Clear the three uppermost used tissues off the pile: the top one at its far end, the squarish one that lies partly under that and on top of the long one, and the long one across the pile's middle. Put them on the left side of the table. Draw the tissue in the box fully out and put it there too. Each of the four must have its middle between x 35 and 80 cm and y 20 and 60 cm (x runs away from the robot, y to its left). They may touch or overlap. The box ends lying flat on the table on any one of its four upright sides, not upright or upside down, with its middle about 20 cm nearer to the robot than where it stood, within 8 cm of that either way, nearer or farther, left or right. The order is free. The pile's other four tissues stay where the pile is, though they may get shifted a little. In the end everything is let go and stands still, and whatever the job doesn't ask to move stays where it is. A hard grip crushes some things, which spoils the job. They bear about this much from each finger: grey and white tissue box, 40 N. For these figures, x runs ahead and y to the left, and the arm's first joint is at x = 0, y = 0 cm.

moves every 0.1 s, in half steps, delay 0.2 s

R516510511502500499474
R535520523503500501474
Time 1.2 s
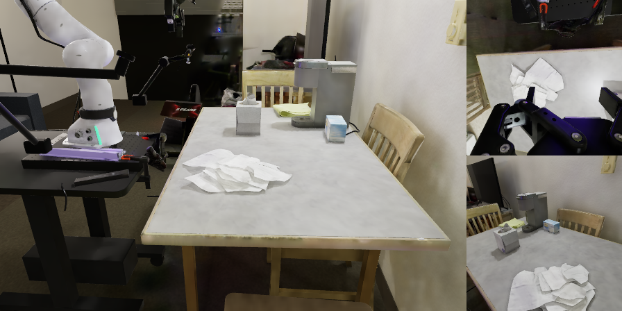C524 R447522564499597474514526596088e330464570

R556534538504498500477
R571542551507500500486
R574542556510500501500
R577540558510502501500
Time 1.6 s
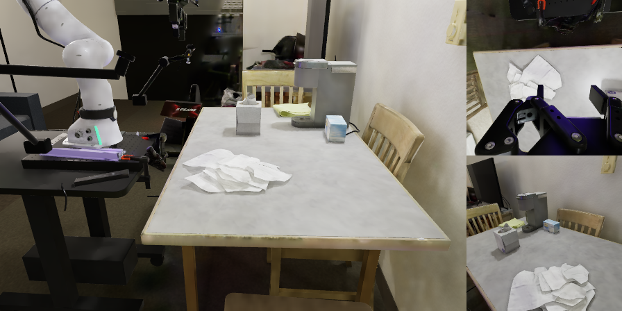C524 R453527567500597475512524596063e335461570

R580536559510502501500
R581536561510502501500
R582536562510502501500
R585536563510502501500
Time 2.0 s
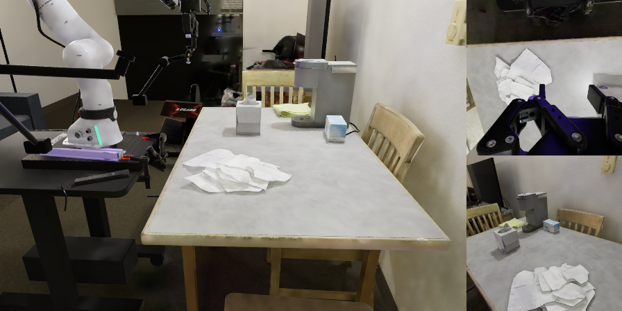C524 R462533573500598479512521597062e344458570

R585536563510502501500
R585536563510502501500
R585538563512502500500
R585536563512502500500
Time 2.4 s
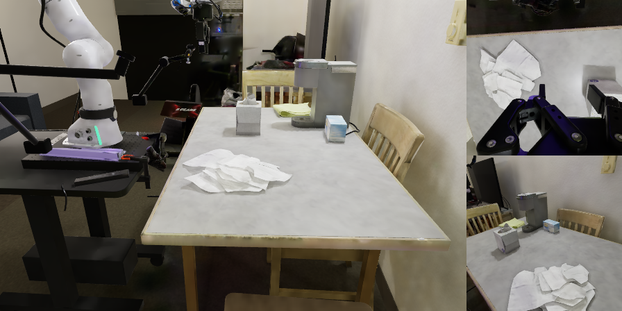C524 R473539581500598482511518598062e357455570

R585538563510502501500
R585538563510502501500
R585538563510502501500
R585540563510502501500
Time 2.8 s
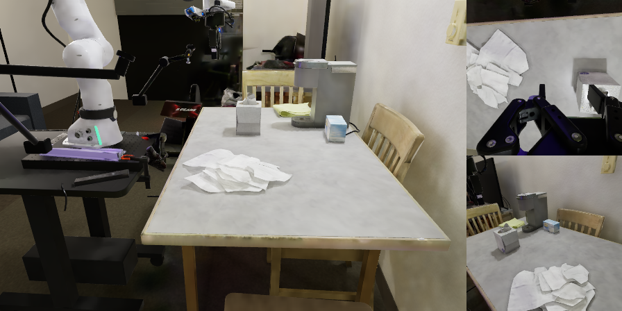C524 R484546588500599486510514599062e370454570

R586542560510502501500
R585542559510502501500
R584546557509502499500
R583550555509500499500
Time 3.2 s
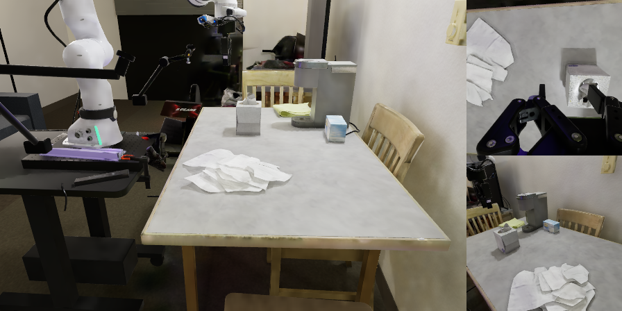C524 R494553596499600491510509599062e383455570

R582550553507500500500
R579552550506500499500
R574548544
R565542538503502498500
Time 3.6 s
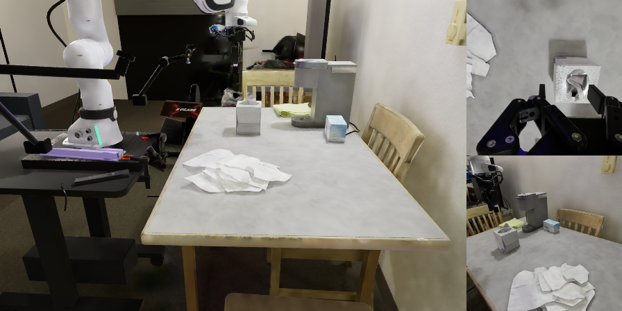C524 R504561604499600496509504600062e395458570

R555532532
R545522524503502498500
R540516520
R534512517
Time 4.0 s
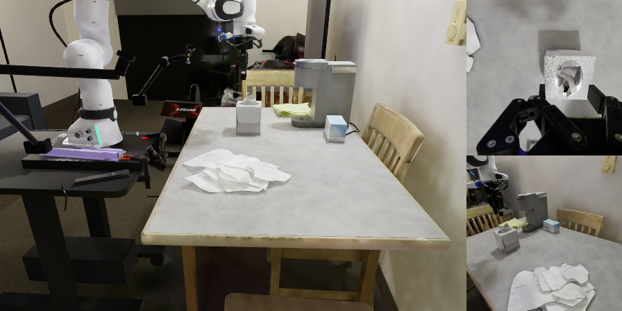C524 R511568608499600498508502600062e404462571

R530508515
R527508514
R527508514501502497500
R526508512
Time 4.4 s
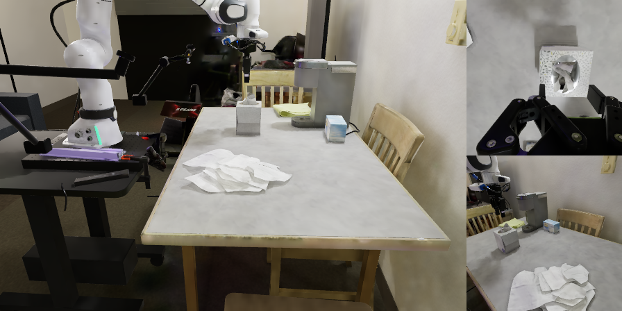C524 R514571610499600499508501600062e408464571

R526508512
R522504510
R519502507
R515498505
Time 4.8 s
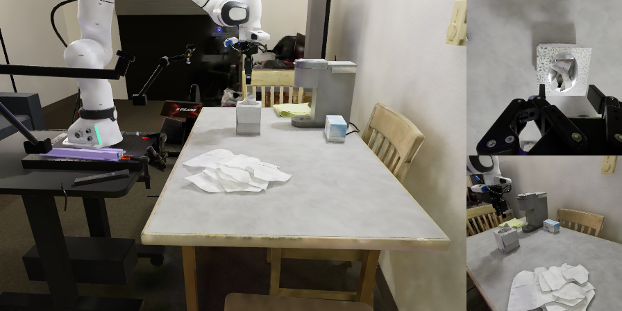C524 R515572611499600500508500600062e410465571

R512496504
R511494503
R511494503
R511496503
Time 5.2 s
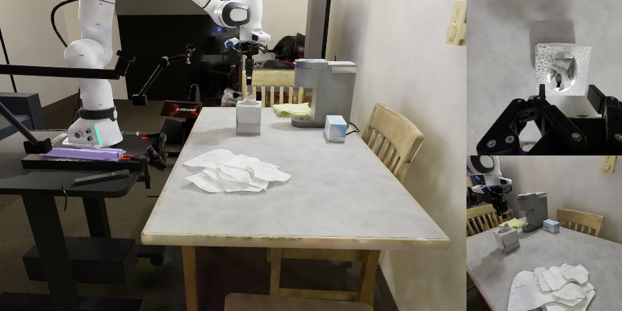C524 R516573611499600500509500600062e411466571

R507498503
R504500502
hold
hold
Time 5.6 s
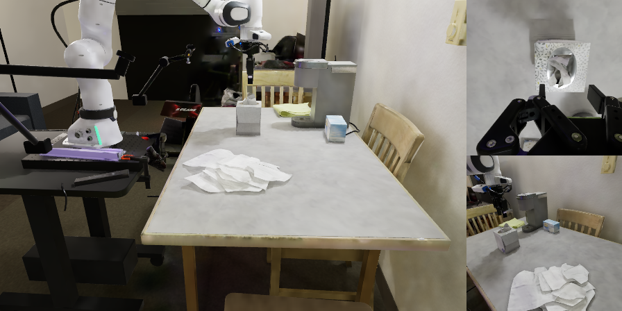C524 R517572612500600500509500600062e412466571

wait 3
R497522499
R493546500501498502500
R493570500
R490582499
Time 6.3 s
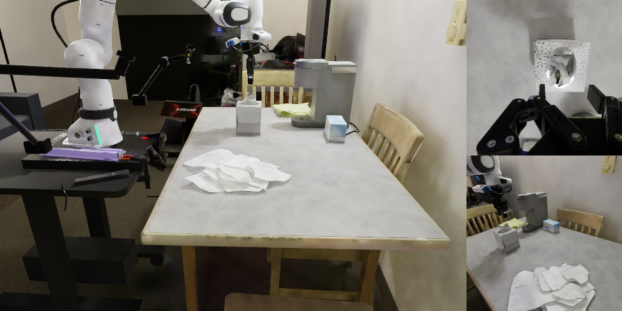C524 R518574612500600500509500600062e413467571

R490578499
R491566496
R492550495
R492538495
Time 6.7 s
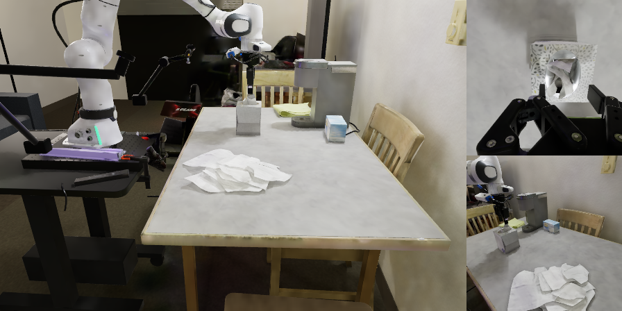C524 R517585613499600501508500600062e417470571

R493530492
R493524492
R493518492
R492518491
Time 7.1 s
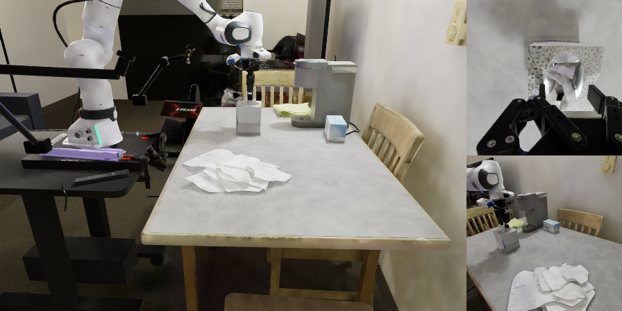C524 R517591613499600501508499600062e419471572

R494520490
R494522490
R494520490
R494514490
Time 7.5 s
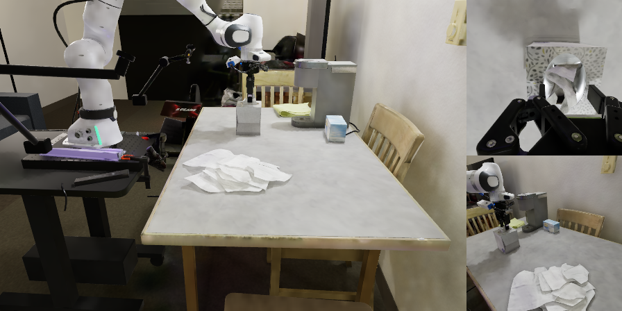C524 R517593613499600501508499600062e420472572

R494508490
R494504490
R494502490
R492502491499498498460
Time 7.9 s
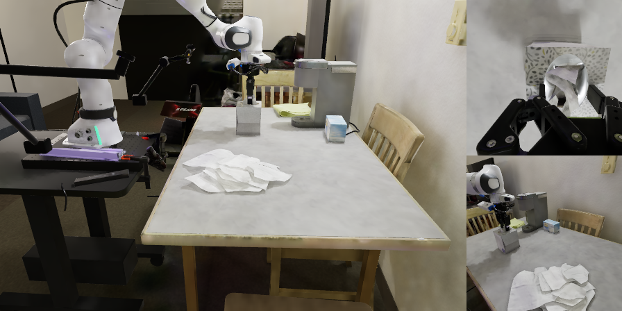C524 R517594613499600501508499600062e421473572

R491498494499498498460
R492496495499498498460
R493494497499498498460
R493498500500498500460
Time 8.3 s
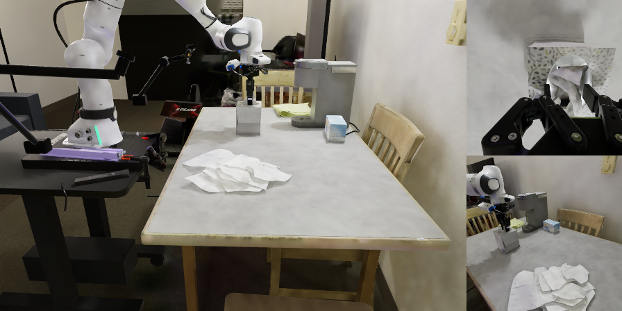C524 R517595612500600500508500600037e420472572

R492500495498500501468
R493508492499500503473
R494508494499500503475
R494508494499500503476
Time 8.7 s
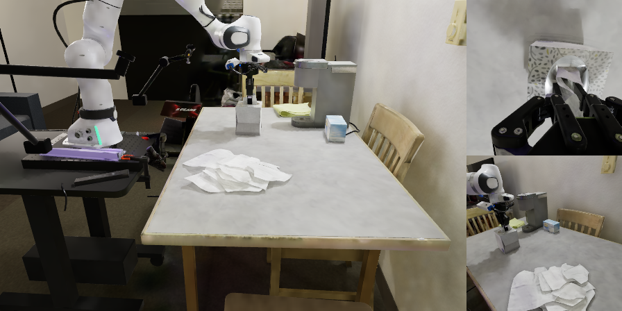C524 R517594613501600500508500600024e419472572

R494508494499500503477
R494508494499500503477
R494506494
R494506494
R494508494
R495508496
R495508496
R495508496
R495508496
R495508496
R495508496
R495508496
R495508496
R495508496
R495490496
R495474496
R495450496
R495428496
R498390504
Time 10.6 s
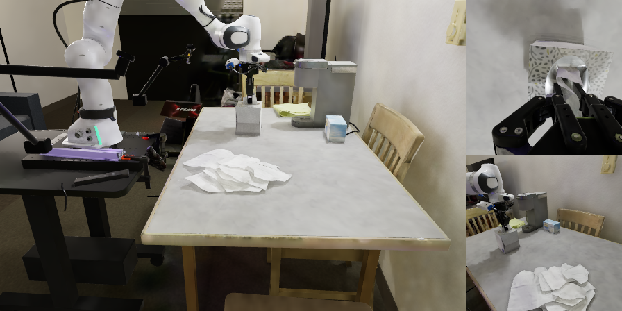C524 R517593612501600500508500600023e418471572

R503362512502496503490
R517388543502496503490
R529426571505494504490
R540466593506492506490
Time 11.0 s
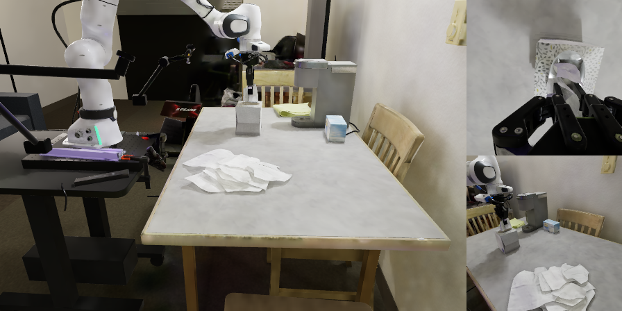C524 R518578612502600498508502600023e415468573

R533492578505496509490
R543506579505498509490
R553510580504498507490
R563506588503498505490
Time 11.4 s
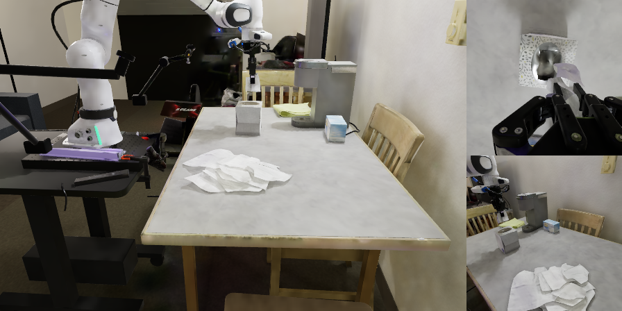C524 R521574622502600499504501600023e416470575

R554504573
R556506576
R558510577501498506490
R563512584
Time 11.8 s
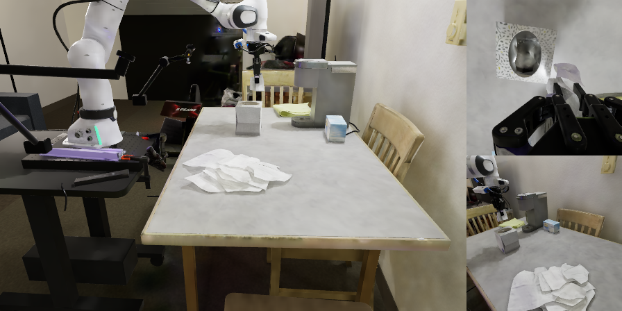C524 R527575634501600499502501600023e424478580

R553512568
R552530562
R550548556500500504490
R551560558500498504490
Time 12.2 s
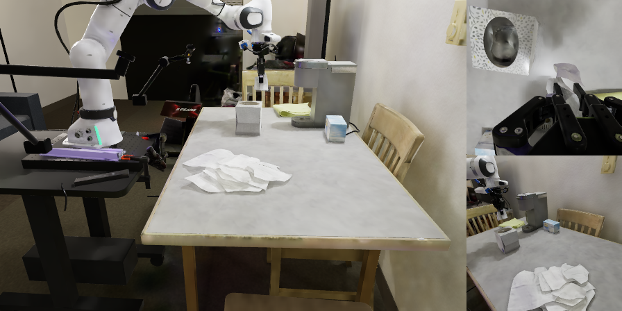C524 R532577643501600500501500600023e430486585

R543550544
R538560535
R532568525
R529578520499500503490
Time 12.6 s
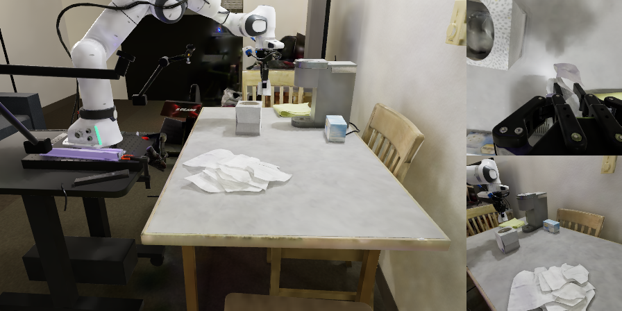C524 R536588650500600499499501600023e436496590

R525562515
R526568517
R526570517502500499490
R527572514
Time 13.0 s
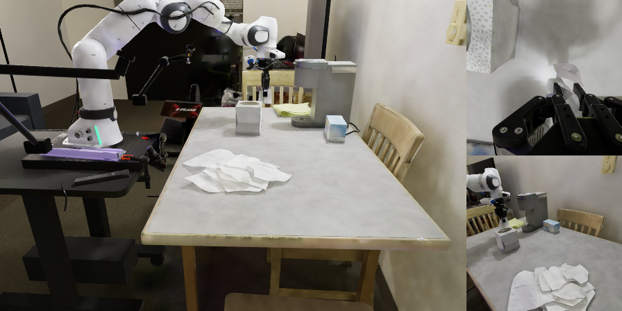C524 R537597652498600498498502600023e438503592

R524560513
R524554509
R523544507
R522536505
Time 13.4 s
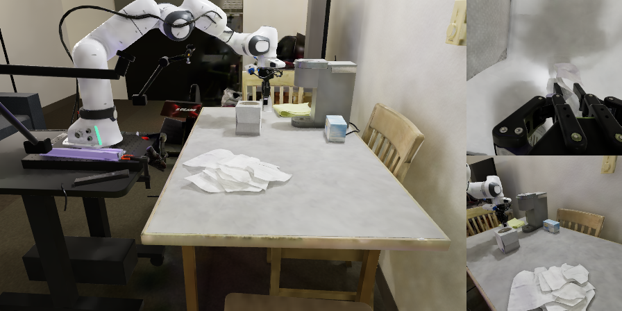C524 R538608653498600498497502600023e440510594

R520532506
R519526505
R519520505
R518518503
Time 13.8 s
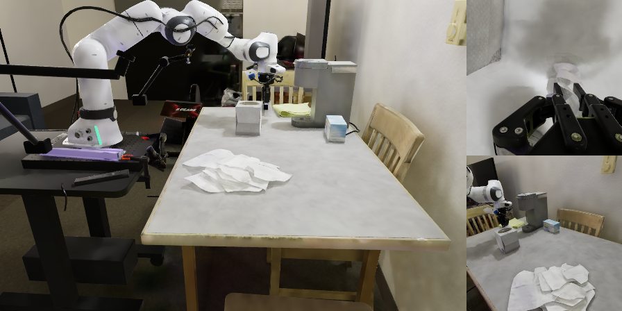C524 R538613654498600498497502600023e441513595

R518518503
R518520503
R516520504
R515514502503500498538
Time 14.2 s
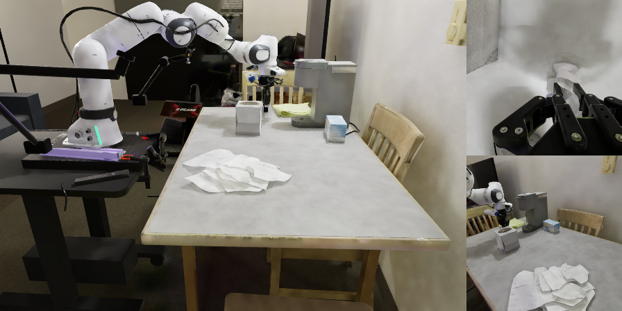C524 R538616654498600498498502600023e441515595

R515508502503500498539
R515504502503500501538
R514502501503500501529
R513500499503500501520
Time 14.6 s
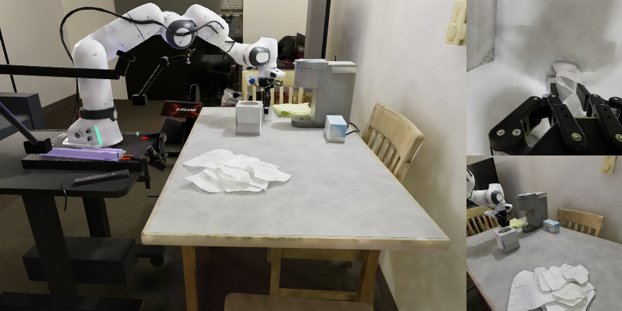C524 R539617654499600499497501600041e442516595

R512502500503500501511
R511502498
R506502499
hold
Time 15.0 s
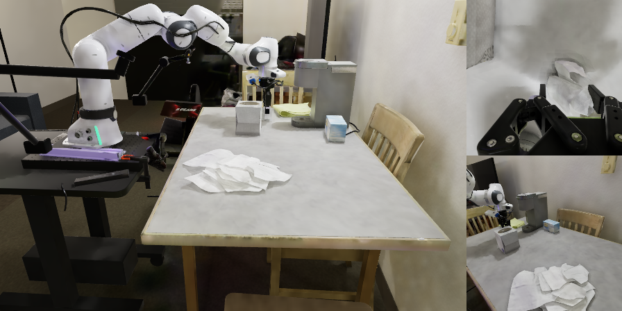C524 R540617654500600499498501600061e442517595

hold
R497498499
R496496500
R497496502
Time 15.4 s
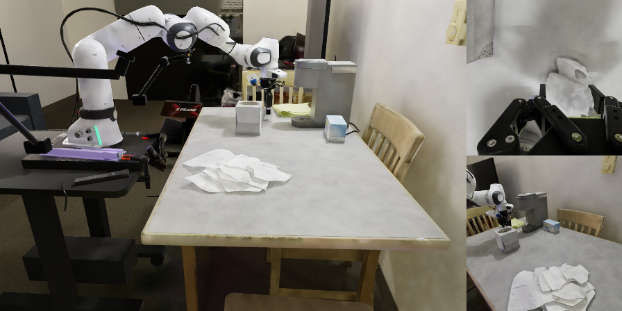C524 R541618654500600499498501600061e442518595

R495498503
R495498503
R495500503
hold
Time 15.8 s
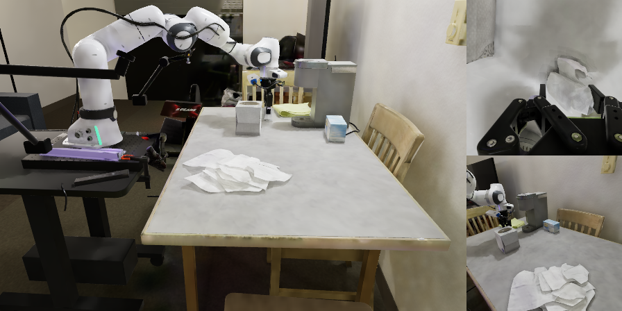C524 R541617654499600499497501600061e442518595

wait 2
R497474499
R497448499
R498404497
R496364493
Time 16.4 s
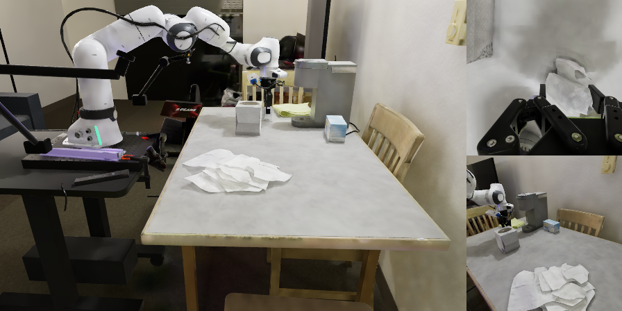C524 R541615655499600500498500600061e442516595

R479350469497502495489
R460354442497506490489
R440394417497508488492
R427430404497512488500
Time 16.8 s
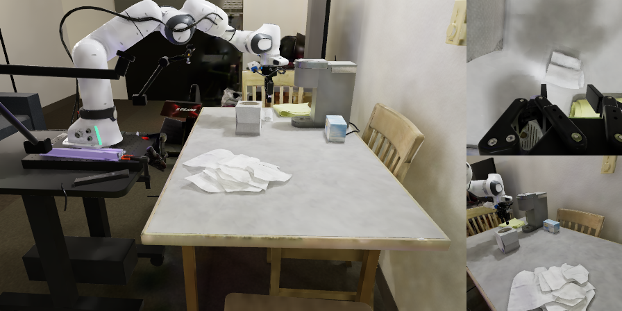C524 R541595652502600501498499600050e438504591

R419460397496514486500
R426480416497512488500
R422482421496512486500
R422478421498514485500
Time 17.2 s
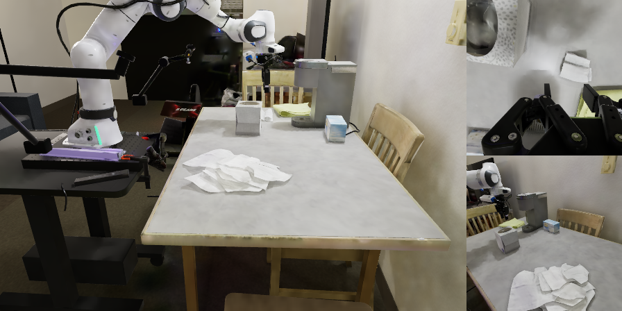C524 R535588641507600500501500600050e431487584

R419472416499516482500
R434472426497514483500
R428472431497512472500
R425472442497510460500
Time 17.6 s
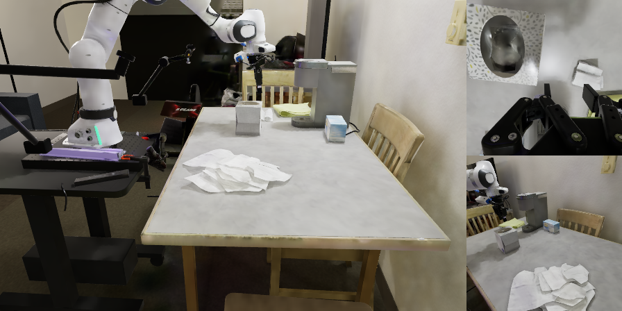C524 R526586633512599500505499600050e421475580

R414476451495508449500
R403478460495506445500
R399478472496504444500
R402480482498504447500
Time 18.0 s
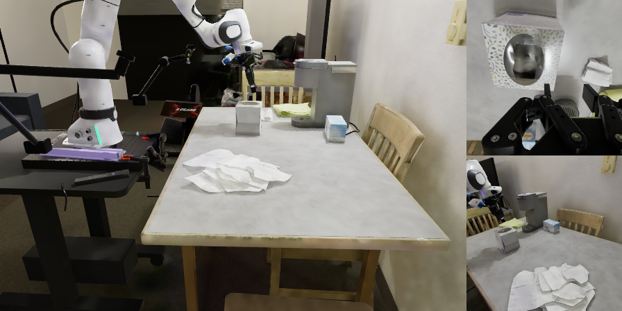C524 R519584627536593496507502600050e410466578

R421482489503502463500
R442490493505502466500
R465492496507502473500
R473502498506502468500
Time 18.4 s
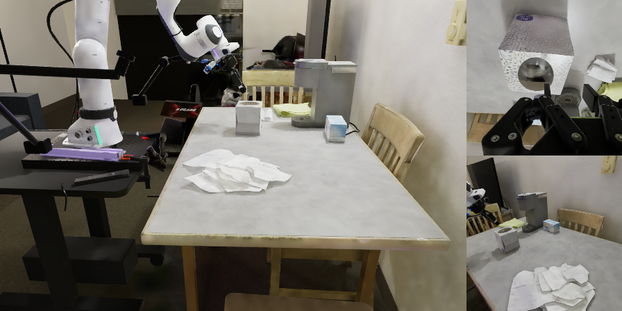C524 R509584625554584493508504600050e401462578

R476504503506500475500
R483508503506500480500
R490508503506500487500
R498510501504502488500
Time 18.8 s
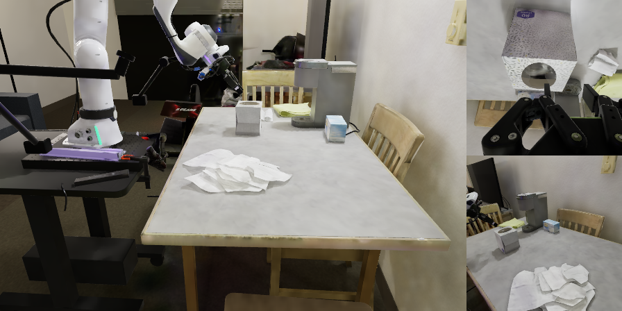C524 R508585625564577493508502600050e400461578

R503514501503502489500
R504518502503502489500
R506520506503500489500
R507516508503500493500
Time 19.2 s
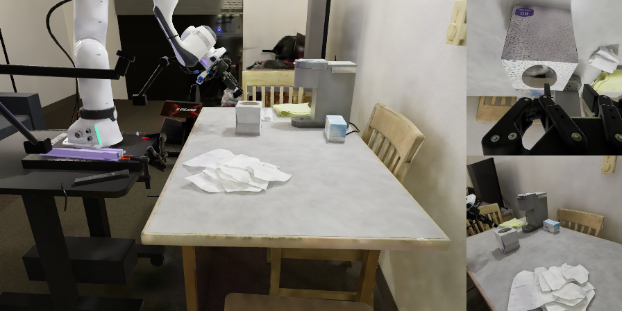C524 R508587624568573493509502600050e401462579

R505510509
R505506509
R502502508
R501502509
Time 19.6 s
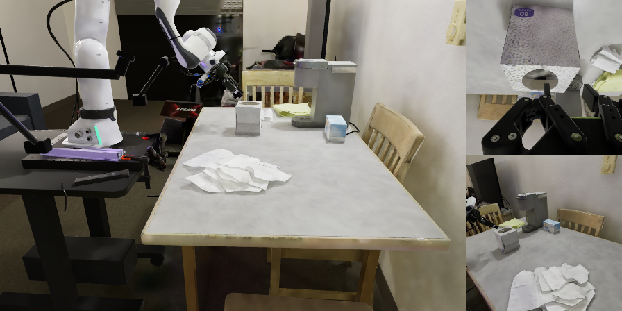C524 R509588624569572493509501600050e402462580

R500502507
R500504507
R500504504
hold
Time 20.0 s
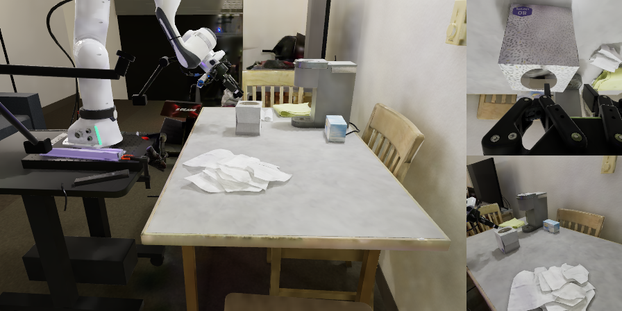C524 R509588624570571493509501600050e402462580

hold
hold
hold
hold
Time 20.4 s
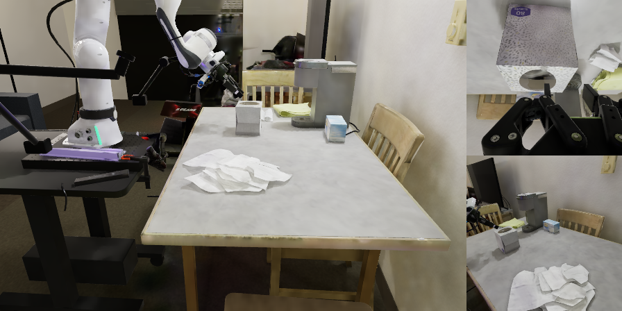C524 R509589625570571494509500600050e403463581

hold
R513510502500506500500
R527520502502512499500
R542536500500512500500
R549544496500510500500
R545544494498508501500
R542540493497506499500
R536532494
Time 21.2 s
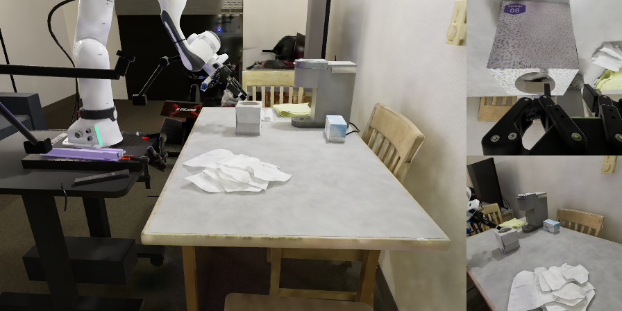C524 R514593625570571492513499599050e407466583

R532526495
R528520492
R525516492
R518510491
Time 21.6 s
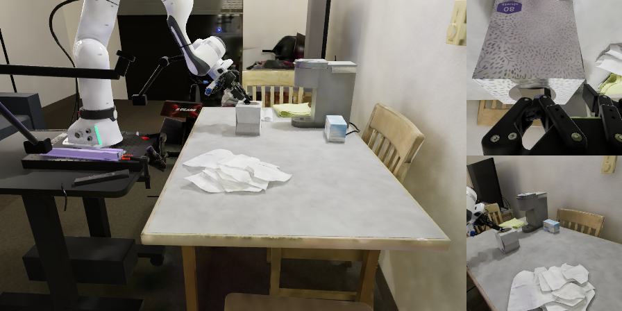C524 R519598625570571491513500599050e412470585

R518510491
R516510492
R518512491
R514508492
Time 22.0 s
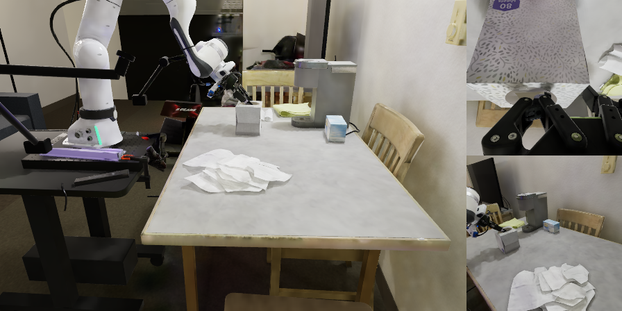C524 R521600624570571491513500599050e415471586

R512506493
R508502493
R506500494
R503500493500502500460
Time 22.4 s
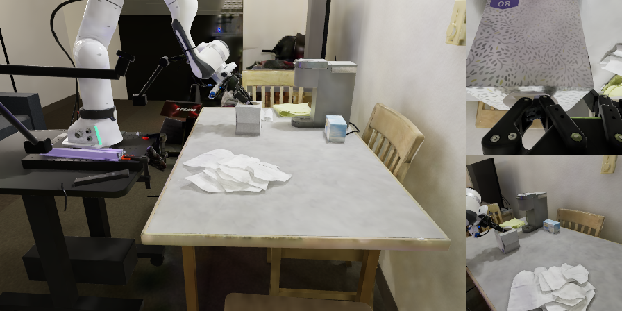C524 R522601624570571490514500599050e416472586

R503500493500502500460
R503500493500502500460
R501500497500502500463
R498500501500500500471
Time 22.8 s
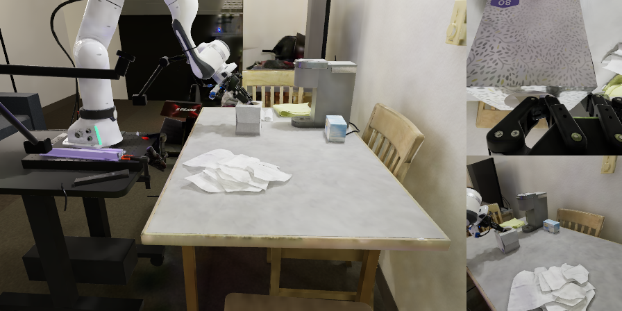C524 R522601623570571490514500599029e416472586

R498500504500500500472
R498500504500500500472
hold
hold
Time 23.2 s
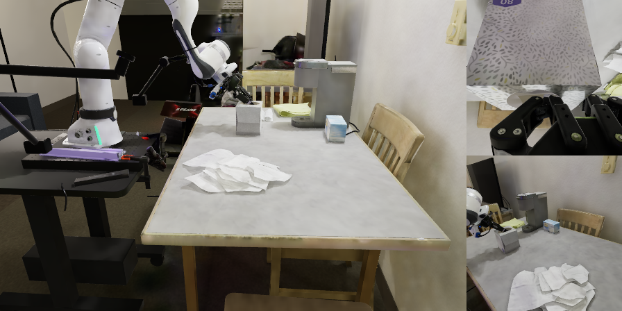C524 R523601623570571490515500599029e416472586

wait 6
R499476498
R499452498
R492434498501500509490
R485422495501500518490
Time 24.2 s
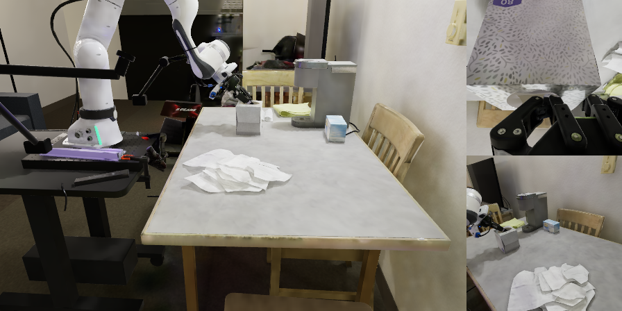C524 R523599624570571490515499599028e415471585

R476426491505498532490
R468436486506496541490
R460450484507494547490
R456460485507494550490
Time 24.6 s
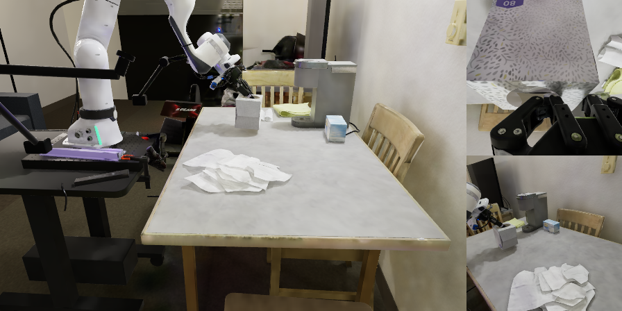C524 R521591625557581490517500598028e412468581

R448474487508494551490
R444486485506494552490
R441496487506494552490
R444502489507494550490
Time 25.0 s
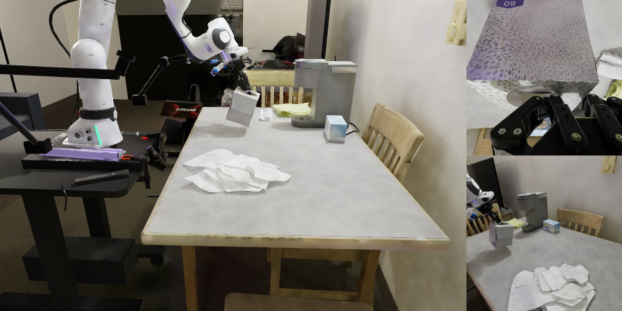C524 R516589624536593494517499599028e410466577

R451504492507494550490
R456506496508496551490
R460510499510496550490
R464514503511498552490
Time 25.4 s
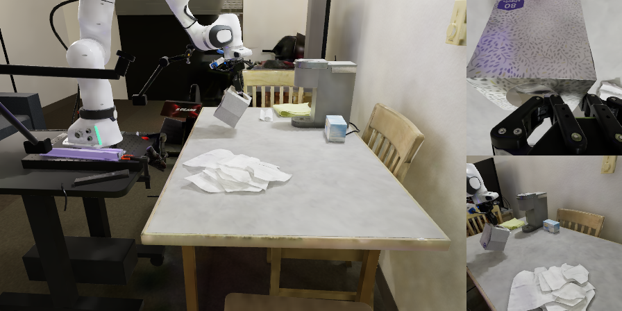C524 R504591622507600497516502599027e411466574

R467516504512498551490
R470518504513498553490
R471518506513498553490
R474520507513500553490
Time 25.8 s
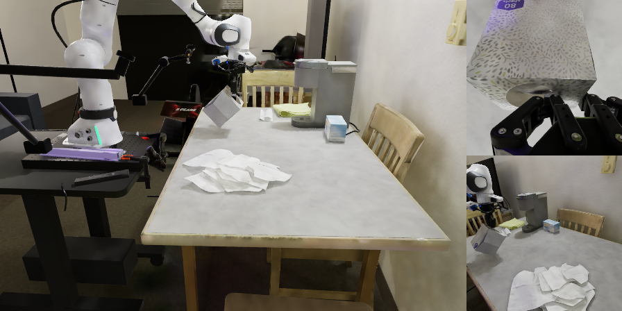C524 R496594621480598501515502599027e417470573

R473528509514500554490
R473536509514500554490
R471550510514500554490
R474560511513502553490
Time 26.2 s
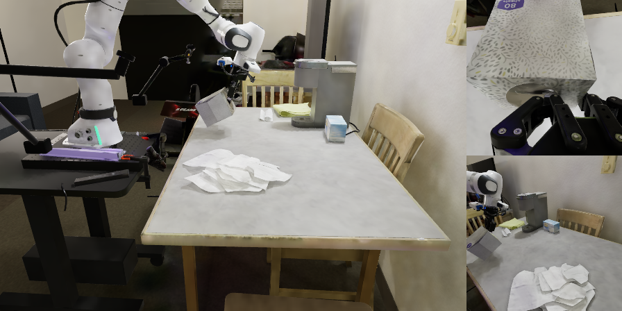C524 R489599620454589504515503599027e427479572

R488546512511502538490
R495546510511502533490
R498538508510502532490
R502524508508502525490
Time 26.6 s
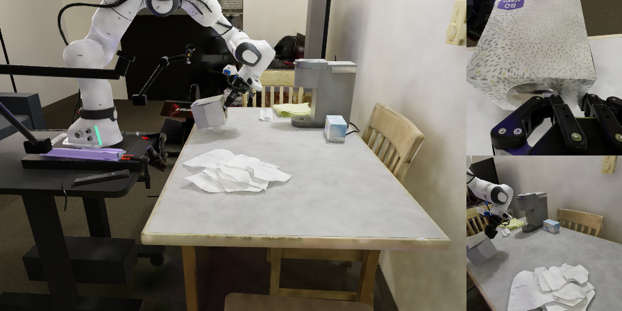C524 R484608621437577507514502599027e436490571

R507526508508502516490
R508526505505502509490
R507522503503500505490
R505518501
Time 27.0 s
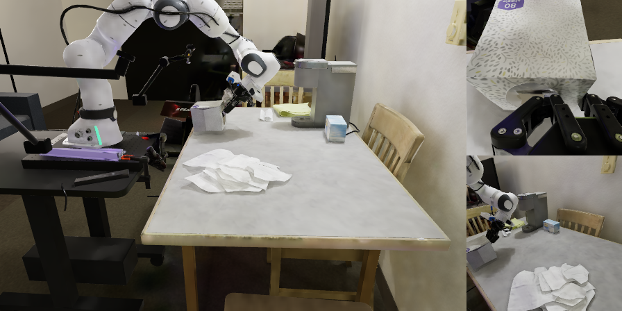C524 R484613622431572510515501599027e441498571

R505512501
R507512500
R509514499
R509520499
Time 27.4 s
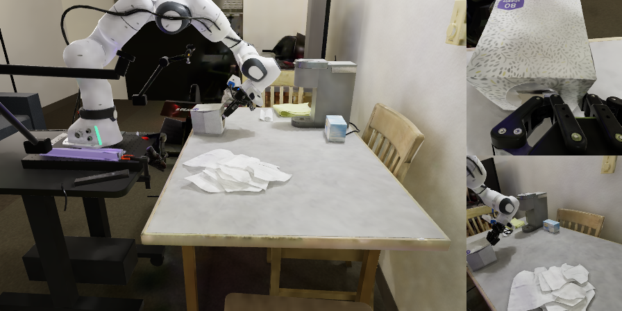C524 R483615622430571510515501599027e442500571

R507524500
R507524500
R507524500
R507524500
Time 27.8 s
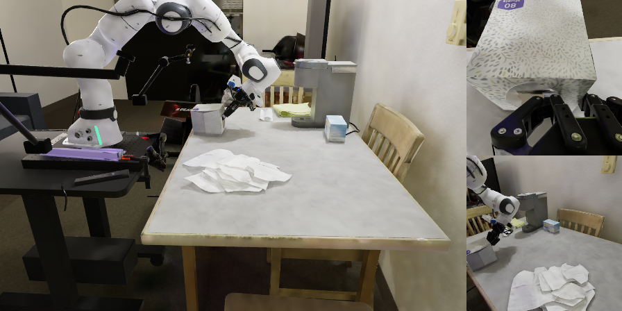C524 R483615622430570510515501599027e442500571

R507522500
R507522500502500499522
R507522500502500499522
R507522500502500499522
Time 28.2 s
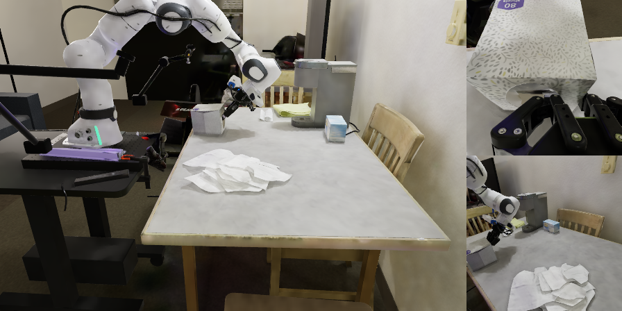C524 R483615622430570510515501599027e442501571

R510520501502500499513
R512512500
R511502503
R508496502
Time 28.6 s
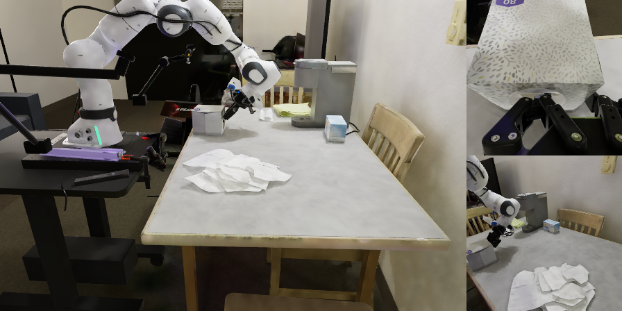C524 R483618621429570510515500599048e443502571

R504494502
R500494500
R496496498
R495496496
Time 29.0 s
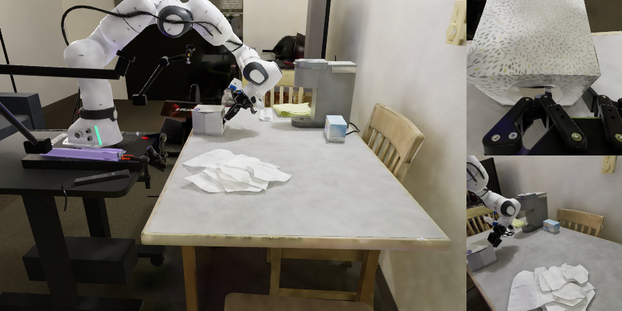C524 R485618622430571511515500599048e443503572

R495496496
R495496496
R496496498
R496496498
R496496498
R496496498
R496496498
R496496498
R496496498
R496496498
R496498498
R496500498
R514482496
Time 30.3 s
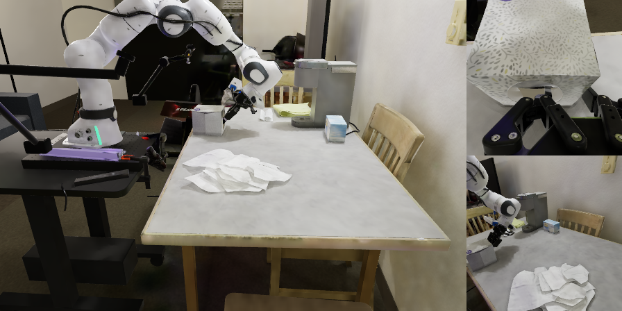C524 R484618622430570511515500599048e443503572

R534466494
R556446485
R574434479
R574446455500498493500
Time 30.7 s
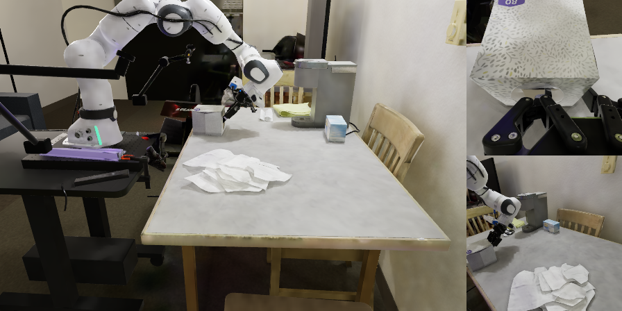C524 R487612620430570510514500599048e443502572

R565466437500496488500
R553482421499494487500
R543490409498492485500
R540492403497492483500
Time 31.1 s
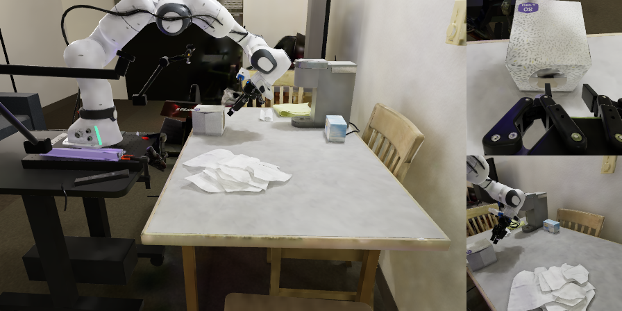C524 R496605612433574510514498599048e442500569

R536494401499492482500
R525498426498494485500
R525500426497492483500
R526500423496492482500
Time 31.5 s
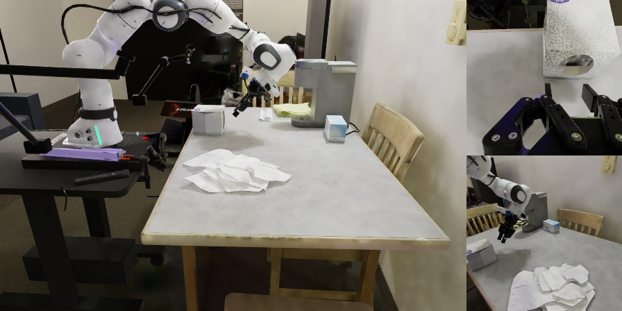C524 R501603599437577509511497599048e441497565

R531500413496490479500
R525502429497492483500
R525500426497492483500
R528500422497492483500
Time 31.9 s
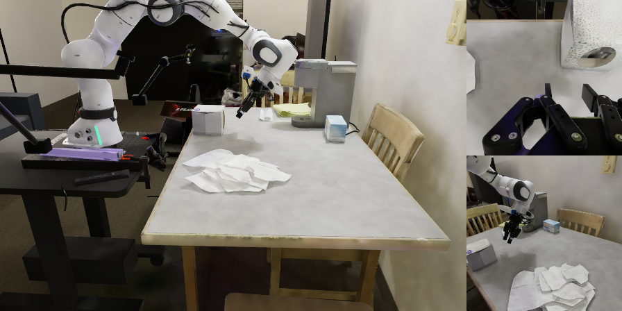C524 R504601589442581508509497600048e439493562

R533500412497490480500
R527502430497492483500
R527502425497492483500
R529504421496492482500
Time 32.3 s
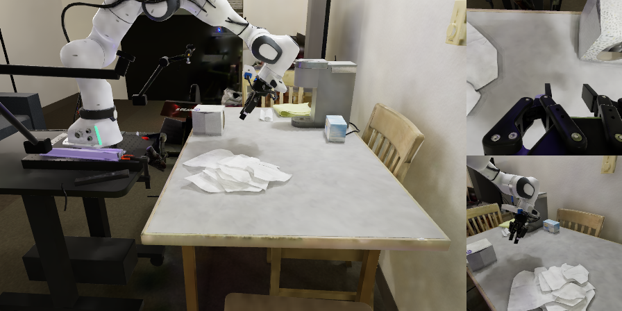C524 R507600576448585506506496600048e436490559

R533504412496490479500
R527506430497492483500
R528506427497492483500
R532510422497490483500
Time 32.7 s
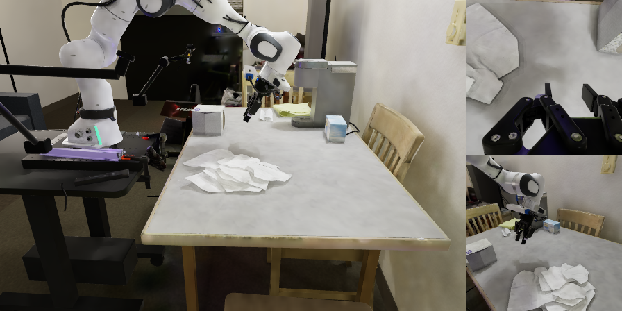C524 R511599566453588505503496600048e435488556

R536512413497490480500
R530512430497492483500
R531514427497492483500
R533514424497490483500
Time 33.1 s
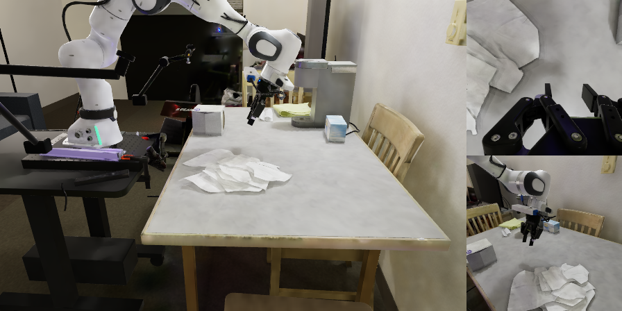C524 R514599554460591505500495600048e433487552

R537516414496490482500
R531514432495492484500
R532516429497492483500
R534516425497490483500
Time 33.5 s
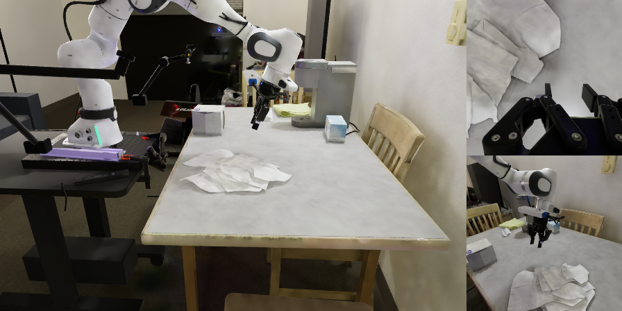C524 R518600543465594504498495600048e432486549

R537518414496488482500
R531516432496490486500
R534518428497492483500
R539520425497490483500
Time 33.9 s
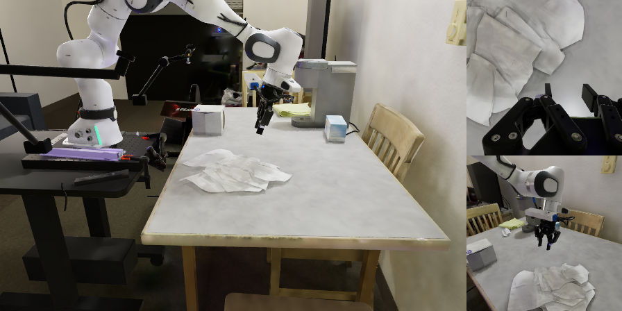C524 R521601531472596503494496600048e431486545

R542522416496490482500
R536522432496492486500
R541524428498492485500
R545526424497490483500
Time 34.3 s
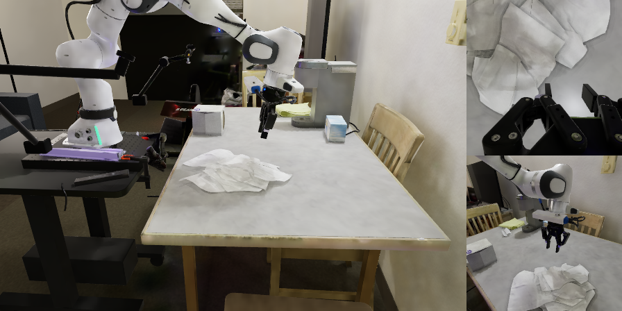C524 R523601521478598502492496600048e430487542

R552528412497490480500
R548526429498492485500
R548536429498492485500
R552544436497490483500
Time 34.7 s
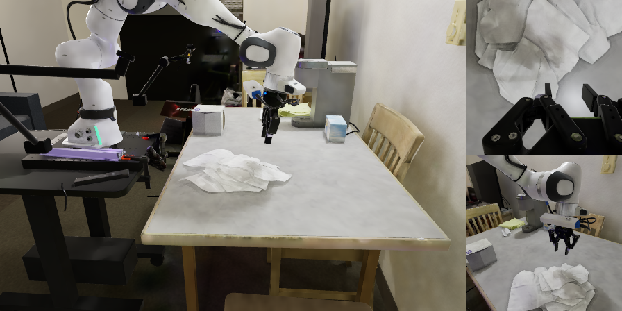C524 R526602509486599501488497599048e430488538

R551548438497490483500
R547548443498492485500
R543540455497492488500
R540540469497494488500
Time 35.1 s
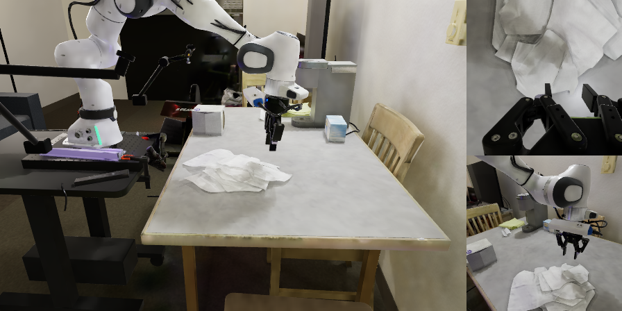C524 R529605502491600501486498599048e430490535

R535540481498494489500
R533540489498494489500
R530540491498494492500
R526540493498496492500
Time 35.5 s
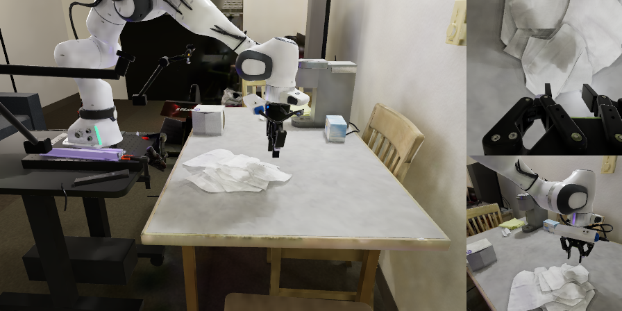C524 R530609498495600501484499599048e431493533

R524540493498496492500
R524538493498496492500
R521534492498496492500
R519528493499496494500
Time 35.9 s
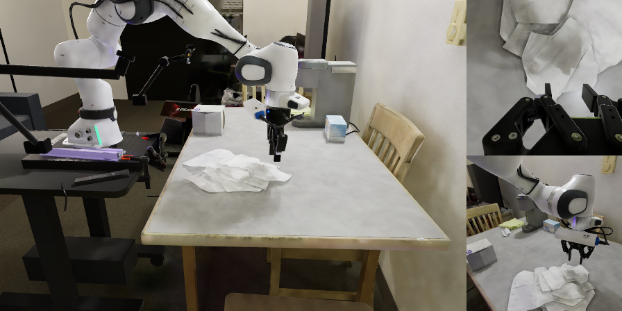C524 R531612498497600500484499599048e431494532

R518524496499496494500
R517520497499496494500
R518518499498496497500
R516518500
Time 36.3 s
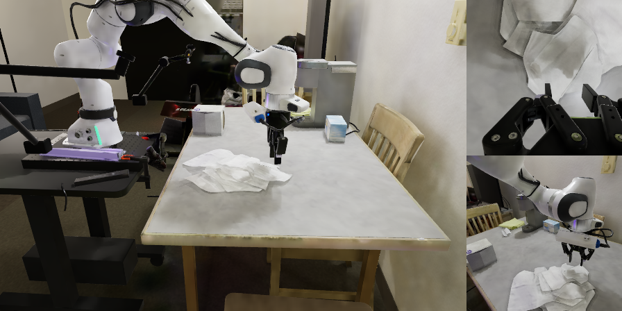C524 R532613497498600500483499599048e432495532

R516518500
R517516501
R514512501
R513506499
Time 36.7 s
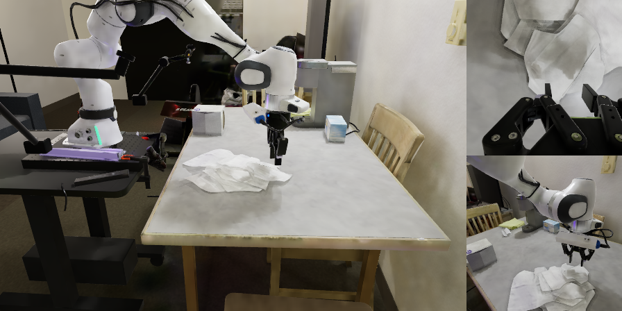C524 R532615497499600500481500598048e432496531

R510500497
R507498496
hold
hold
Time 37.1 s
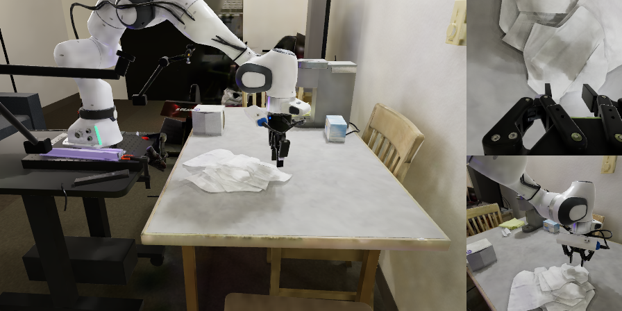C524 R534615497500600500481500598048e432497531

R497500502
R495500503
R495500503
R497500502
R497500502
R497500502
R497498502
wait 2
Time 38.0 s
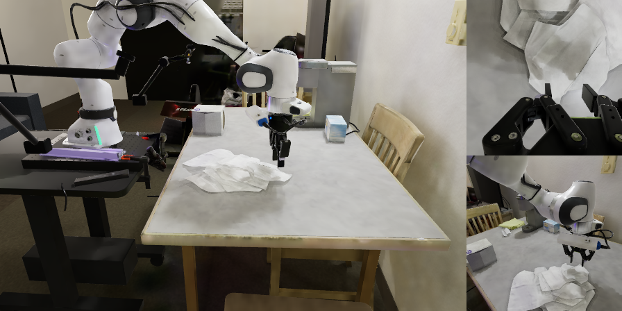C524 R534615497499600500481500598048e433497531

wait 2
R497504499
R497510499
R497514499499498498500
R496520500
R496522500
R497522499
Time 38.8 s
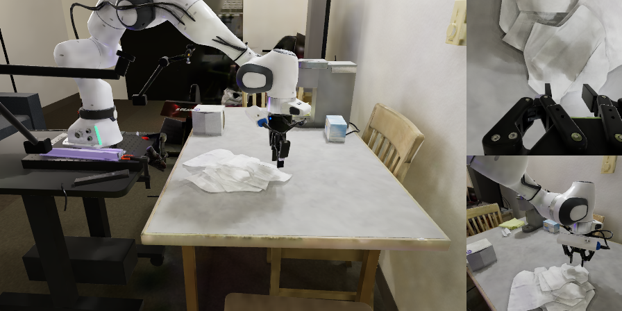C524 R534616497499600500481500598048e433498530

R497524499
R499524498500498496500
R499524498
R501526497
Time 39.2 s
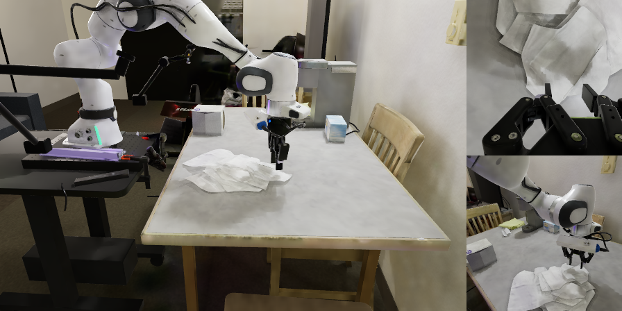C524 R533619497498600500481500598048e433499530

R501526497
R502524496
R501524495
R501524495
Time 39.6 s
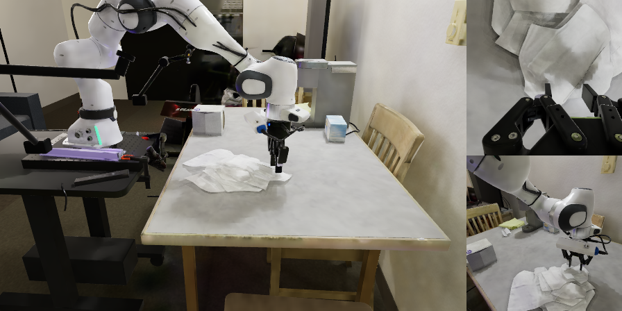C524 R533622498498600500481499598048e434500530

R503522493
R503524493
R503528493
R501530495
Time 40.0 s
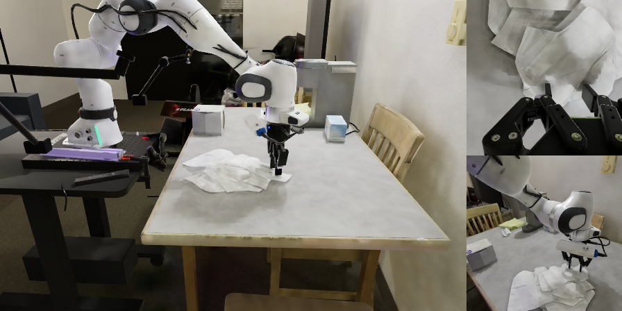C524 R533623498498600500481499598048e434501530

R500536493
R500540493
R500500500500500500500
hold
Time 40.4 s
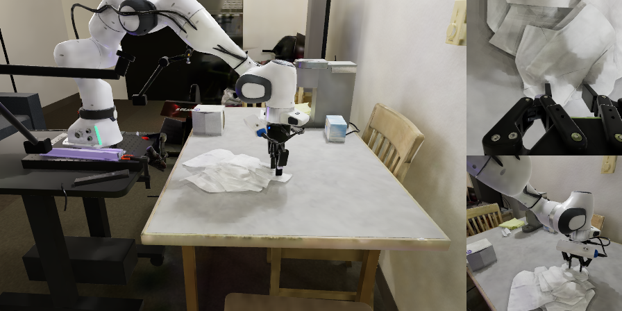C524 R533624498499600500481500598048e434501530

hold
hold
R498502501500500500460
R498502501500500500460
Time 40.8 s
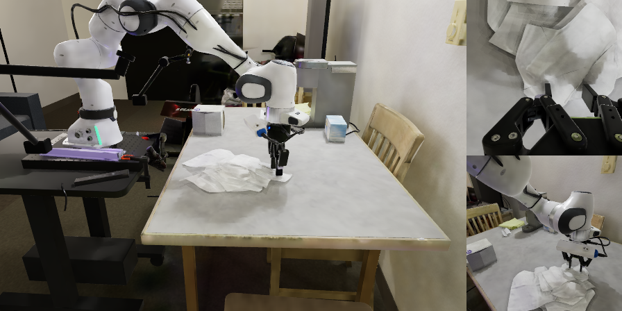C524 R533623498499600500481500598047e434501530

R498502501500500500460
R497502499500500500465
R496502498500500500474
R496502498500500500484
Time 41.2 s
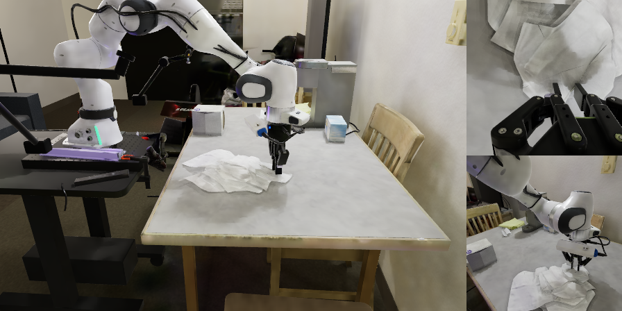C524 R534623498499600500481500598017e434501530

R498502501500500500492
R498502501500500500492
R499502503500500500492
hold
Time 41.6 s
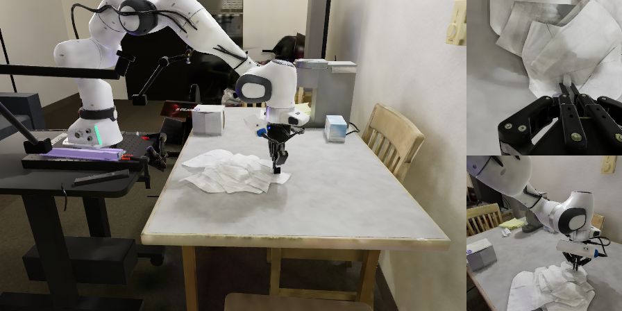C524 R533623498499600500481500598008e434501530

hold
hold
hold
hold
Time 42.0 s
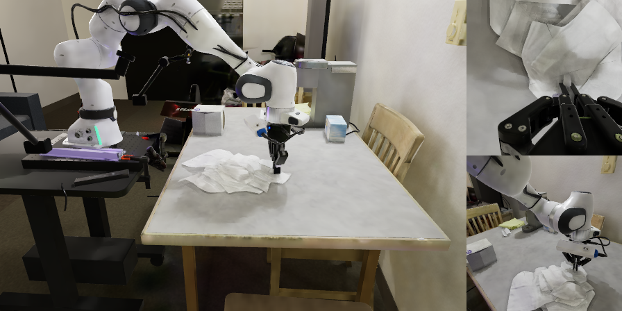C524 R533624498499600500481500598008e434501530

hold
hold
hold
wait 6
R500478500
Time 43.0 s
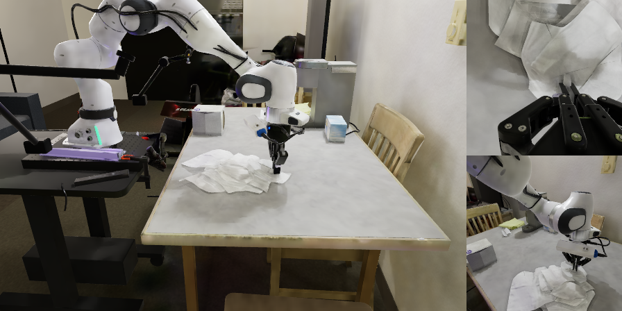C524 R533624498499600500481500598008e434501530

R500458500
R500420500
R499388498
R494362520
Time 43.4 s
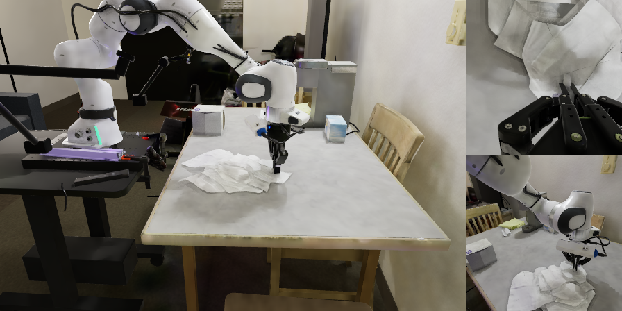C524 R534620498500600500482500598008e433498531

R490350541501500502492
R484384570
R481424589
R478460598
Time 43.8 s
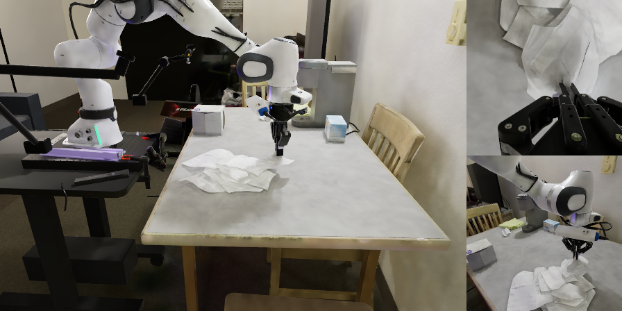C524 R535603502501600500481500598008e430491534

R478480572
R483486569
R488484568500504500492
R492482580
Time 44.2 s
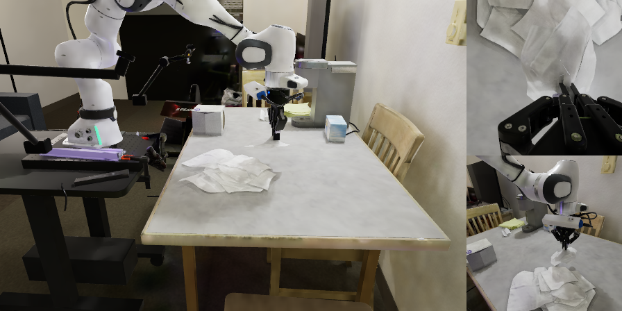C524 R533600516498600501480499598008e428485540

R496480563
R497478568
R496478570498504497492
R496480582498504497492
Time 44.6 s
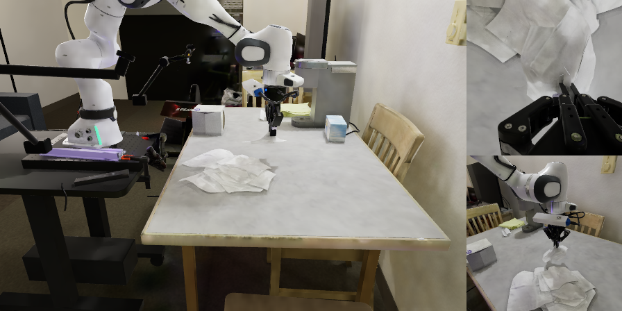C524 R532600527498600501481499598008e427482543

R497480565
R498480567
R498480569
R498480578
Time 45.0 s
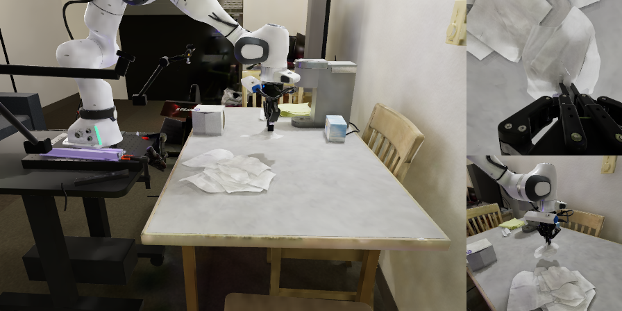C524 R531600540498600501482499598008e426480548

R500482561
R500482566498504497492
R500482570498504497492
R499484580498504497492
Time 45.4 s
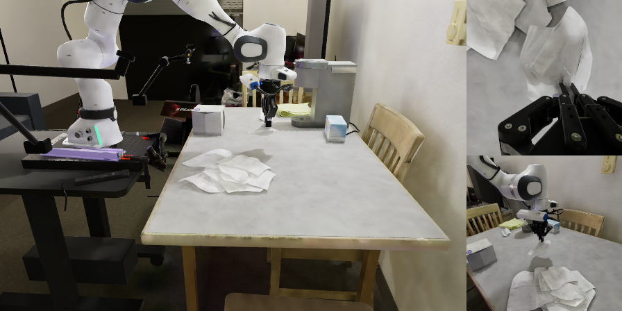C524 R530600551498600501482499598008e426479551

R501482563
R502484564
R501484567
R503484578497502495492
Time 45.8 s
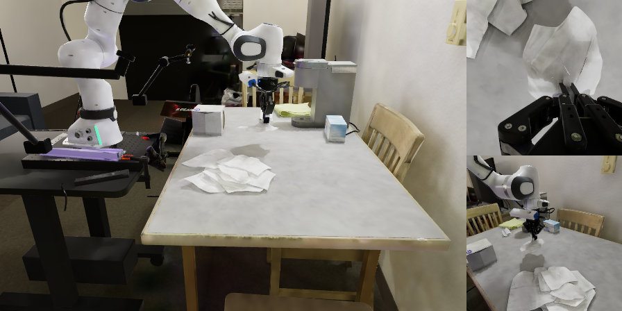C524 R529600564498600501483498599008e426478556

R504484561
R503484563
R503486566
R505486577
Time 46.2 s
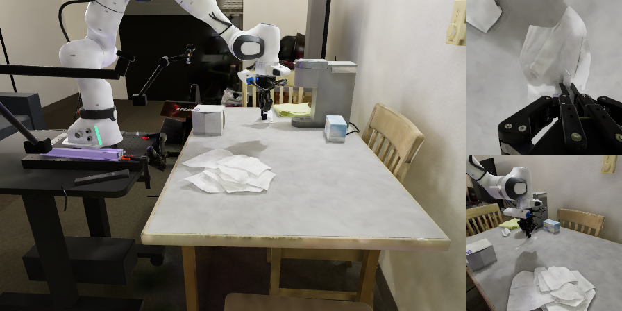C524 R529600576498600502484498599008e426478560

R506486560
R506488564497502495492
R507488566497502495492
R508490575495502496492
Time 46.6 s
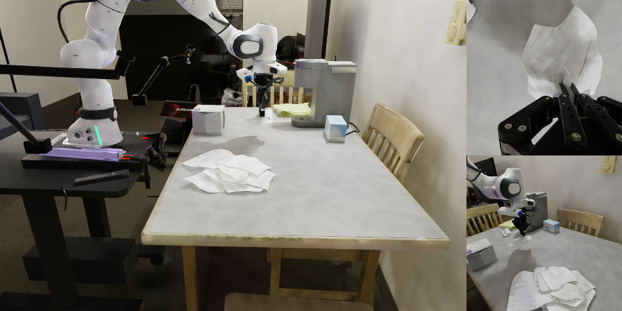C524 R527600588498600502484498599008e426478563

R510492559495502496492
R512498563495502496492
R515504568
R517508578
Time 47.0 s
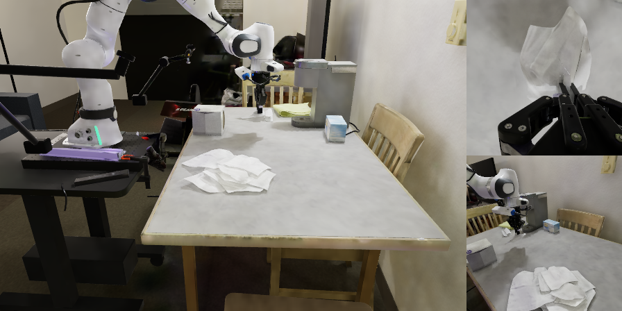C524 R525600599498600502485498599008e427478567

R521508562
R525516564
R529524567
R530532576
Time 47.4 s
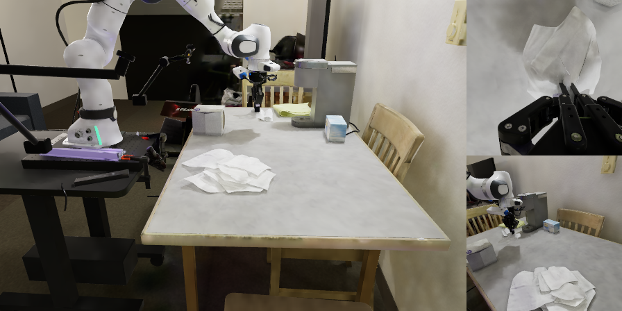C524 R524602608498600501485499599008e428479571

R530526561
R531538558
R532544553499502494492
R532548553499502494492
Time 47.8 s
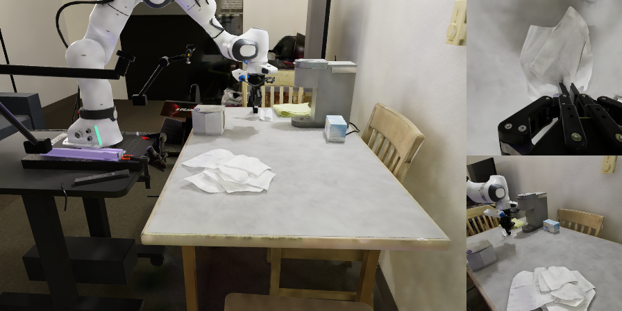C524 R523607619498600501485499599008e430483575

R532540541497502495492
R533538531
R536532520497502495492
R537528515497502495492
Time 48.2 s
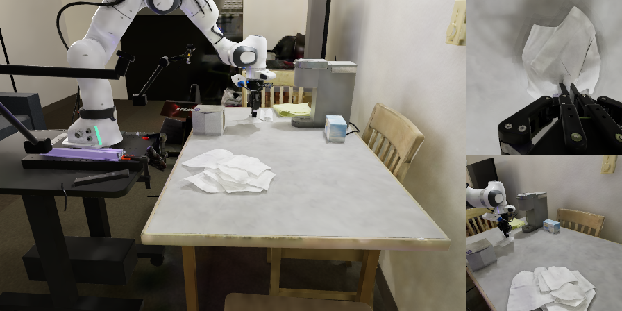C524 R522614626498600501485498599008e433487578

R537526510497502495492
R536522509497500495492
R535516507496500493492
R532514506496500493492
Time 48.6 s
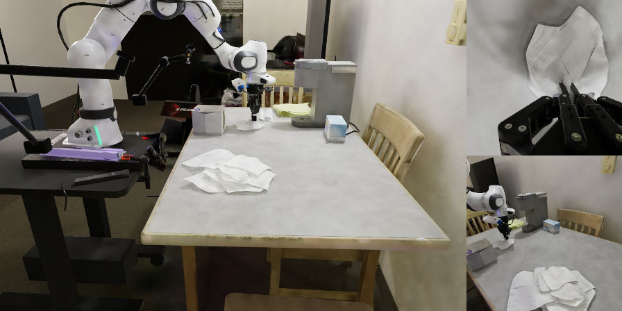C524 R523619628497600502486498599008e435491579

R532512506497502495492
R532512506497502495492
R533512504497502495492
R532508502499500494530
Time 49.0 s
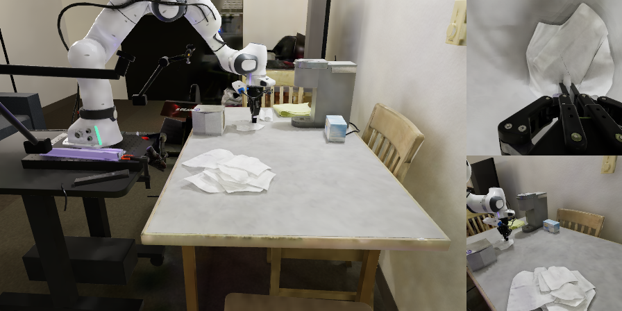C524 R523622629497600501486498599008e436493580

R532504502499500494530
R531500500497500495529
R529498498497500495520
R529496498497500495511
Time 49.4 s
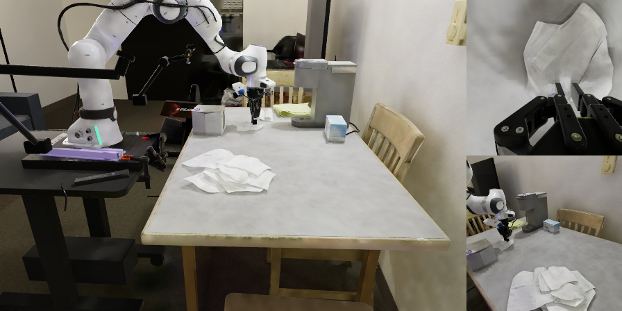C524 R523623629498600502486498599032e437494580

R529496498497500495500
R525498499
R516500500
R507502500
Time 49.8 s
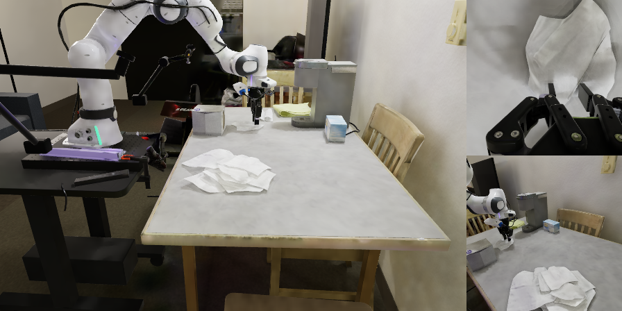C524 R526622629500600501486499599039e437494580

hold
hold
R496498500
R495496499
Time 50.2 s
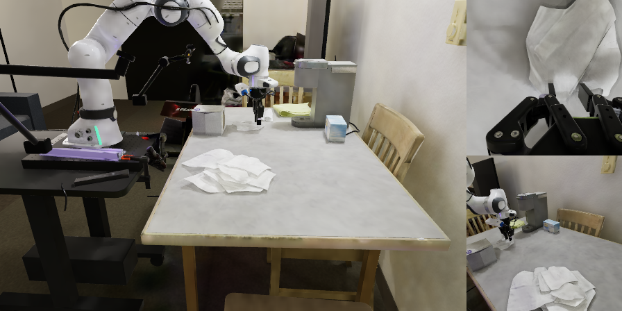C524 R528623629501600501486499599039e438496580

R496496500
R496496500
R496498500
R496498500
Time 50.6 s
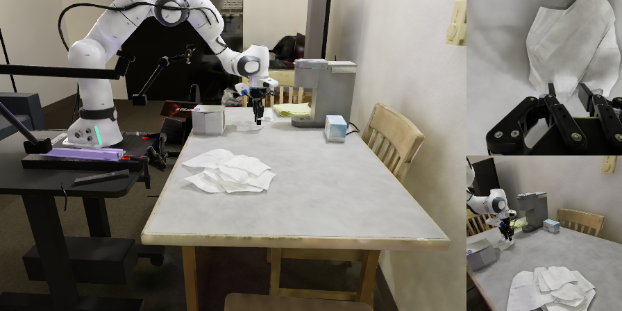C524 R527623629500600500486500599039e438496580

R497498499
R497498499
R497498499
R497498499
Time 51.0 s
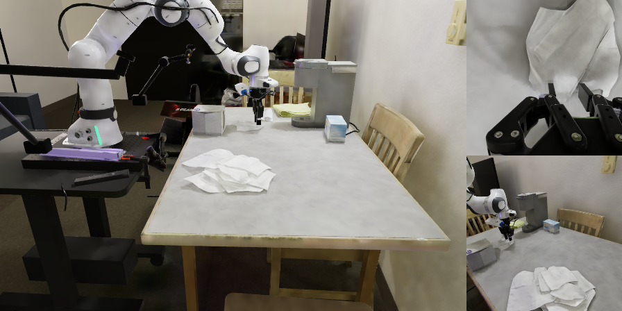C524 R527623629500600500486500599039e438496580

hold
hold
hold
hold
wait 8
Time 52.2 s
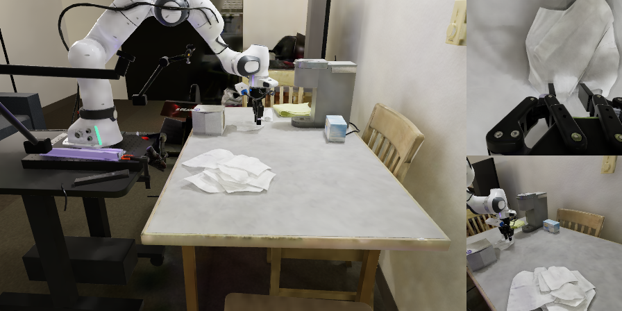C524 R527623629500600500486500599039e438496580

hold
R499474494
R499450487
R497422457
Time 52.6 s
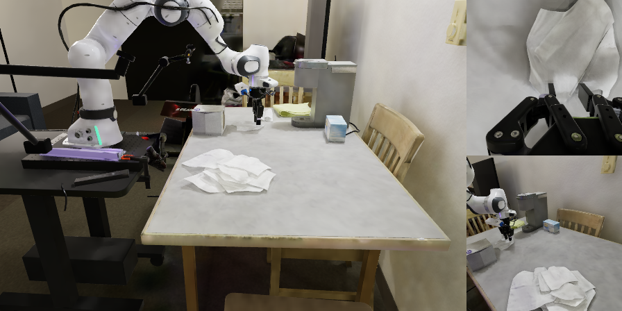C524 R527622629500600500486500599039e437493579

R494402429
R489420408500500500500
R485444402
R481468404
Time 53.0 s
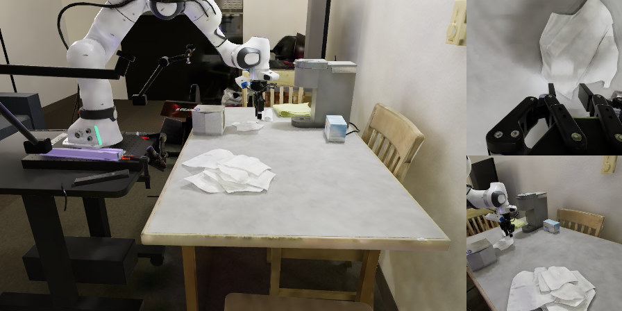C524 R528611621501600499488501599039e434488576

R482486436
R486492438505496501500
R490492438504496500500
R493490427506496499500
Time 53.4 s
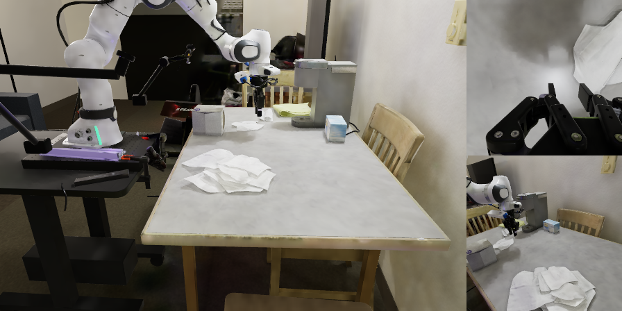C524 R526607606499600498489502599039e430481570

R498490443505496497500
R502490438507496496500
R502490433507496496500
R501492425507496496500
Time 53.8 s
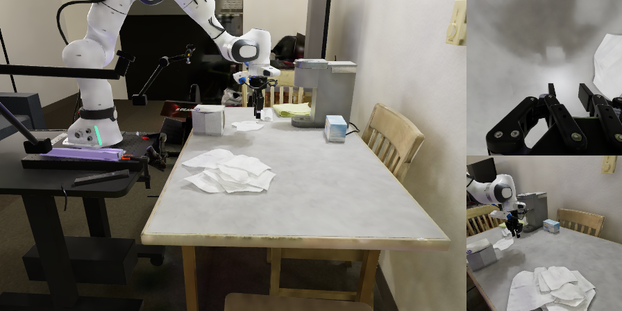C524 R524605595498600497490502599039e427479566

R503492440507496496500
R505494436504496495500
R505494431504496495500
R506496421504496495500
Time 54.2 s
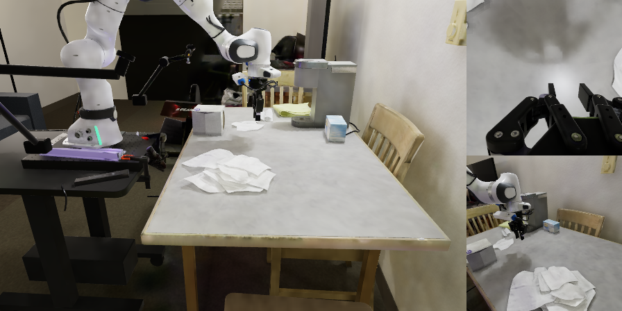C524 R523605584498600498490502599039e425477562

R507496438506496494500
R509498434506496494500
R509500429506496494500
R507500419504496495500
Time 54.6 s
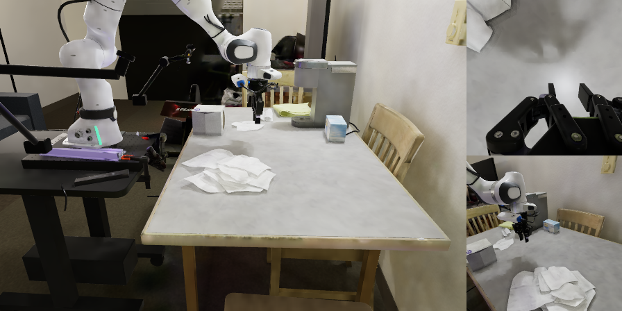C524 R521604572498600498490502599039e424475558

R510500435503496493500
R511500433503496493500
R511502430503496493500
R510502419505496492500
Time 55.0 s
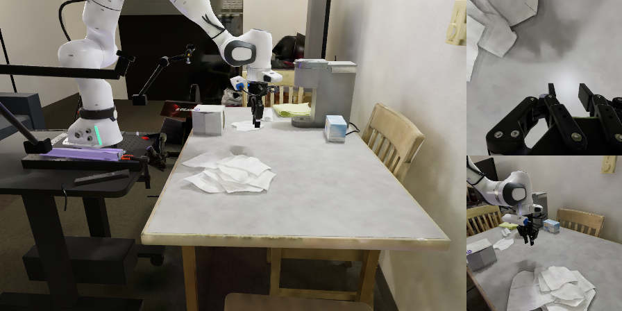C524 R520605560497600498490502600039e423475555

R512502434505496492500
R511502430506496494500
R512502427504496495500
R511504418503496493500
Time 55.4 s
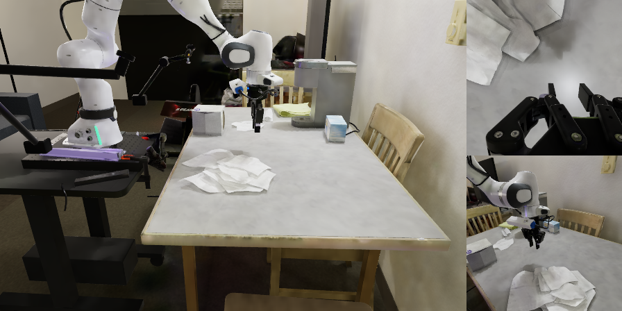C524 R519605549498600499491501600039e422475551

R514504435503496493500
R517504431503496493500
R516506427503496493500
R518508414503496493500
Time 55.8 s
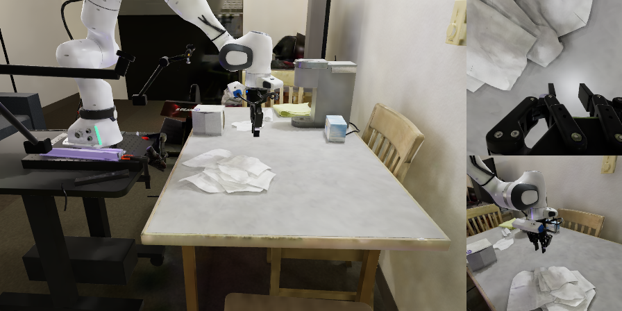C524 R518605537497600498491501600039e421475548

R521508431503496493500
R526516431503496493500
R531524435503496493500
R534530437505496492500
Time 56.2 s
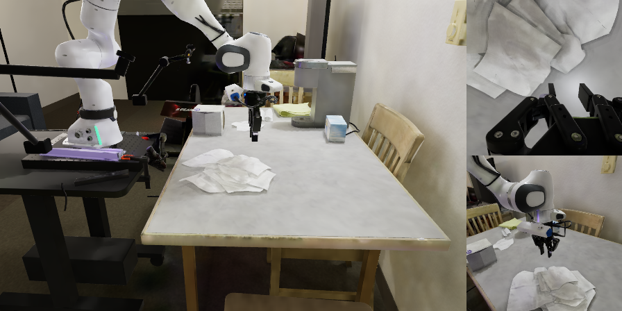C524 R515606526497600498491502600039e420475544

R534532440505496492500
R535528450505496492500
R537528461503496493500
R538528470503496493500
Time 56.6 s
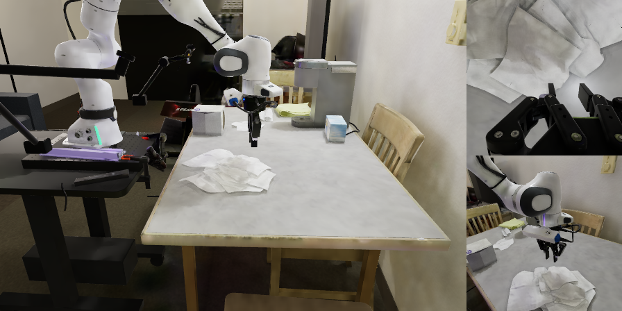C524 R515608518497600499492501600039e421476541

R538528474503496493500
R537528475502496492500
R537528475502496492500
R534528475502496492500
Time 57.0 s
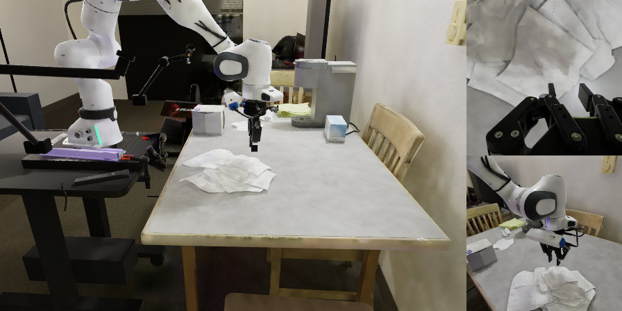C524 R515611515497600499492501600039e422478540

R534526475501496495500
R533522478501494495500
R535518481501494495500
R535516484501494495500
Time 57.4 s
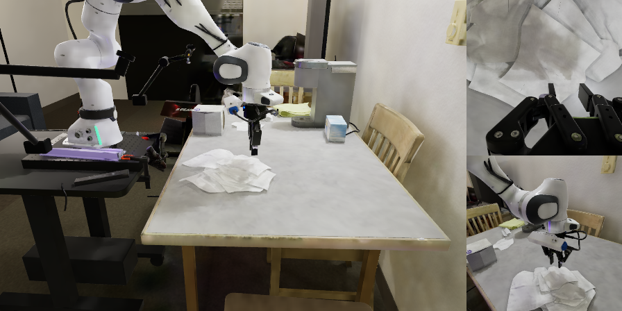C524 R515613513497600499492501600039e423479539

R534514486501496495500
R532512487501496495500
R530512489501496495500
R530512489501496495500
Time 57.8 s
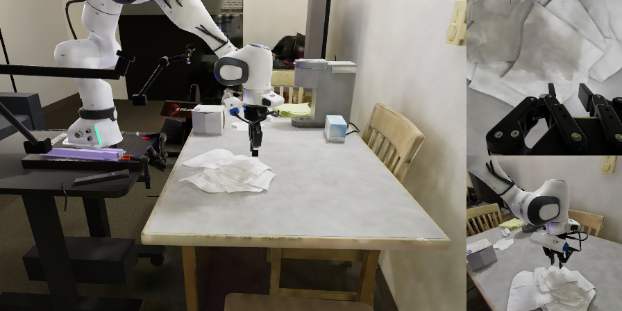C524 R515613513497600499492500600039e423480538

R527512491501496495500
R519510493
R512506497
R505502501
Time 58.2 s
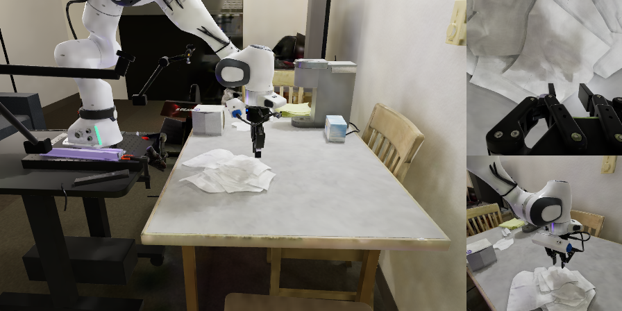C524 R519615511500600500490500600039e425482538

R502498503
R499496503
R497496502
R496496500
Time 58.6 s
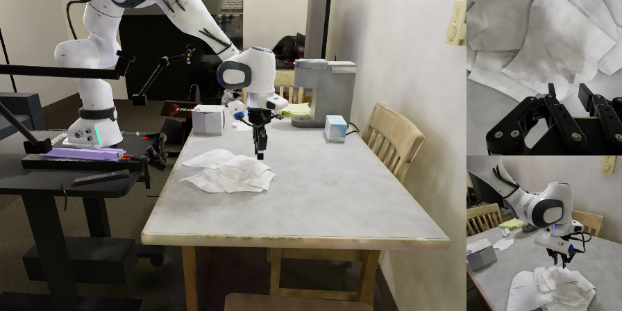C524 R520615511500600500490500599039e425483537

R495496499
R496496500
R496496500
R497496502
R497496502
R497496502
R497496502
R497496502
R495498503
R495500503
R495500503
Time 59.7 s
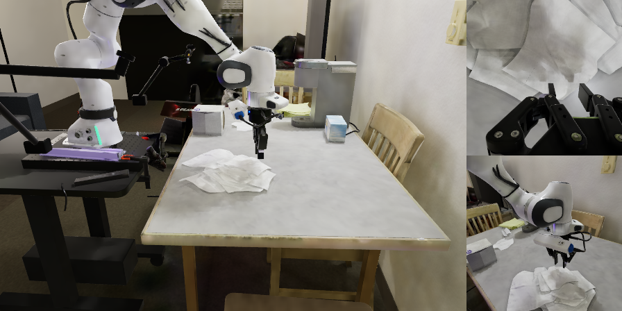C524 R520615511500600500490500599039e425483538

R497500502
hold
hold
hold
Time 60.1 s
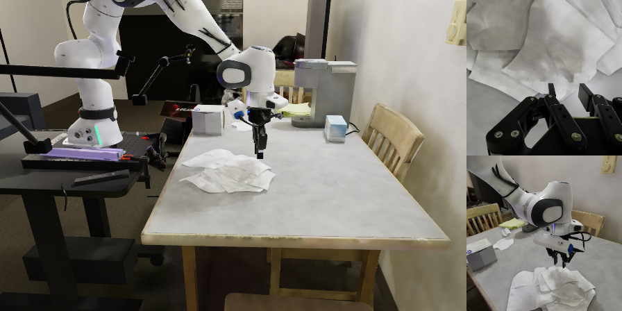C524 R519615511500600500490500599039e425483538

R497506499
R497512499
R497516499
R499520498500504500500
R501522495
R503524493
R505528492
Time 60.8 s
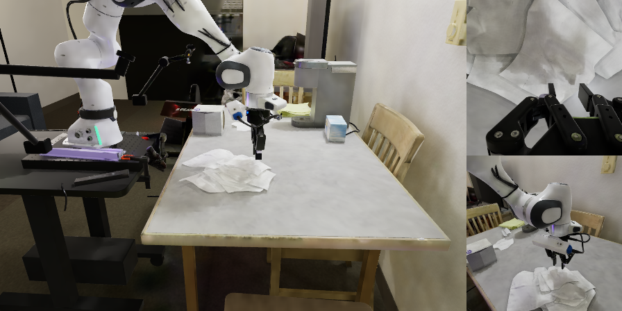C524 R518616512499600500490500599039e425483538

R506530494
R508532493
R509534495
R510534494
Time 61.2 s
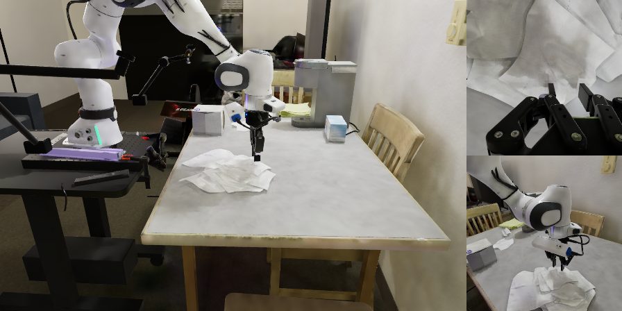C524 R517618512499600500490499600039e426483537

R510532494
R512532493
R512534493
R512532493
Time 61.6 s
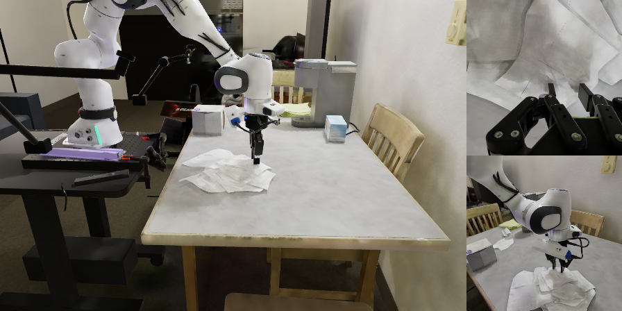C524 R517620512499600501490499600039e426484537

R512534493
R514534492
R514534492
R514538492
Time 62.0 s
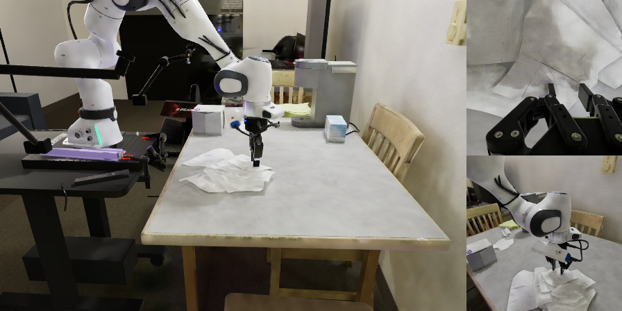C524 R516622512499600501490499600039e427485537

R514544492
R500500500500500500500
hold
hold
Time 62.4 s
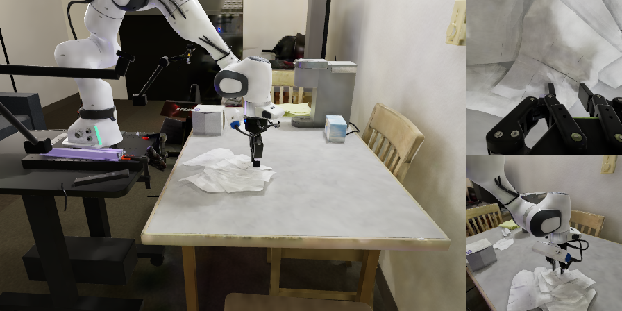C524 R517622512499600501491499600039e427485537

hold
R500502500500500500462
R500502500500500500462
R500502500500500500465
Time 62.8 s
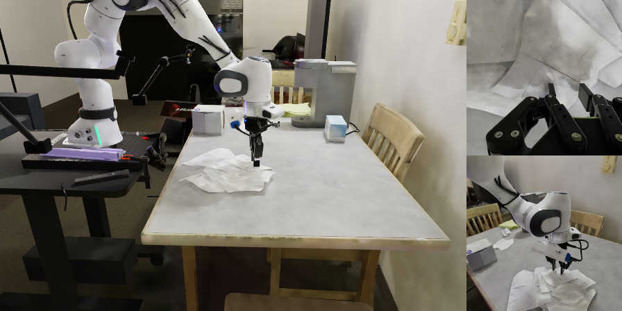C524 R517622512499600501490499600031e427485537

R500502500500500500474
R500502500500500500483
R502500499500500500492
R502500499500500500492
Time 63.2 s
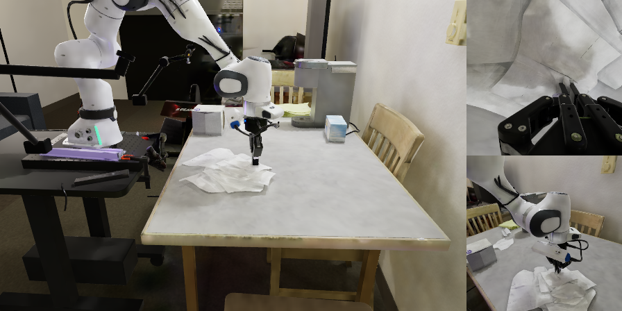C524 R516622512499600501490499600008e427485537

R502500499500500500492
hold
hold
hold
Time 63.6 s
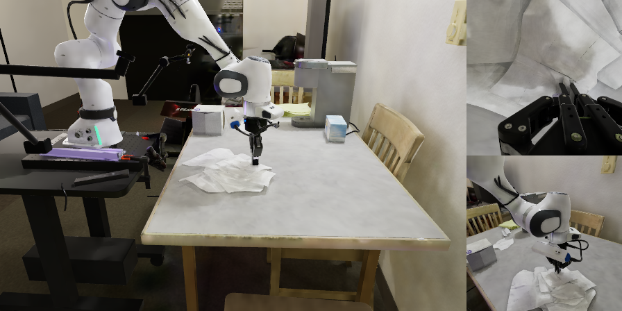C524 R516622512499600501490499600008e427485537

hold
hold
hold
hold
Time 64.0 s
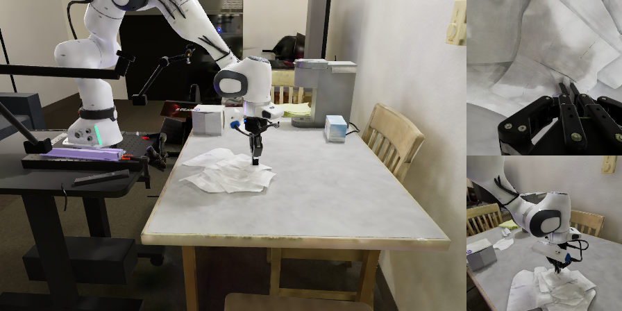C524 R516622512499600501491499600008e427485537

hold
R502480499
R502458499
R501420497
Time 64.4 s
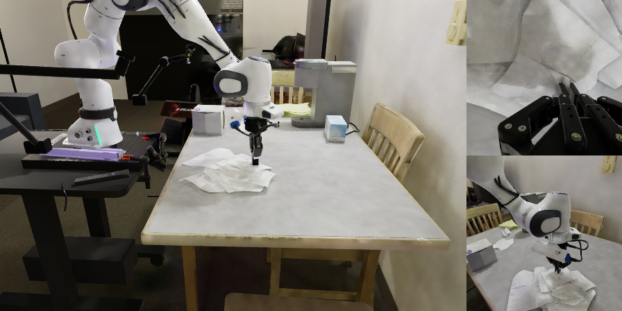C524 R516622512499600501491499600008e426484537

R497390499
R495360503
R494342509
R494350544
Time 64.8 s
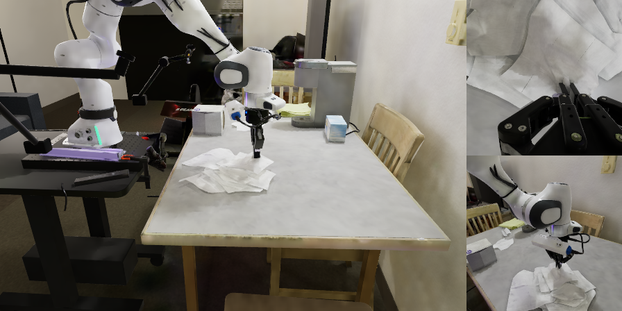C524 R518610511500600500490500600008e422480539

R495364576
R496410601
R496452613
R492482615
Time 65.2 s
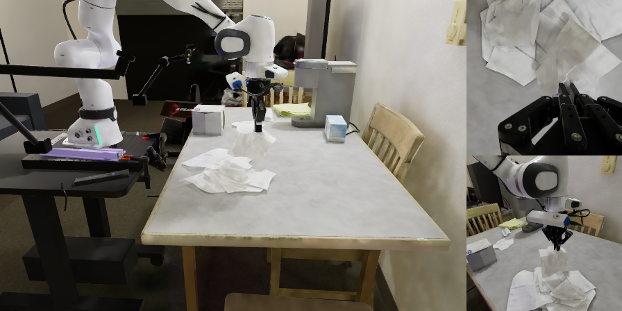C524 R519588517500600499490501599008e415472544

R491496585
R490498581
R493494581
R496492594
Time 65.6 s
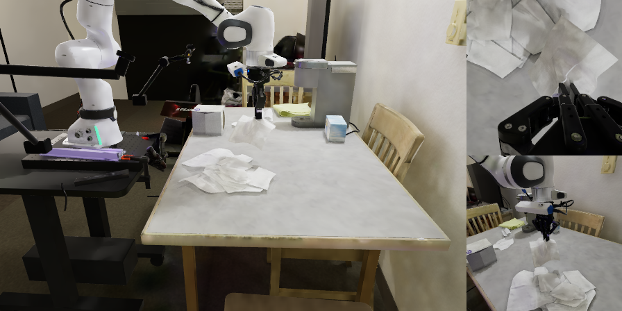C524 R520586533499600499489500599008e414469549

R495492580
R494492583
R494492586
R496492594
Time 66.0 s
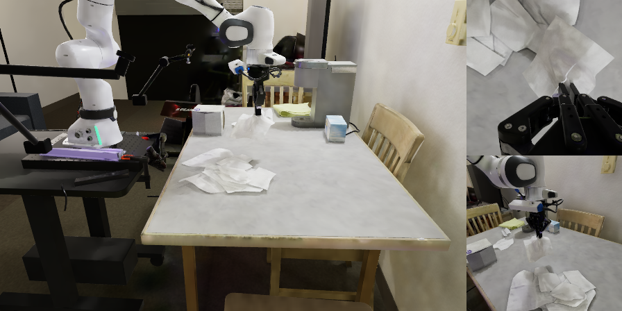C524 R520586545499600500489500599008e414468552

R496494578
R495494580
R495496580
R496496589
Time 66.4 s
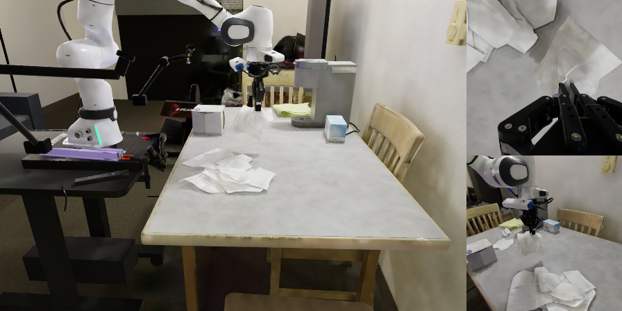C524 R521586556499600500489500599008e414468555

R495498573
R497498577
R498500578
R500502589
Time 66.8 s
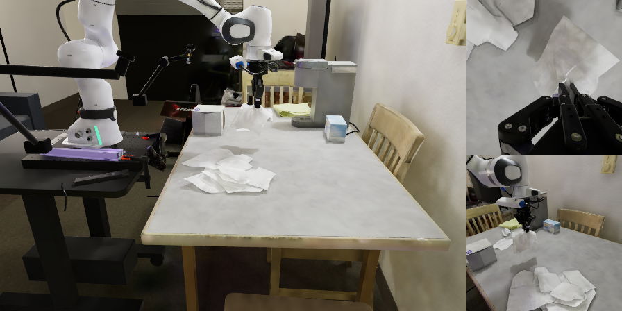C524 R521585568499600501490499599008e414468558

R501502572
R503504575497500499492
R507506577
R512508589
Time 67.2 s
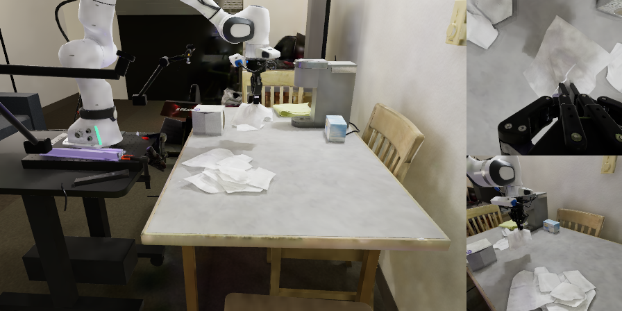C524 R520585581500600500490500599008e415468562

R514508573
R516512577
R517516578
R519518589
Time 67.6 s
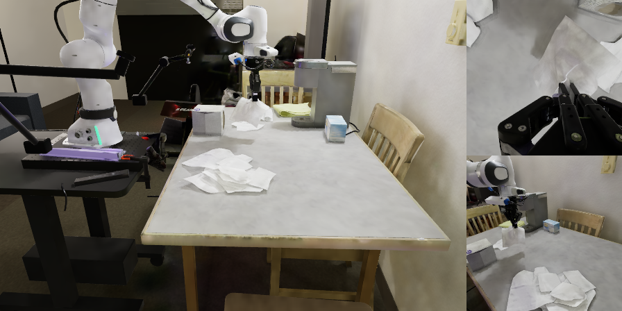C524 R520585592500600500489500599008e416469565

R517516574
R516526577
R516536577
R518546583
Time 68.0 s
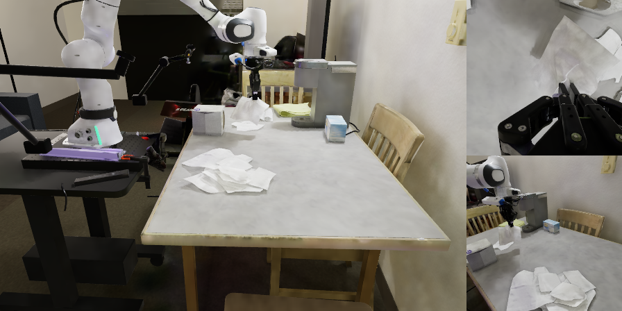C524 R521587603501600500489500599008e419471568

R515540568
R517550567
R521560565
R521570569
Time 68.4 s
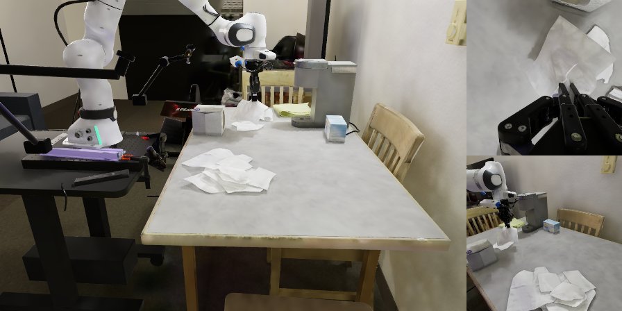C524 R521593614499600500489500599008e423475571

R521560558
R523568556
R522572552
R524574551
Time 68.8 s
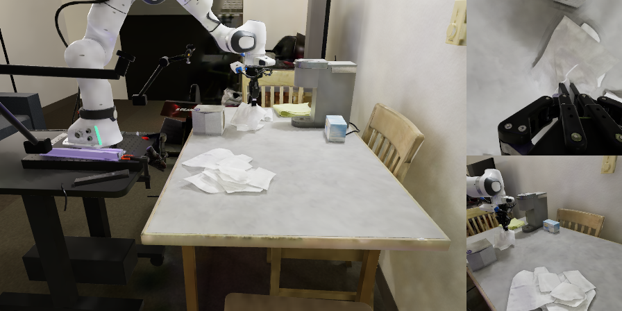C524 R521600622499600500489500599008e428480574

R521566543
R521562534
R520554525
R521548520
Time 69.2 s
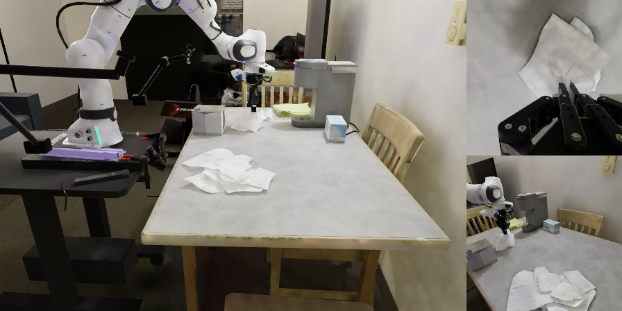C524 R522609628498600500489499599008e432485576

R519542516
R517538516
R516532514
R514530512
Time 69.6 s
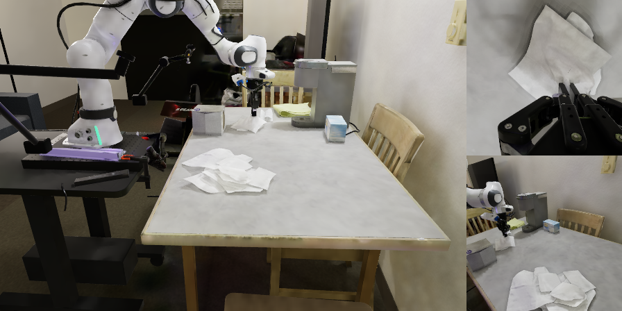C524 R523614630498600501490499599008e434489578

R514528512
R515530510
R513530511
R514526508498500497538
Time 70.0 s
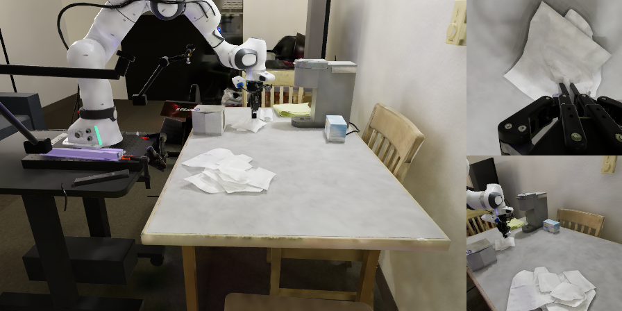C524 R523617631498600501490499599008e435491579

R514520508498500497538
R513516506498500497536
R513514506498500497527
R512512504498500497518
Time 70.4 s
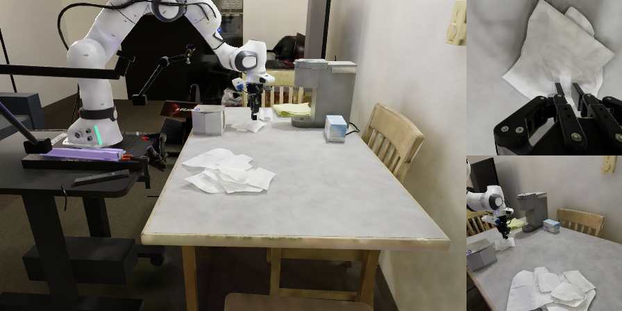C524 R523618631498600501490499599032e436492579

R512512504498500497510
R510512505
R506510506
R504506502
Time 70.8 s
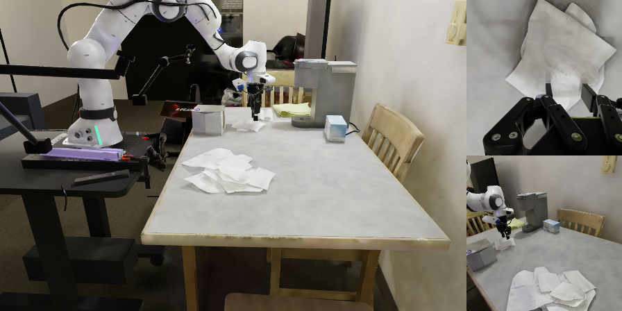C524 R524619632500600500489500599046e436492580

hold
hold
R499496498
hold
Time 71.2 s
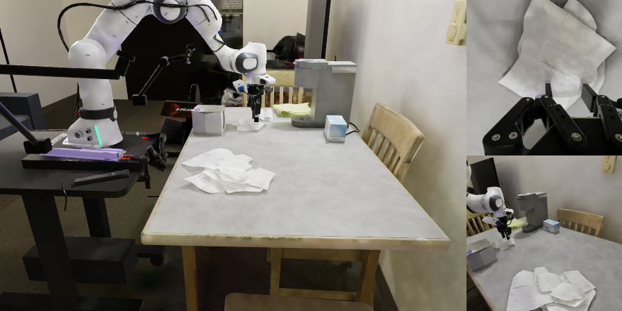C524 R525620632500600500490500599047e437493581

R497498499
R497498499
R497498499
R497498499
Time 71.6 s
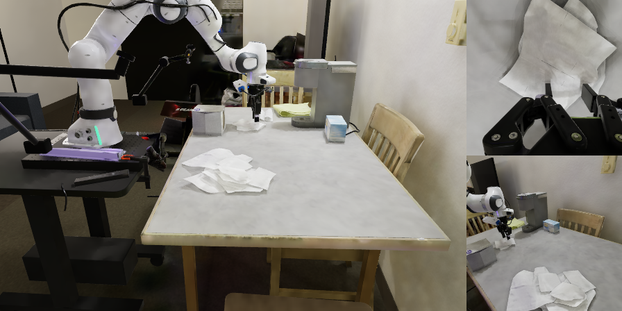C524 R525620632500600500490500599047e437493581

R497498499
R497498499
R497498499
R497498499
R497498499
R497498499
R497498499
R497498499
R497498499
R496498500
R496498500
R496498500
R496498500
R496498500
R496498500
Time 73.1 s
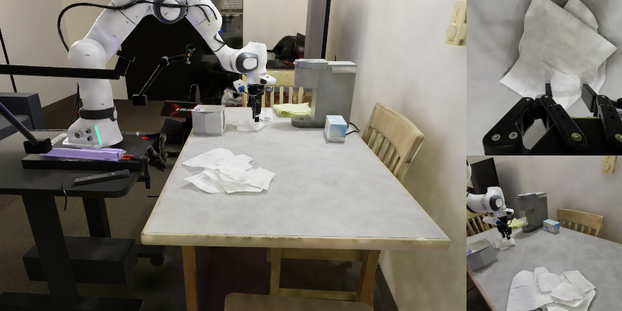C524 R525620632500600500490500599047e437493581

R497498499
R496498498
hold
hold
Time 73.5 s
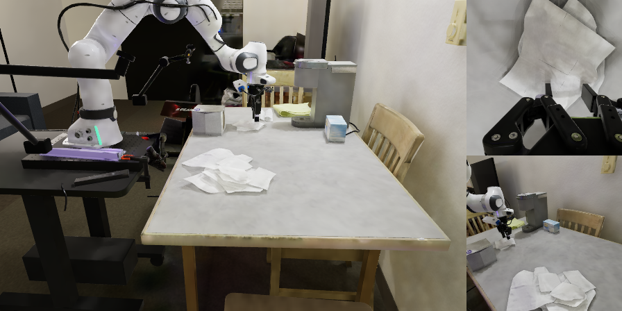C524 R525620632500600500490500599047e437493581

hold
hold
hold
hold
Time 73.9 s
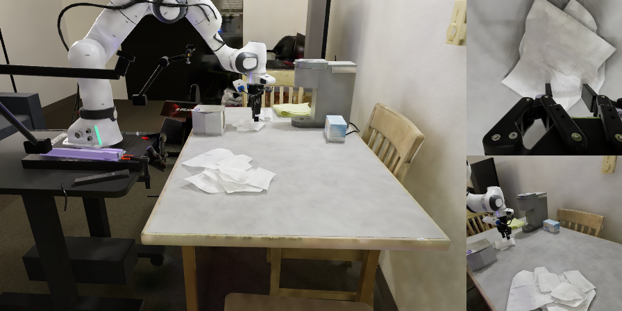C524 R524620632500600500490500599047e436493581

R500476493
R499450487
R493422453
R484404421
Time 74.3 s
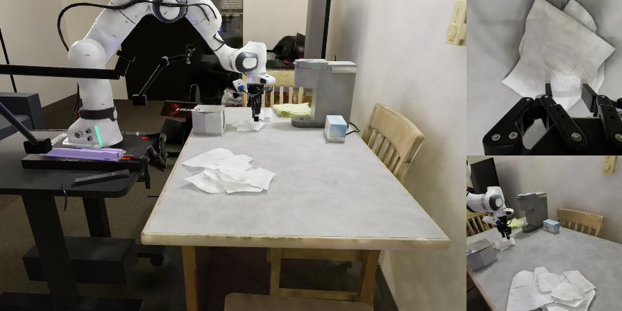C524 R525617631500600500491500600047e435490579

R476424400
R470450392
R463476396
R467492426
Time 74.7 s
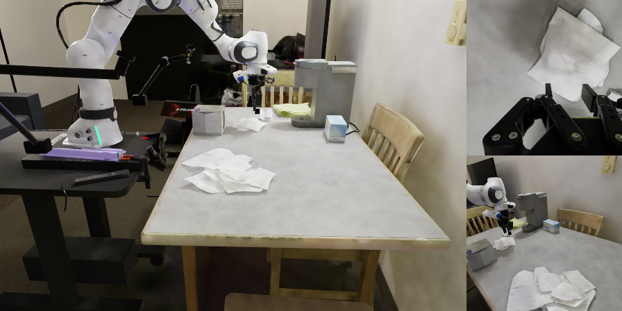C524 R524606619500600500491500600047e430483575

R473496432
R477496432502494499500
R481494423502494496500
R487492436502496496500
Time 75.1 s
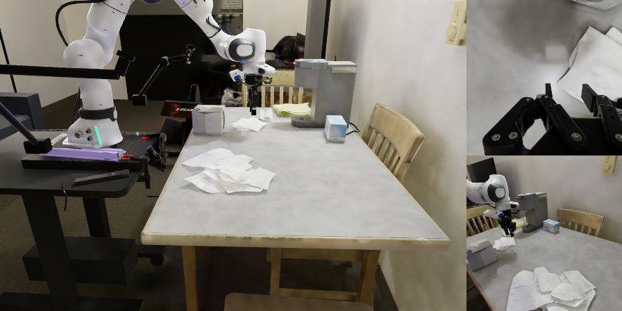C524 R519605606498600499491501600047e426477569

R486492431502496496500
R487492428502496496500
R484492421502496496500
R490492434501496495500
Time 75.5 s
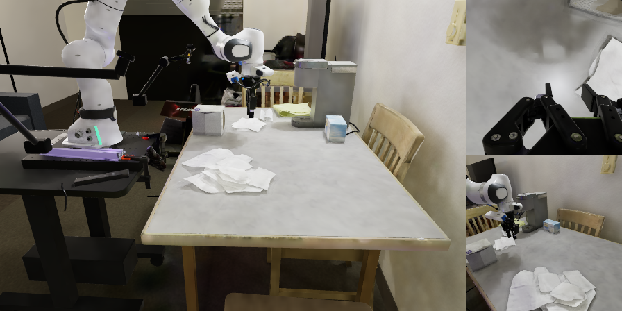C524 R516605595497600499490501600047e423474565

R491492431501496495500
R489494427501496495500
R488494418501496495500
R493494431501496495500
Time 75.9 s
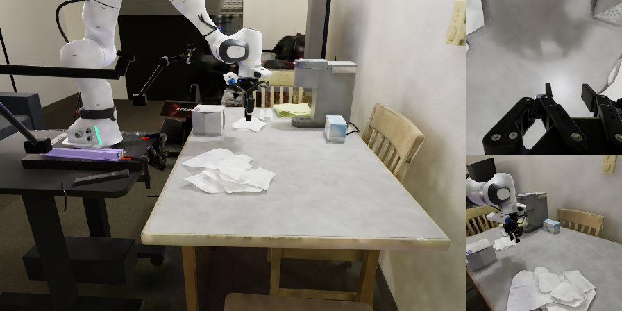C524 R512604582497600500490500599047e419471561

R493494427501496495500
R493496423501496495500
R490496415500496496500
R497496429500496496500
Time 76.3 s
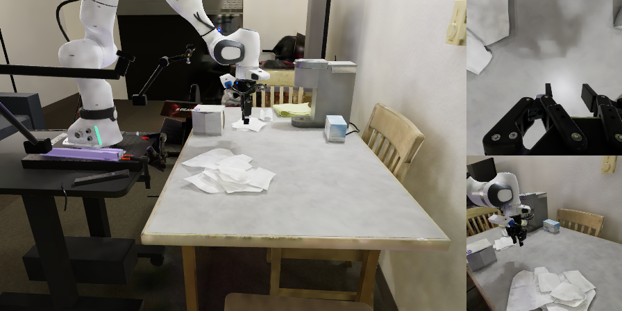C524 R509605570497600500490500599047e416469558

R496496428499496494500
R497496425500496493500
R493498415500496493500
R496498428501496495500
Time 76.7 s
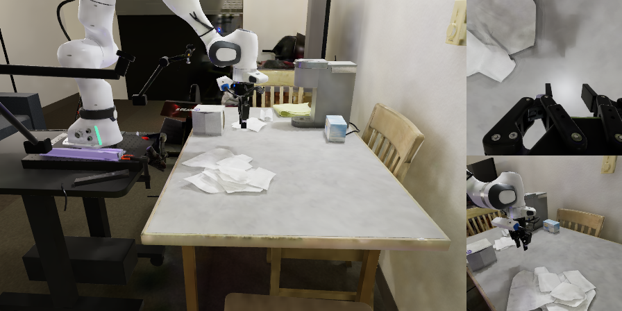C524 R507605560497600500490500599047e414468555

R497498425500496496500
R495498423500496496500
R495498414499496494500
R499496428500496493500
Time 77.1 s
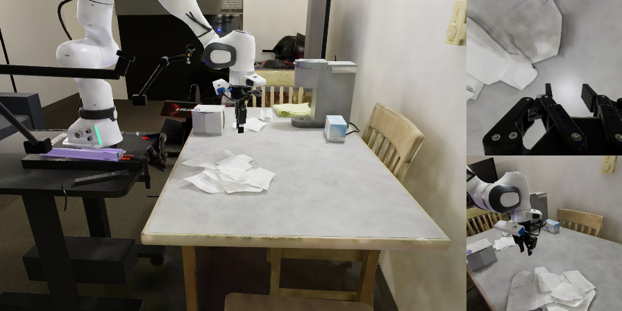C524 R503605548497600500489500599047e412467552

R498496424500496493500
R497496422500496496500
R495498412500496496500
R500498427500496496500
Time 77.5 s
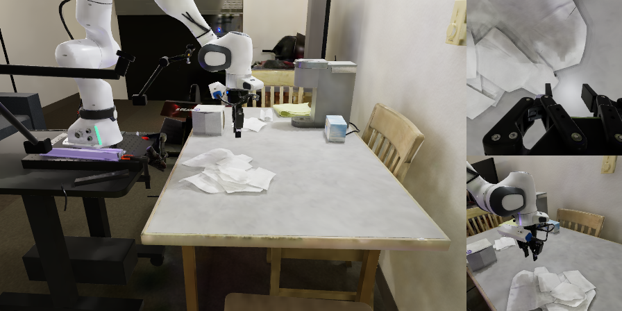C524 R501606537497600500489499599047e411467549

R499506426499496494500
R501512429499496494500
R505516431499496494500
R508518437500496496500
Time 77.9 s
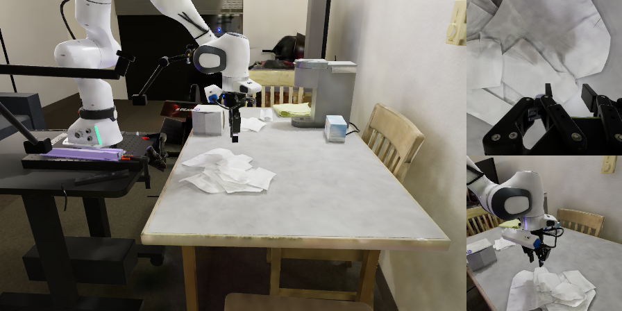C524 R498606525497600500489499599047e410467546

R514518450500496496500
R518524461500496496500
R525526468500496496500
R527528472500496496500
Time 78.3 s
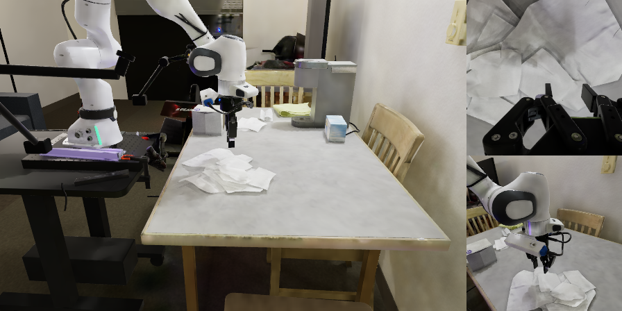C524 R495607518497600500489500599047e410467544

R529526471500496496500
R531524470500496496500
R531522470499496494500
R531522470499496494500
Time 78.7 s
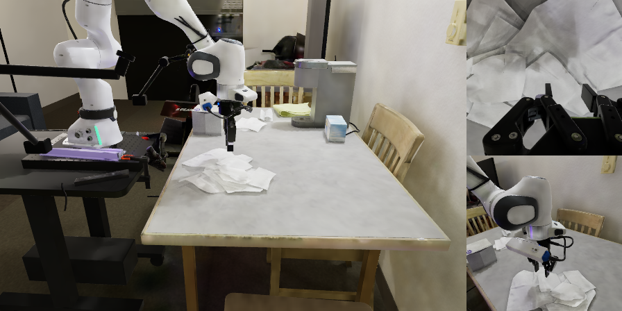C524 R494610516497600501489499599047e411469543

R530522472499496494500
R530518477500496496500
R531514479498496497500
R531510481498496497500
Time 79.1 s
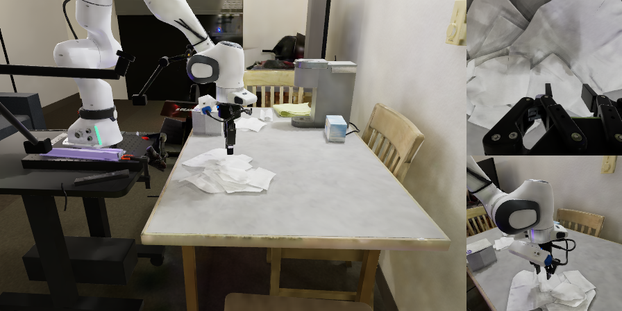C524 R494612514498600501489499599047e411469542

R532508483498496497500
R530508484498496497500
R529508482498496497500
R524510485
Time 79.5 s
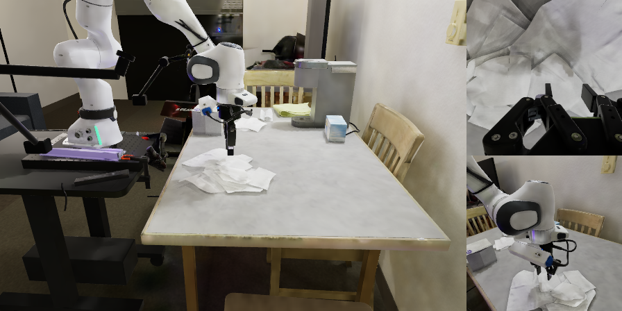C524 R495612514498600501489499599047e412470541

R517508490
R511506495
R504502500
hold
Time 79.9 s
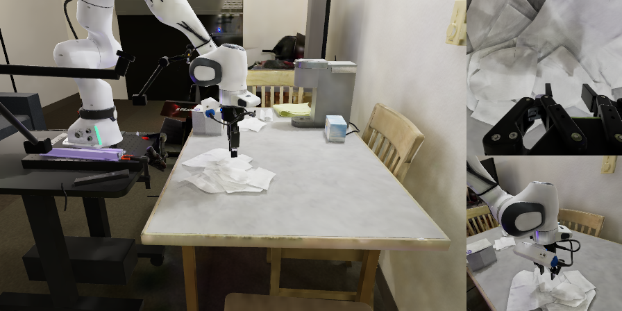C524 R498614512499600501488499599047e414472540

R498496501
R497496499
R496496498
R496496498
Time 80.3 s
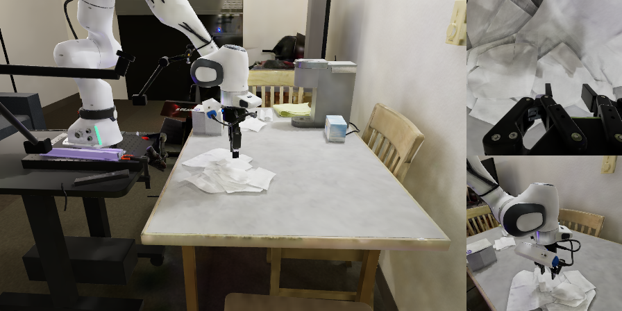C524 R499614512499600500487499599047e414472540

R496496500
R497496502
R497496502
R497496502
R497496502
R497496502
R497498502
R495498503
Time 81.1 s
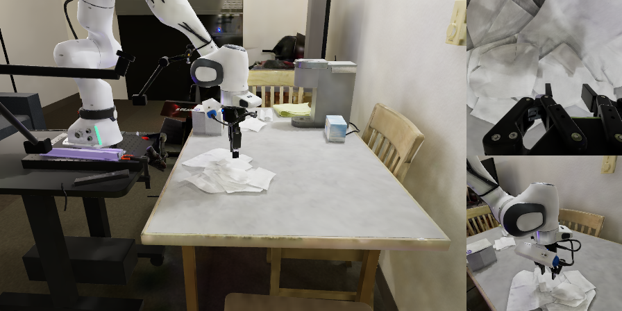C524 R499613511500600500487500599047e414472540

R495500503
R495500503
R497500502
hold
hold
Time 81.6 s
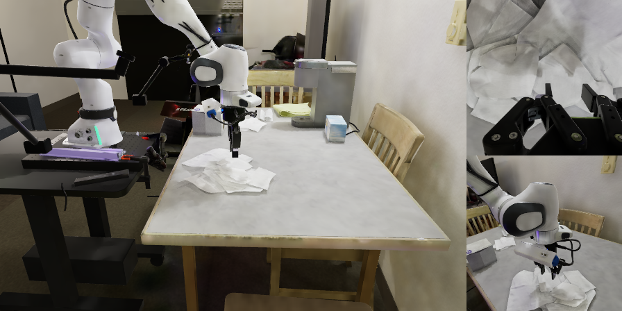C524 R498613512499600500487500599047e414472540

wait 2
R500506500
R498512501
R497516499500498500500
R499520498
R501524497
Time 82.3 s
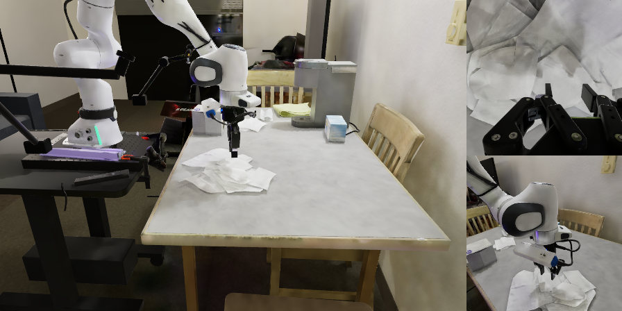C524 R497614512499600500487500599047e414472540

R502526496
R502528496501498497500
R503532493
R503532493
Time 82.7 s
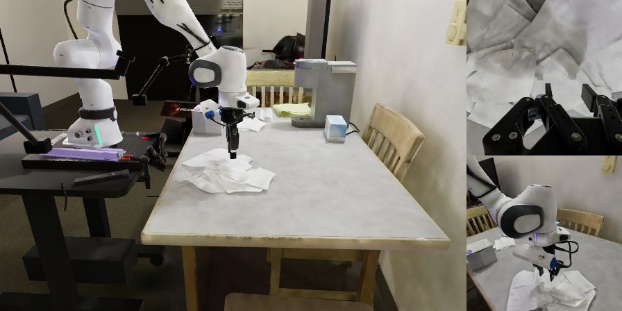C524 R496615512499600500487500599047e414472540

R504532491
R506534491
R506532491
R506532491
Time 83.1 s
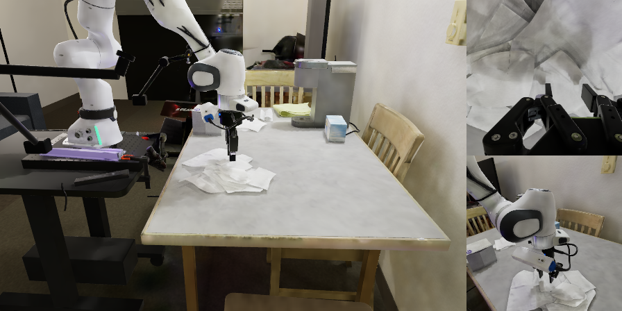C524 R496618513500600500487500599047e415473539

R506532491
R509532492
R509532492
R509534492
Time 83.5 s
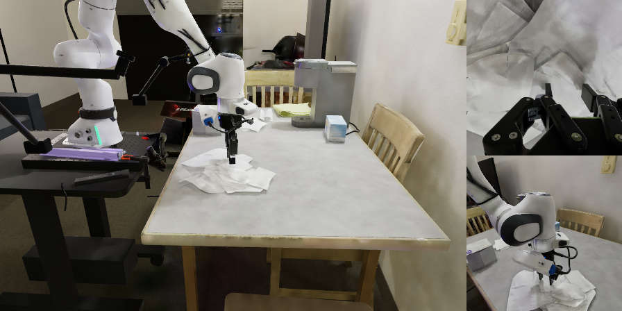C524 R496620513500600500486500599047e416474539

R511532491
R511534491
R511536491
R509540492
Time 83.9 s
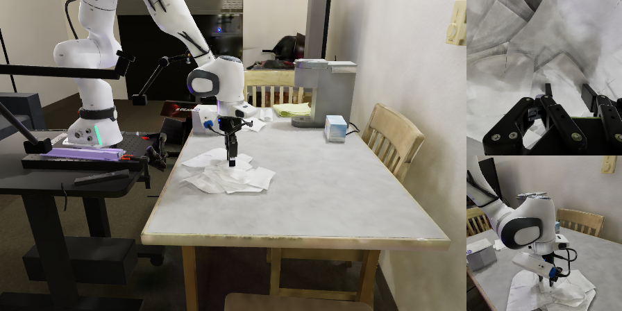C524 R496622513500600500486500599047e417475538

R509546492
R500500500
hold
hold
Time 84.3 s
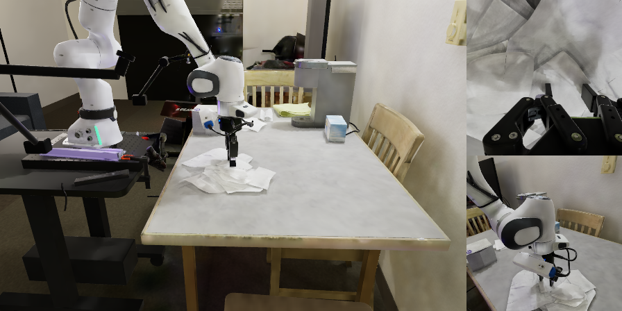C524 R496622513501600500486500599047e417475538

hold
R498502501500500500460
R498502501500500500460
R498502501500500500460
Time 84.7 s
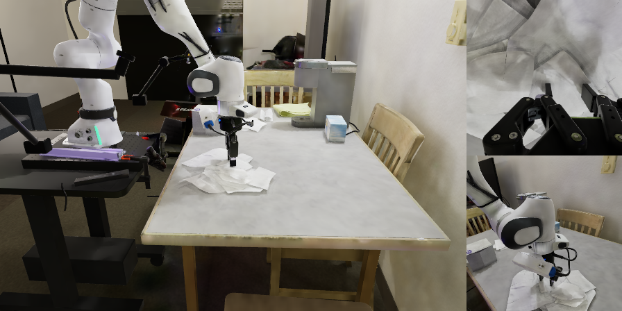C524 R496622513501600500486500599039e417475538

R500502500500500500466
R502500499500500500475
R502500499500500500485
R502500499500500500492
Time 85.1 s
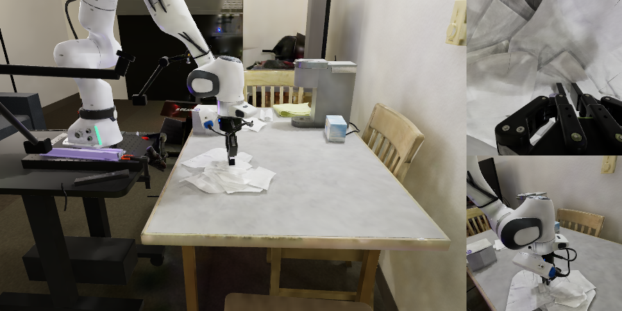C524 R496622513500600500486500599008e417475538

R502500499500500500492
R502500499500500500492
hold
hold
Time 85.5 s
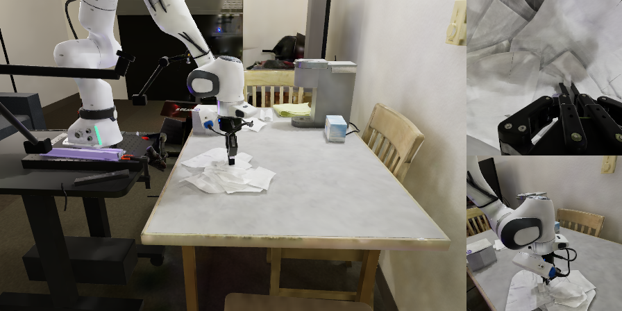C524 R496622513500600500486500599008e417475538

hold
hold
hold
hold
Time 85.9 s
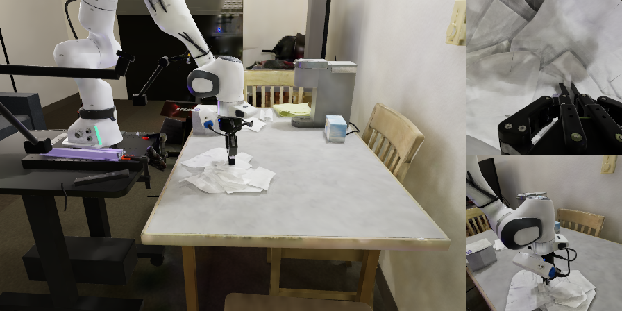C524 R496622513500600500486501599008e417475539

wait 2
R502478499
R502458499
R500424500
R497396502
R494368506
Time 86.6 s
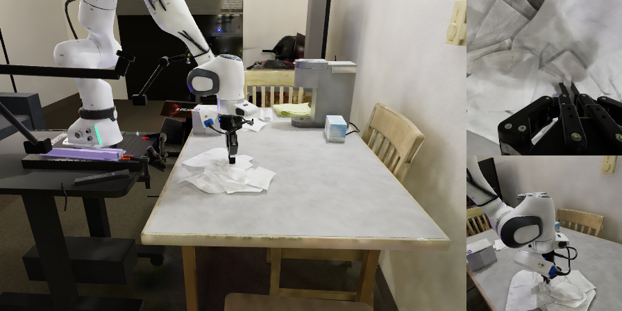C524 R497618512501600499487501599008e415473540

R494352509503494501492
R494348529503492501492
R496354544503490501492
R501392567501492502492
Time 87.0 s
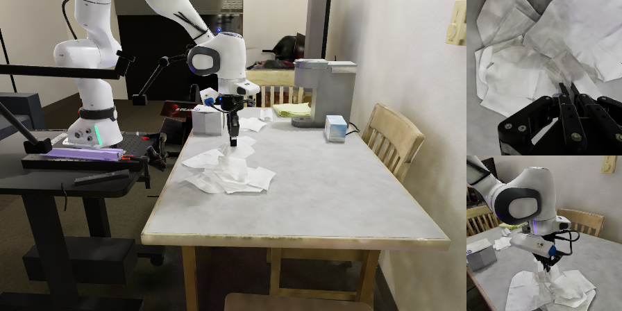C524 R498598513501600499487501599008e407466546

R505430581502492503492
R508460591502494503492
R504484568
R506494567
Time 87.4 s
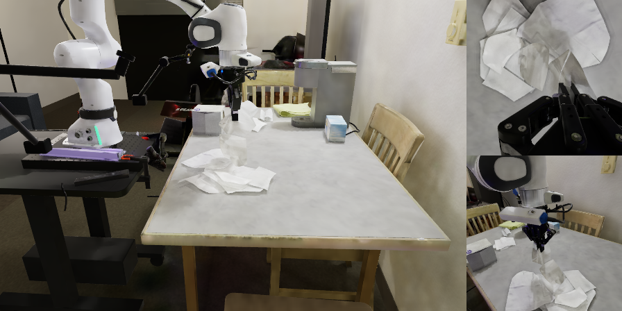C524 R500583525501600499483501598008e399460552

R506496571
R509494584
R506494567
R506492571501500502492
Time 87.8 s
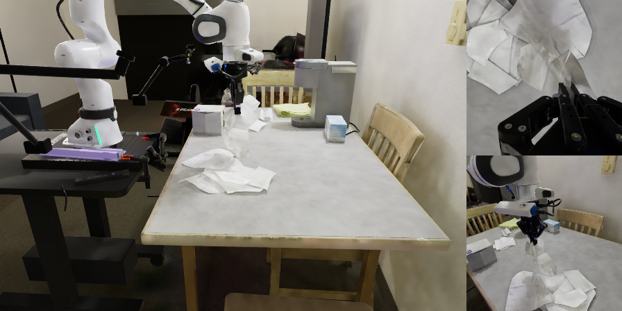C524 R502582534501600500482500598008e398460555

R507492573
R510492583
R507492566
R509492569499500503492
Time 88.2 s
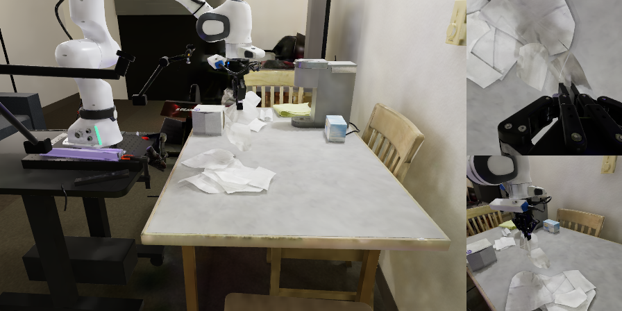C524 R504581547501600500481500598008e399460558

R510494571
R515494582
R512496563
R514498566
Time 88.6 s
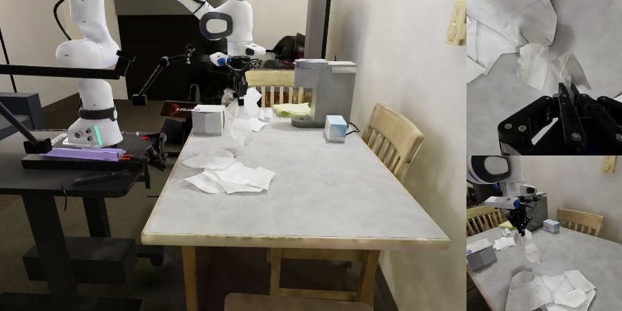C524 R506580559501600501481500598008e399459560

R517502567499498503492
R522504578
R520508560
R521510565
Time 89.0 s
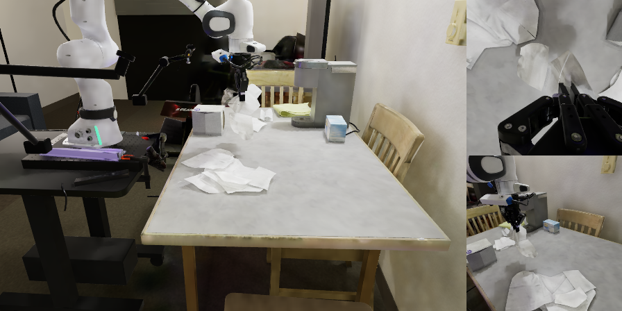C524 R507579569502600501480499598008e400460562

R522512566
R526514578
R523512561
R525514564495498503492
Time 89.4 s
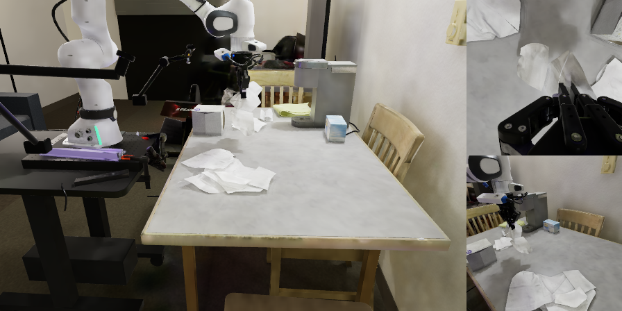C524 R509579580502600502480499598008e402461563

R524514567
R527514579
R523512561
R524518563498498504492
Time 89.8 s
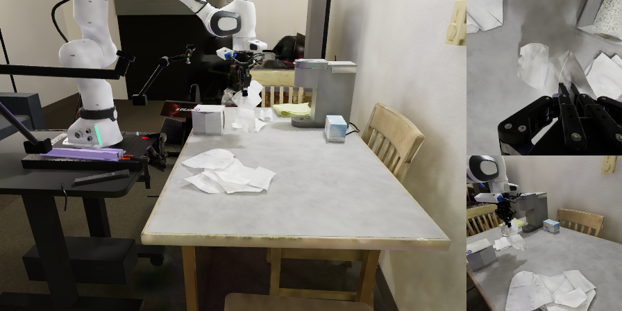C524 R510580592501600501479499598008e405462565

R525524564
R528530577
R523528561
R521540562
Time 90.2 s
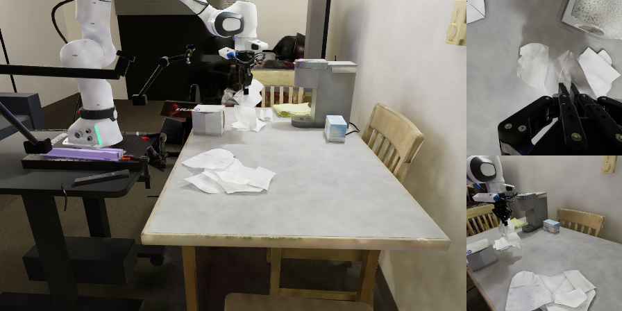C524 R512581602501600501478499598008e409464567

R520550560498498501492
R520558567
R521550553
R522558552
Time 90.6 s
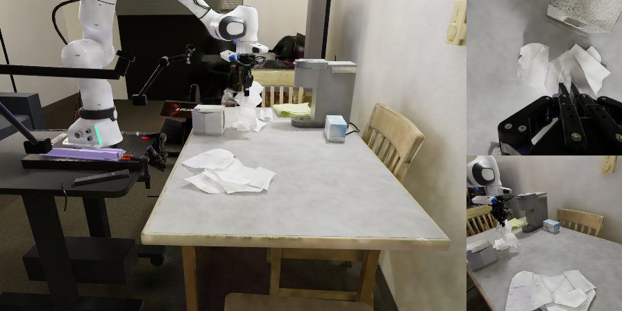C524 R512587613499600501477499597008e415468570

R522566552
R523578556
R523564545
R521572543499498498492
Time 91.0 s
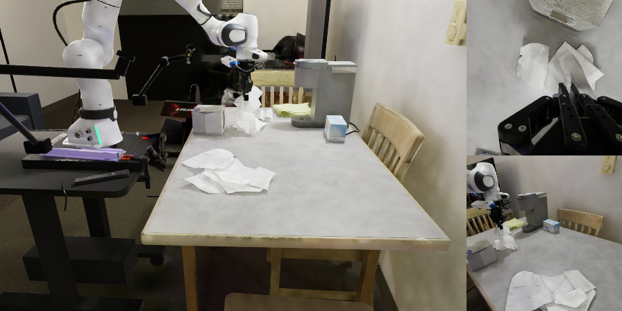C524 R512595621499600501477499597008e420473572

R523574538
R525576537
R523566530
R522560524
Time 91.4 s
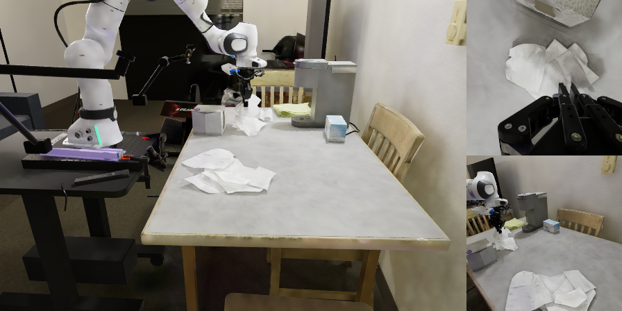C524 R512603627498600500476499597008e425477574

R523552519
R523546514
R521542511
R520538509
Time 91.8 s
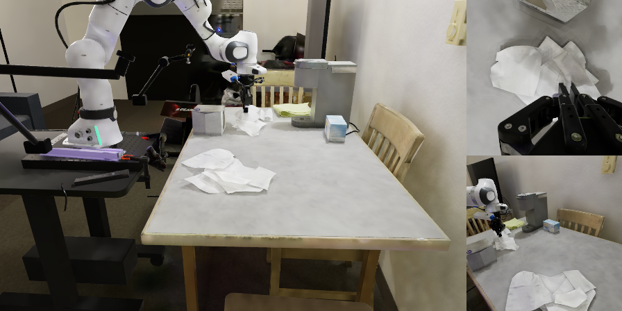C524 R513611630498600501476499597008e429481576

R519532507
R519530507
R519528507
R518530506
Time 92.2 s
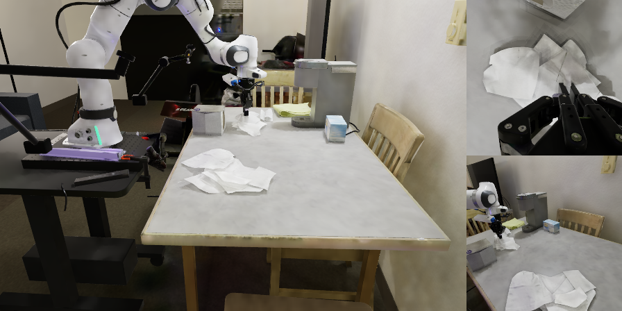C524 R513613631498600501476499597008e430483577

R518530506
R516526504500500496538
R516520504500500496538
R515516502500500496536
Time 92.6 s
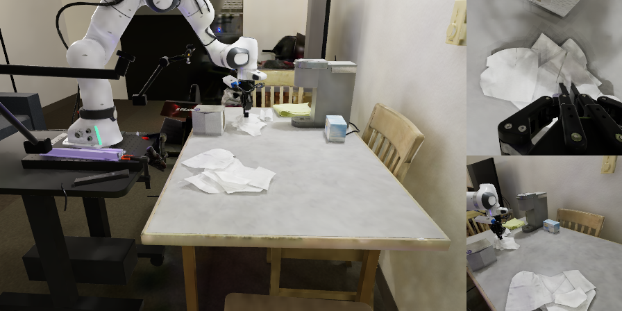C524 R513616632498600501476499597010e431485578

R515514502500502496527
R514512501498502497518
R514512501498500497510
R513512502
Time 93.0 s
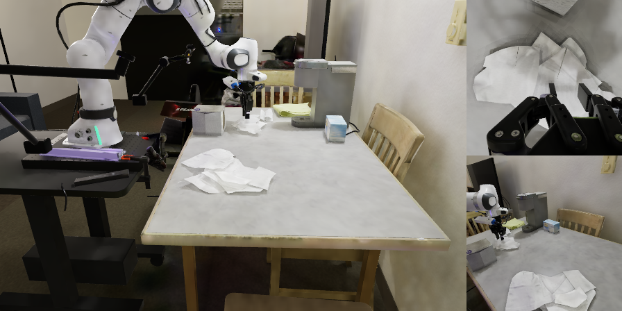C524 R514616632499600501476499597046e432485578

R508510502
R505506501
hold
hold
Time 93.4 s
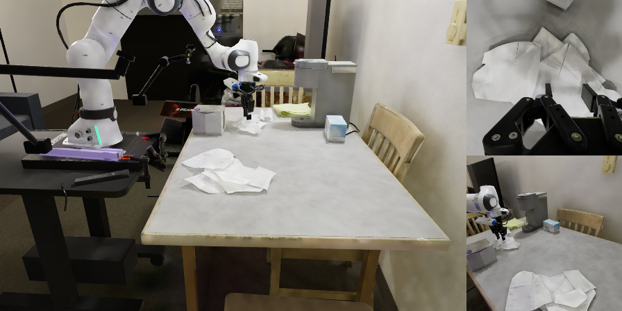C524 R515618632500600500476500597047e433486578

hold
hold
R496498498
R496498498
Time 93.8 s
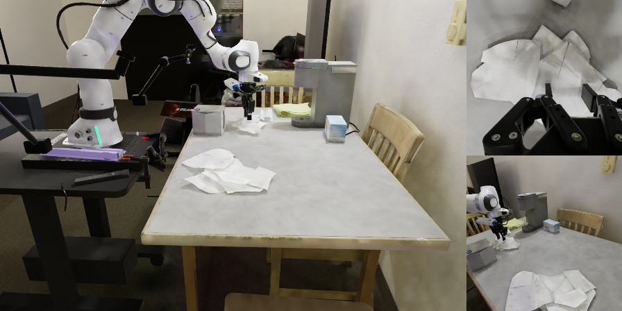C524 R516618632500600500476500597047e433487578

R496498498
R496498498
R496498498
R496498498
R496498498
R496498498
R496498498
R496498498
R496498498
R496498498
R496498498
R496498498
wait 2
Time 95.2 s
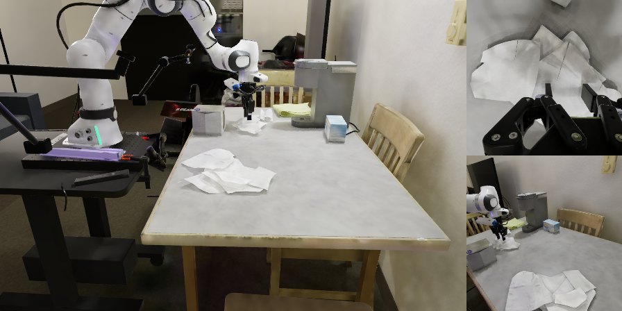C524 R515618632500600500476500597047e433487578

R499476498
R499456498
R497420490500500500540
R492392484501502502540
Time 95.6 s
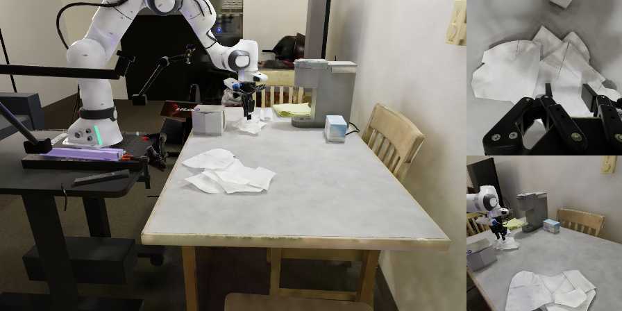C524 R516615632501600499476501597048e431484578

R483374468502502503539
R477368455503500505530
R472372442505498504521
R469382434505496504512
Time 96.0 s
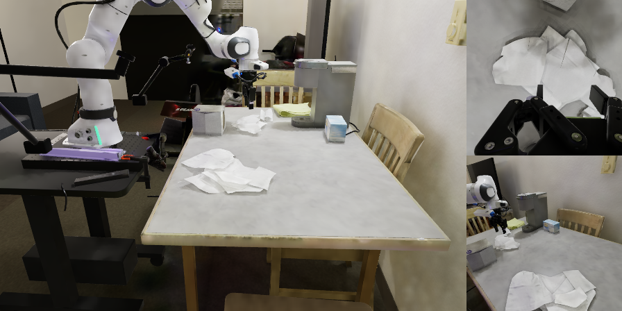C524 R516600628502600498478502597076e425478576

R470404443506494506500
R472422454506494506500
R477454477506494506500
R481478495506494506500
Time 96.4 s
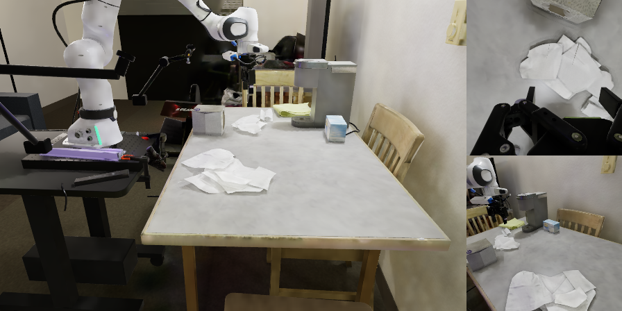C524 R514583618502600498478503598088e416469572

R486496508506494506500
R491504512508496505500
R493504511508496505500
R497502511507496503500
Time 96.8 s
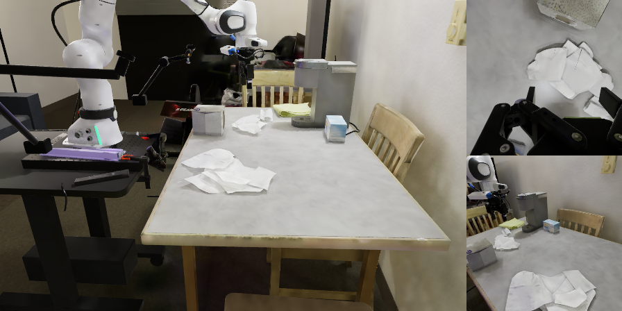C524 R512580616501600498478503597088e412466571

R501500509507496503500
R501500506
R503500505
R502502503
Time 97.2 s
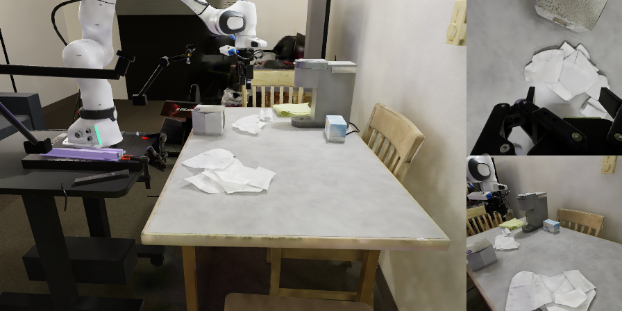C524 R512580617500600500476500597088e412466571

R502502503
R502502503
R504502502
R504502502
R505502501
R505500501
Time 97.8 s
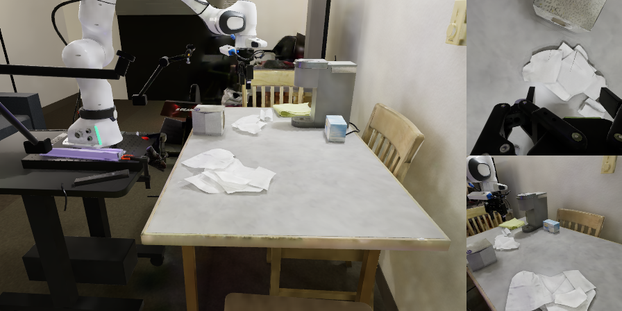C524 R512580617500600501476499597088e412466570

R505498501
hold
hold
hold
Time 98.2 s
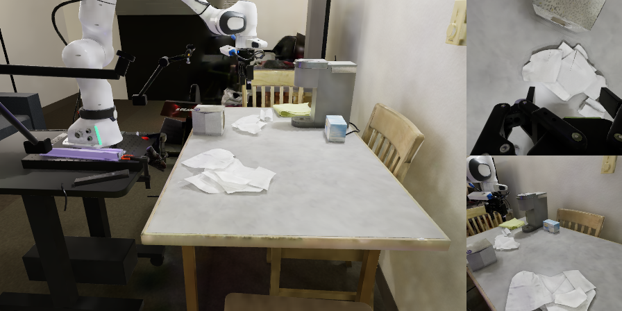C524 R512580617500600501476499597088e413467570

hold
hold
hold
hold
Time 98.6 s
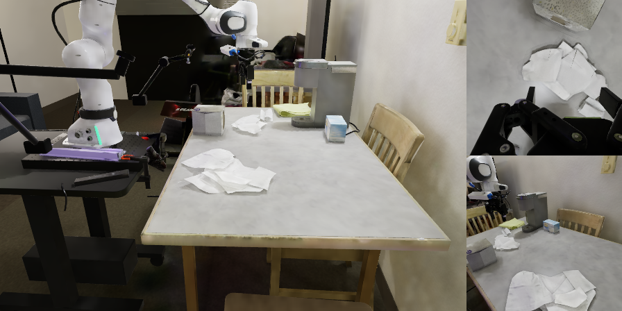C524 R512580617500600501476499597088e413467570

hold
hold
hold
hold
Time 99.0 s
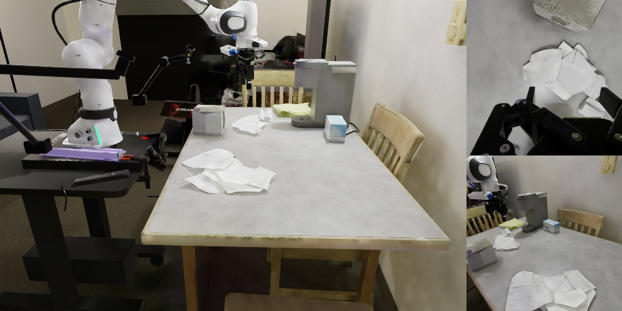C524 R512580617500600501476499597088e413467570

hold
hold
hold
hold
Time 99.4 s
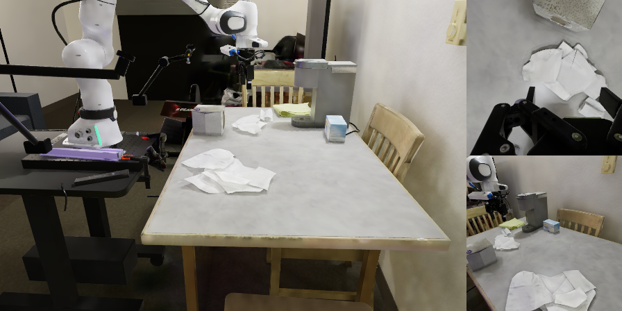C524 R512580617500600501476499597088e413467570

hold
hold
hold
hold
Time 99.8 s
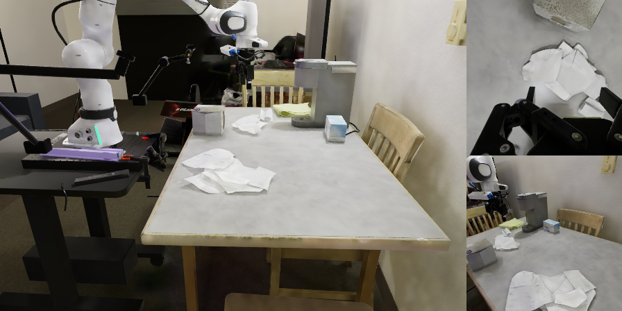C524 R512580617500600501476499597088e413467570

done
